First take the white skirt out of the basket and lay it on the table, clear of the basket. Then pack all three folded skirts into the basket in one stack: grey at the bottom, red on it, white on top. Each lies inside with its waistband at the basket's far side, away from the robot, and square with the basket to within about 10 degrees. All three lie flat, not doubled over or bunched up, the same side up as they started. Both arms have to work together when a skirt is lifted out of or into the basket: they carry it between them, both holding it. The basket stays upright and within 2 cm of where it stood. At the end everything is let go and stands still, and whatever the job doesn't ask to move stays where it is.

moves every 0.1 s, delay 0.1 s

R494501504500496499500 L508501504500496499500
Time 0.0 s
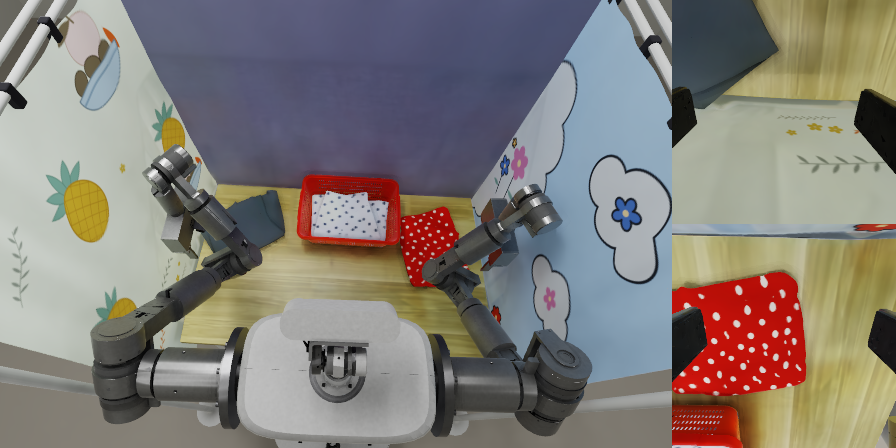C562 R613769366501600498498498400094e573750343 L399766374500600499497499400094e442744351

R489503508499492498500 L517503509501492498500
R478504514499485497495 L531506516502485497494
R471506519500480497495 L541507521502480496494
R462507525500474496493 L551508526503477495493
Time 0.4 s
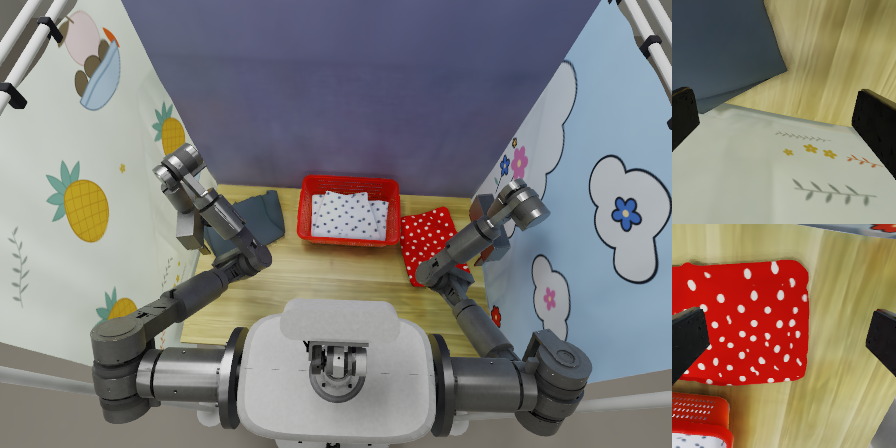C562 R606770371504600498513498401091e567750341 L408767378503600501517500401090e449742348

R458507527500472495494 L554509528504475495494e509517481
R456508528501471495492e487507488 L554510528505475495493e501524481
R456508529501471496494e495509491 L554510528506474496494
R457509528502472496493 L553510528505474497493
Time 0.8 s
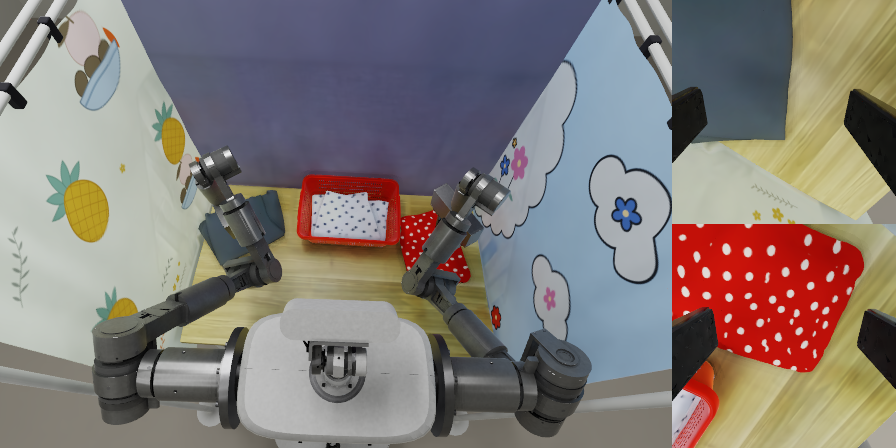C562 R588773383511599503552497415081e558750335 L430770390508599510556504417081e456746341

R456509529503471496494 L555510529506475497494
R456508528502471496493e500504497 L554509528507475498493
R455508529503471496494e506505501 L555510528507475498494
R458509528503471496493 L554509528507475499493
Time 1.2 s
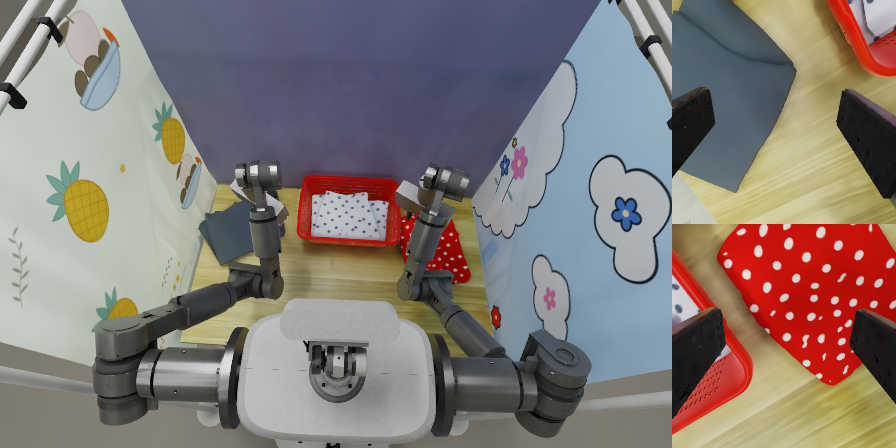C562 R569776396513598512583496444071e555751333 L453775402505597522585507448071e456752335

R456508529504471497494 L554509529506474500494
R461507525504475498494e506501505 L549507526506477500494
R468507521503479498500e513502509 L544505523506480501495
R481506516502486498500 L532503516504487501500
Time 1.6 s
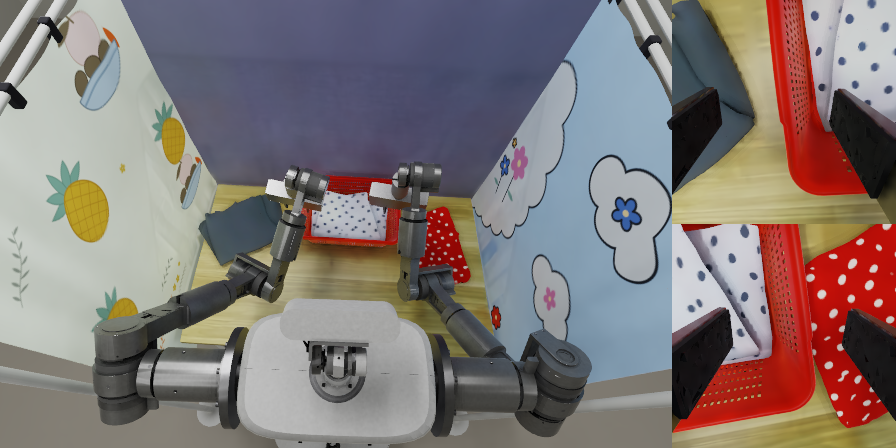C562 R550779409510597524598494483062e556752334 L476780414493595531599510490062e456751335

R488504510501491500500 L520501510503493500500
R494503504500495500500e508501505 L512499505502496500500
R499502500e508502504 L505499500
R502502500 L503499499
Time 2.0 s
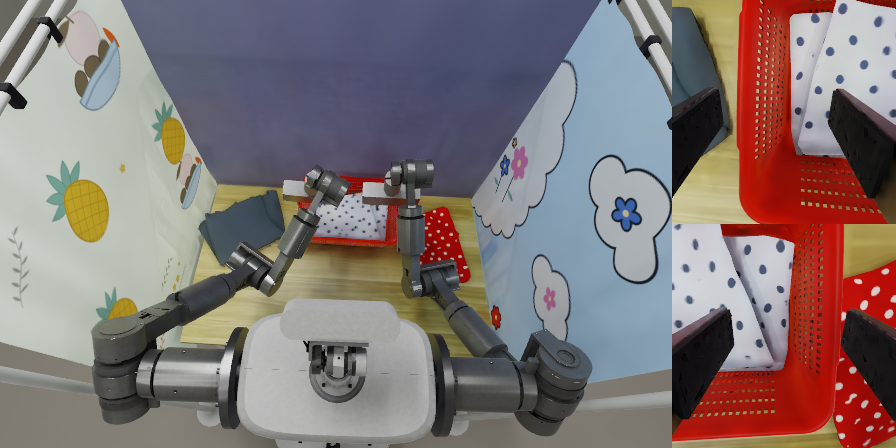C562 R546779412508596526599494491062e558751336 L481780417490594533599511498062e456748337

R501503500 L503500499
R502503500 L504499500
L504499500
L502500499
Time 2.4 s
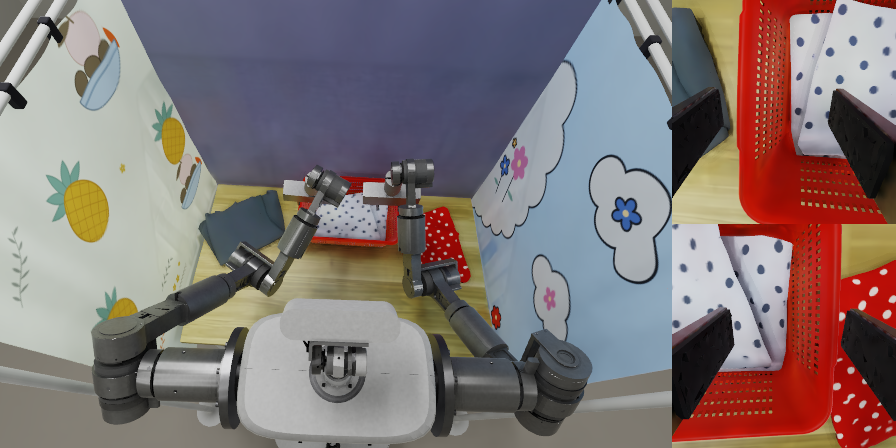C562 R547779412508596526599494492062e559752336 L481780417490594533599511498062e456748337

hold
hold
R499509501500500500460 L504508504500501499460
R499519503499501500460 L508516507500502499460
R499534504498501500474 L507531507498502500474
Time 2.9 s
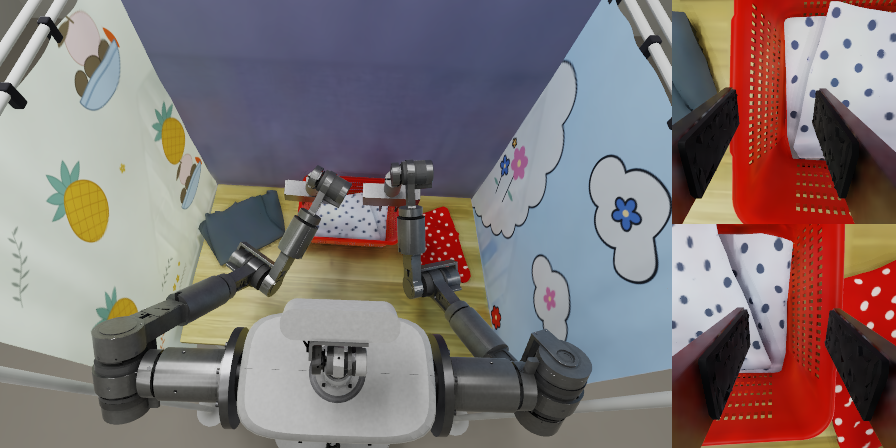C562 R547782412508596525599494492035e560753335 L482781418491594534599510496035e456748337

R499544506498501500490e516515497 L505543508496501500490
R499546505e519515498 L502547506496500500500
R501543505499500499500 L499544505497500500500
R501538504 L498538504e505504493
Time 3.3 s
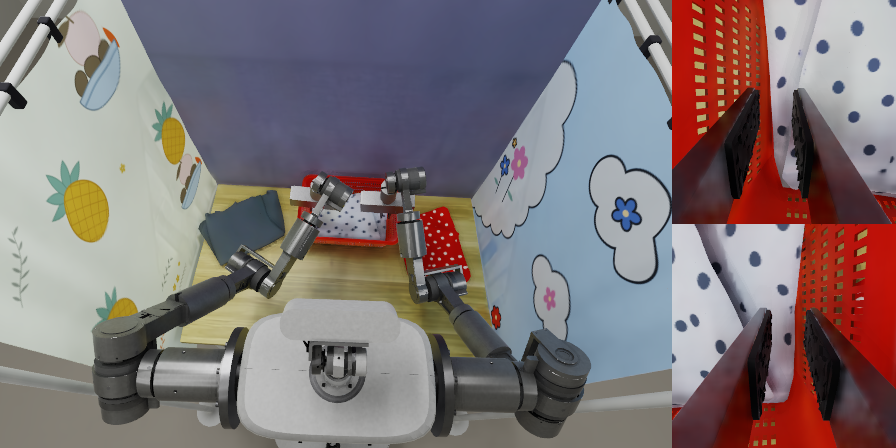C562 R546802415509597523599493490018e565758333 L484801421492595529599510494018e456750336

R501529504 L498529504e507503492
R501521502e511507500 L501522501
R501515500e512505502 L501515500
R502507500 L500507500
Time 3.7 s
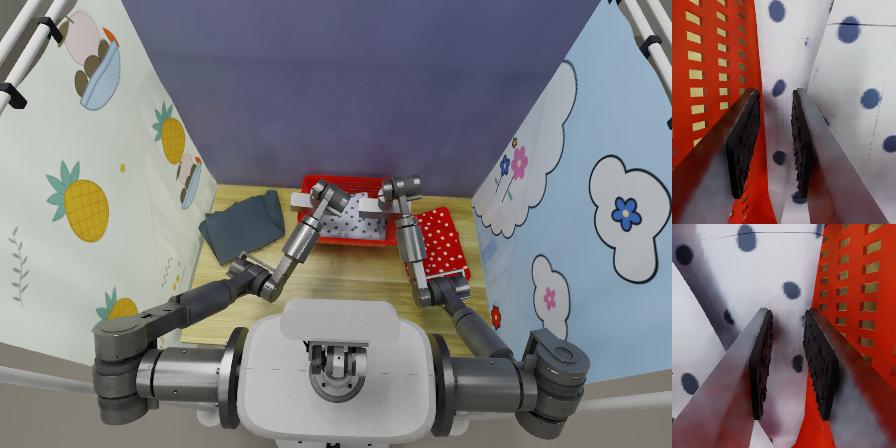C562 R546810416509597523599493490017e567761332 L484810423492595529599510494017e456751334

R501502500 L500502499
hold
hold
R500501500 L500502500
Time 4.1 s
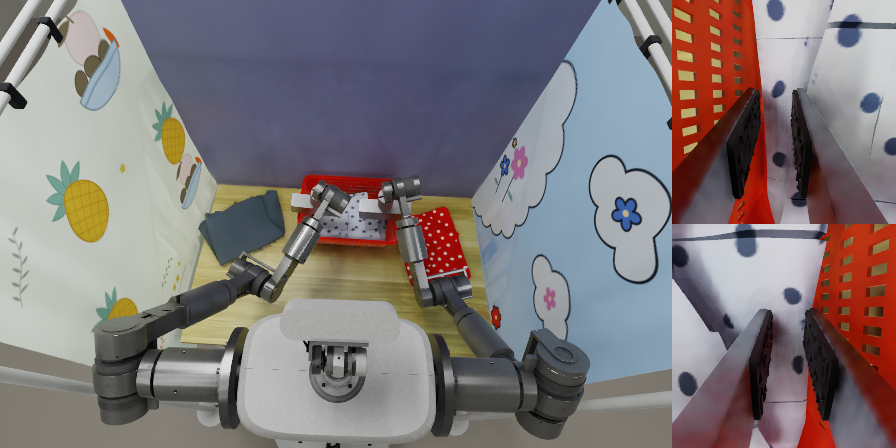C562 R546811416509597523599493490017e568762332 L484811423492595529599510494017e456752334

R500502500
R500501500500500500483 L500501499500500500483
R500500500500500500483e504500502 L500501499500500500483
R500501499499500500493e504500503 L501501499500500500492
R500501500499500501493 L501501500500500500492
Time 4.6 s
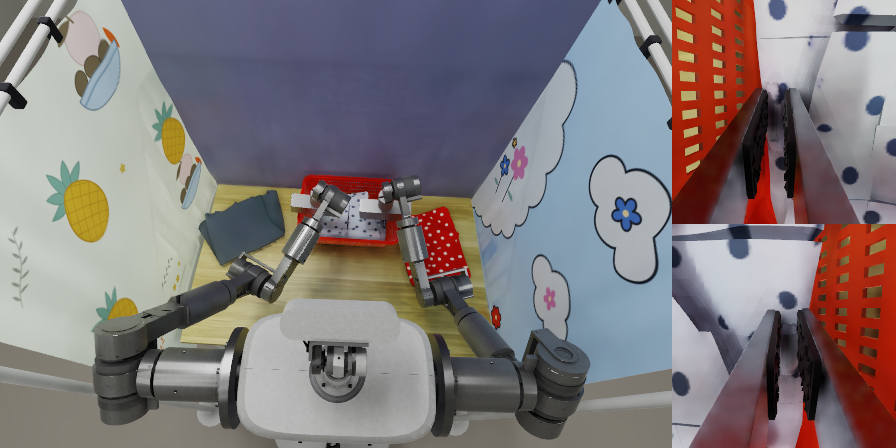C562 R547812416509597523599493490008e569762332 L484811423492595529599511494008e456752334

R499500500500500501493 L500501499499500500492
hold
hold
hold
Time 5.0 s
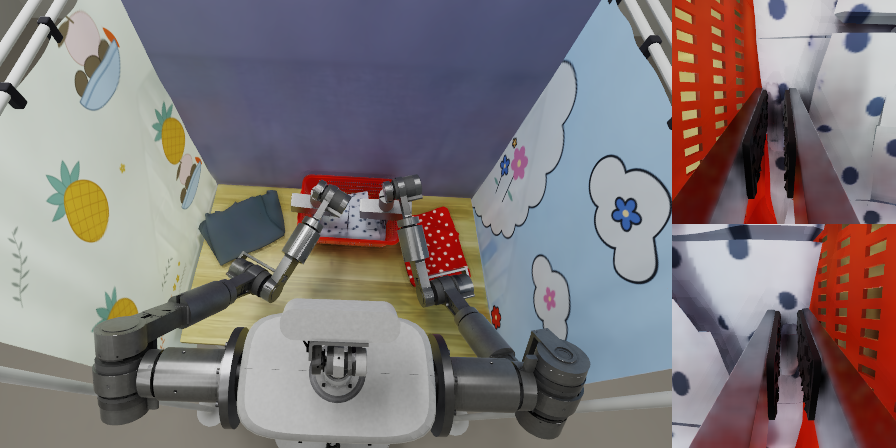C562 R547812416509597523599493490008e570762333 L484811423491595529599511494008e456751334

hold
R500493500 L501493500
R499485500 L502486500
R497480500 L503480500
R495476502 L504477501
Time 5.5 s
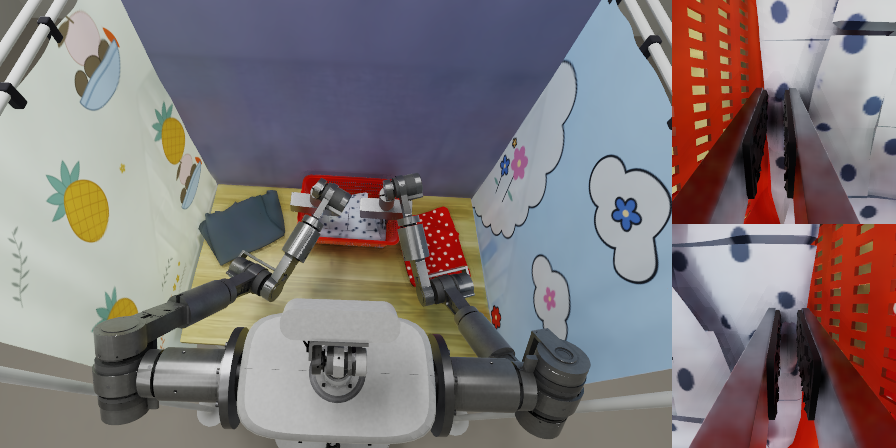C562 R547809416509597522599493490008e569760334 L484808422491596528599511494008e456750335

R492473503e500486513 L507473502
R491471503e500485515 L509472502
R486463503 L500463501502500500492
R482458502500500502493 L489457501504500499492
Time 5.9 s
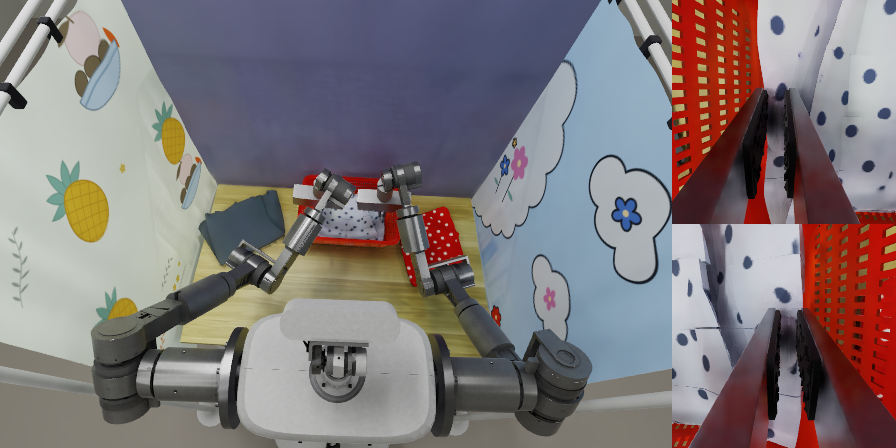C562 R543797417508597522599494490008e568754339 L486796422492596528599510494008e456746339

R479451502500499504493 L483453501505500499492
R479450502500498504493 L481453500505499499492
R480451501500498503493 L482453499504498499492e505492502
R483454501500498503493 L483455498504498500492e507489504
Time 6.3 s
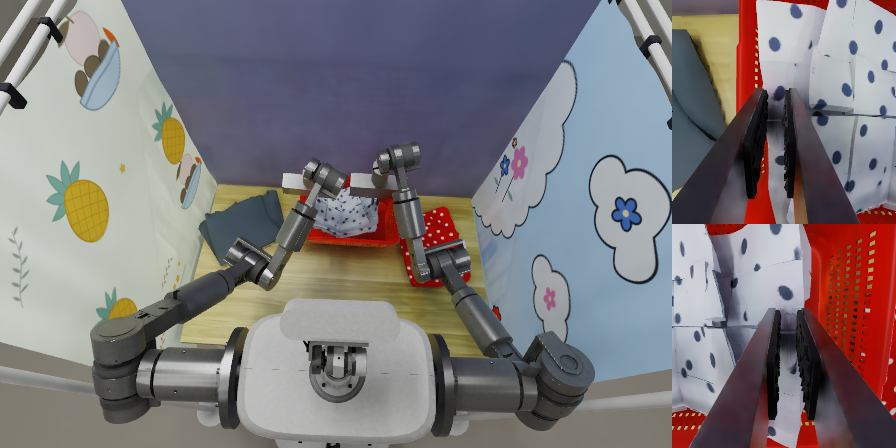C562 R535777418504598522600498491008e564743345 L480777422493594534599509495008e455745340

R489467501500498503493 L489468497502498500492
R493477500 L494477498502498499492
R497489500 L497490499
R498496500e504498503 L499497500
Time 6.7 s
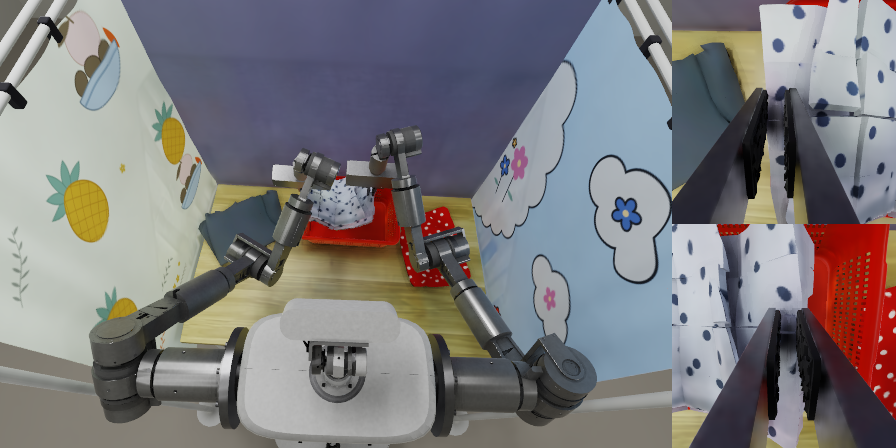C562 R531764418500598522600501493008e561734349 L475764422493593537600509498008e457741342

Re505501502
hold
hold
hold
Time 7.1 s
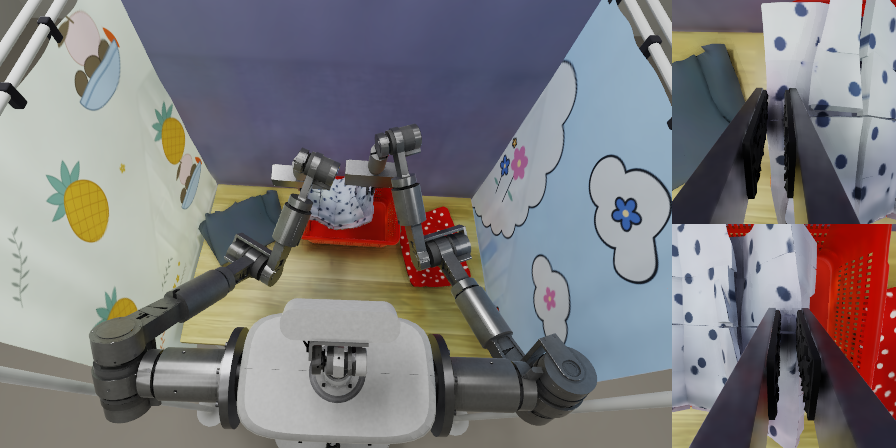C562 R530764418500598522600502494008e562734349 L475764422493593537600509498008e457741342

R499492498501498501493 L498491497
R498483496501496503493 L496483494500499501492
R498483479504497504493 L497482478501499502492
R499485463506499505493 L499484462503500501492
R500496453506500506493 L500494455503501500492
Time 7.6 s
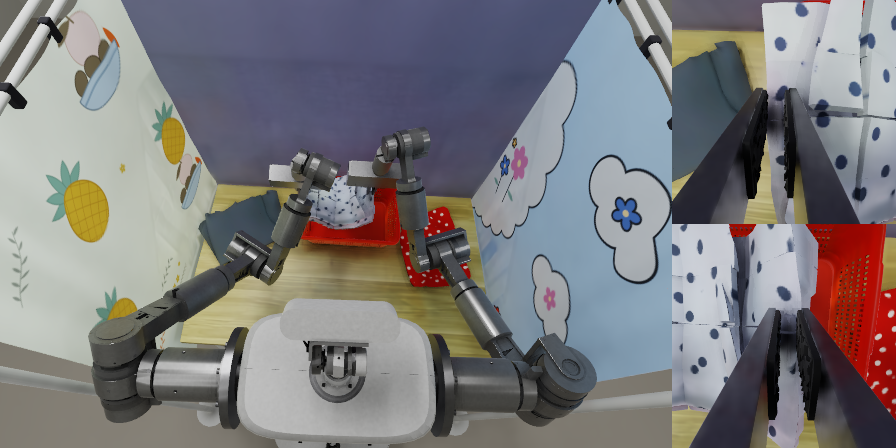C562 R530757412495596526600506497008e562737347 L474757415491592539600510499008e456742342

R501505449506501506493 L501505452503501501492
R500508446505501505493 L501507450503502501492
R500508446504501504493e504531478 L500507450502502500492
R500508447503501504493e505526480 L500508450
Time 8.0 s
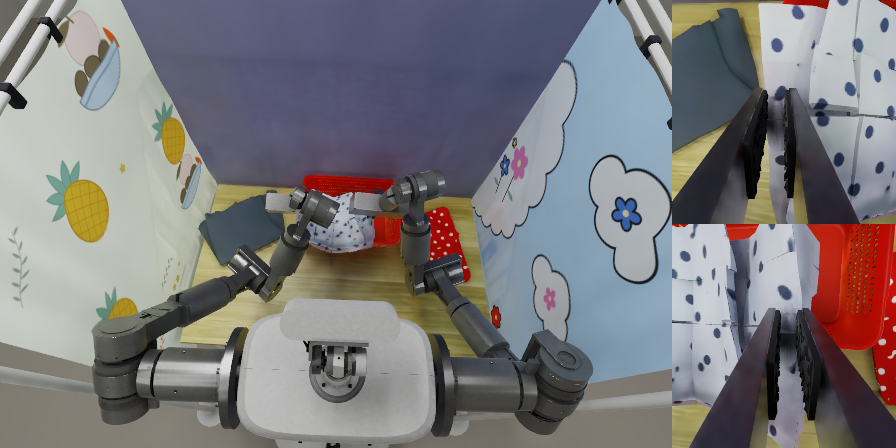C562 R529758390488593535599514497008e561752337 L474758394491590543599511497008e455752334

R500509447502500504493 L500508449502501500492
R500513448 L500511449501502500492
R501516448501500501493 L501515450
R501510471e500513485 L501510472e498512487
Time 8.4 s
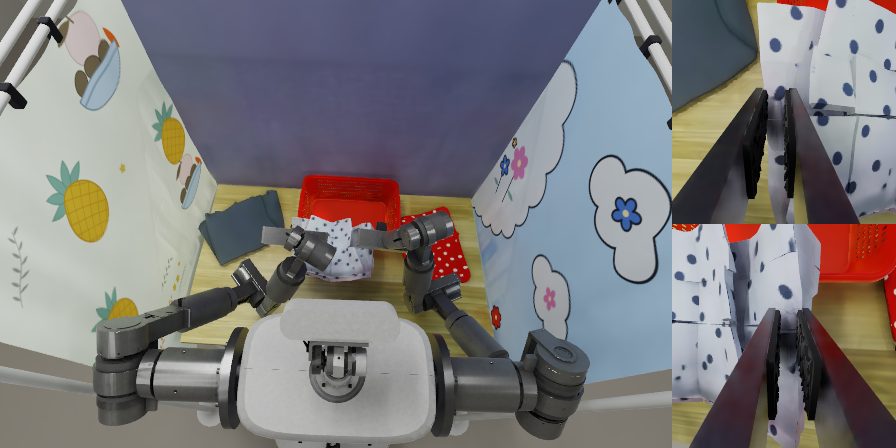C562 R529763368484591538598519497008e561762327 L473762373492589545599511496008e454760325

R503517476499500499493e504514484 L503517475499500499492
R503514483e500512485 L503514482e499512484
R504520475498500497493 L504520476498501498492
R512534475496500494493 L512533473496500497492
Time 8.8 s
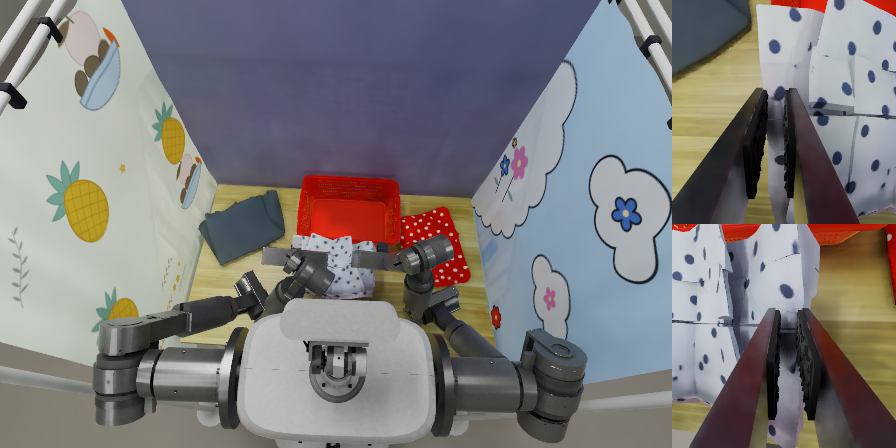C562 R530769357485592537598517496008e562769319 L474768362494590544599509495008e453766317

R519544478494500491493 L518544474493499498492
R527543489493499490493 L526543485493499498492
R534542497492499490493 L533542492494499497492e502511471
R535537503493499492493e536514497 L530537497495499498492
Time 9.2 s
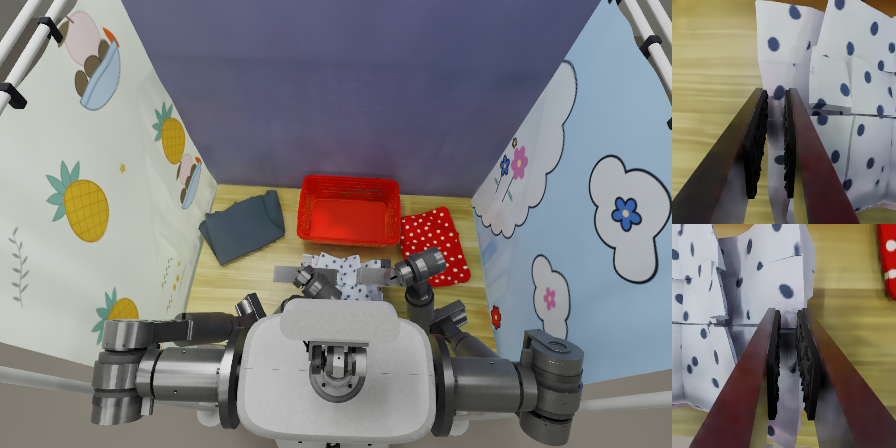C562 R540788350498596527600503496008e571779310 L484787354497594535600504497008e451774303

R533534505494499494493e536512497 L527533500496499498492
R521529504497500497493 L513529500
R510527500 L499527499
R506523499 L494523499
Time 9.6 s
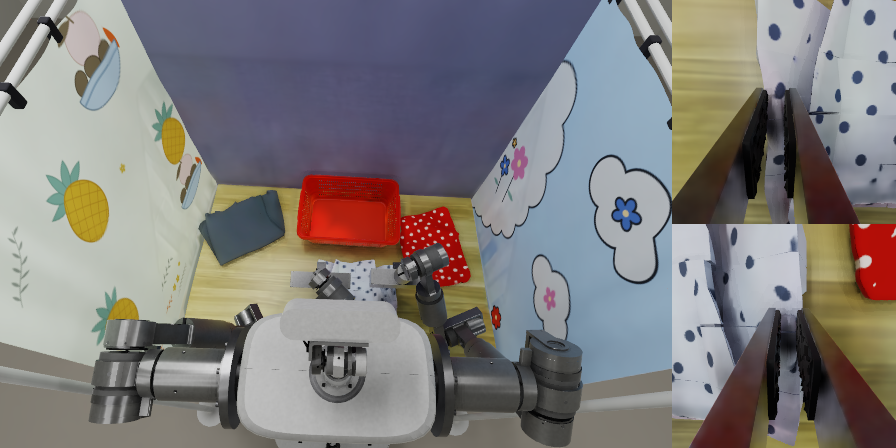C562 R549799351503598522600498497008e582783307 L491798354499595532600502498008e450777297

R506521499 L495521499e494508484
R505520499 L495520500e496506483
R504518500 L495518499
R503515500 L497515499
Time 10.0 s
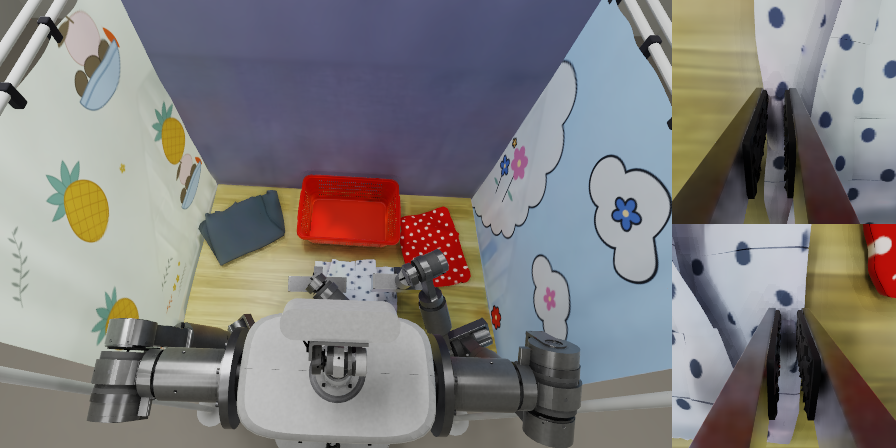C562 R552808351503598522600498497008e586787300 L489807354498595532600502499008e446780292

R502513500 L498513499
R501507500 L499507499
R500502500 L499502500e504499495
L500501500e505499496
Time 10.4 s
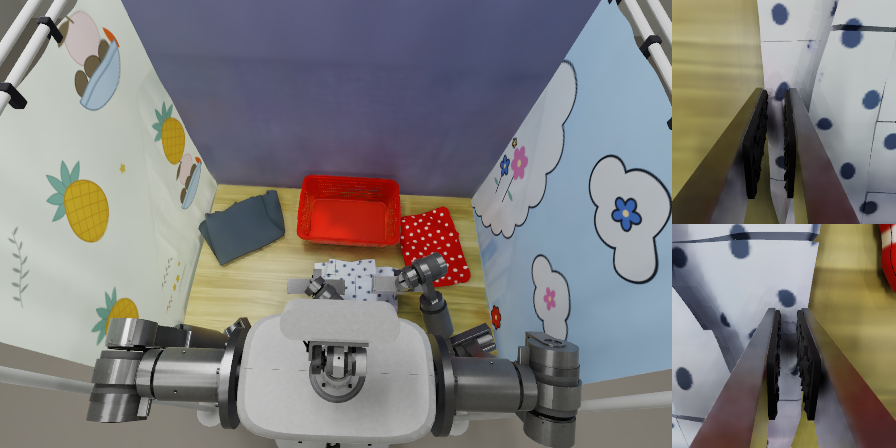C562 R552812351503598521600498497008e588789297 L488811354498595532600502499008e444782290

hold
hold
hold
R500500499500500500514 L500499500500500501514
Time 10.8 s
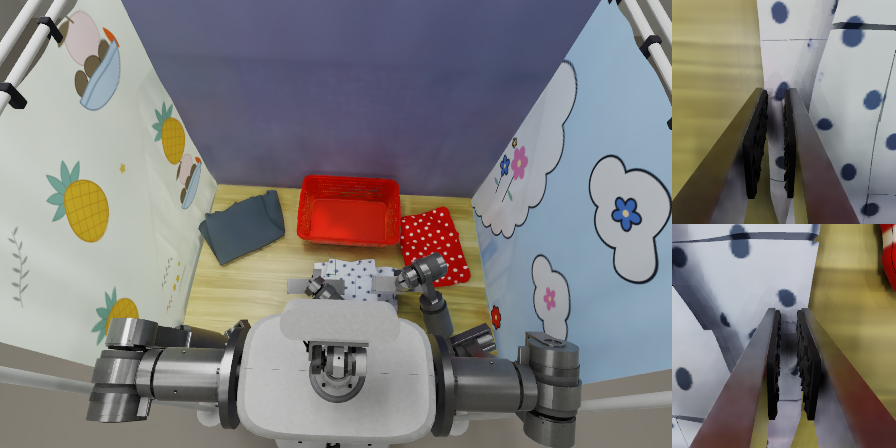C562 R552812351503598521600498497008e588789297 L488811354498595532600502499008e444782289

R500499500500500500513 L500499500500500501512
R501495500500500500505 L501491500
R500491500 L500484500
R500484500 L497471504499502500500
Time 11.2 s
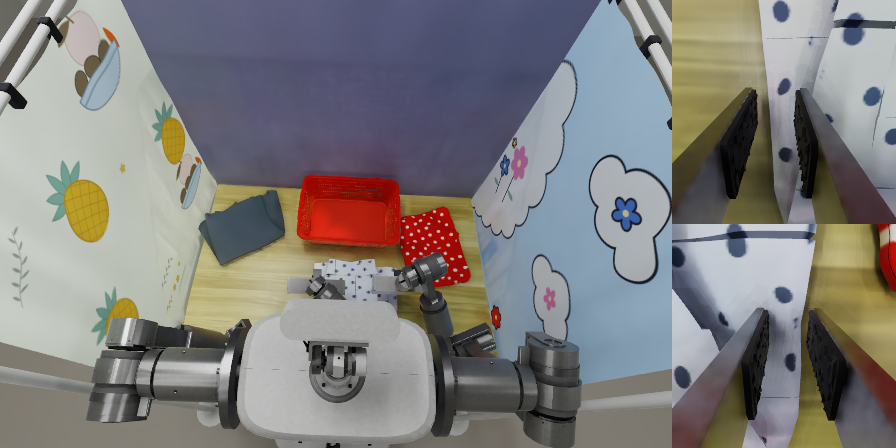C562 R552811351503598521600497497021e588788298 L488810353497595531600503498020e446781290

R499479500499500499500 L493462508498504500500e519486518
R495473502 L479473522495513500509e507489529
R492469504501500501500 L466486534492522501509
R485471506502500503511 L459492539492524502510
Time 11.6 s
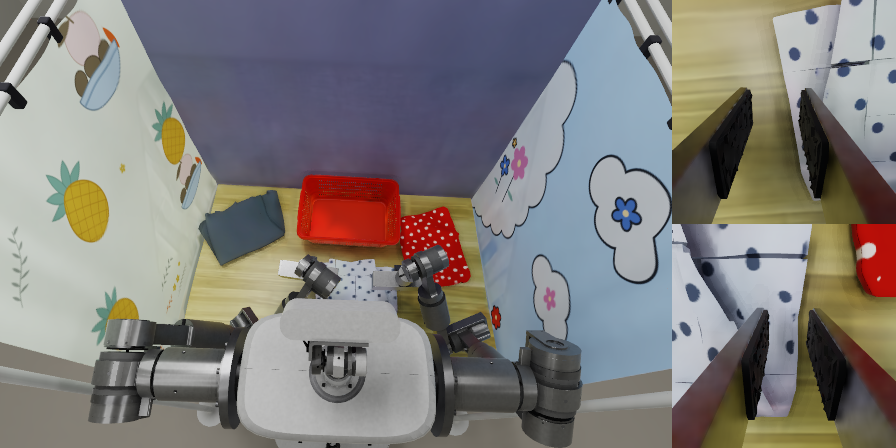C562 R551802351504598520600497497021e583785305 L482798360502597525598503481028e450776299

R479476508502499503511 L459494540492524503508e503485534
R479482507502499502509 L459496539492523504510e510480532
R483486506503500502506 L460496539492522504508
R488491504 L460496539493523505510
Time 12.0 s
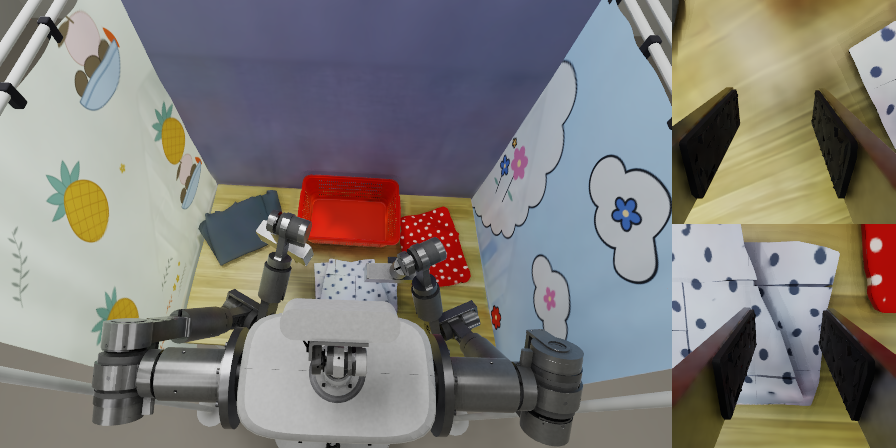C562 R544792354500597524600501498037e576780312 L465796377504599512584503445043e449770316

R492494503 L460495539494524506508e493477540
R496497501 L465495534495520506508e492479534
L470495529496517505506
Re506499505 L478497521497512504500
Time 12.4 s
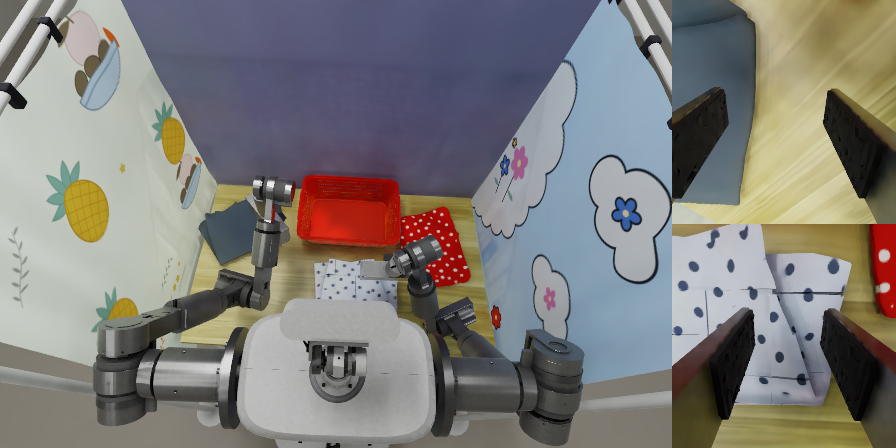C562 R541790355499597525600501498037e574778314 L449794393498600502560503420056e446762331

Re507499506 L486498513498507503500e502489510
L494498506499504501500e508493503
hold
hold
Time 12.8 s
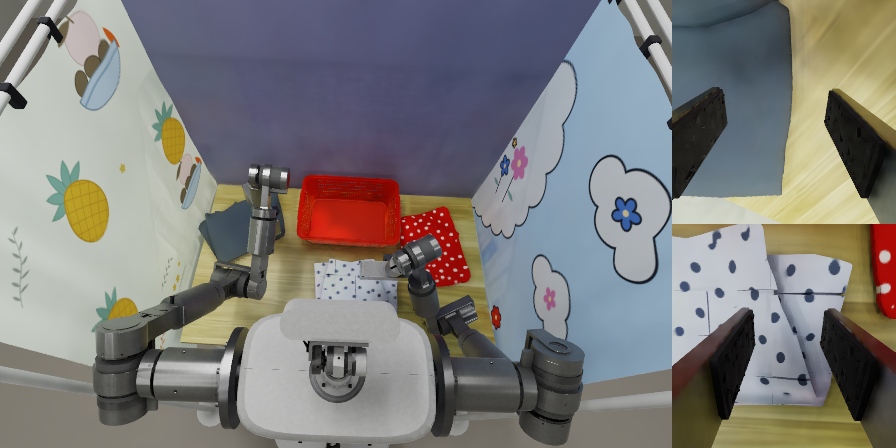C562 R541790356499597525600501498037e575778315 L444794398495600500551503414057e444759337

hold
hold
hold
hold
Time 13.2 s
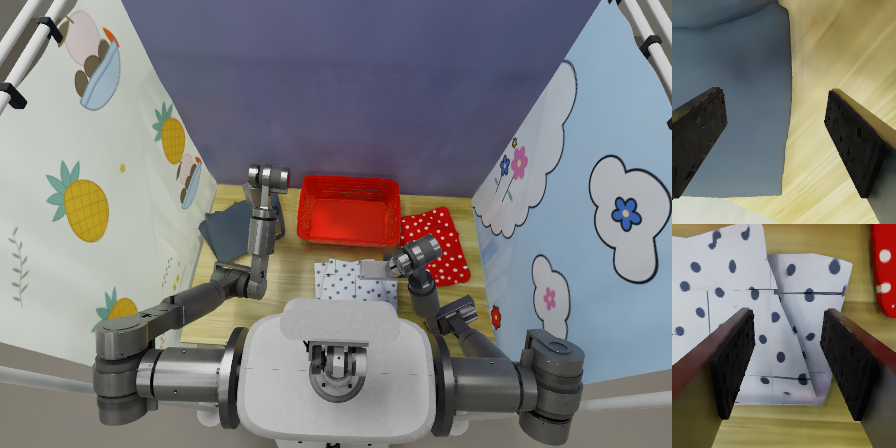C562 R541790355499597525600501497037e575778315 L444794398495600500551503414057e444759337

hold
L500509500499500501470
L501517499498500501470
L501527498498501501488e514504488
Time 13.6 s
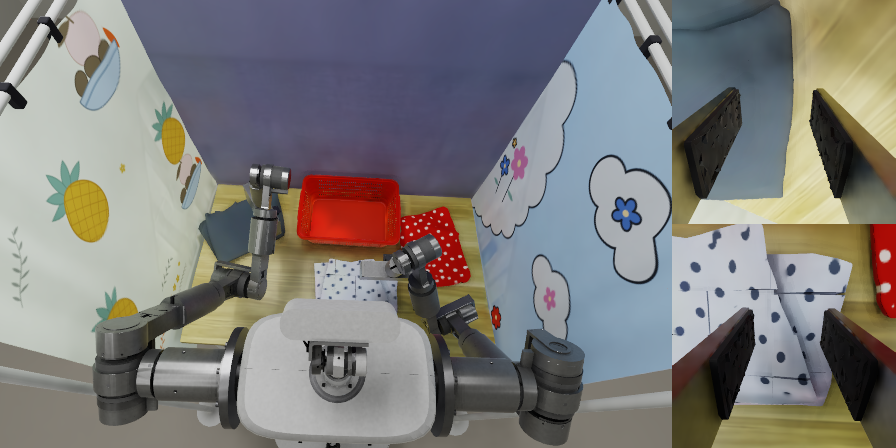C562 R541790355499597525600501497037e575778315 L444796398494600500551503414035e445759336

L501534499498501502500e516505485
L501532498
L500527499
L500519499
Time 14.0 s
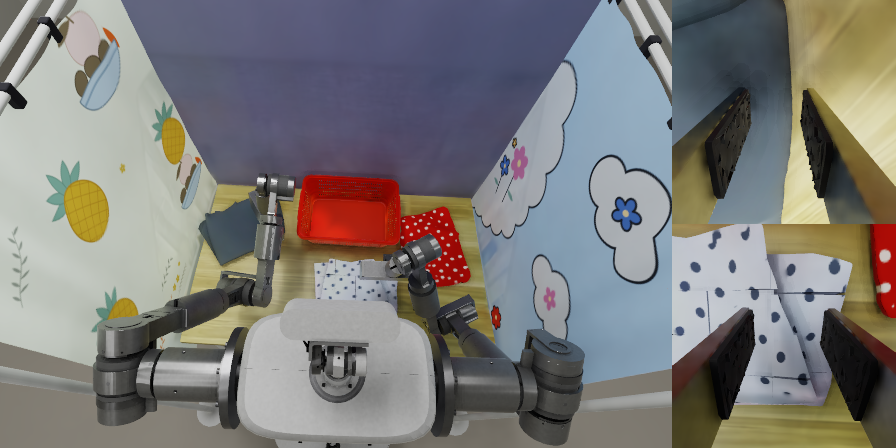C562 R541790355499597525600501497037e575778315 L444808398492600498550502414028e448761332

L499513499e509501493
L500507500e509498495
L501502499
hold
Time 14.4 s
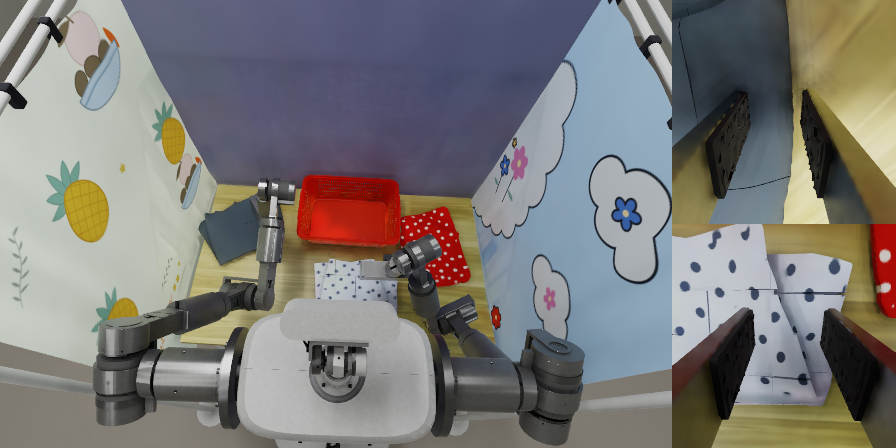C562 R541790355499597525600501497037e575778315 L444813398492600498550502414028e449762329

hold
L500502500
L500503500
L500501500500500500472
L500500500500500500472
L500500498500500500490
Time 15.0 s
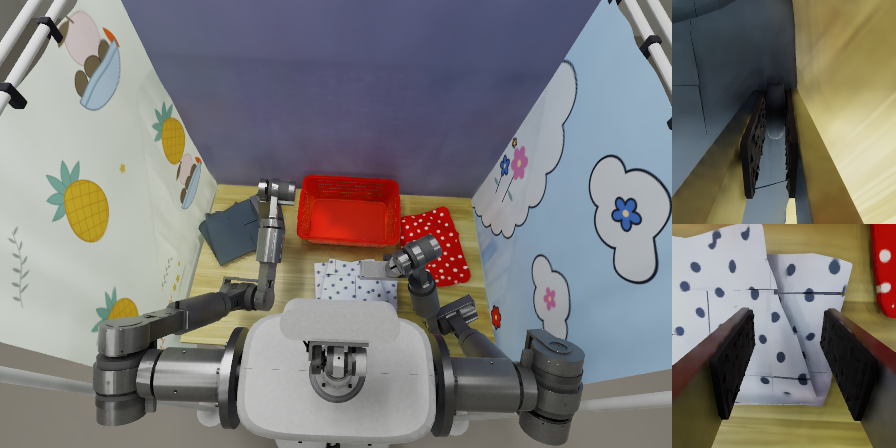C562 R541790355499597525600501497037e575778315 L444813398492600498550502414009e449762329

L500501499500500500492
L500500500500500500492
L500500500500500500492
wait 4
L502499491500503500492
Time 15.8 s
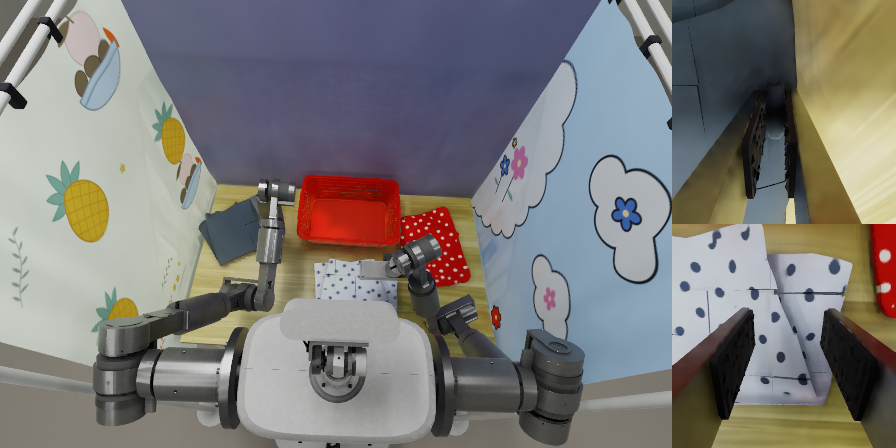C562 R541790355499597525600501497037e575778315 L444813398492600498550503414009e449763328

L504497483500506500492
L506498468499510500492
L507499457498513501492
L506500452498512501492
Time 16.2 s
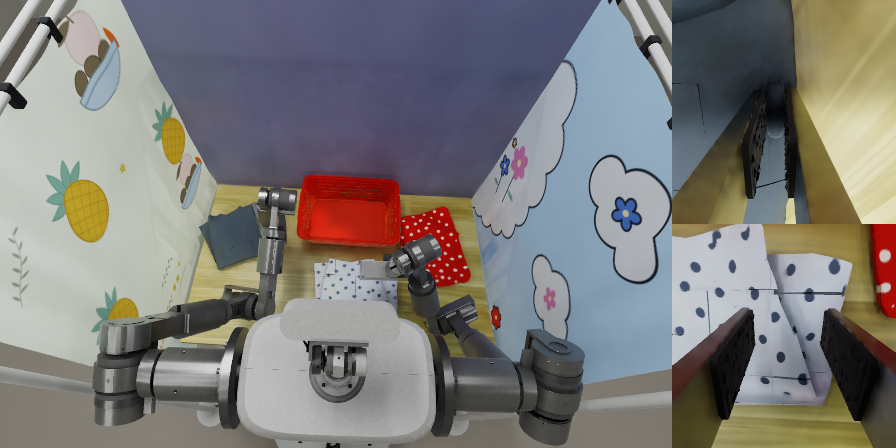C562 R541790355499597525600501497037e575778315 L445813388492600499540502408009e450767322

L505500450498511500492
L503501450498510500492
L502501450498510500492
L503500450498511501492
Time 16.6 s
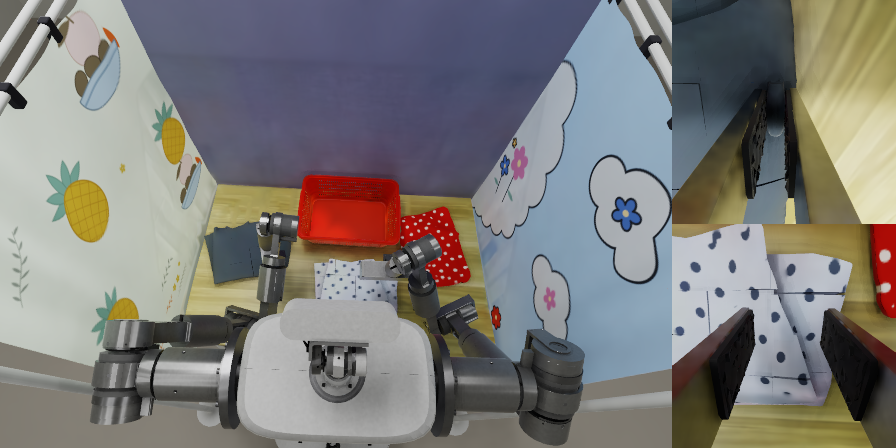C562 R541790355499597525600501497037e575778315 L447812365491600498522500402009e450776304

L504500449498511501492
L506500451498513502492
L508500455498515502492
L507500468498513502492
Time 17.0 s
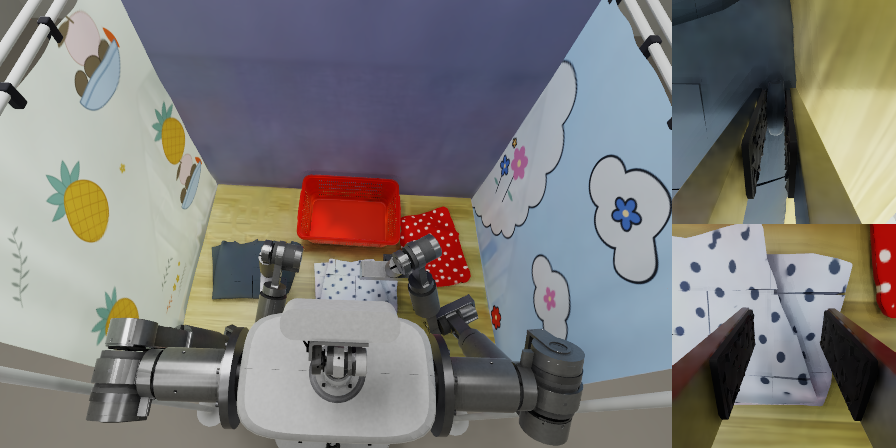C562 R541790355499597525600501497037e575778315 L449812347488599497505498400009e448780292

L506500479499511502492
L503500491500506500492
L500501498
L500500500
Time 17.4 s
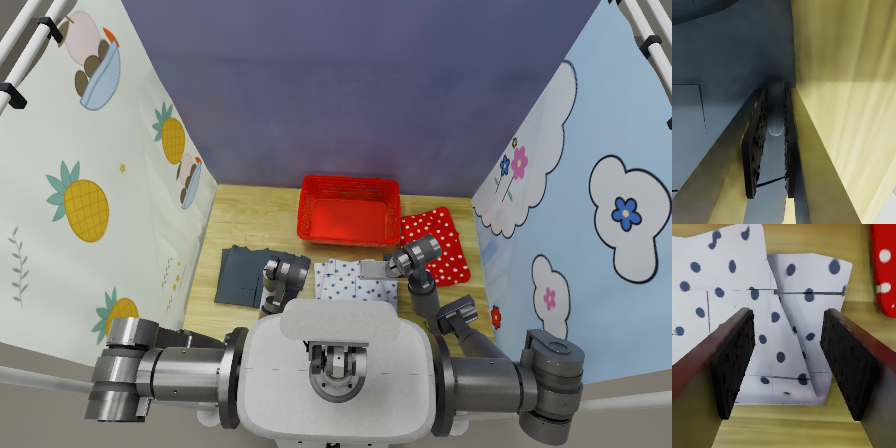C562 R541790355499597525600501497037e575778315 L450812339486599498492497400009e446782285

hold
hold
L500500500500500500514
L500499500500500500512
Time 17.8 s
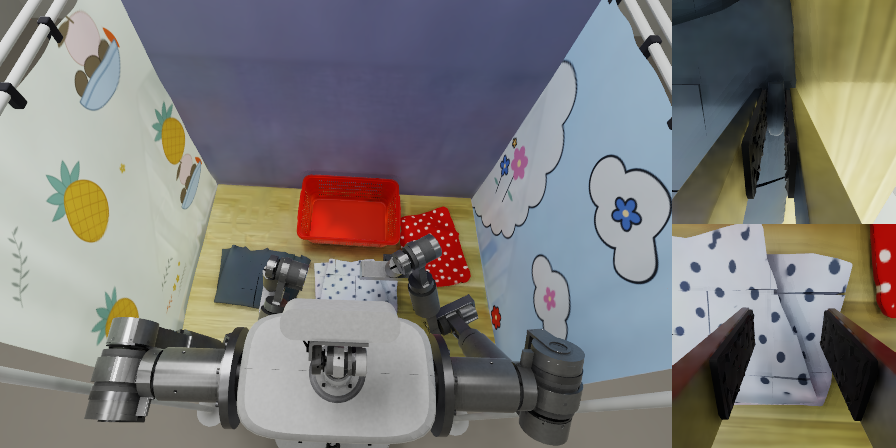C562 R541790355499597525600501497037e575778315 L450812339486599498492497400012e446782286

R494500500500500501500 L499491503500498500505
R487500500500501502500 L497484507501497500500
R476500500499501503506 L491484525504491500509
R468501500498501503506e483494500 L485486541505485500509
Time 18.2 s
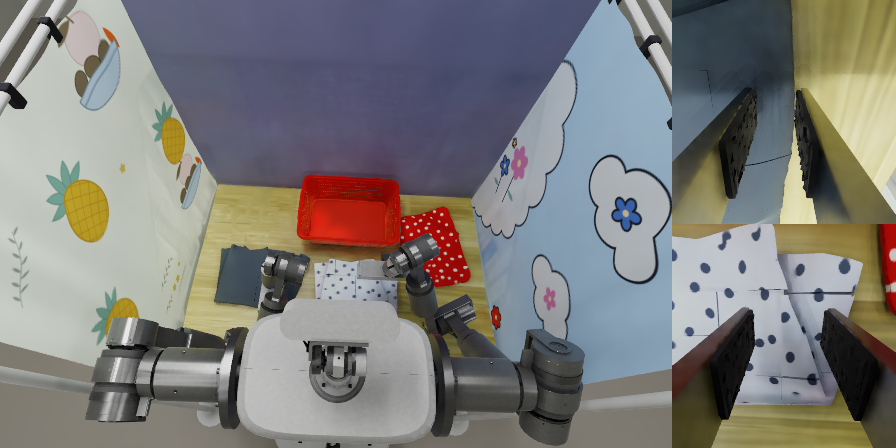C562 R537790356498597525600503497039e573777314 L449808342487599498497498400024e447781290

R458501500498502503505e478492499 L477484547506476500513
R452501501499502504500 L471482548507470500510
R449501500498502504505 L466485532506467499508
R448500500498503504500 L464487518505464498506
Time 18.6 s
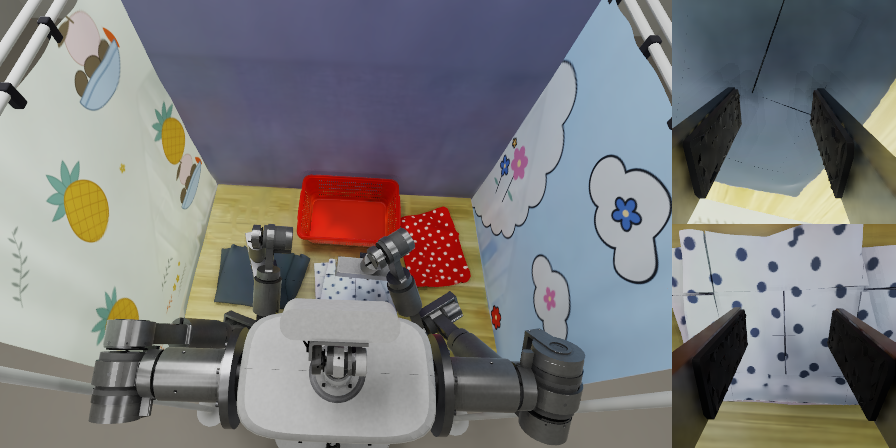C562 R519791356493597522599508493048e563774313 L439802360487599502534507406042e449776305

R449501500498503505505 L463490510504463498507
R450501499499502505500e483486506 L464490507504463499505e489496523
R451500499499502504500e496483526 L463490506504463499506e486497523
R451500502499502504500 L462490507504463499505
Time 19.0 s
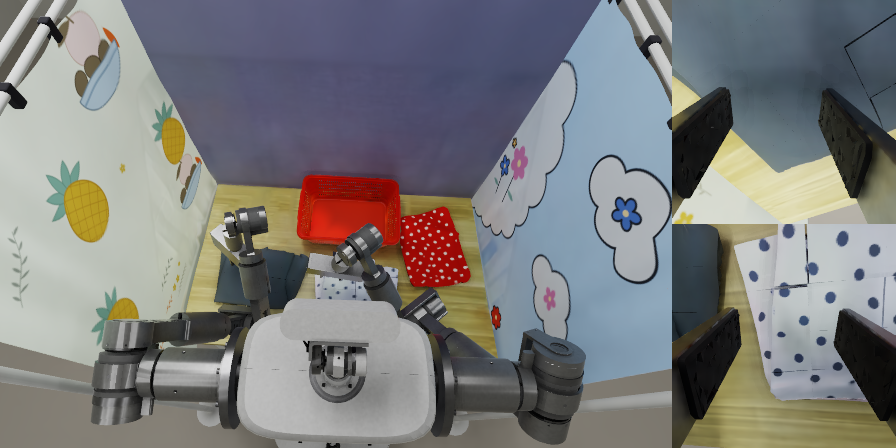C562 R497792357488597520598515488054e553768313 L423797365488599502580510440052e448773314

R459500502499501503505 L467491506504467500505
R466499501499500503505e503476533 L470492505503471501500
R477499502 L479494504502479501500e487498514
R486499501500500501500 L487496503502487500500e486501509
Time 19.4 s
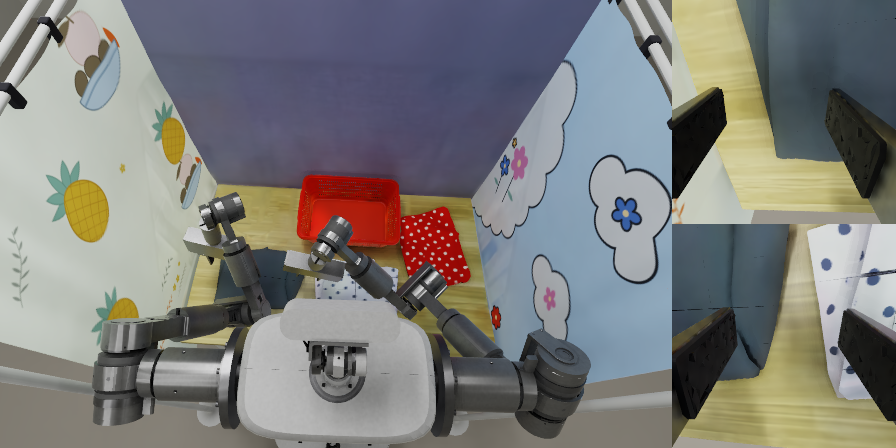C562 R480792358483597519597520485058e554760326 L410794368488599501598512484058e446770322

R493500500 L493498501501494500500
R498499501 L498499500
hold
hold
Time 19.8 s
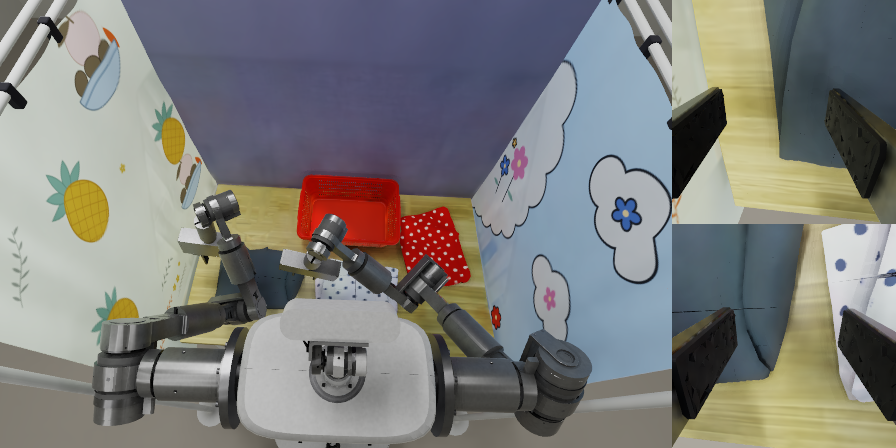C562 R478792358483597519597520485058e554757329 L407793368487599501599513492058e443770324

hold
R496509501500500500470 L500508498500500500470
R493519503500499499470 L499516495501499500470
R490531504500498499488 L498527494501498499487
R488539505 L497535493e494518473
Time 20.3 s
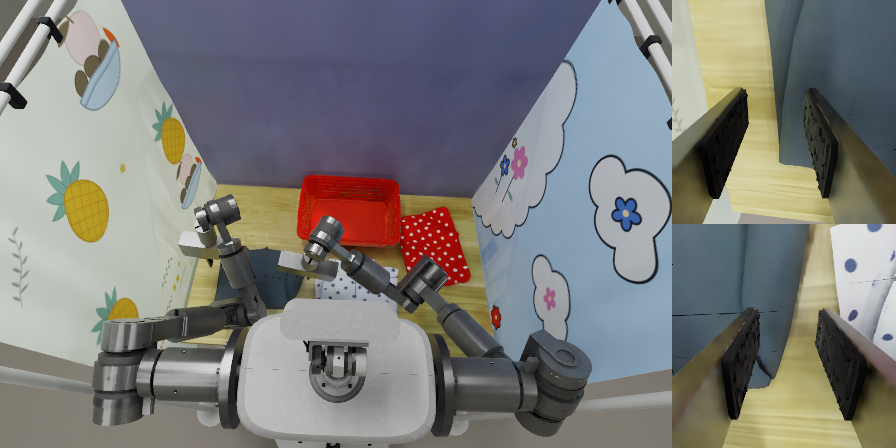C562 R476797359483597519597520486031e554758329 L407798367487599502599513494030e443773320

R492536503 L497532495e491517476
R496532502 L497528498
R499523501 L499520499
R501516501 L500514499
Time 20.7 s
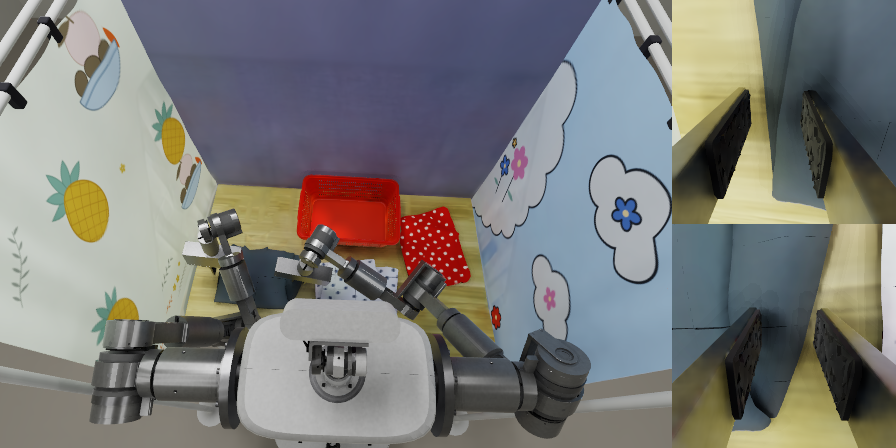C562 R472811360483597518597520487029e555762326 L406810366488599502599512494028e441778312

R500508500 L500507500
hold
hold
hold
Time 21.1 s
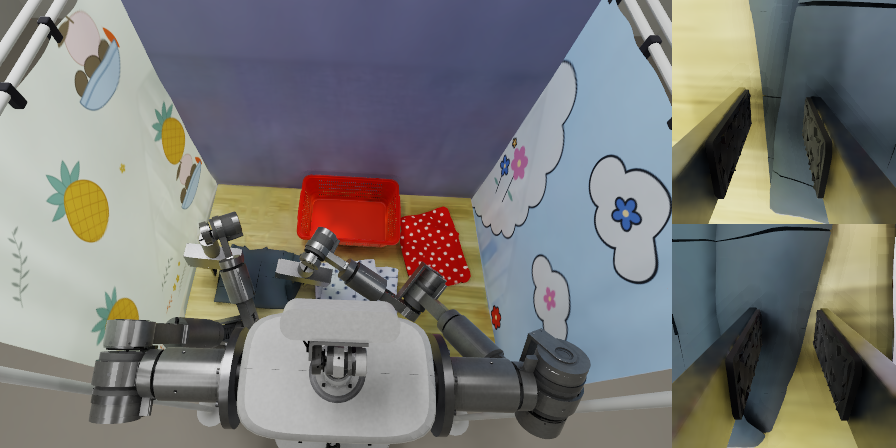C562 R472814360483597518597520487029e556763325 L406812366488599502599512494028e441779310

R500501500 L501501500
R500502500 L500502500
R500502500500500500471 L500501500500500500472
R500501500500500500471 L500500500500500500472
R503501499500500499489 L500500499500499500490
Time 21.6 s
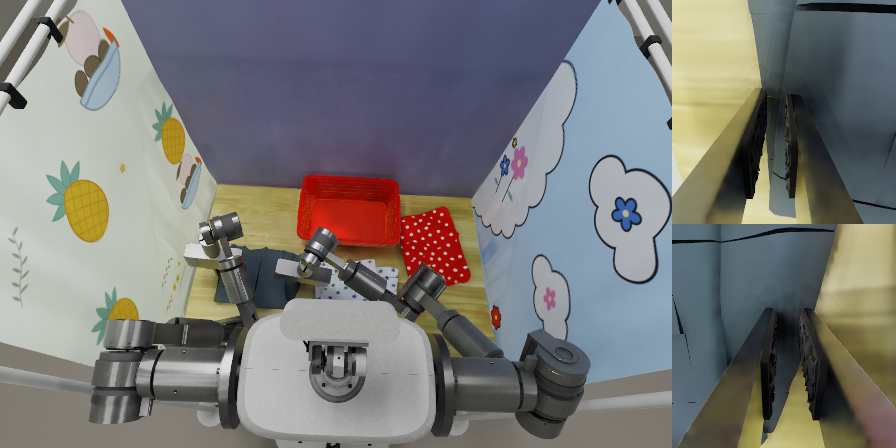C562 R472814361482597519597520487010e556763325 L406813366487599503599513494009e441779310

R503503500500500499491 L500500500500500500493
R501500500500500500491 L500501500500500500493
R501500500500500500491 L500500500500500500493
hold
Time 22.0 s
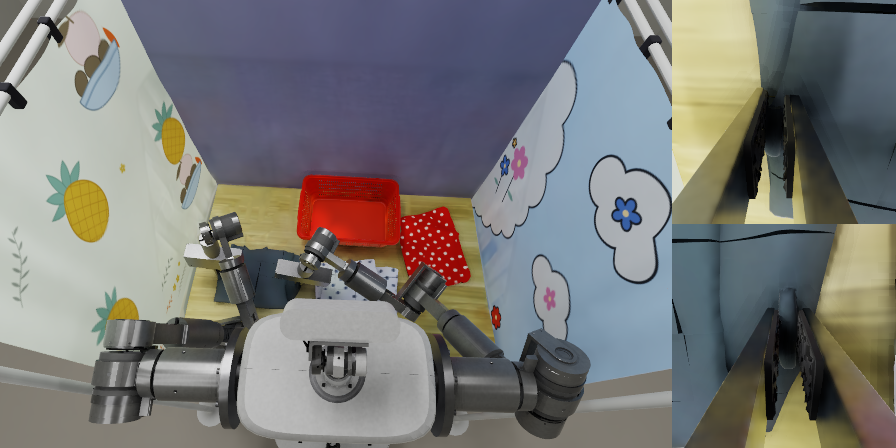C562 R472814360482597519597520488009e556763325 L406813366488599503599513495008e441779309

hold
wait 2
R501493500 L501494500
R500485500 L501487500
R499480500 L503482500
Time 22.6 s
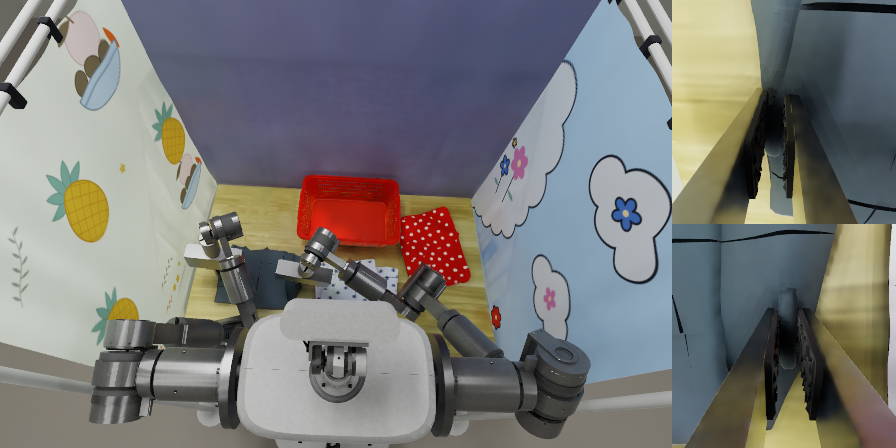C562 R473813360483597518597519488009e556762325 L406812366488599502599512495008e442779310

R499477501 L506479500
R498476501 L510477500
R498475502 L513476500499500500493e500492514
R501472498499503501492 L515473502499504501493e499492515
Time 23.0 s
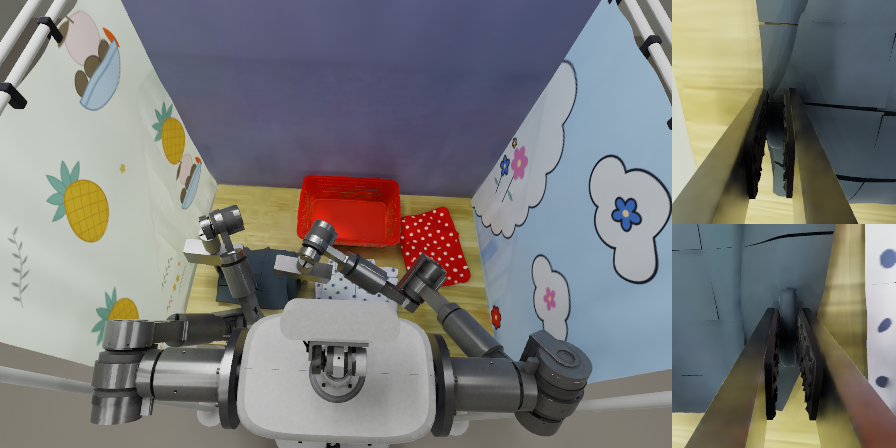C562 R473803360484597517597519488009e555757330 L409803366488599502599512495008e443775315

R503469492499506502492 L516470504500507502493
R507466486498510503492 L517467508502511504493
R510466482496513504492 L516466510504515505493
R510464483497513505492 L516464511505515504493
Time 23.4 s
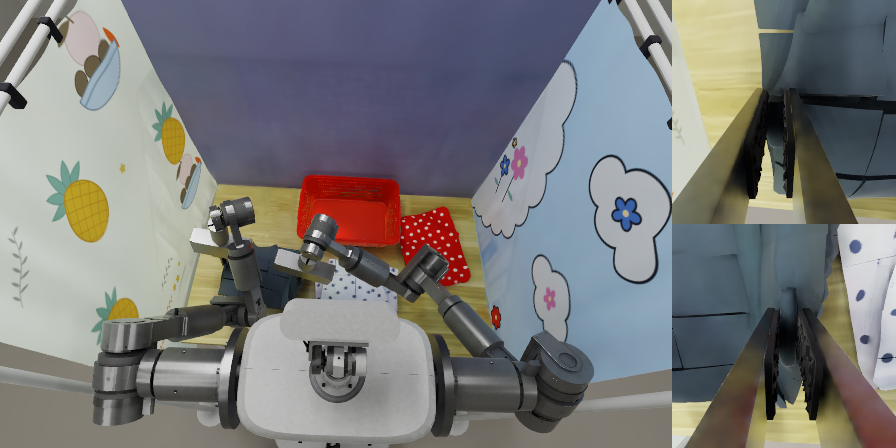C562 R475790355482597517594521475009e555751335 L416790368484599505597517483008e444771321

R509463486498511504492 L516463512505513504493
R509463493499509504492 L516462514506510503493
R505478499500504502492e499491506 L509478509504505501493e510488508
R501494500e499497502 L502494503e514494498
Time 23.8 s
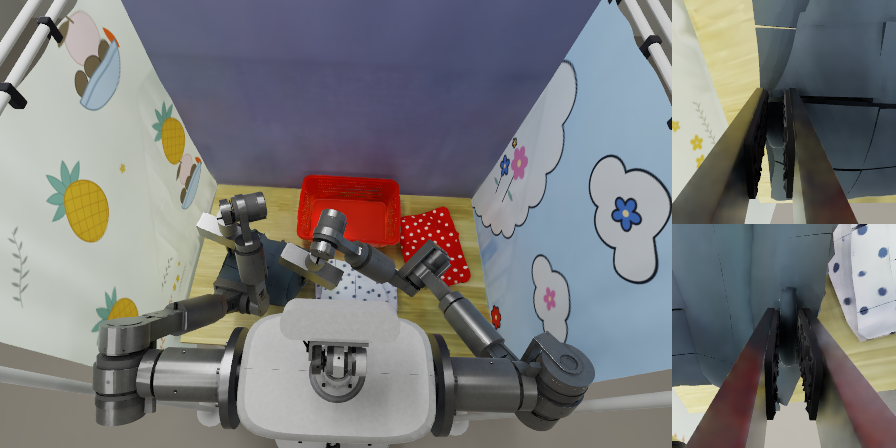C562 R479776350479596517588526460009e554747338 L423775372481597515592523468008e446765328

R504484500500503501492 L507484506504503501493
R510470507501503502492 L514470516507504500493
R513466516502501501492 L516466521508504499493
R516474525 L516473524506501499493
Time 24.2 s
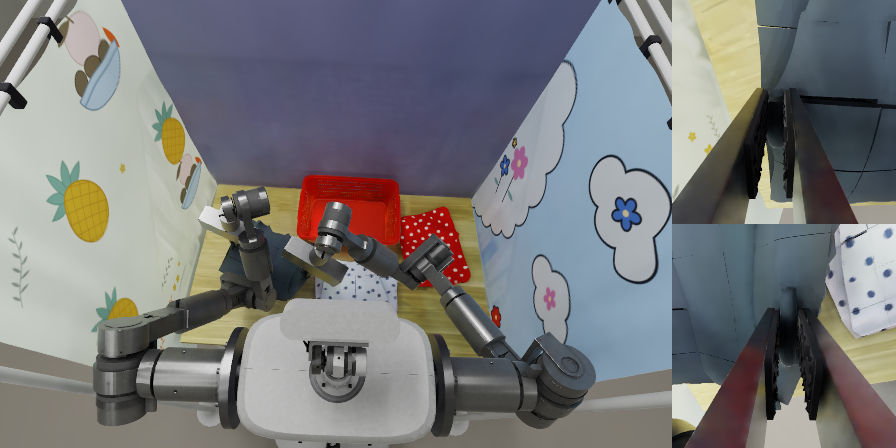C562 R482767353479596519586527457009e555743341 L427767376482596522591525466008e451760330

R518479531502499499492e508489511 L517479528505499498493
R522485537503497498492e510493510 L520484532504497497493e503483514
R524488541502496498492 L523488535502497497493e500484515
R527492544502496497492 L523491535502496497493
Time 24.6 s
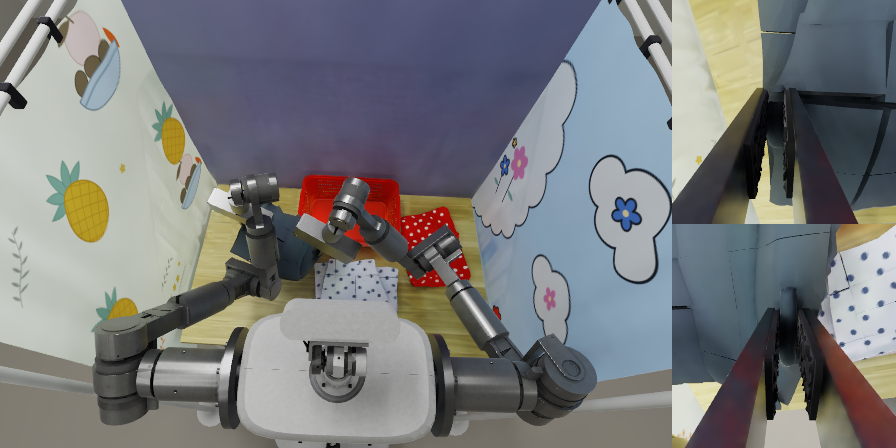C562 R491759366480596521588527461009e559738347 L435759389485595528592524469008e455751336

R528494544502496497492 L524493534501496497493
R529496544502496497492 L526495533500495497493e499484513
R529496543502496498492 L526495532500495497493e496484514
R531496542501495498492 L527495529501495497493
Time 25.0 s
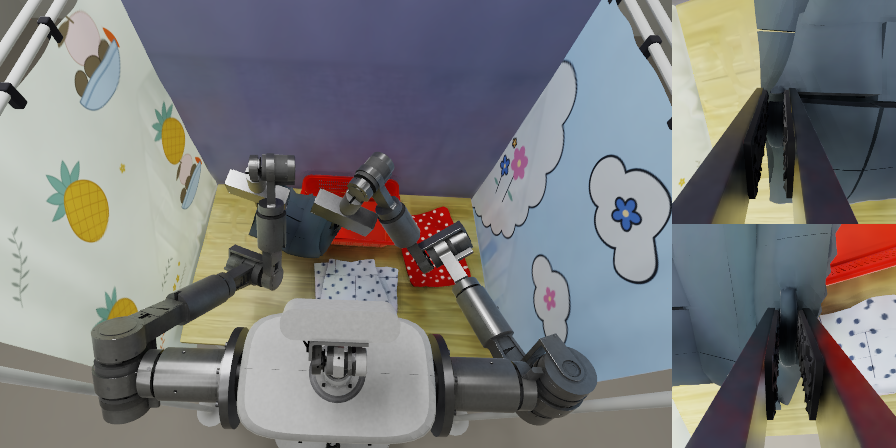C562 R503757384483596522592523468009e565737350 L447756402487595527595519476008e457744340

R532496541501495497492 L529495528501494497493
R533497540501494497492 L531496525500494496493
R534498539500493497492 L531497524500494496493
R532504536499494496492 L529503521500493497493
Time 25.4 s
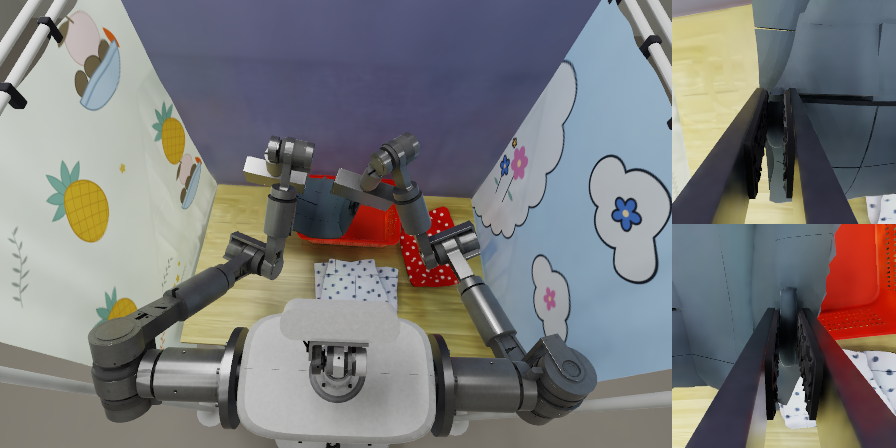C562 R518756401486597522596519478009e568736351 L459755413490596526598514485008e457737345

R528510533498495496492 L527509519499494497493
R518512523498496497492 L517511513499496497493
R509512512498498498492 L509511507
R504507505 L505507503
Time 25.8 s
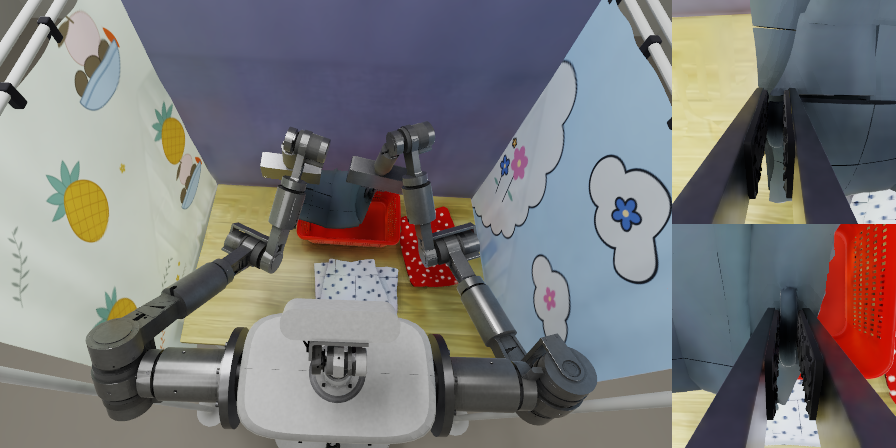C562 R529760412489598518598514484009e568734352 L469759420492597525599510493008e457732347

R501501502 L501502501
hold
hold
hold
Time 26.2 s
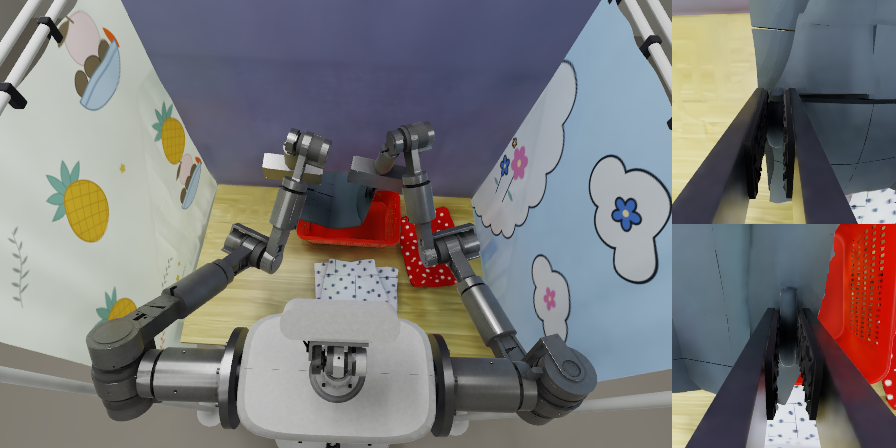C562 R529761413490598517598513484009e568734352 L469760420492597524599510493008e457733347

hold
R503508503500499498492 L504508502500499499493
R506516506500499497492 L508516504500498498493
R511525507499499496492 L512526505
R515532507499499495492 L515532505501499498493
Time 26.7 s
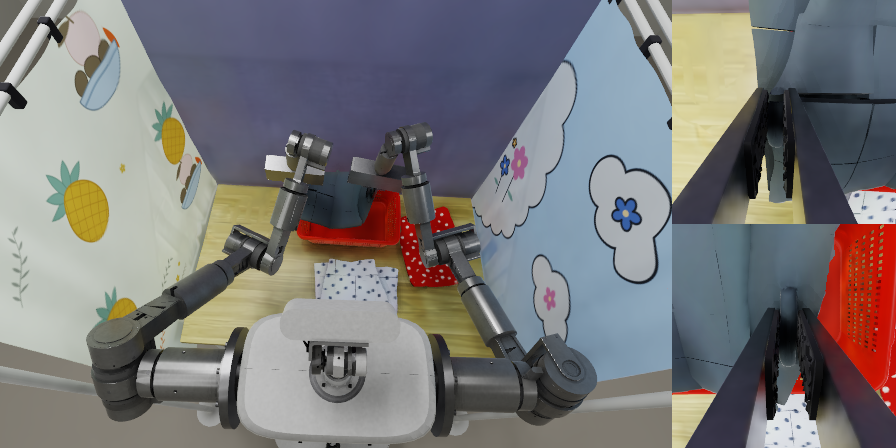C562 R531765415492598517598510485009e569735351 L472765422493597525599509495008e457735346

R518535505499499494492 L517535503
R519534503499500495492 L518535501502499499493
R520534502499500495492 L519534501503500499493
R520533501499500495492e504518491 L519533500503500499493
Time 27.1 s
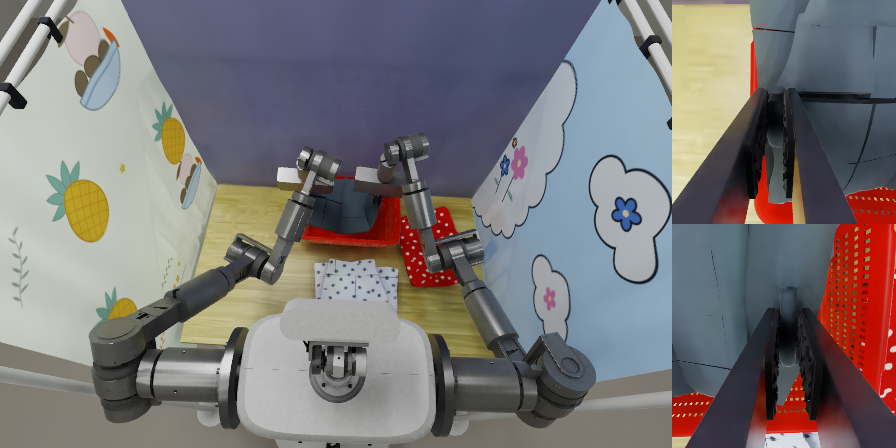C562 R538779417500599516599502486009e572742350 L479779423495596527600507495008e457741342

R518532500500500496492e503518489 L514532500
R514531499 L509531500501500499493
R510528499 L503528500
R506525500 L497526499
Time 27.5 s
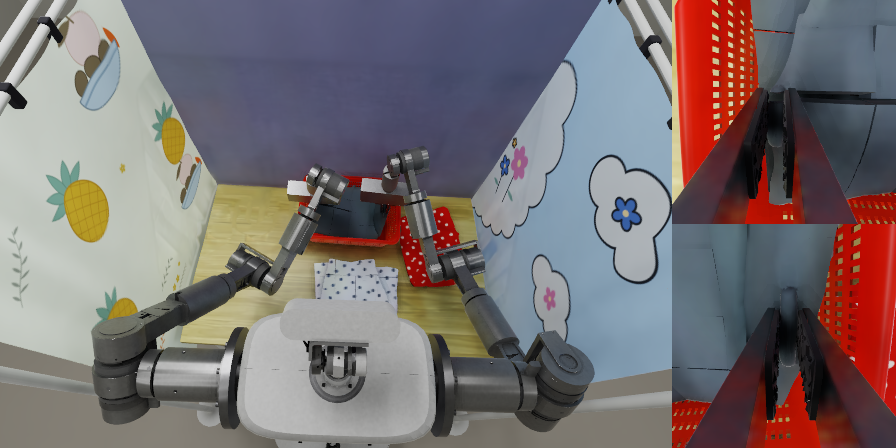C562 R546793417505599515599497485009e575749346 L485793422497596529600505495008e457747337

R504524500 L496524500
R503521500 L497522500e506507489
R501519500 L498519500e508505490
R501518500 L500518499
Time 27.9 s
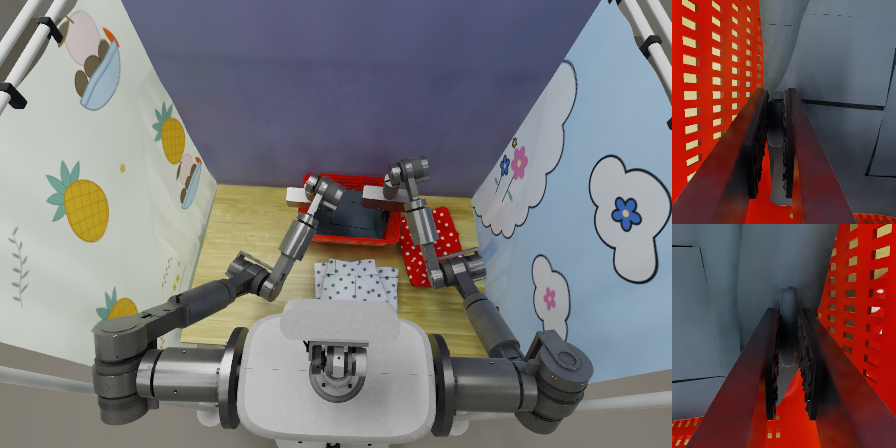C562 R547803417505599515599497486009e577754343 L483803423496595530600505495008e456752334

R501515500 L500515500
R501512500 L499512500
R500507500 L499507500
hold
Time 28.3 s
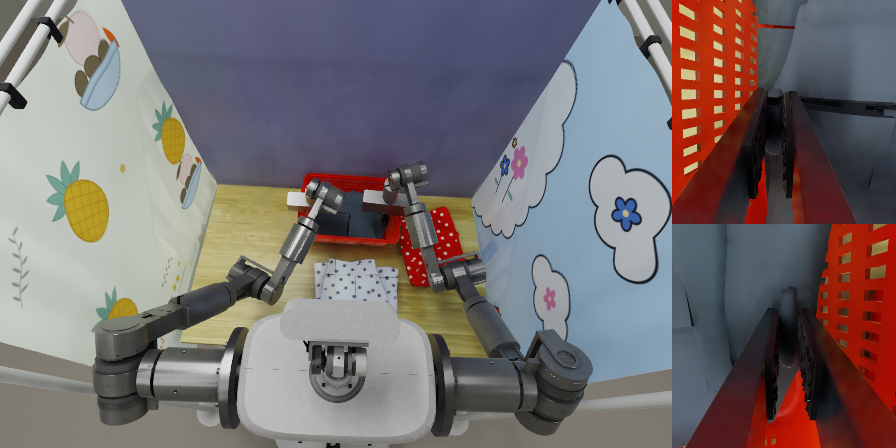C562 R548808417505599515599497486009e577756341 L483807423496595530600505496008e456753333

hold
hold
hold
R499500500499500499514 L501499500500500500514
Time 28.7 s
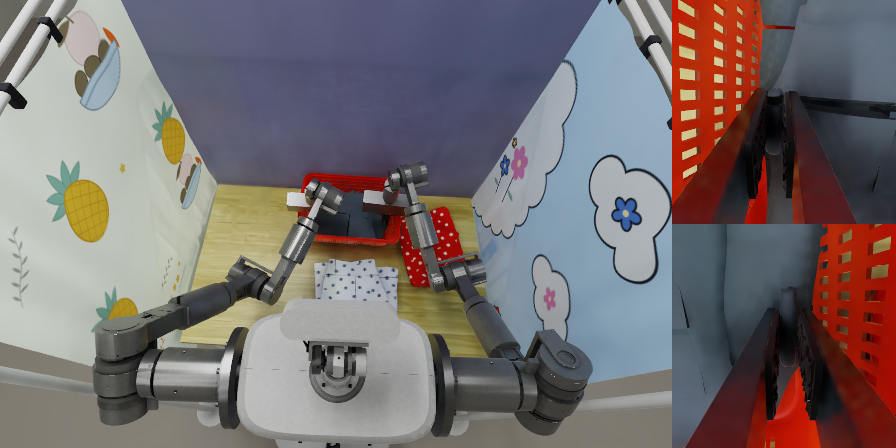C562 R548808417505599515599497486009e577756341 L483808423496595530600505496007e456753333

R498499500500500499507 L502499500500500500508
R498493500 L501491499
R500489500 L500481500501500500500
R500483500 L500465501503500500500
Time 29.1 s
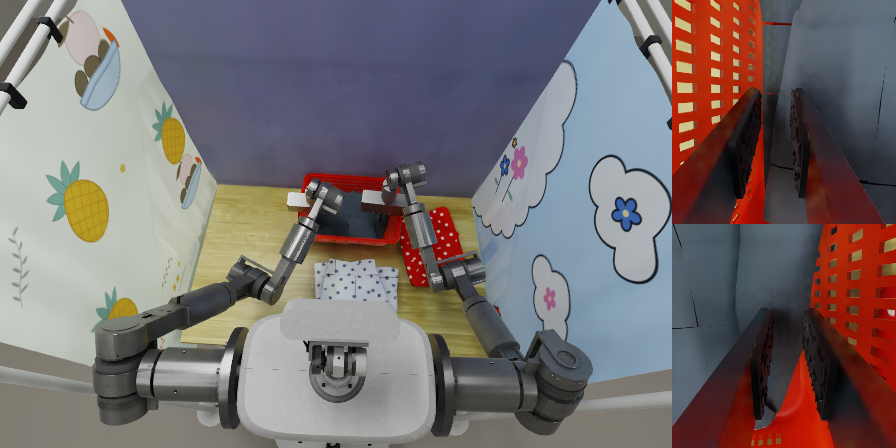C562 R547807417505599515599497485016e576755342 L483805423496595530600505496016e456752333

R500476501 L500453500503500500500
R500468500 L501448494503500500500
R500461500 L501444488
R500461501 L502469466501500500509
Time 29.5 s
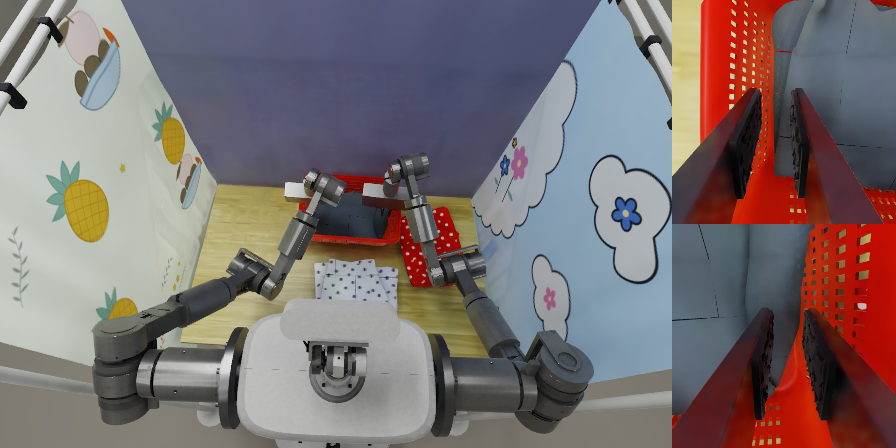C562 R547796417506599515599497485016e576751345 L483786421496594534600506496016e456751334

R500462501 L503492447500500499509
R500467501499500500520 L504505437498500499510
R501473500499500500520 L504505438498500498507
R501482500500500500524 L503508439497500498510
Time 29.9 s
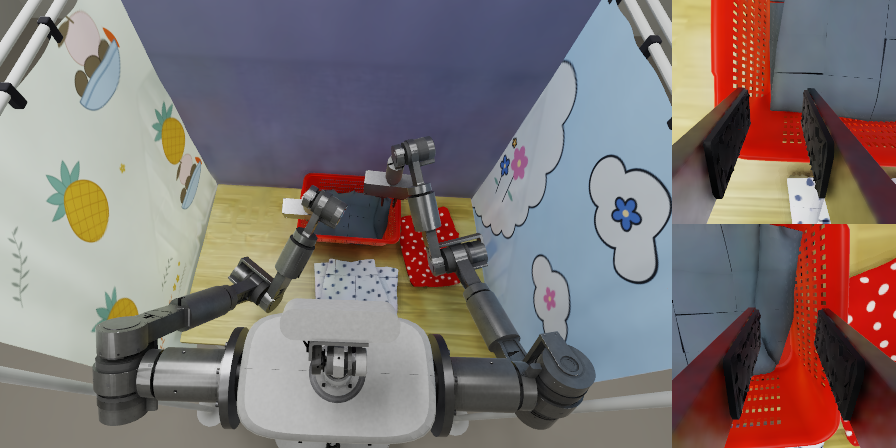C562 R548781417506599515599497485033e575744349 L484781399498594534600504495030e455758327

R501488500500500500519 L504508439498500499509
R501494500500500500505 L505513441497500499512
Re495499498 L506516440497500499510
Re494500498 L506517447497500499511
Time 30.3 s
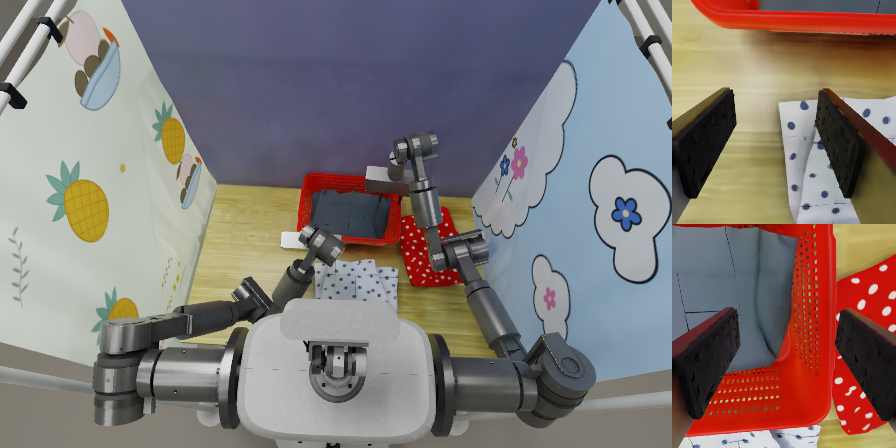C562 R548776418505599515599497485055e575741351 L486785373500595530600502495047e454767315

L506518454497501499508
L504513467498501500505
L502508479498500500500
L501504491
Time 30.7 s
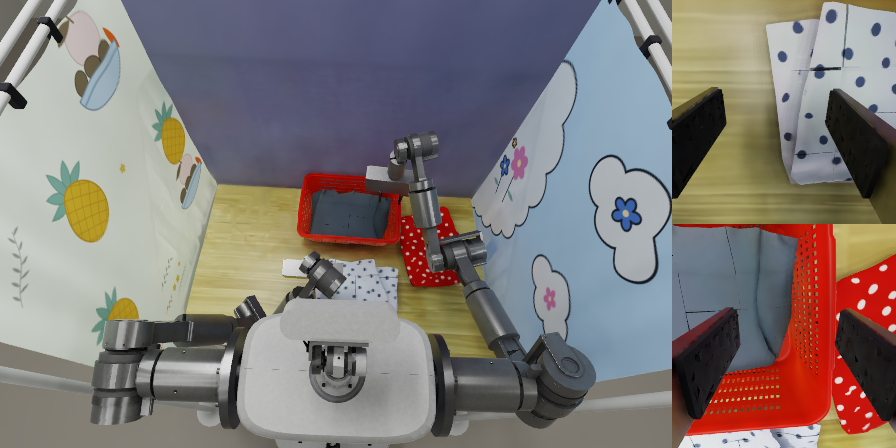C562 R548776417505599515599497485055e574741350 L487791356500596527600501494059e453774303

L500501498
hold
hold
R500500499e498501499
R502500497502503500500e496506495
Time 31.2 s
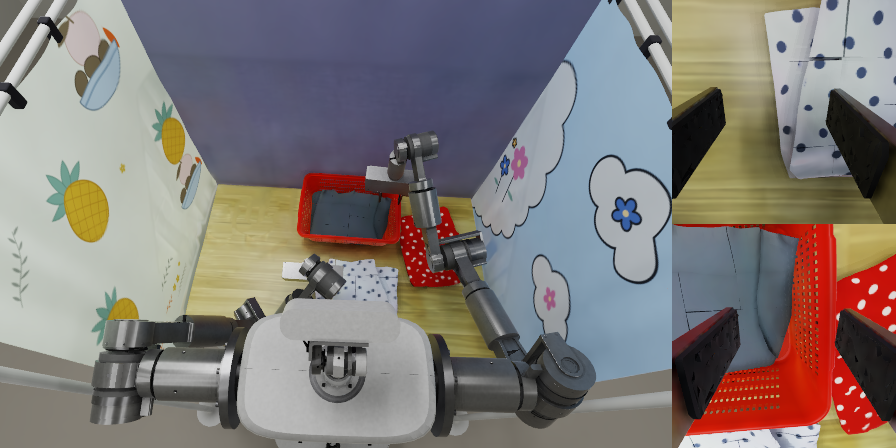C562 R548776417505599515599497485055e574742350 L487792355501597526600501494059e453774302

R506500495504508500500e493513489
R511500491505512500500e489518484
R517501486506516501500e486522478
R524502480506520502500e485525474
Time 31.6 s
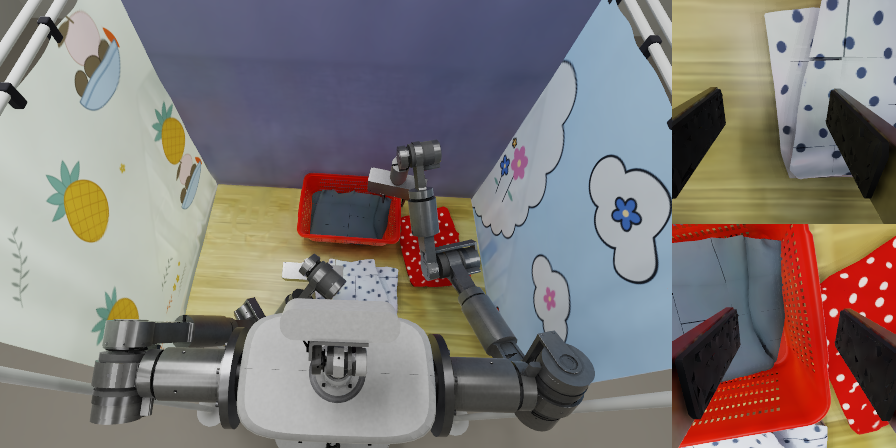C562 R551776415508598521596498471055e570747345 L487792355501597526600501494059e453774302

R532505473505525502500e484526470
R540508465503529503500e483525468
R545512455501532503500e482524465
R548516447500534503500e483522465
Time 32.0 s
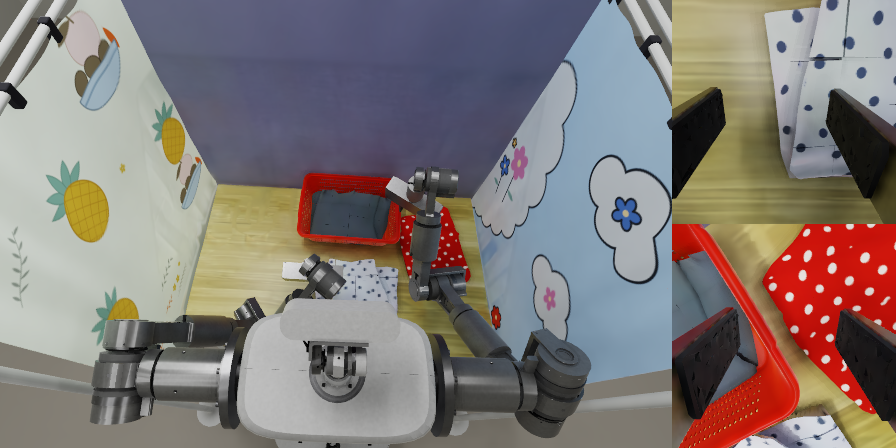C562 R566777402514596523577505437055e563757333 L487792355501597526600501494059e453774302

R547519439498534503500e484520465
R544520435496533503500e486516467
R537518437495530502500e487512472
R529517442495526502500e489509475
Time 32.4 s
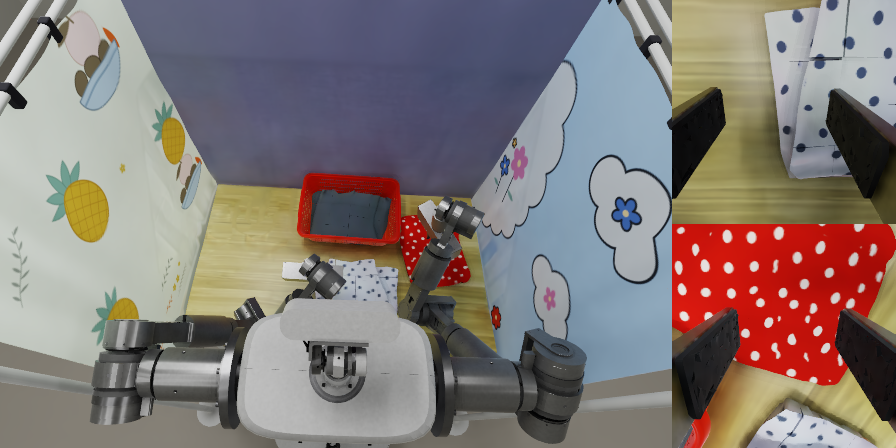C562 R585785376519597512537505407055e557765320 L487792355501597526600501494059e453774302

R520512456496518501500e493506482
R511507471497511501500e496504489
R503503489499504501500e498501496
R501501497
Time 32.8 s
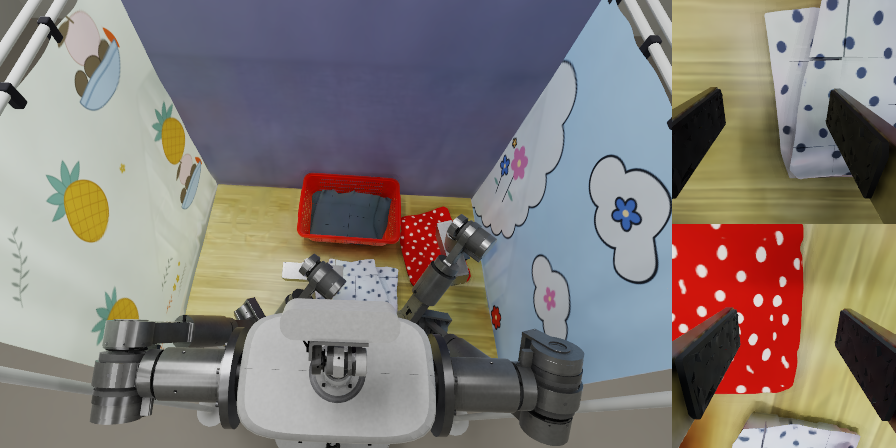C562 R592789361519598503514501401055e554767313 L487792355501597526600501494059e453774302

hold
hold
hold
R501508499499500500473 L501507498497499500468
R502515499499500500473 L501513497494498500468
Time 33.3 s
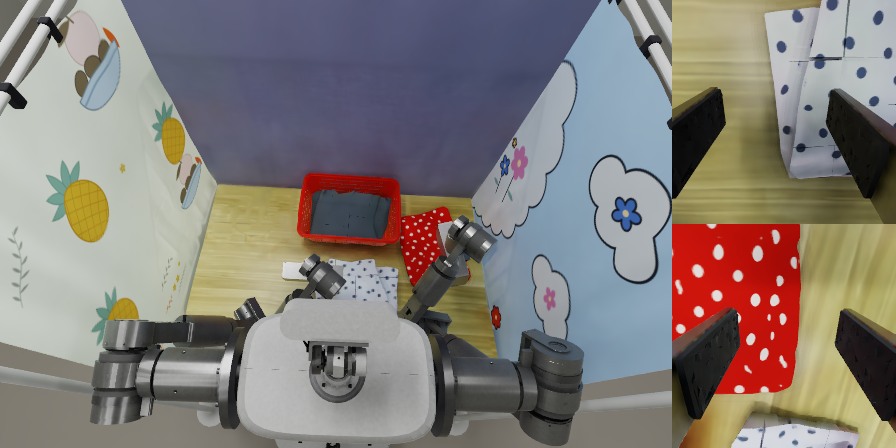C562 R592789360518598503514501401046e554768312 L487792355500597525600501495050e453774302

R503527499499501502490e519519486 L501522497491497500486
R504536499e526525482 L501530496488496500500
R505537498 L501530497491497500500
R504535498500500501500 L501528499496498499500
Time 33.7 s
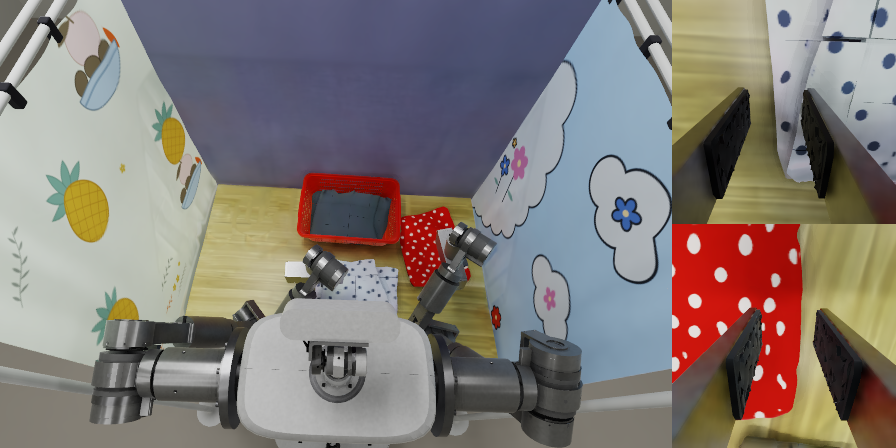C562 R593801360517599502513500401029e560774307 L488802353499599512600501500029e453774301

R502530499e518516484 L500524500e503505482
R502524499e524516488 L499520500e506503481
R504518499 L501515499
R501512499 L500511499
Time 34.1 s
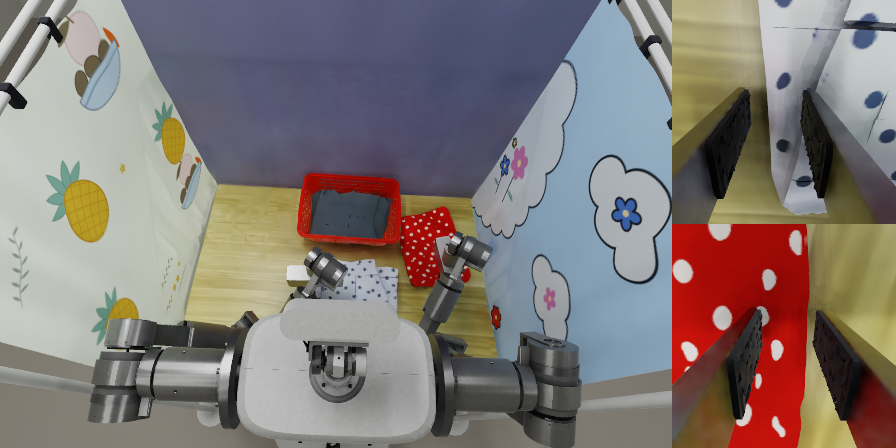C562 R594813360516599502512500401029e565780299 L488812353500600509600500501028e453776295

R500506499e513506498 L500505500
R500502499e513505501
hold
hold
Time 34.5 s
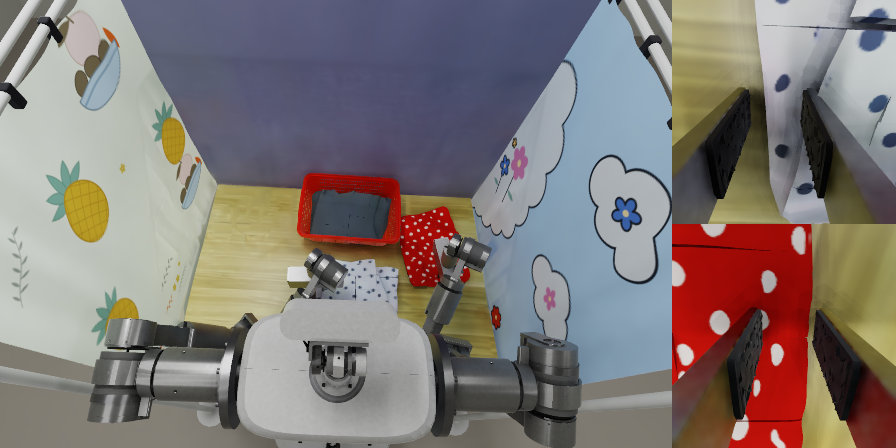C562 R594815360516599503513501401028e568782298 L488813353500600510600500501028e453776294

hold
R500500500499500500472 L500501500500500501471
R500500499499500500472 L500501500500500501471
R500501499500500500490 L498500500500500500489
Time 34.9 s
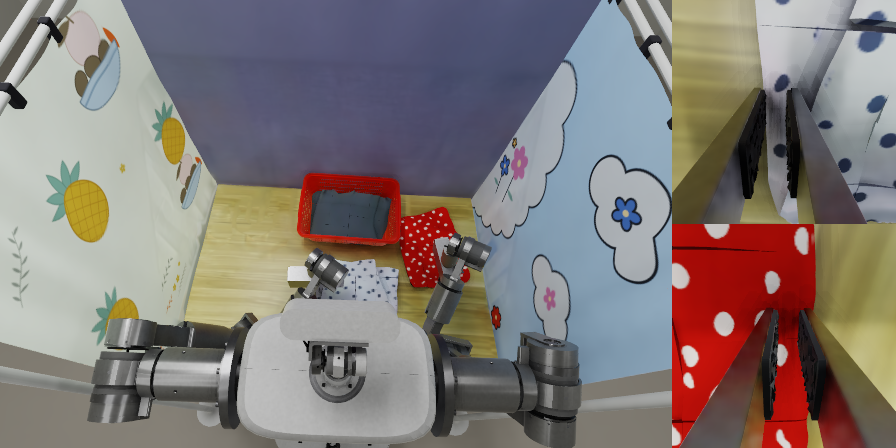C562 R594815360516599502512500401010e568782298 L488813354500600510600500501010e453776294

R500501500500500500492 L499498500500500500492
R500500499500500500492 L500500499500501500492
R500500499500500500492 L500500499500501500492
hold
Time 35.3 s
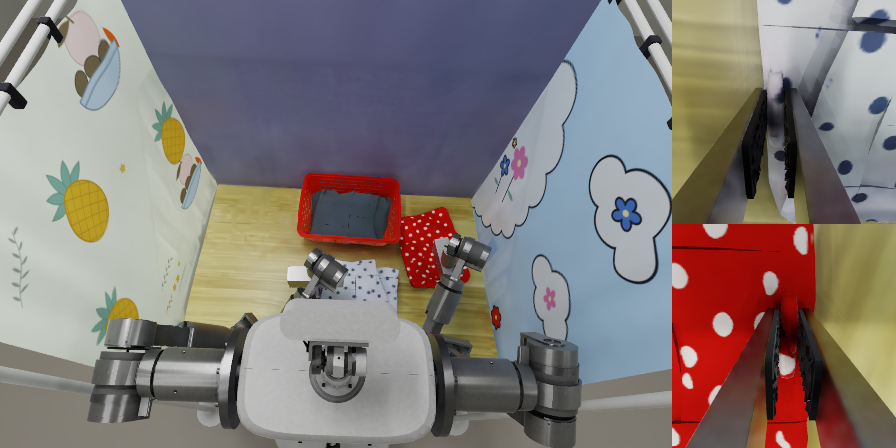C562 R594815360516599503513501401009e569782298 L488813353500600510600500501009e453776294

hold
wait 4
R506499492498499500492 L492499502
R512499484497498500492 L484498503499500501492
R520498471495496500492e529512493 L470498505e498502499
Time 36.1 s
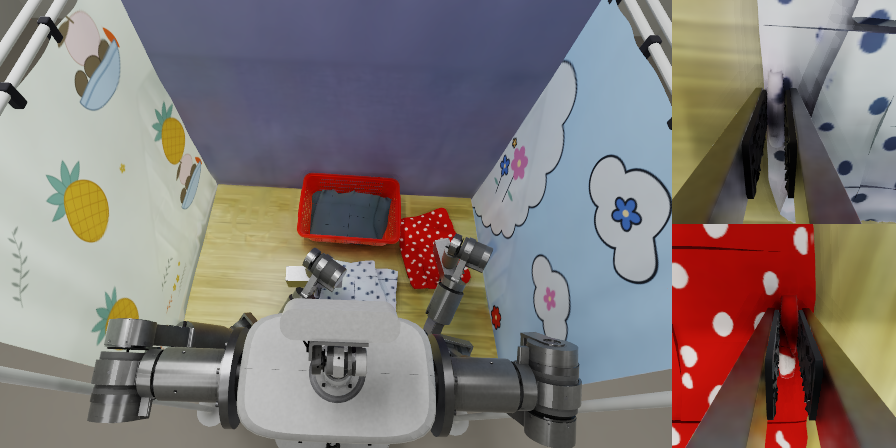C562 R595815358515599501514499401009e570783298 L486813353500600509600500500009e452777295

R524496461493494500492e535514490 L461497507499501502492e497503498
R523496454492488500492 L456499506
R518496451491483500492 L454499507499501502492
R504497458491477499492 L453499508499502502492
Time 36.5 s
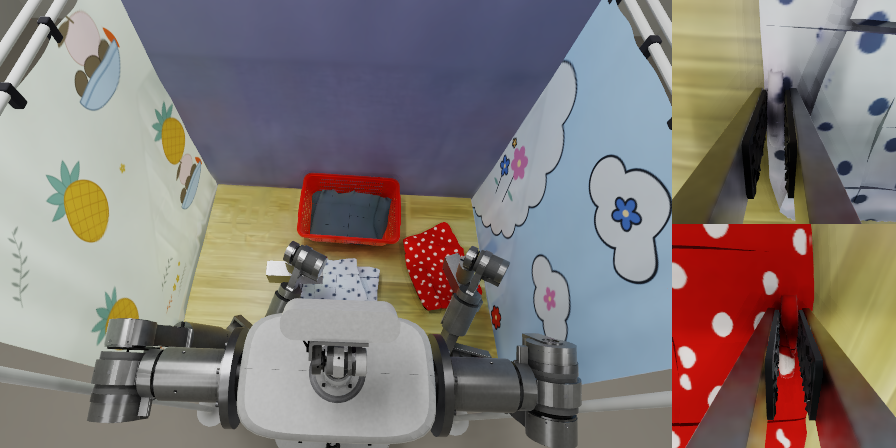C562 R603813340515599493529488405009e582788292 L469812356497600507600503498009e449779296

R492498466492472499492 L453499509499501502492e494503504
R480499477494469500492e493503482 L453499509499501502492e499501501
R472499487496469500492e483501484 L454499507499500502492
R462499496497469500492 L452500507499501502492
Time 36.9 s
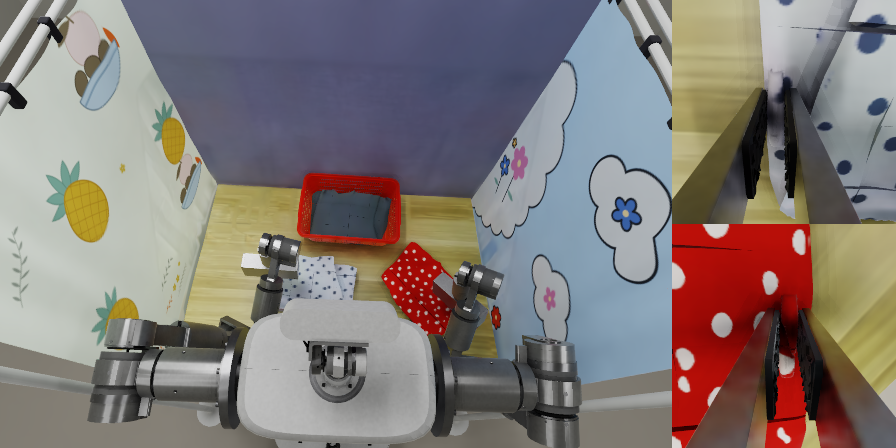C562 R598812328520598490566479427009e586790285 L449812360494600506600506495009e444781299

R459499503498469500492 L453499508e492502509
R456500511500470501492 L454499508500501502492e500499507
R454501517502470502492e476496495 L455500507499501502492
R456501526505474504492e477495496 L457499507499501502492
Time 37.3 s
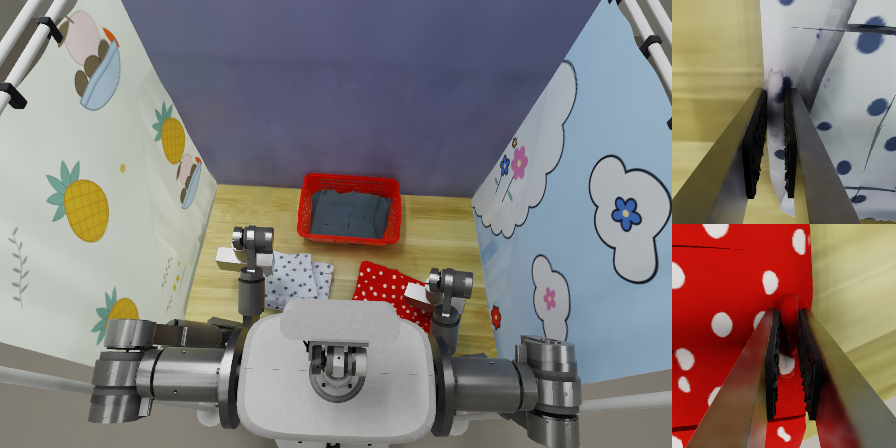C562 R581812331522598499591479465009e580790283 L430811364492600504599508492009e439782304

R457502531506479506492 L458499508e494499511
R466504535506487509492 L471499506500501501492e509495507
R471504539506492512492 L482499503
R481502530504496510492 L491500501
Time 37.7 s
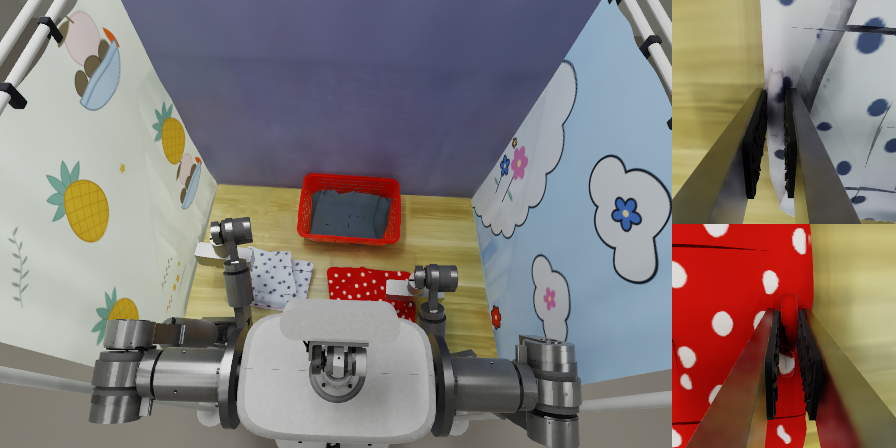C562 R565814345510599513599491490009e573788283 L415811367490599504599510490009e436781308

R487501520501499508492e508500513 L497500501e511496499
R494501510500500504492e510501511 Le513496499
R501500503
hold
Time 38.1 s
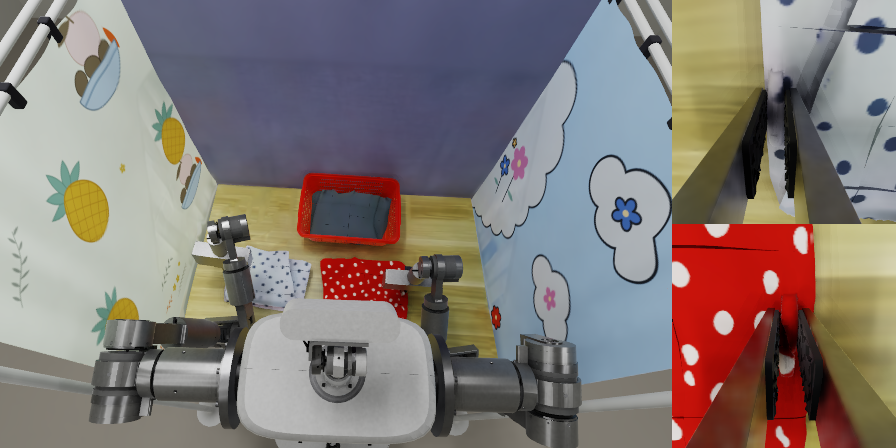C562 R560814353501599515600500492009e574788287 L413811367490599504599510490009e438780309

hold
hold
hold
L500499500500500501514
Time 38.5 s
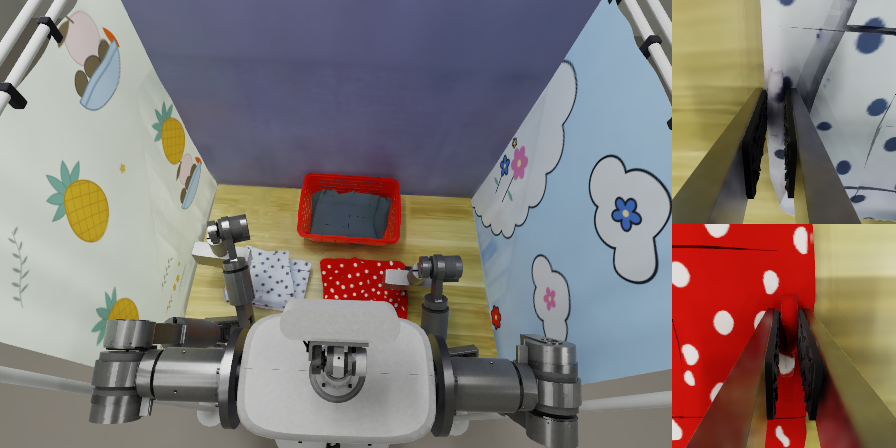C562 R560814353501599515600500492009e574788287 L413811367490599504599510490009e438780309

L500499500500500501512
L501492500
L502484501
L516477506501499500506e519485514
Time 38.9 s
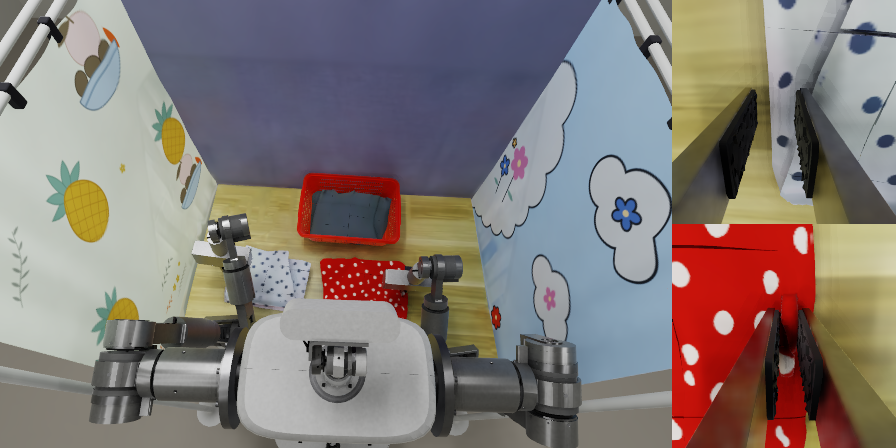C562 R560814353501599515600500492009e574788287 L413809367489599504599511491021e439779310

L529474510501499500506e527481514
L543476513501499500511
L550479515501498500509
L554483508503499499509
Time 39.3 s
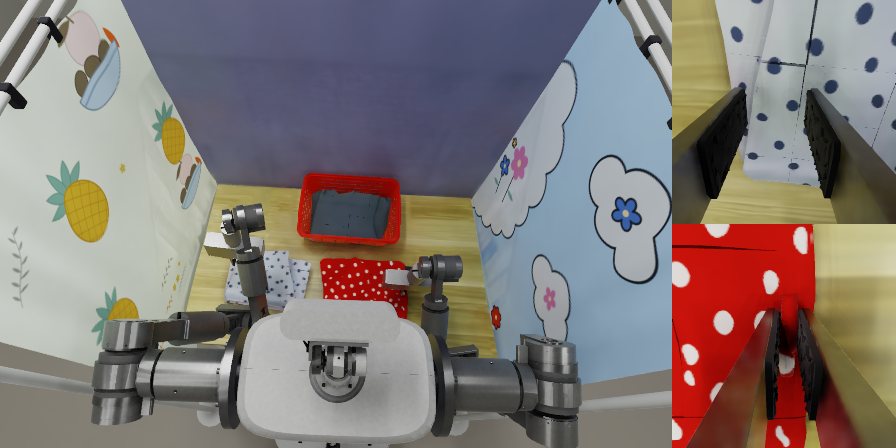C562 R560814353501599515600500492009e574788287 L427799371489599505599511493034e448773314

L557486501505499499507e515495488
L556492491507499498507e498509481
L554496485509501497505
L555498481510501497506
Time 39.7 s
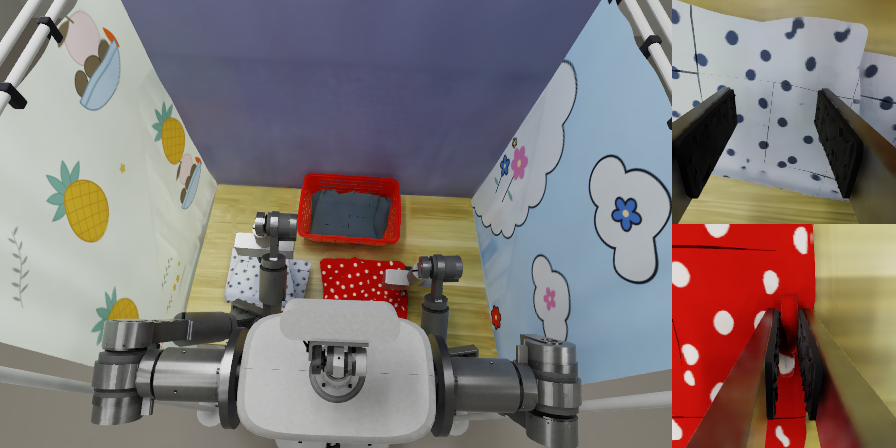C562 R560814353501599515600500492009e574788287 L454794369492599515600508496046e454772307

L554499481510500497505e495512475
L553499481509500497506
L553498481510501498500
L548498483509501498500
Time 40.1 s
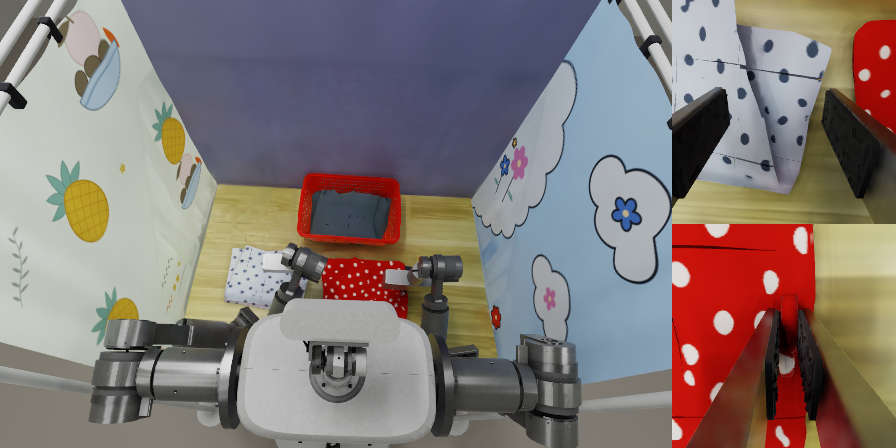C562 R560814353501599515600500492009e574788287 L474794361497596528600504498054e453775298

L542499485507501498500
L529499490505501499500
L517499494504500500500
L508499497
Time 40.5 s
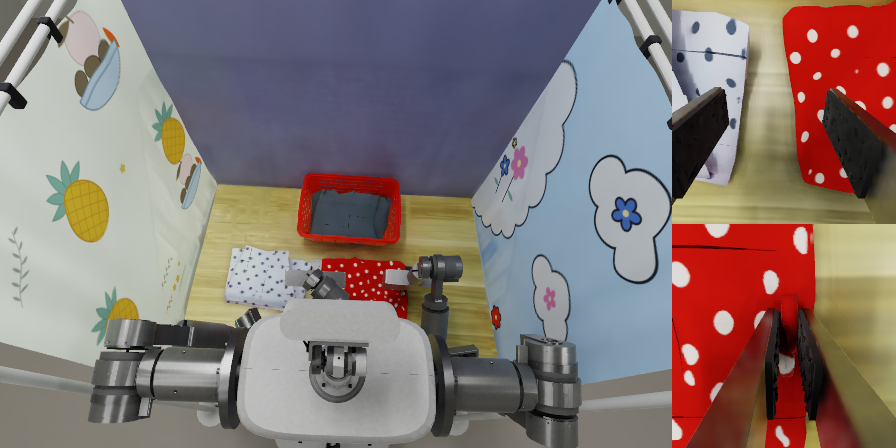C562 R560814353501599515600500492009e574788287 L489794355499593536600501498055e452777295

L502499500
hold
hold
hold
L503508498499500499472
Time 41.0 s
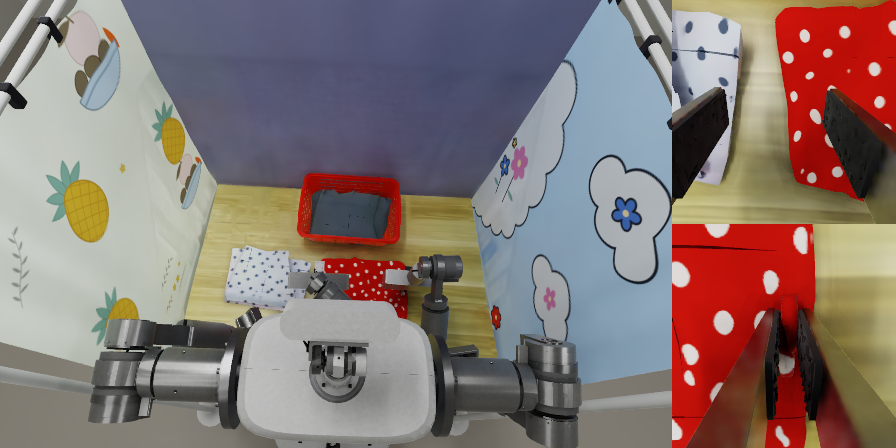C562 R560814353501599515600500492009e574788287 L490793355499593538600502498055e451777295

L505518497498499498472
L506529497498499497490
L507537497497499497500
L504535499
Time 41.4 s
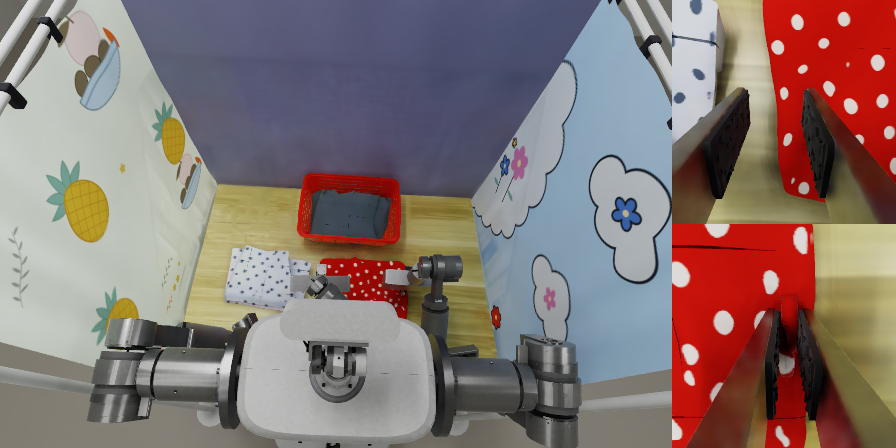C562 R560814353501599515600500492009e574788287 L493802354502593536600498499029e449779291

L501530503
L499521502e495505487
L499514500e499503487
L500508499
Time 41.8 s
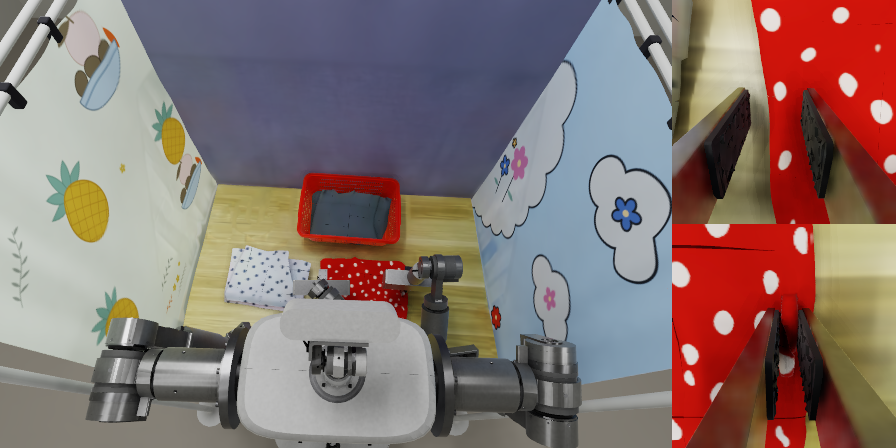C562 R560814353501599515600500492009e574788287 L494813355503594535600497499029e445782287

L500502500
hold
hold
L500500499500500500471
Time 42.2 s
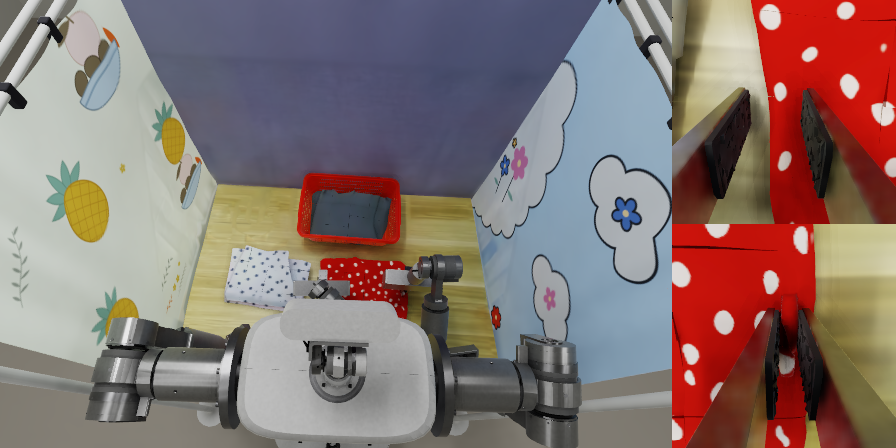C562 R560814353501599515600500492009e574788287 L494814355503594535600497500028e445782285

L500500499500500500471
L499501500500500500490
L500501500500500500491
L500500500500500500491
L500500500500500500491
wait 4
R499493500 L500493499
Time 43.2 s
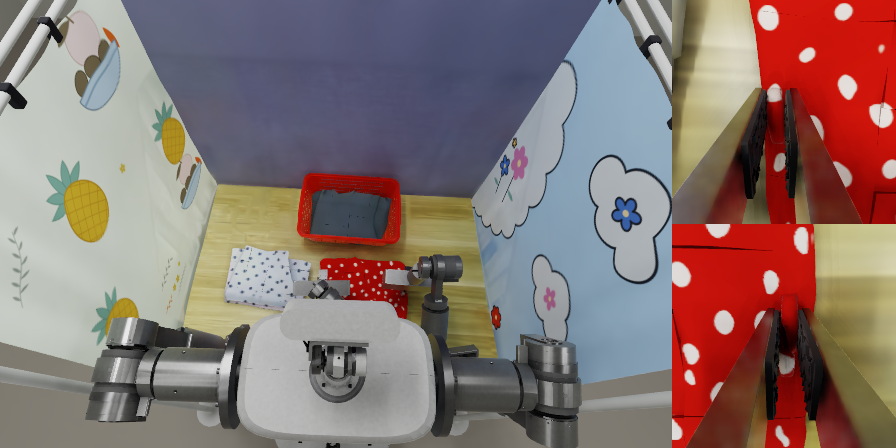C562 R560814353501599515600500492009e574788288 L494814355504594535600496500009e445782285

R499487500 L500485499
R498481501 L502480500
R497478501e503495522 L504477501
R494476501e501493525 L506474500
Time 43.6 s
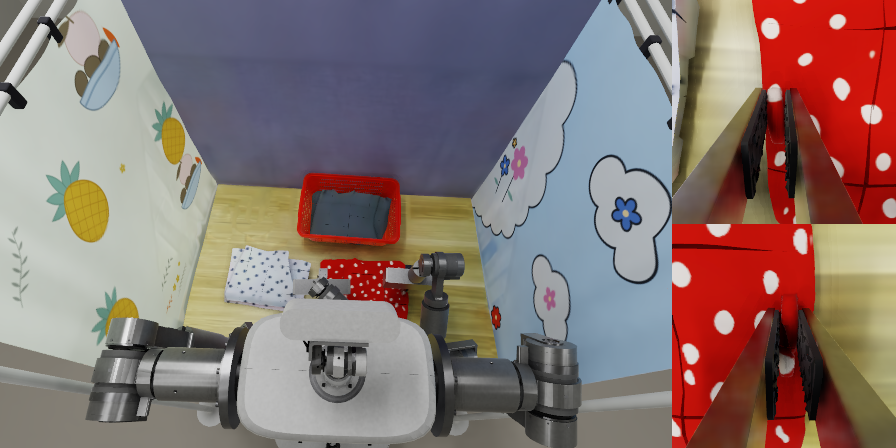C562 R560809352501599514600500492009e573786292 L494809354503594534600497500009e448780287

R492473502 L509472500
R482473497502501501492 L497474499501501502491
R474475494503502503492 L484474498501502503491
R468476492504502504492 L473476496501502504491
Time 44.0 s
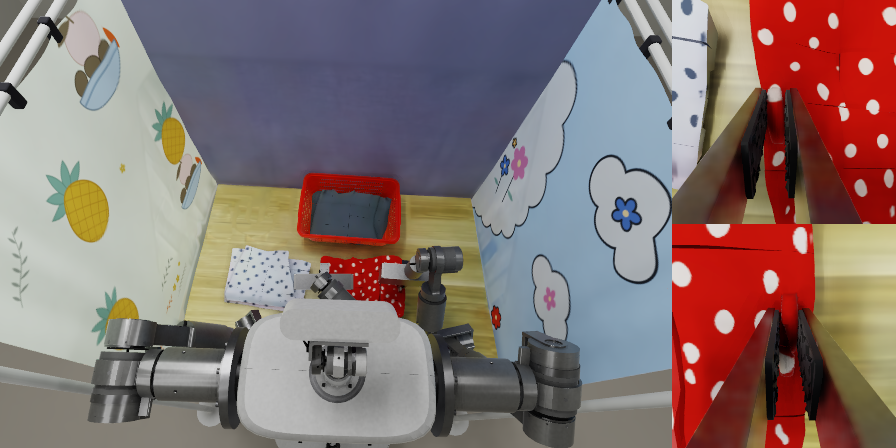C562 R554798351500599516600501492009e570783300 L494797354501594535600499500009e451777294

R465477491505502504492 L467477496502502505491
R466475493505502504492e481490504 L468475498502502505491
R467472494506502505492e482489507 L468473500503501505492e503495511
R472469500507502506492 L472469504504501505491e507491514
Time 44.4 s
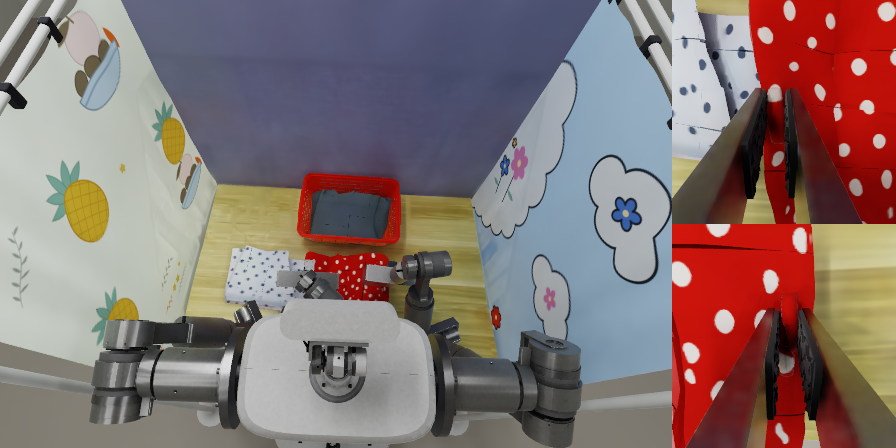C562 R540787349495597523599508490009e560778302 L481786353496593537600506496009e451775301

R475466504508501507492 L476466507504501505492
R481465512507501506492 L483465515505500504491
R486465518507501506492 L487465520505500504492
R491468527506501505492e499482532 L492468527504500503492
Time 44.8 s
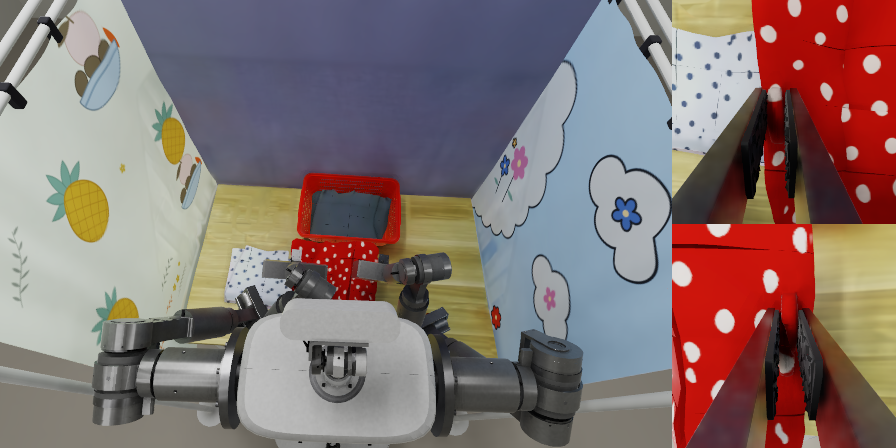C562 R531773352487593534598517490009e553772307 L472773358490590543599513497009e452770311

R494473532504500504492e506482537 L495472533504500501492
R497477540502500502492 L497477538
R497480544 L497480543
R497484547499500500492 L497484546
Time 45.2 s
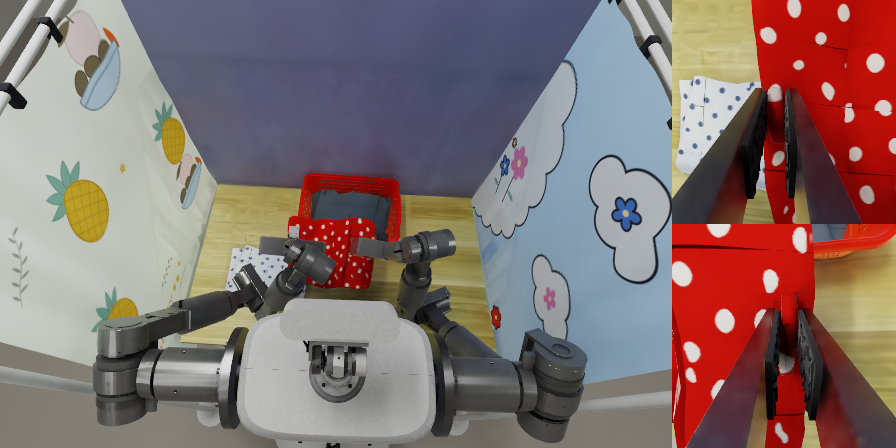C562 R528763366483591538597522491009e554763321 L470762372489588546599514497009e453761324

R498486551498499499492e513476537 L498487549500500498492e508483514
R499490550497500498492e517475538 L499490549499500497492e511483511
R502491553497500497492 L501492549498499497492
R503492553496500496492 L503493550498499498492
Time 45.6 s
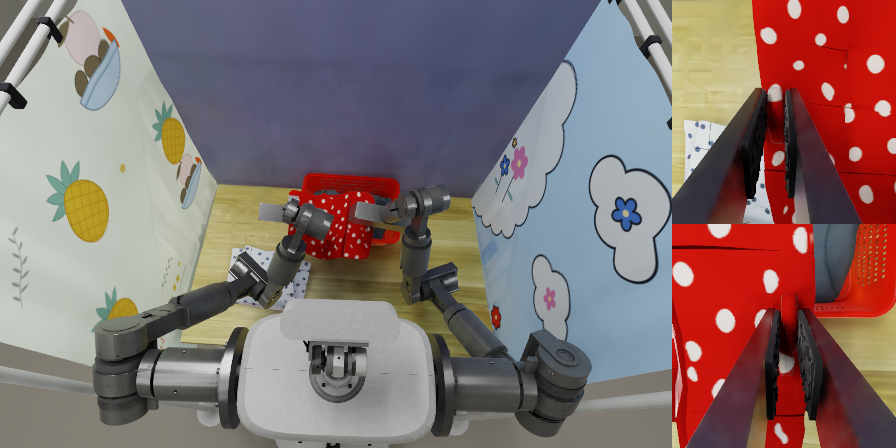C562 R528758388485593534598520491009e558753334 L470757393491589545599511497009e455753332

R505493553496500495492 L505494551498500498492
R509496549496501494492 L508496548497500498492
R511500544495501493492e513467527 L510499544497500499492
R509503530496501494492e511476520 L508502531498501500492
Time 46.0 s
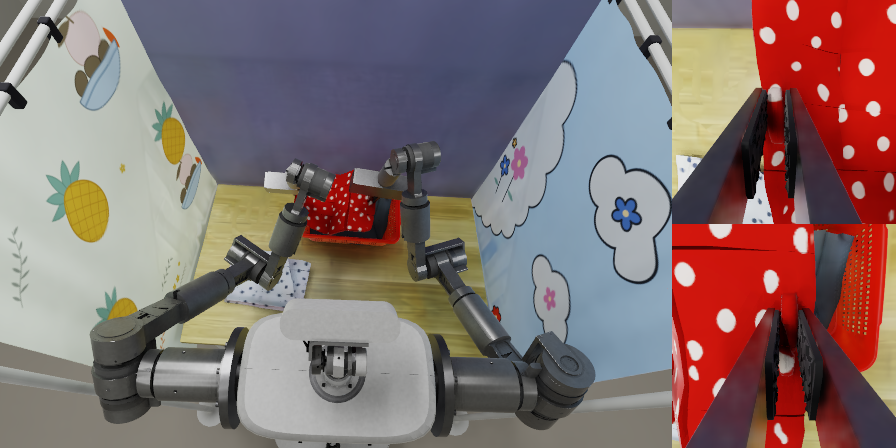C562 R531756409492596527599511490009e562740345 L473756414493591541600508497009e456743341

R508503520498502496492 L506504519498501500492
R503502509 L503503508
R500501502 L501500502
hold
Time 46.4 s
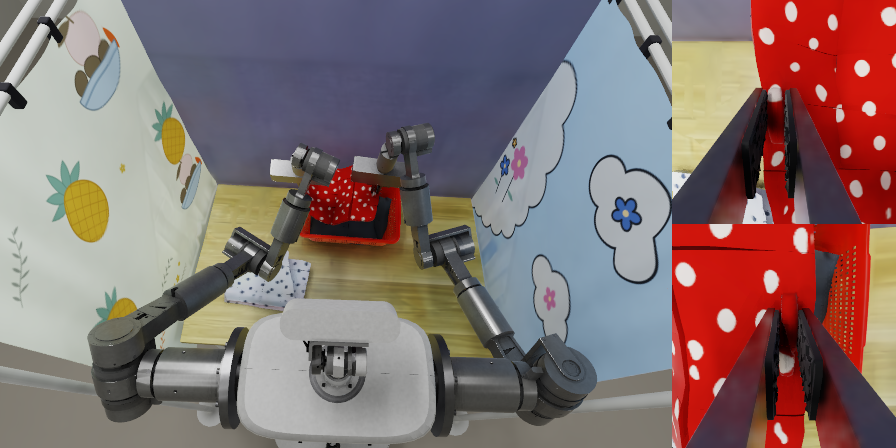C562 R534758415497597524599506488009e564734350 L476757421494592539600508496009e456738344

hold
hold
hold
hold
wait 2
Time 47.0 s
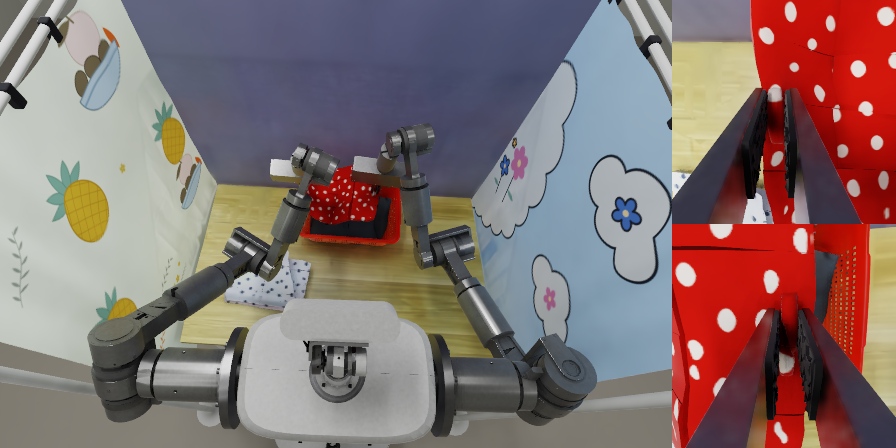C562 R534758416497597524599506488009e564734350 L476757421494592539600508496009e456738344

hold
R502507504499501498492 L500508504499499500492
R504514507498501496492 L499516509497499500492
R507525505498501496492 L503526507e504505494
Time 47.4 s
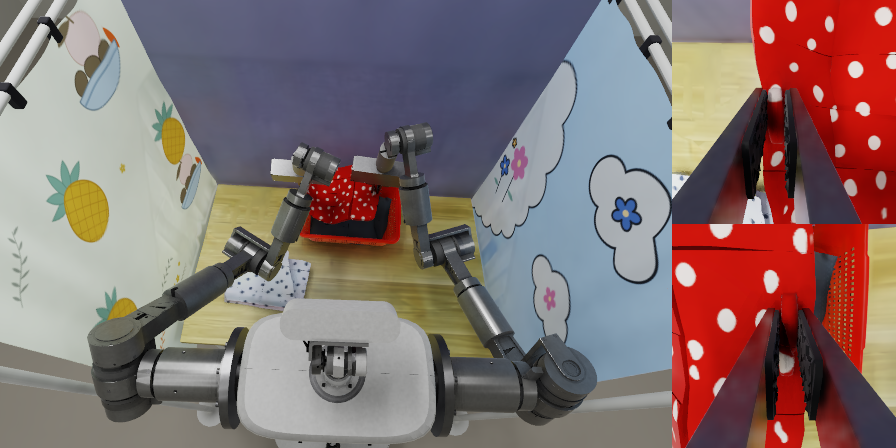C562 R534760417499597523599504487009e565734350 L476759423494592538600508497009e456739344

R508534503497502497492 L507534505498501500492e505511489
R511538500496501497492 L512538501
R514537499497501498492 L513537501499501499492
R516536498497501499492 L515536500
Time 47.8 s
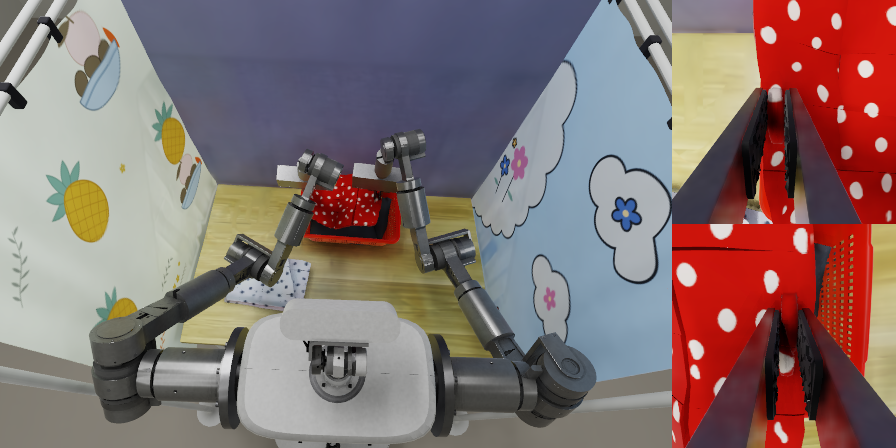C562 R538773418504598519599499485009e566739349 L479772425494593536600508496009e457742341

R517535498496500499492 L516536499499501499492
R515534499497500499492 L512534499
R512531500 L507530500500500499492
R509529499 L501529499
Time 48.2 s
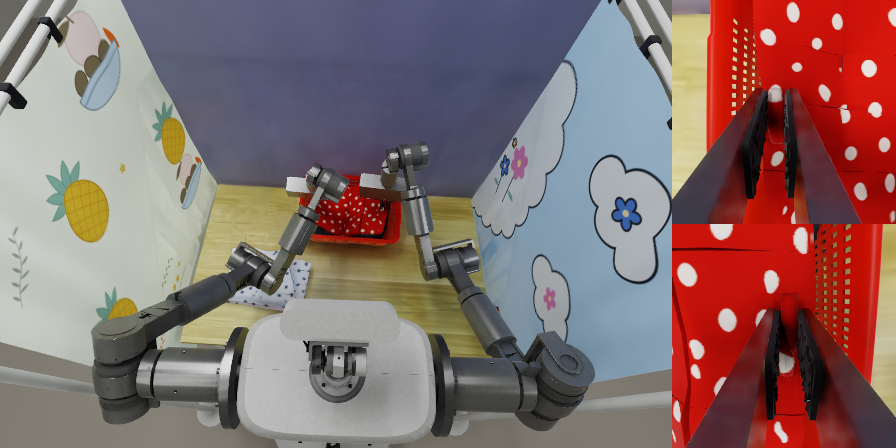C562 R545787417505599515599497484009e570746346 L485787425496593535600506495009e456747337

R507526499 L496527499
R504523499 L496523500e504509489
R503522499 L497522499e507507488
R502519500 L499519499
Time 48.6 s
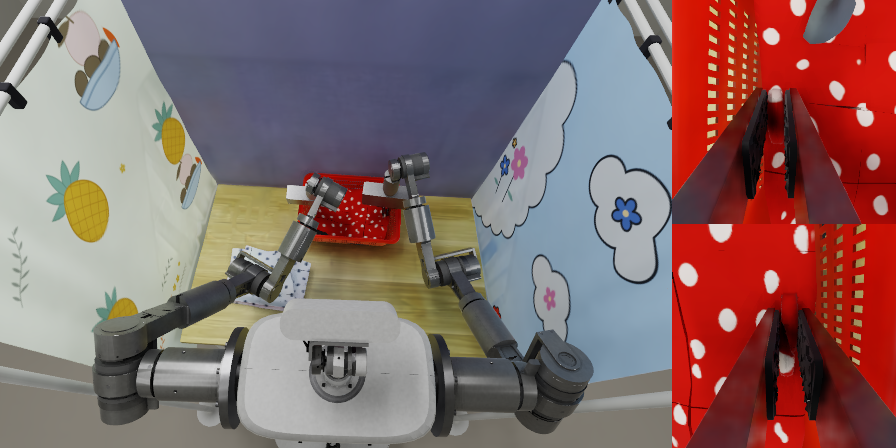C562 R547798417506599515599497484009e573752343 L483798425496593535600506495009e456752334

R502518500 L499519499
R501515499 L499515500
R501512499 L499512499
R500507500e505501502 L499506499
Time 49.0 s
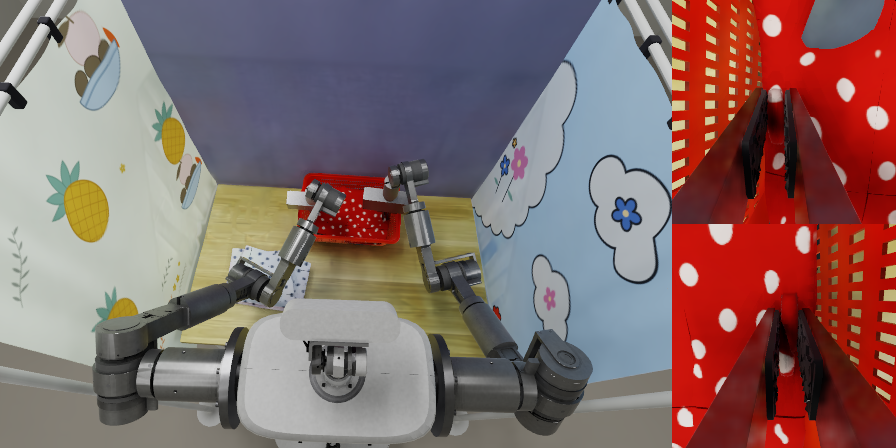C562 R548805417506599515599497484009e574755341 L483805425496594535600506495009e456755332

R500502500e505499503 L500502500e505499497
Le505498498
hold
hold
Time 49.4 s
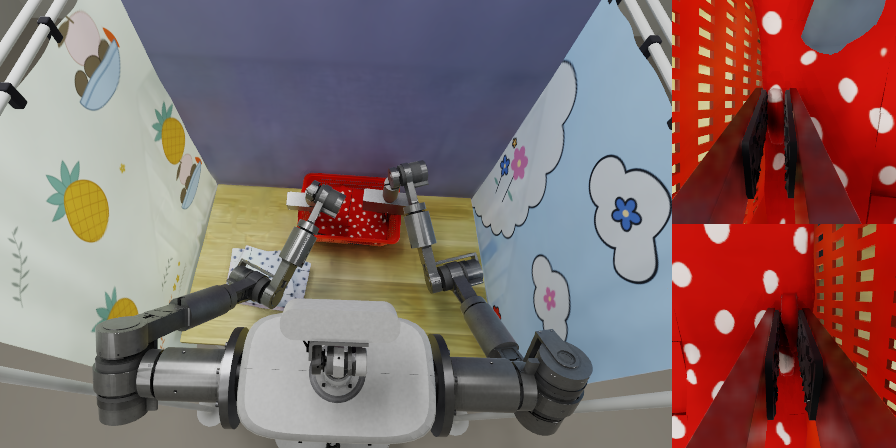C562 R548806417506599515599497484009e575755341 L483806425496594535600506495009e456755331

hold
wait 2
R499500499499500500514 L501500499499500500514
R498499500499500500507 L502499500500500500507
R498491501 L502491500
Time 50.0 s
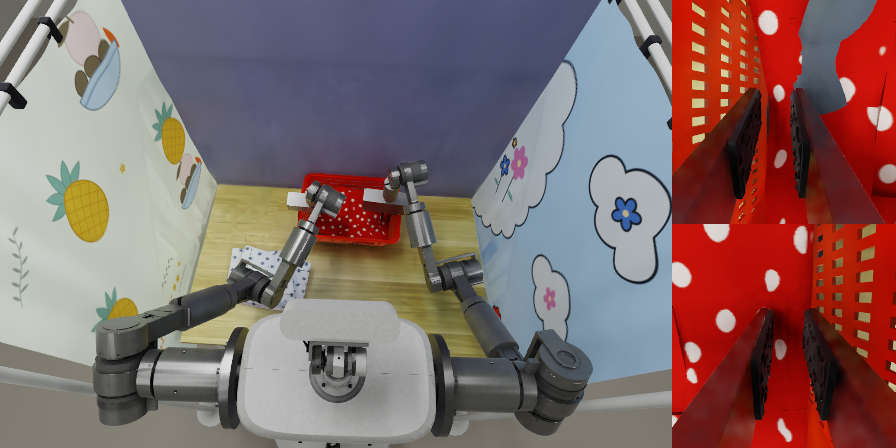C562 R548806417506599514599497484017e575755341 L483806424496594534600507494017e456754331

R499483500 L500483500
R500469500 L499469501
R500458500 L500458501
R494450496 L495450497499500500500
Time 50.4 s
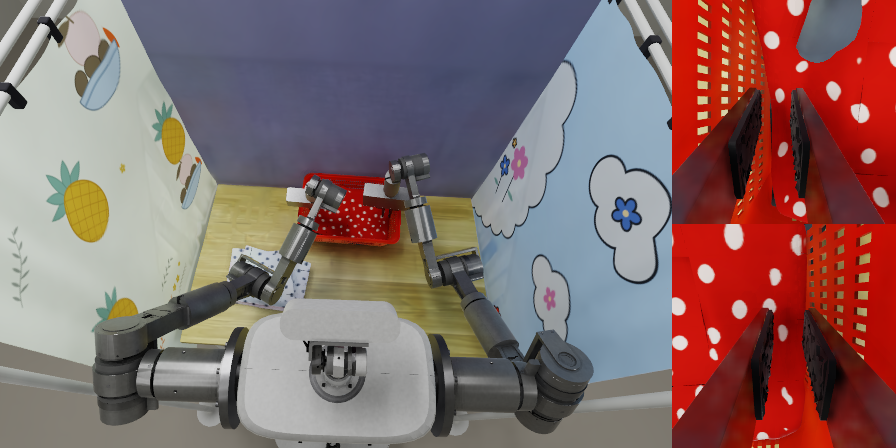C562 R548797417506599514599497484016e574751344 L483797424496594534600506494016e456752333

R490449491500499501500 L490448493
R475469477500499503506 L475469480496500501507
R462489465501499504506 L460490467492501501507
R456500458500498505507 L454501462491500501508e497515490
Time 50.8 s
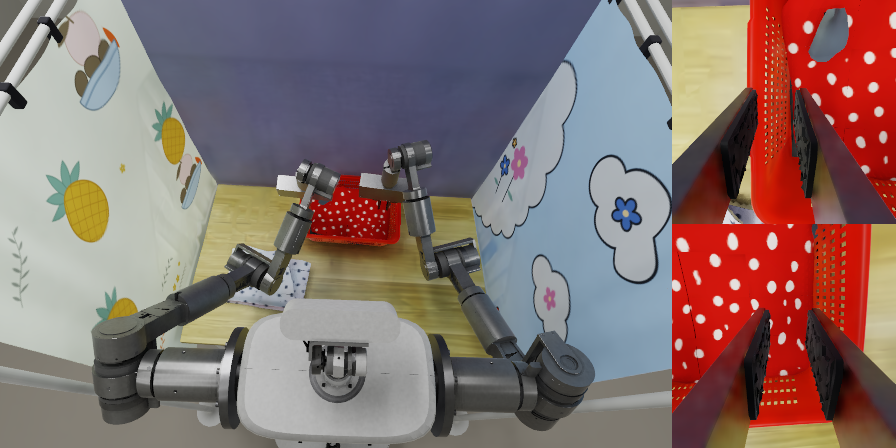C562 R540780411503599515599500485021e569746345 L476780418496595531599507493021e456748337

R457502457500498505506 L455502462492500502506e500514488
R458502458500498504507 L457503462492500502508
R457502459500498504506 L457503463492500502507
R456503458500498504508e484511479 L455506463493500502508
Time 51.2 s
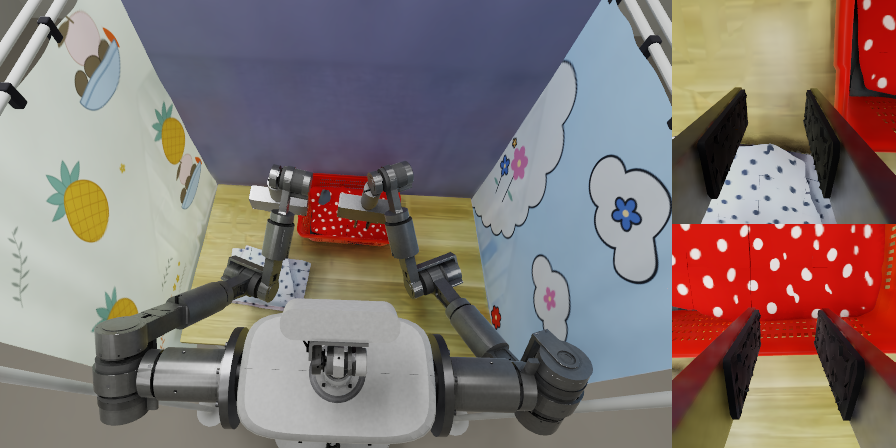C562 R521780394495599516599507487031e559753335 L457780402493598519599509490033e452755334

R458505459500498504506e487510481 L455508464494500502507e491516491
R458508460500498504508 L455511465494499502508e494516488
R457510461500499504507 L457514464494498501507
R457514461500499503510 L455517465495498501509
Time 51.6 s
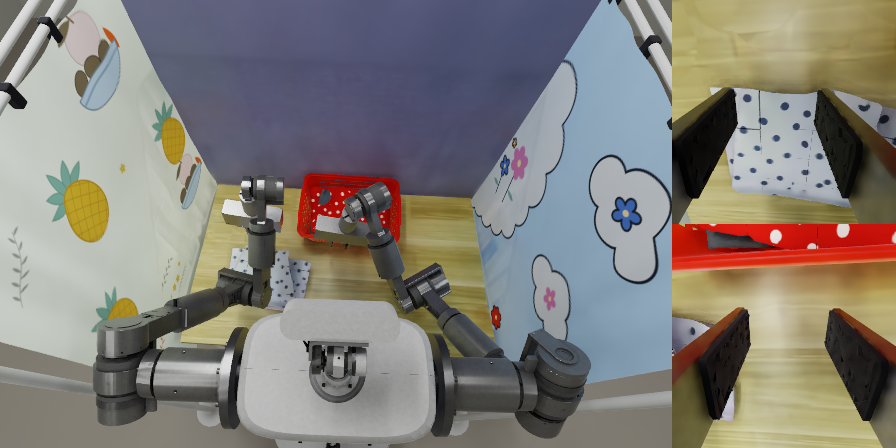C562 R500783375489598516598513488045e553757327 L435785386490599509599511489047e446763330

R459518463500499502508 L456518467495499501507e487519486
R464516468500499503507 L462516470496499501506e495514486
R469514473500499502505 L468514474497498501505
R478511481 L477510481497498501500
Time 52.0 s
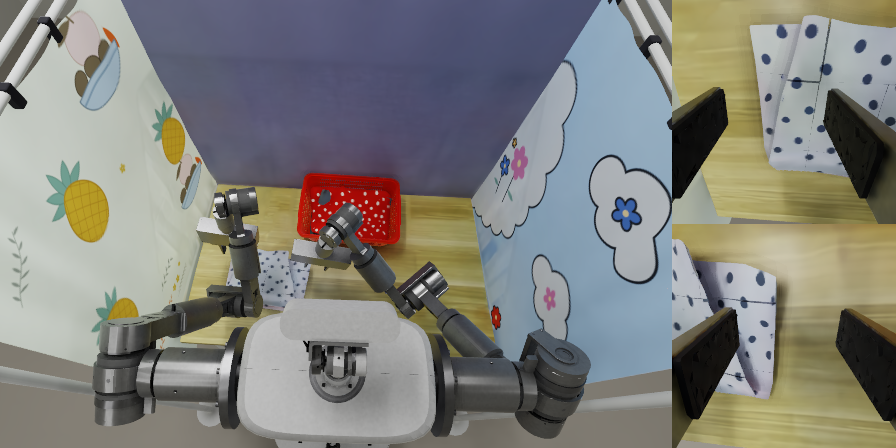C562 R485790363485597517598517489056e553759326 L419791375489599503599512489057e441770326

R487506489500499501500 L485506488e503503495
R494503495 L493503495e508499497
R498501499 L499501498
hold
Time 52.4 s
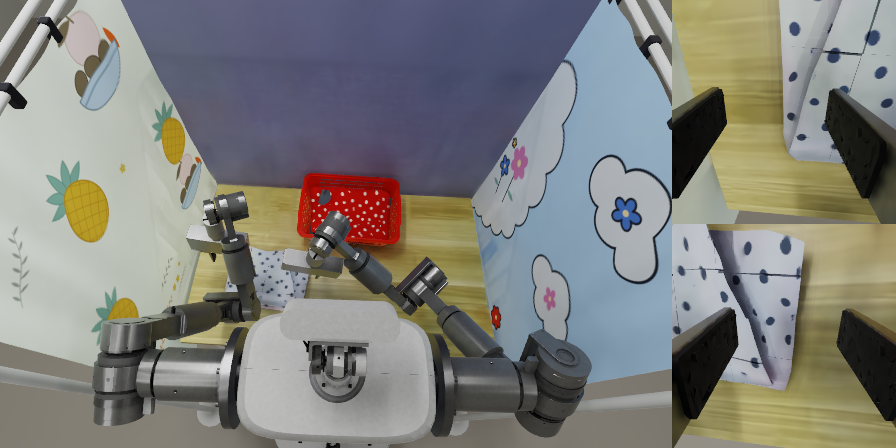C562 R480792358484597516598518490057e554758328 L413793370488599501599512490058e439772324

hold
hold
R498509498501501500471 L500507496501500500470
R495519496501501499471 L501515492502501500470
R492531493500501499489 L500525490502501500488
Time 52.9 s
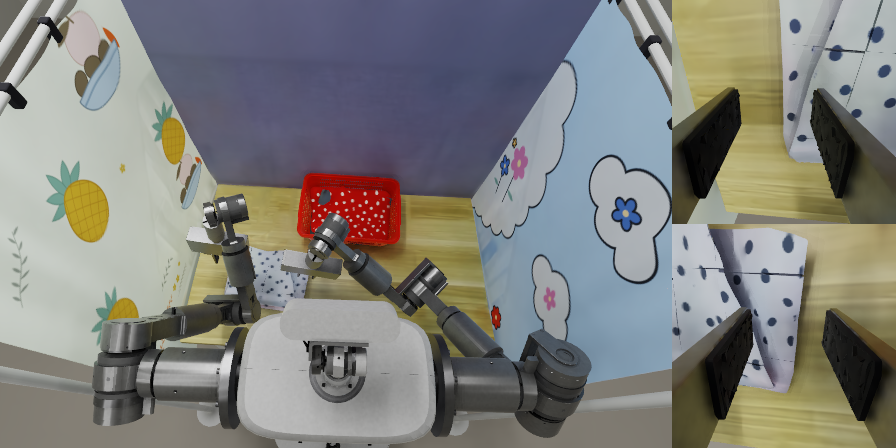C562 R479794358484597518598518489035e554760327 L413795369488599502599512490036e439773321

R490539493501502500500 L499532490502501500500
R493537497 L499530493e507511473
R497532501 L499527498e506506481
R500522501e507503502 L500520499
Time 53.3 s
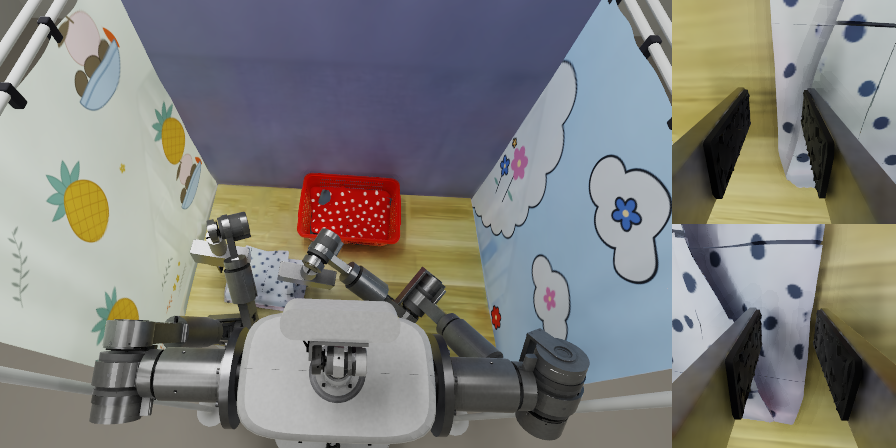C562 R475809356484597519598518488029e555764322 L413807366488599505599513489029e440779310

R501515500e507500506 L500513499
R501507501 L500506499
R500502500
hold
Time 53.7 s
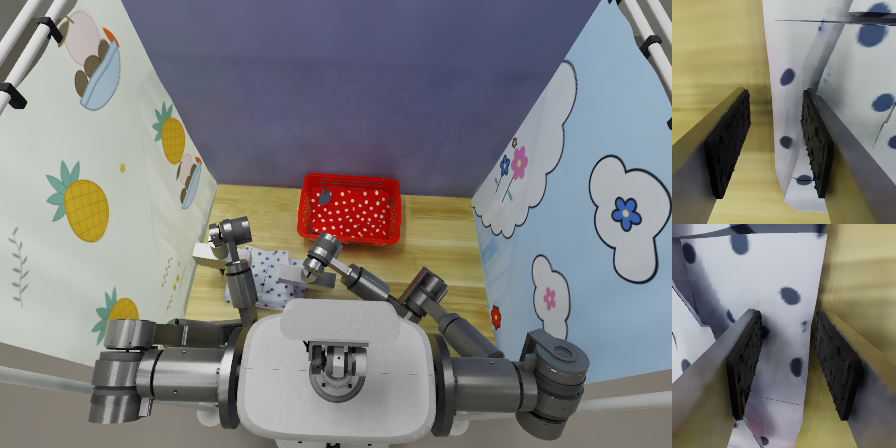C562 R475814357484597519598519488029e557765322 L412812366488599505598513488029e441780307

hold
L500502500
L500503500
L500502500
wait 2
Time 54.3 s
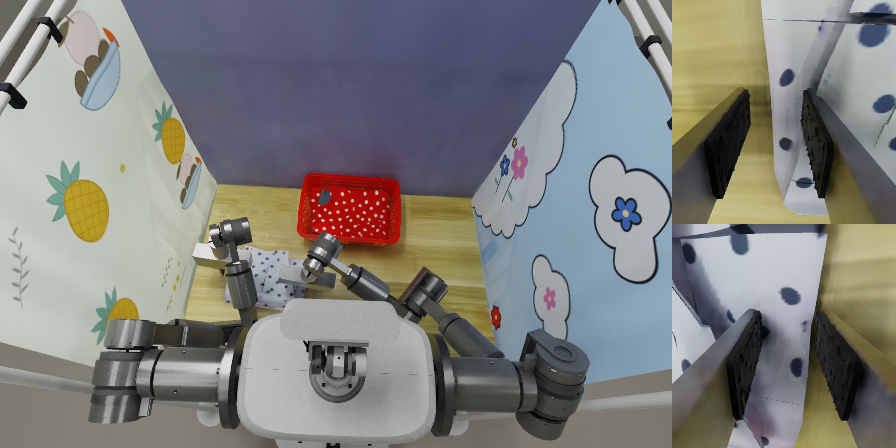C562 R475814357484597519598519488029e557765322 L412812366488599505598513488029e441780306

hold
R500500500500500499471 L500501500500500500471
R500500500500500499471 L500501500500500500471
R502500500500499499489 L500500500500500500490
R502502500500499500492 L500500500500501500492
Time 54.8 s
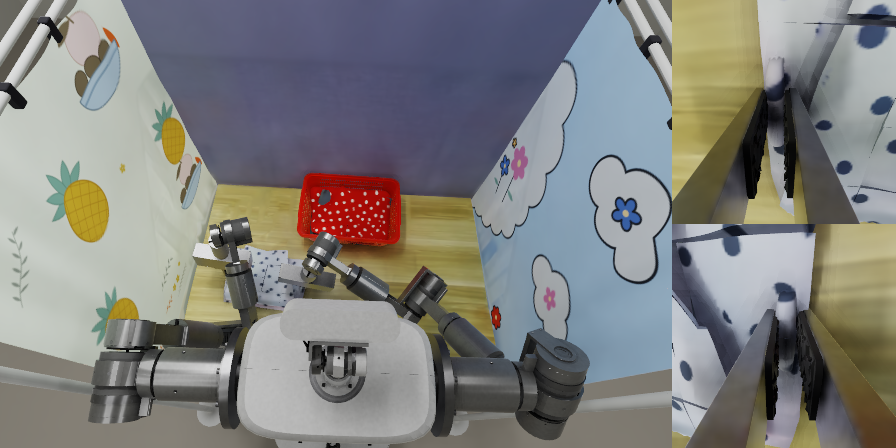C562 R475813357485597519597518487009e557765323 L412812367488599506599513489008e441780306

R501500500500499500492 L500500500500501500492
R501500500500499500492 L500500500500500500492
hold
hold
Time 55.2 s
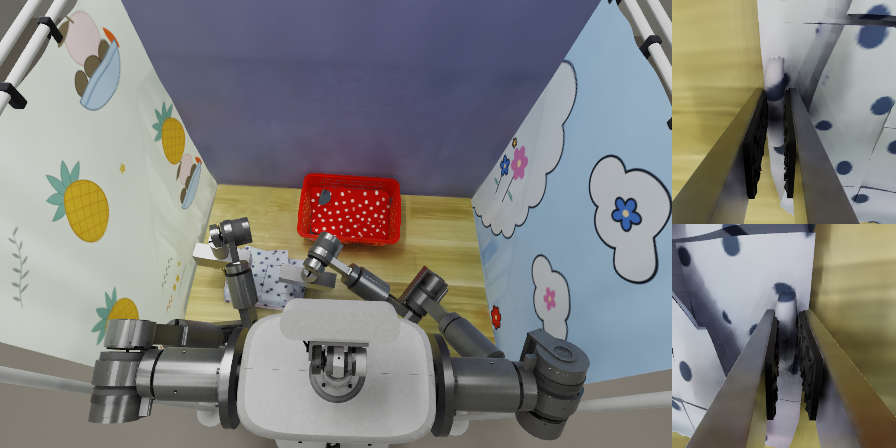C562 R476813357484597519597519487009e557765323 L412812367488599506599513489008e441780306

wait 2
R500493501 L501493500
R500485500 L501486500
R499479500 L504480500
R499476501 L506477500
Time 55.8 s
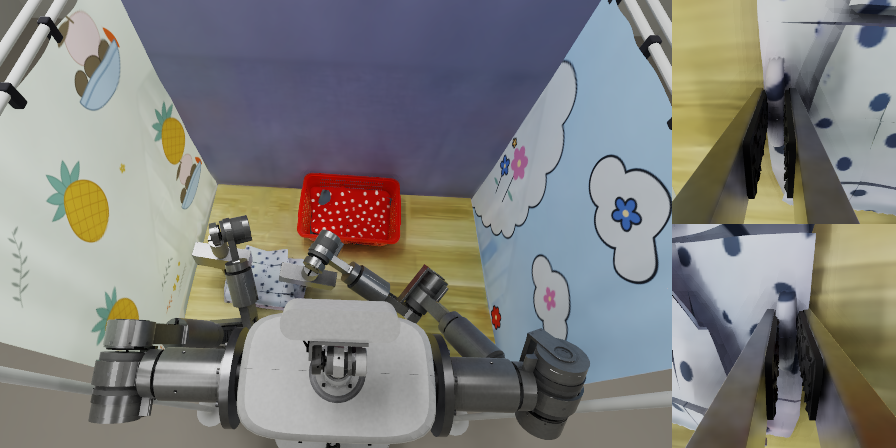C562 R476810357485597518598518488009e557764324 L413809366488599505599513489008e441779308

R498475501 L511476500499500500492
R497474501 L514474500
R502471496499505501492 L516470505501504501492
R507468493498509502492 L518467509502508502492
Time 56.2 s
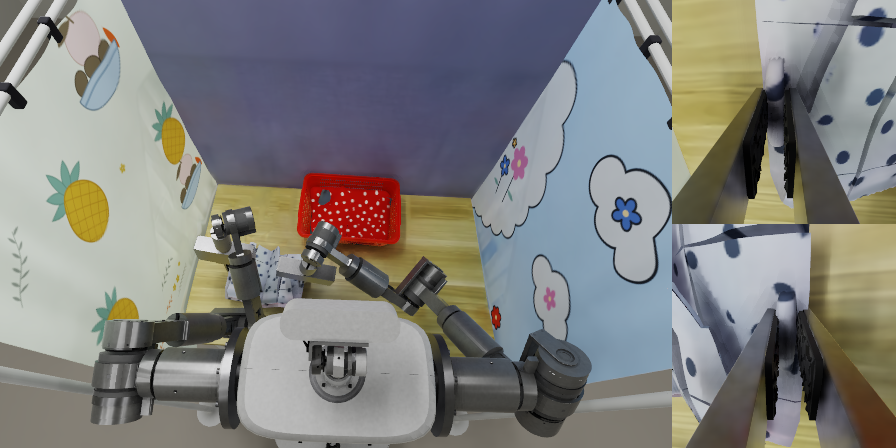C562 R476799356484597518597518486009e555759328 L418798366488599504598513486008e444775315

R508465490497512504492 L518464513504511503492
R510464488496513505492 L516463515505512504492
R509462492497510504492 L515462515506510503492
R507461497498508503492 L513460516507508502492
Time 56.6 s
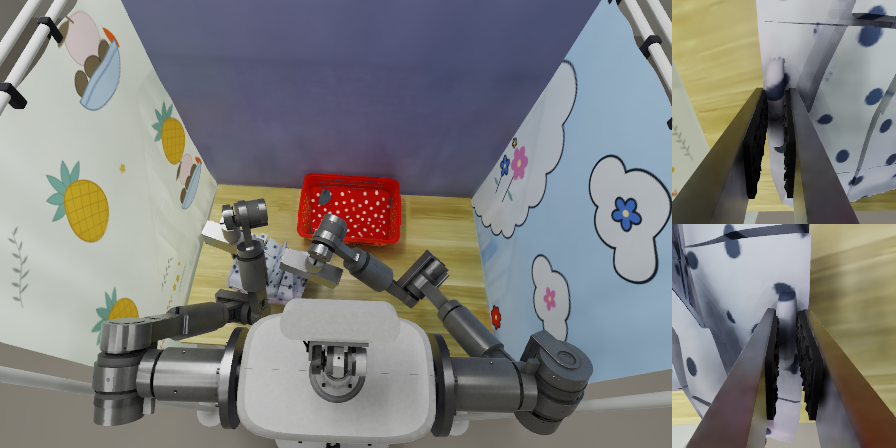C562 R480782352482597516592523467009e554752334 L427781371485598512593519468008e447768323

R507461506499505502492 L511461517508504501492
R507461512 L509461519508501500492
R509466520 L509466522507499499492
R512471527501497500492 L510470525507497498492
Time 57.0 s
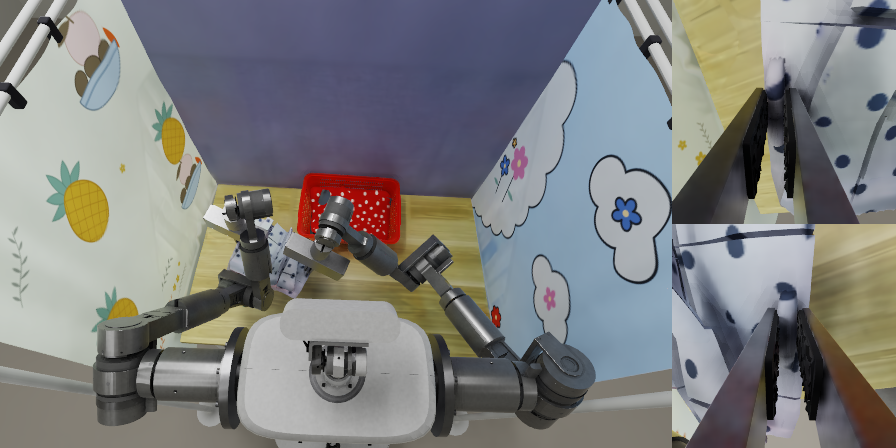C562 R483768355481597517590524462009e554744341 L431767378485596522591522464008e449760331

R516477535501496500492e508485513 L514476530505495498492
R519483541502496499492e506491508 L517482534504494498492
R522489543502496498492 L519488535503494498492
R524491546502496498492 L522490537501494497492e502481514
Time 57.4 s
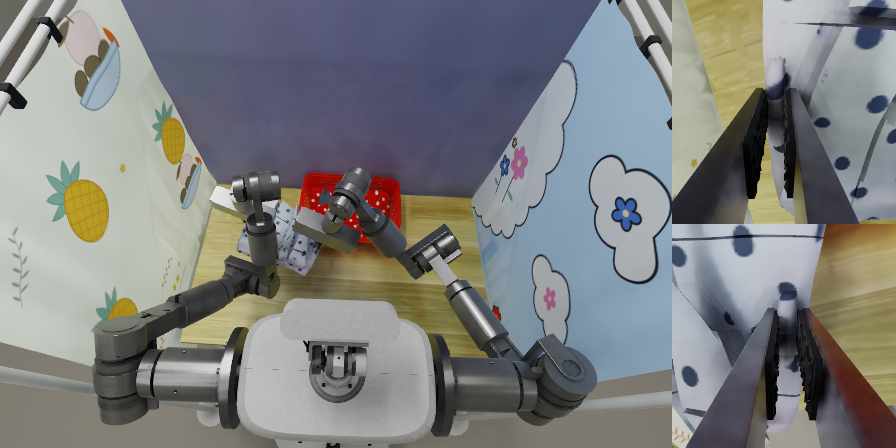C562 R491759371481597518592524469009e558737346 L437759390486595527593522471008e454751337

R526494546502496498492 L524493536501494497492e499481516
R528496546502496499492 L524494536501494498492
R531496544502495499492 L527494533500493497492
R533496543502495498492 L530493531500493497492e500478514
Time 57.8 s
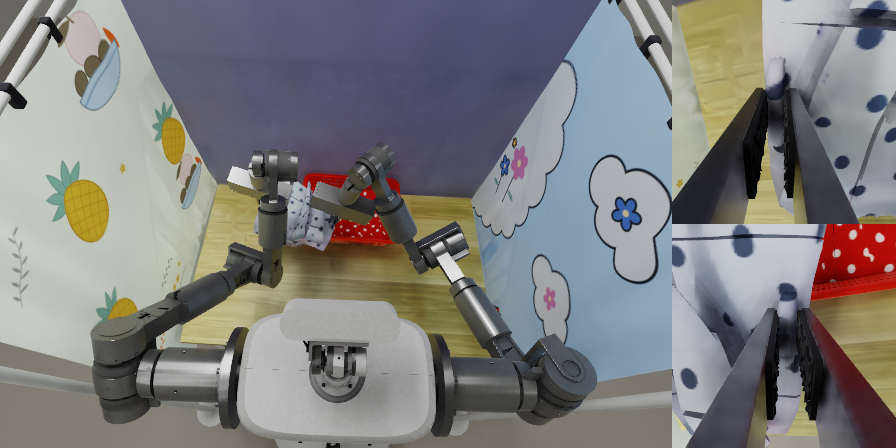C562 R503756390482596519595522478009e561736349 L448756405487596526596519479008e456743342

R535496540502495497492 L533495528500493497492
R537497538502495497492 L534495525501493497492
R536505534501495496492 L533503521501493497492
R534513531501495494492 L532510519501493496492
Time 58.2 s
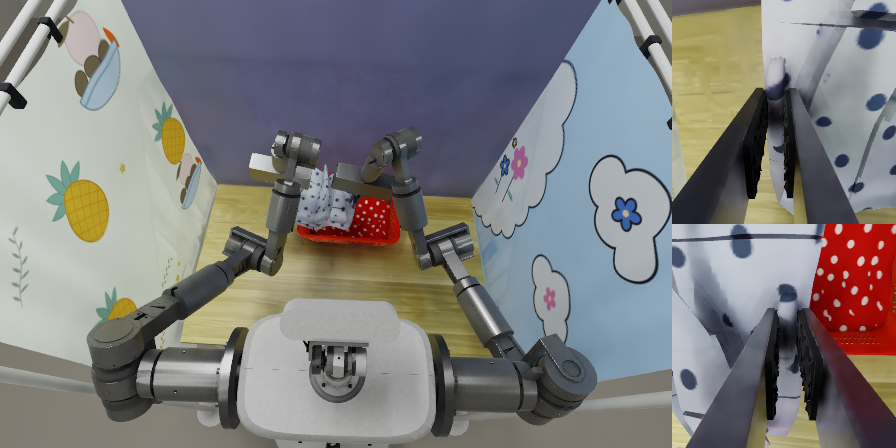C562 R518756407485597521598518487009e564734350 L462756416489596525598515488008e457734346

R523514521501497495492 L521513512501495497492
R513513512500499496492 L512512507501497498492
R505507505 L505507503
R501502501 L501502501
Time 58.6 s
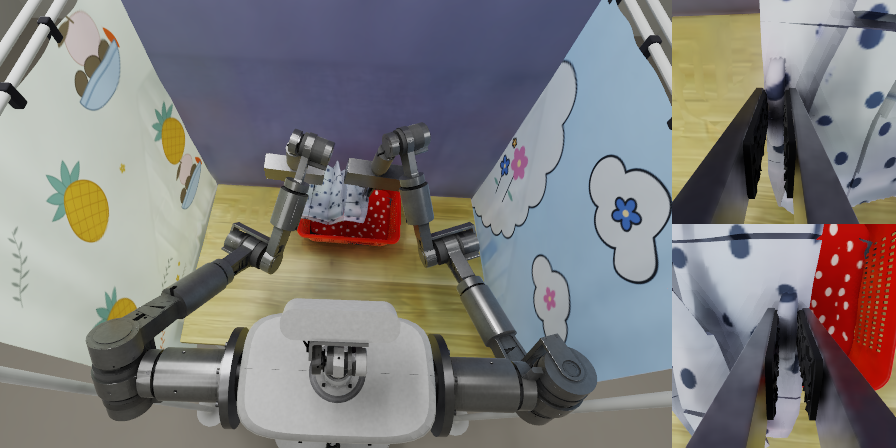C562 R527761414491597520599511492009e567734352 L470760420491596525599511493008e457733347

hold
hold
hold
hold
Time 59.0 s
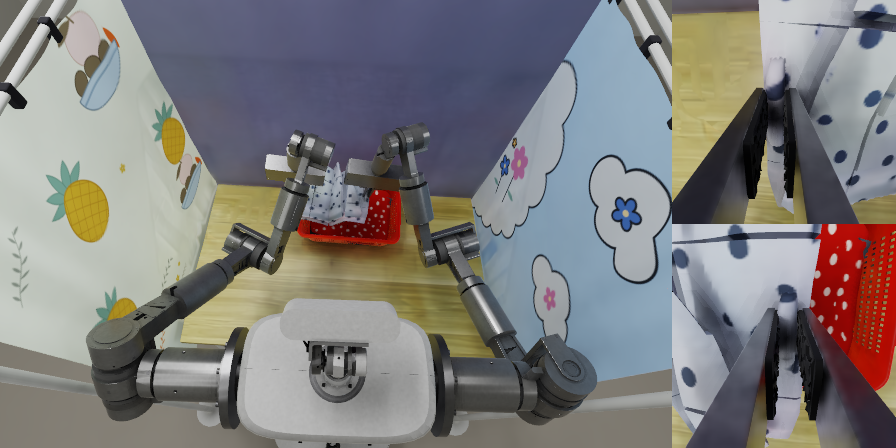C562 R527761414491598520599511492009e567734352 L471761420491597525599511494008e457733347

hold
hold
hold
hold
R505508503500499498492 L505508503501498500492
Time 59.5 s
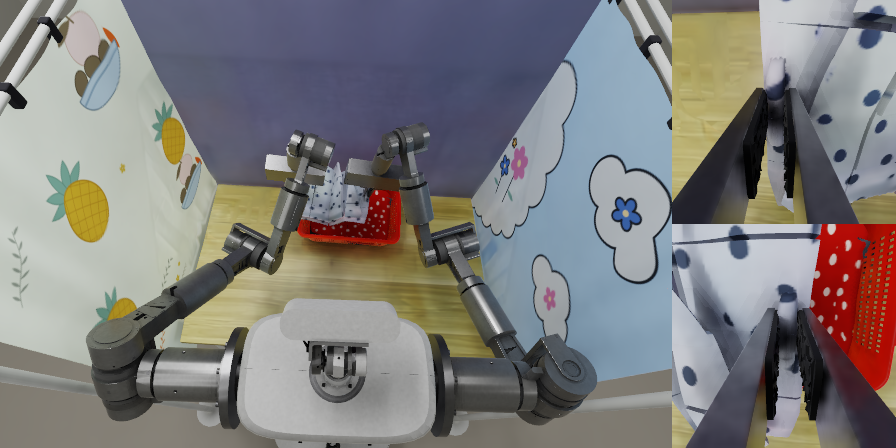C562 R527761414491598520599511491009e568735352 L471761420491596525599511494008e457734347

R510516506500498497492 L509515505502497499492
R517525507499498495492 L516525505503498498492
R521532507499499494492 L520532505504498498492
R524534505499499494492 L523534504505498497492
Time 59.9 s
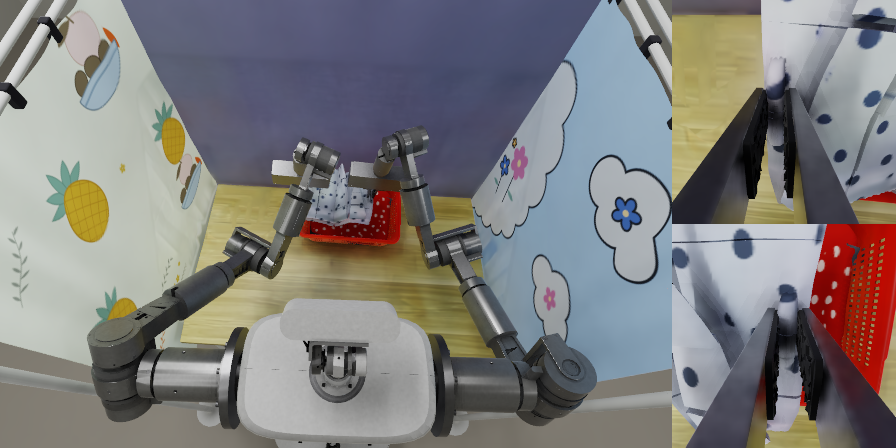C562 R532768417496598520600506493009e570737351 L476768422492596528600509497008e457738344

R525533502498499494492 L524533502506500497492
R524532501498500495492 L521531501505500498492
R522532500499500497492e507520490 L518532500503499499492
R515529499e503519488 L507529500500499499492
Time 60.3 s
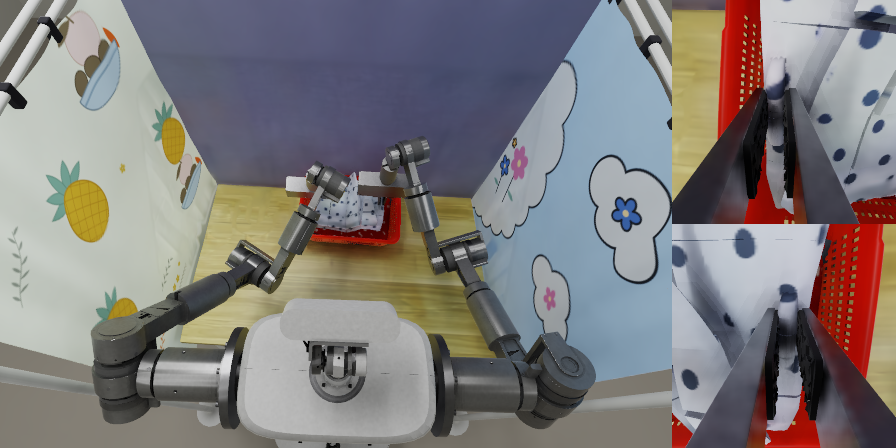C562 R543782418503598519600498492009e575744349 L485783422495594535600507498008e456746338

R508528498 L498527500498500499492
R505525499 L495525500497500500492
R505524499 L495523500496499500492e505501495
R504521499 L496520500496499500492e507499495
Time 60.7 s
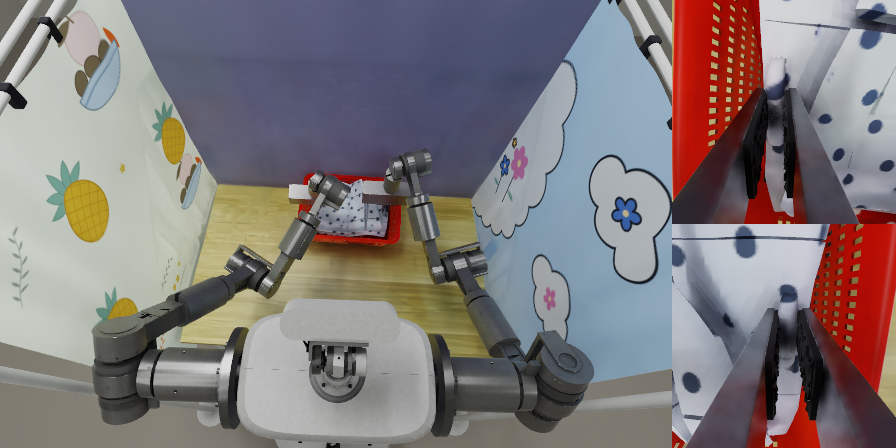C562 R546793418504598518600497493009e577751345 L485793423495594533600506498008e455750336

R504519499 L498519499497500500492
R503515500 L498515500498501500492
R502513499 L498513500498501500492
R501508499 L499508499
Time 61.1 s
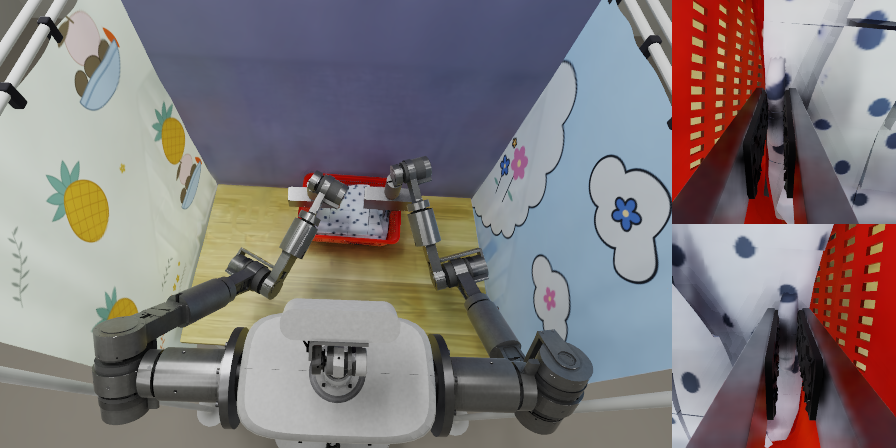C562 R548800418504598518600497493009e578755343 L484800423495595529600506500008e456750336

R500503500 L500502499
hold
hold
hold
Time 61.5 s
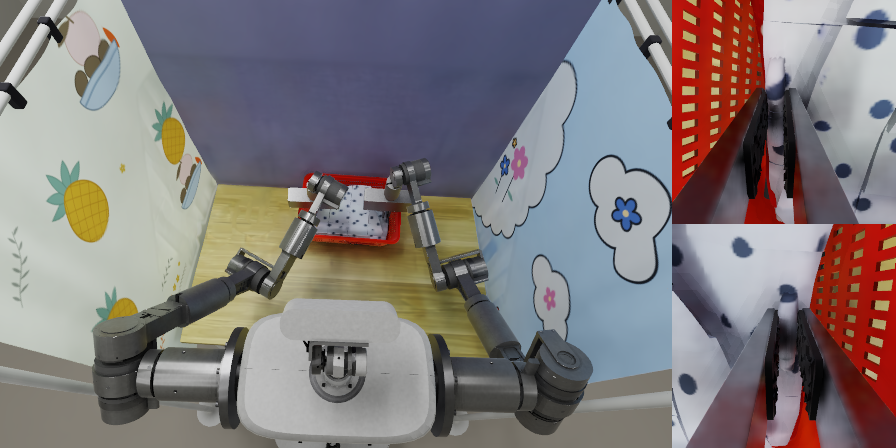C562 R548802418504598518600497493009e578755342 L484801423495596529600506499008e456750336

hold
R499499500500499499514 L501500500500500500514
R498499500500499500507 L502499500500500500508
R499492500 L501490500
R500485500 L501483500501500500500
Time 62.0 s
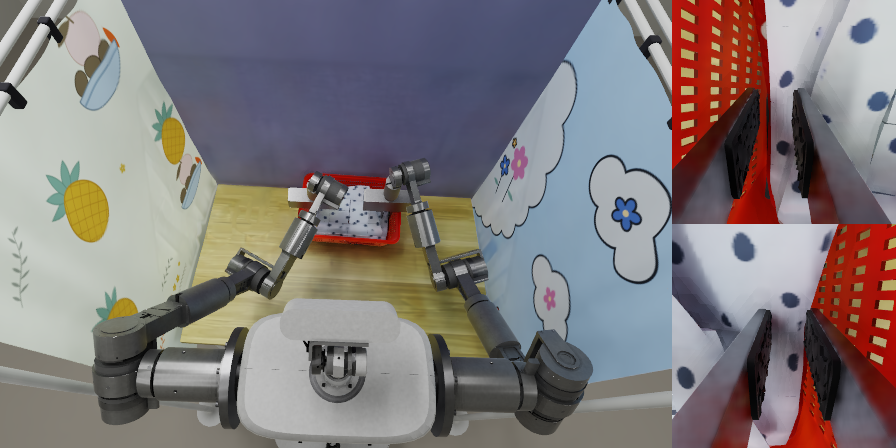C562 R547802417504598517600497494017e578755343 L484801423495596528600506499017e456750336

R499473501 L501468501503500500500
R499464500 L500456500505500500500
R503457495500501499500 L488455492503500500500
R507452491 L476458483499500500500
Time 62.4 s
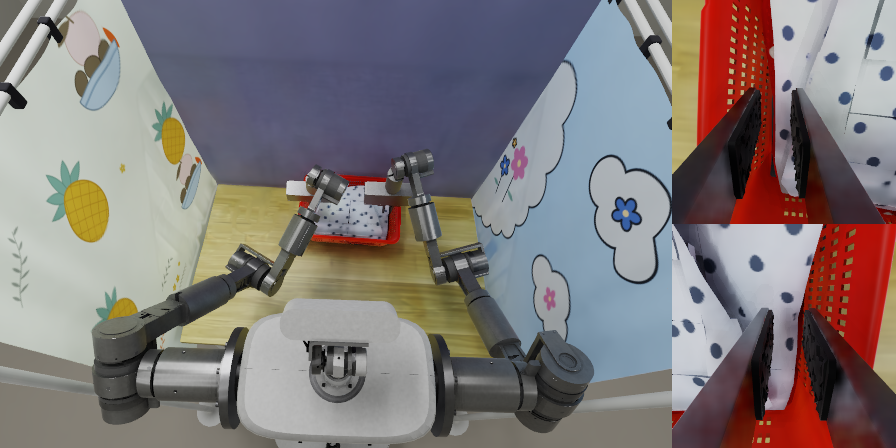C562 R548790417504598517600497494016e578751346 L483786422495594532600506498016e456748337

R517465478500501497508 L465471475496500500508
R526477465500501495508 L456484469494501500508e499507495
R525485467500501496507 L458489471494501500507e502506494
R522489472500501497505e504511493 L464491473494500499500
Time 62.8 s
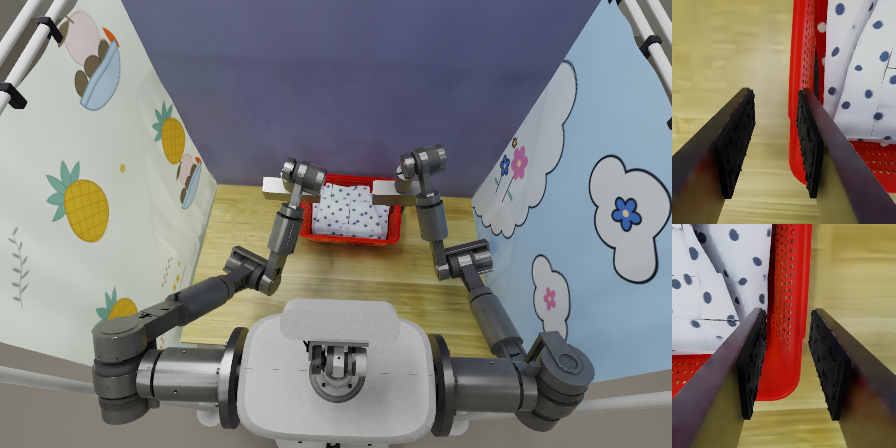C562 R554775406508598517600493494025e580749347 L467775412495596527600506496025e455749338

R516493481e500508494 L475493482496500499500
R510496488500501498500 L484496489498499500500
R505498494 L492499495e505499498
R501499498 L498500498e507498497
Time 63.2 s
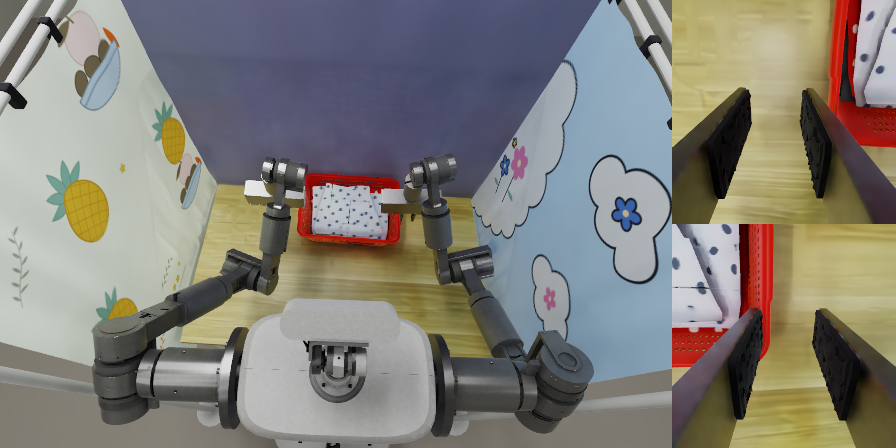C562 R560772398511598517599490494028e581752345 L457772405496597522600505495028e453750338

hold
hold
hold
hold
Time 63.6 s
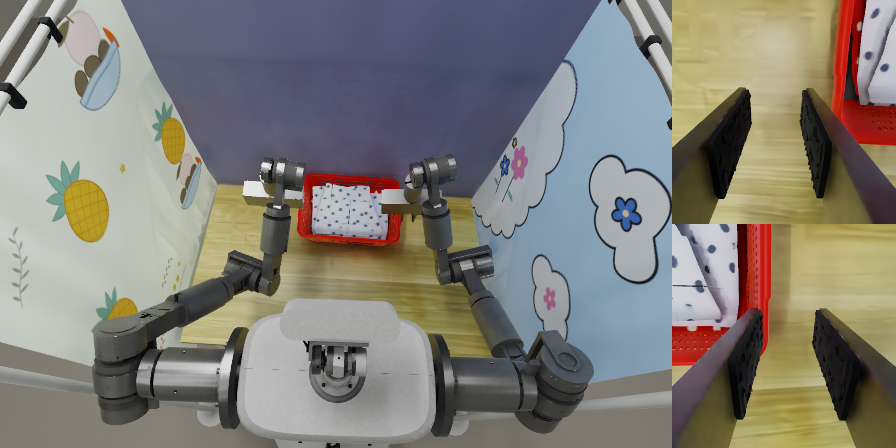C562 R560772398511598517599490494028e582752345 L457772405496598522600505496028e454750337

hold
hold
hold
hold
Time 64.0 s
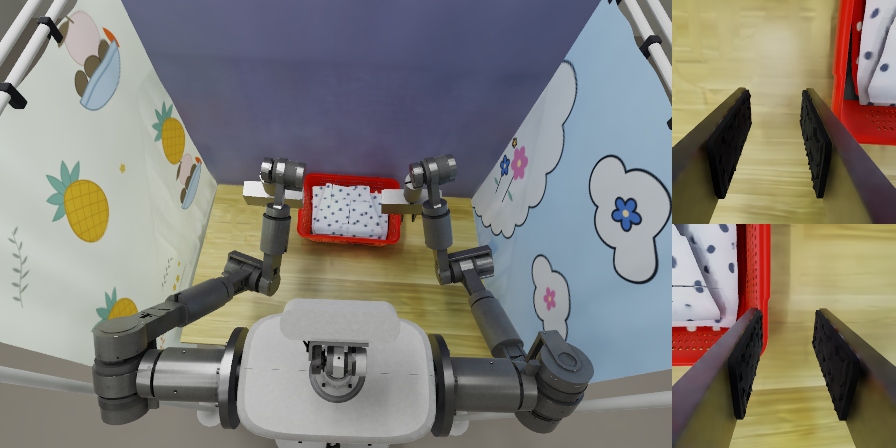C562 R560772398512598517599489493028e582752345 L457772405496598522600505496028e454750337

hold
hold
hold
hold
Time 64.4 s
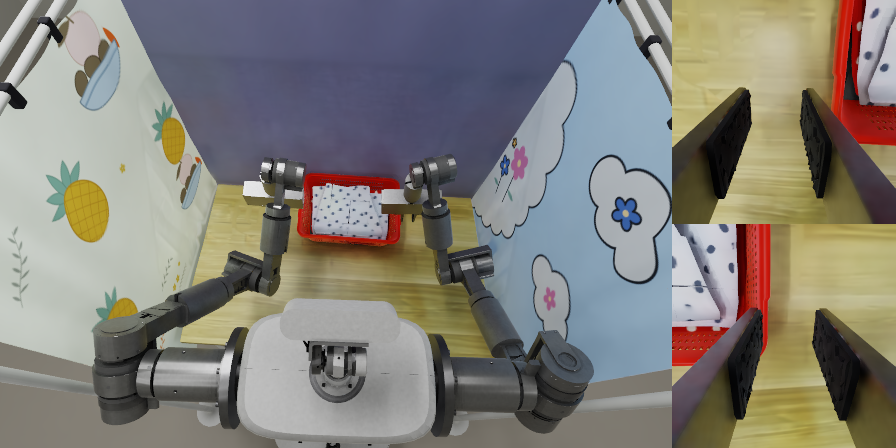C562 R560772398512598517599489493028e582752345 L457772405496598522600505496028e454750337

hold
hold
hold
hold
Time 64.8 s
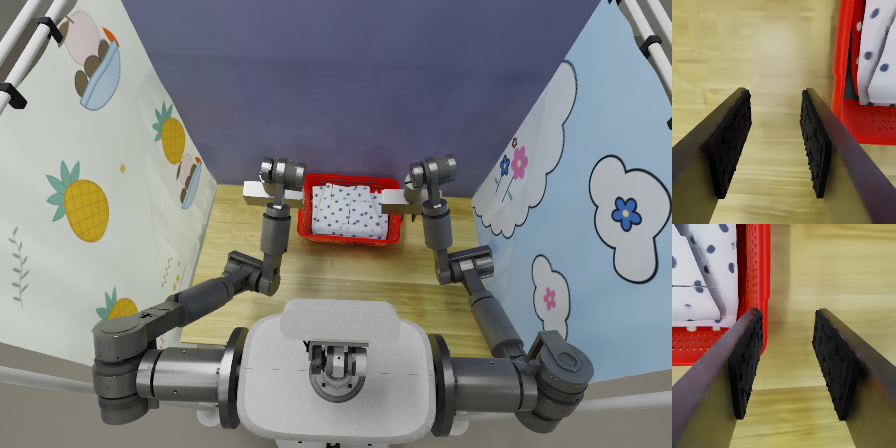C562 R560772398512598517599489493028e582752345 L457772405496598522600505496028e454750337

done
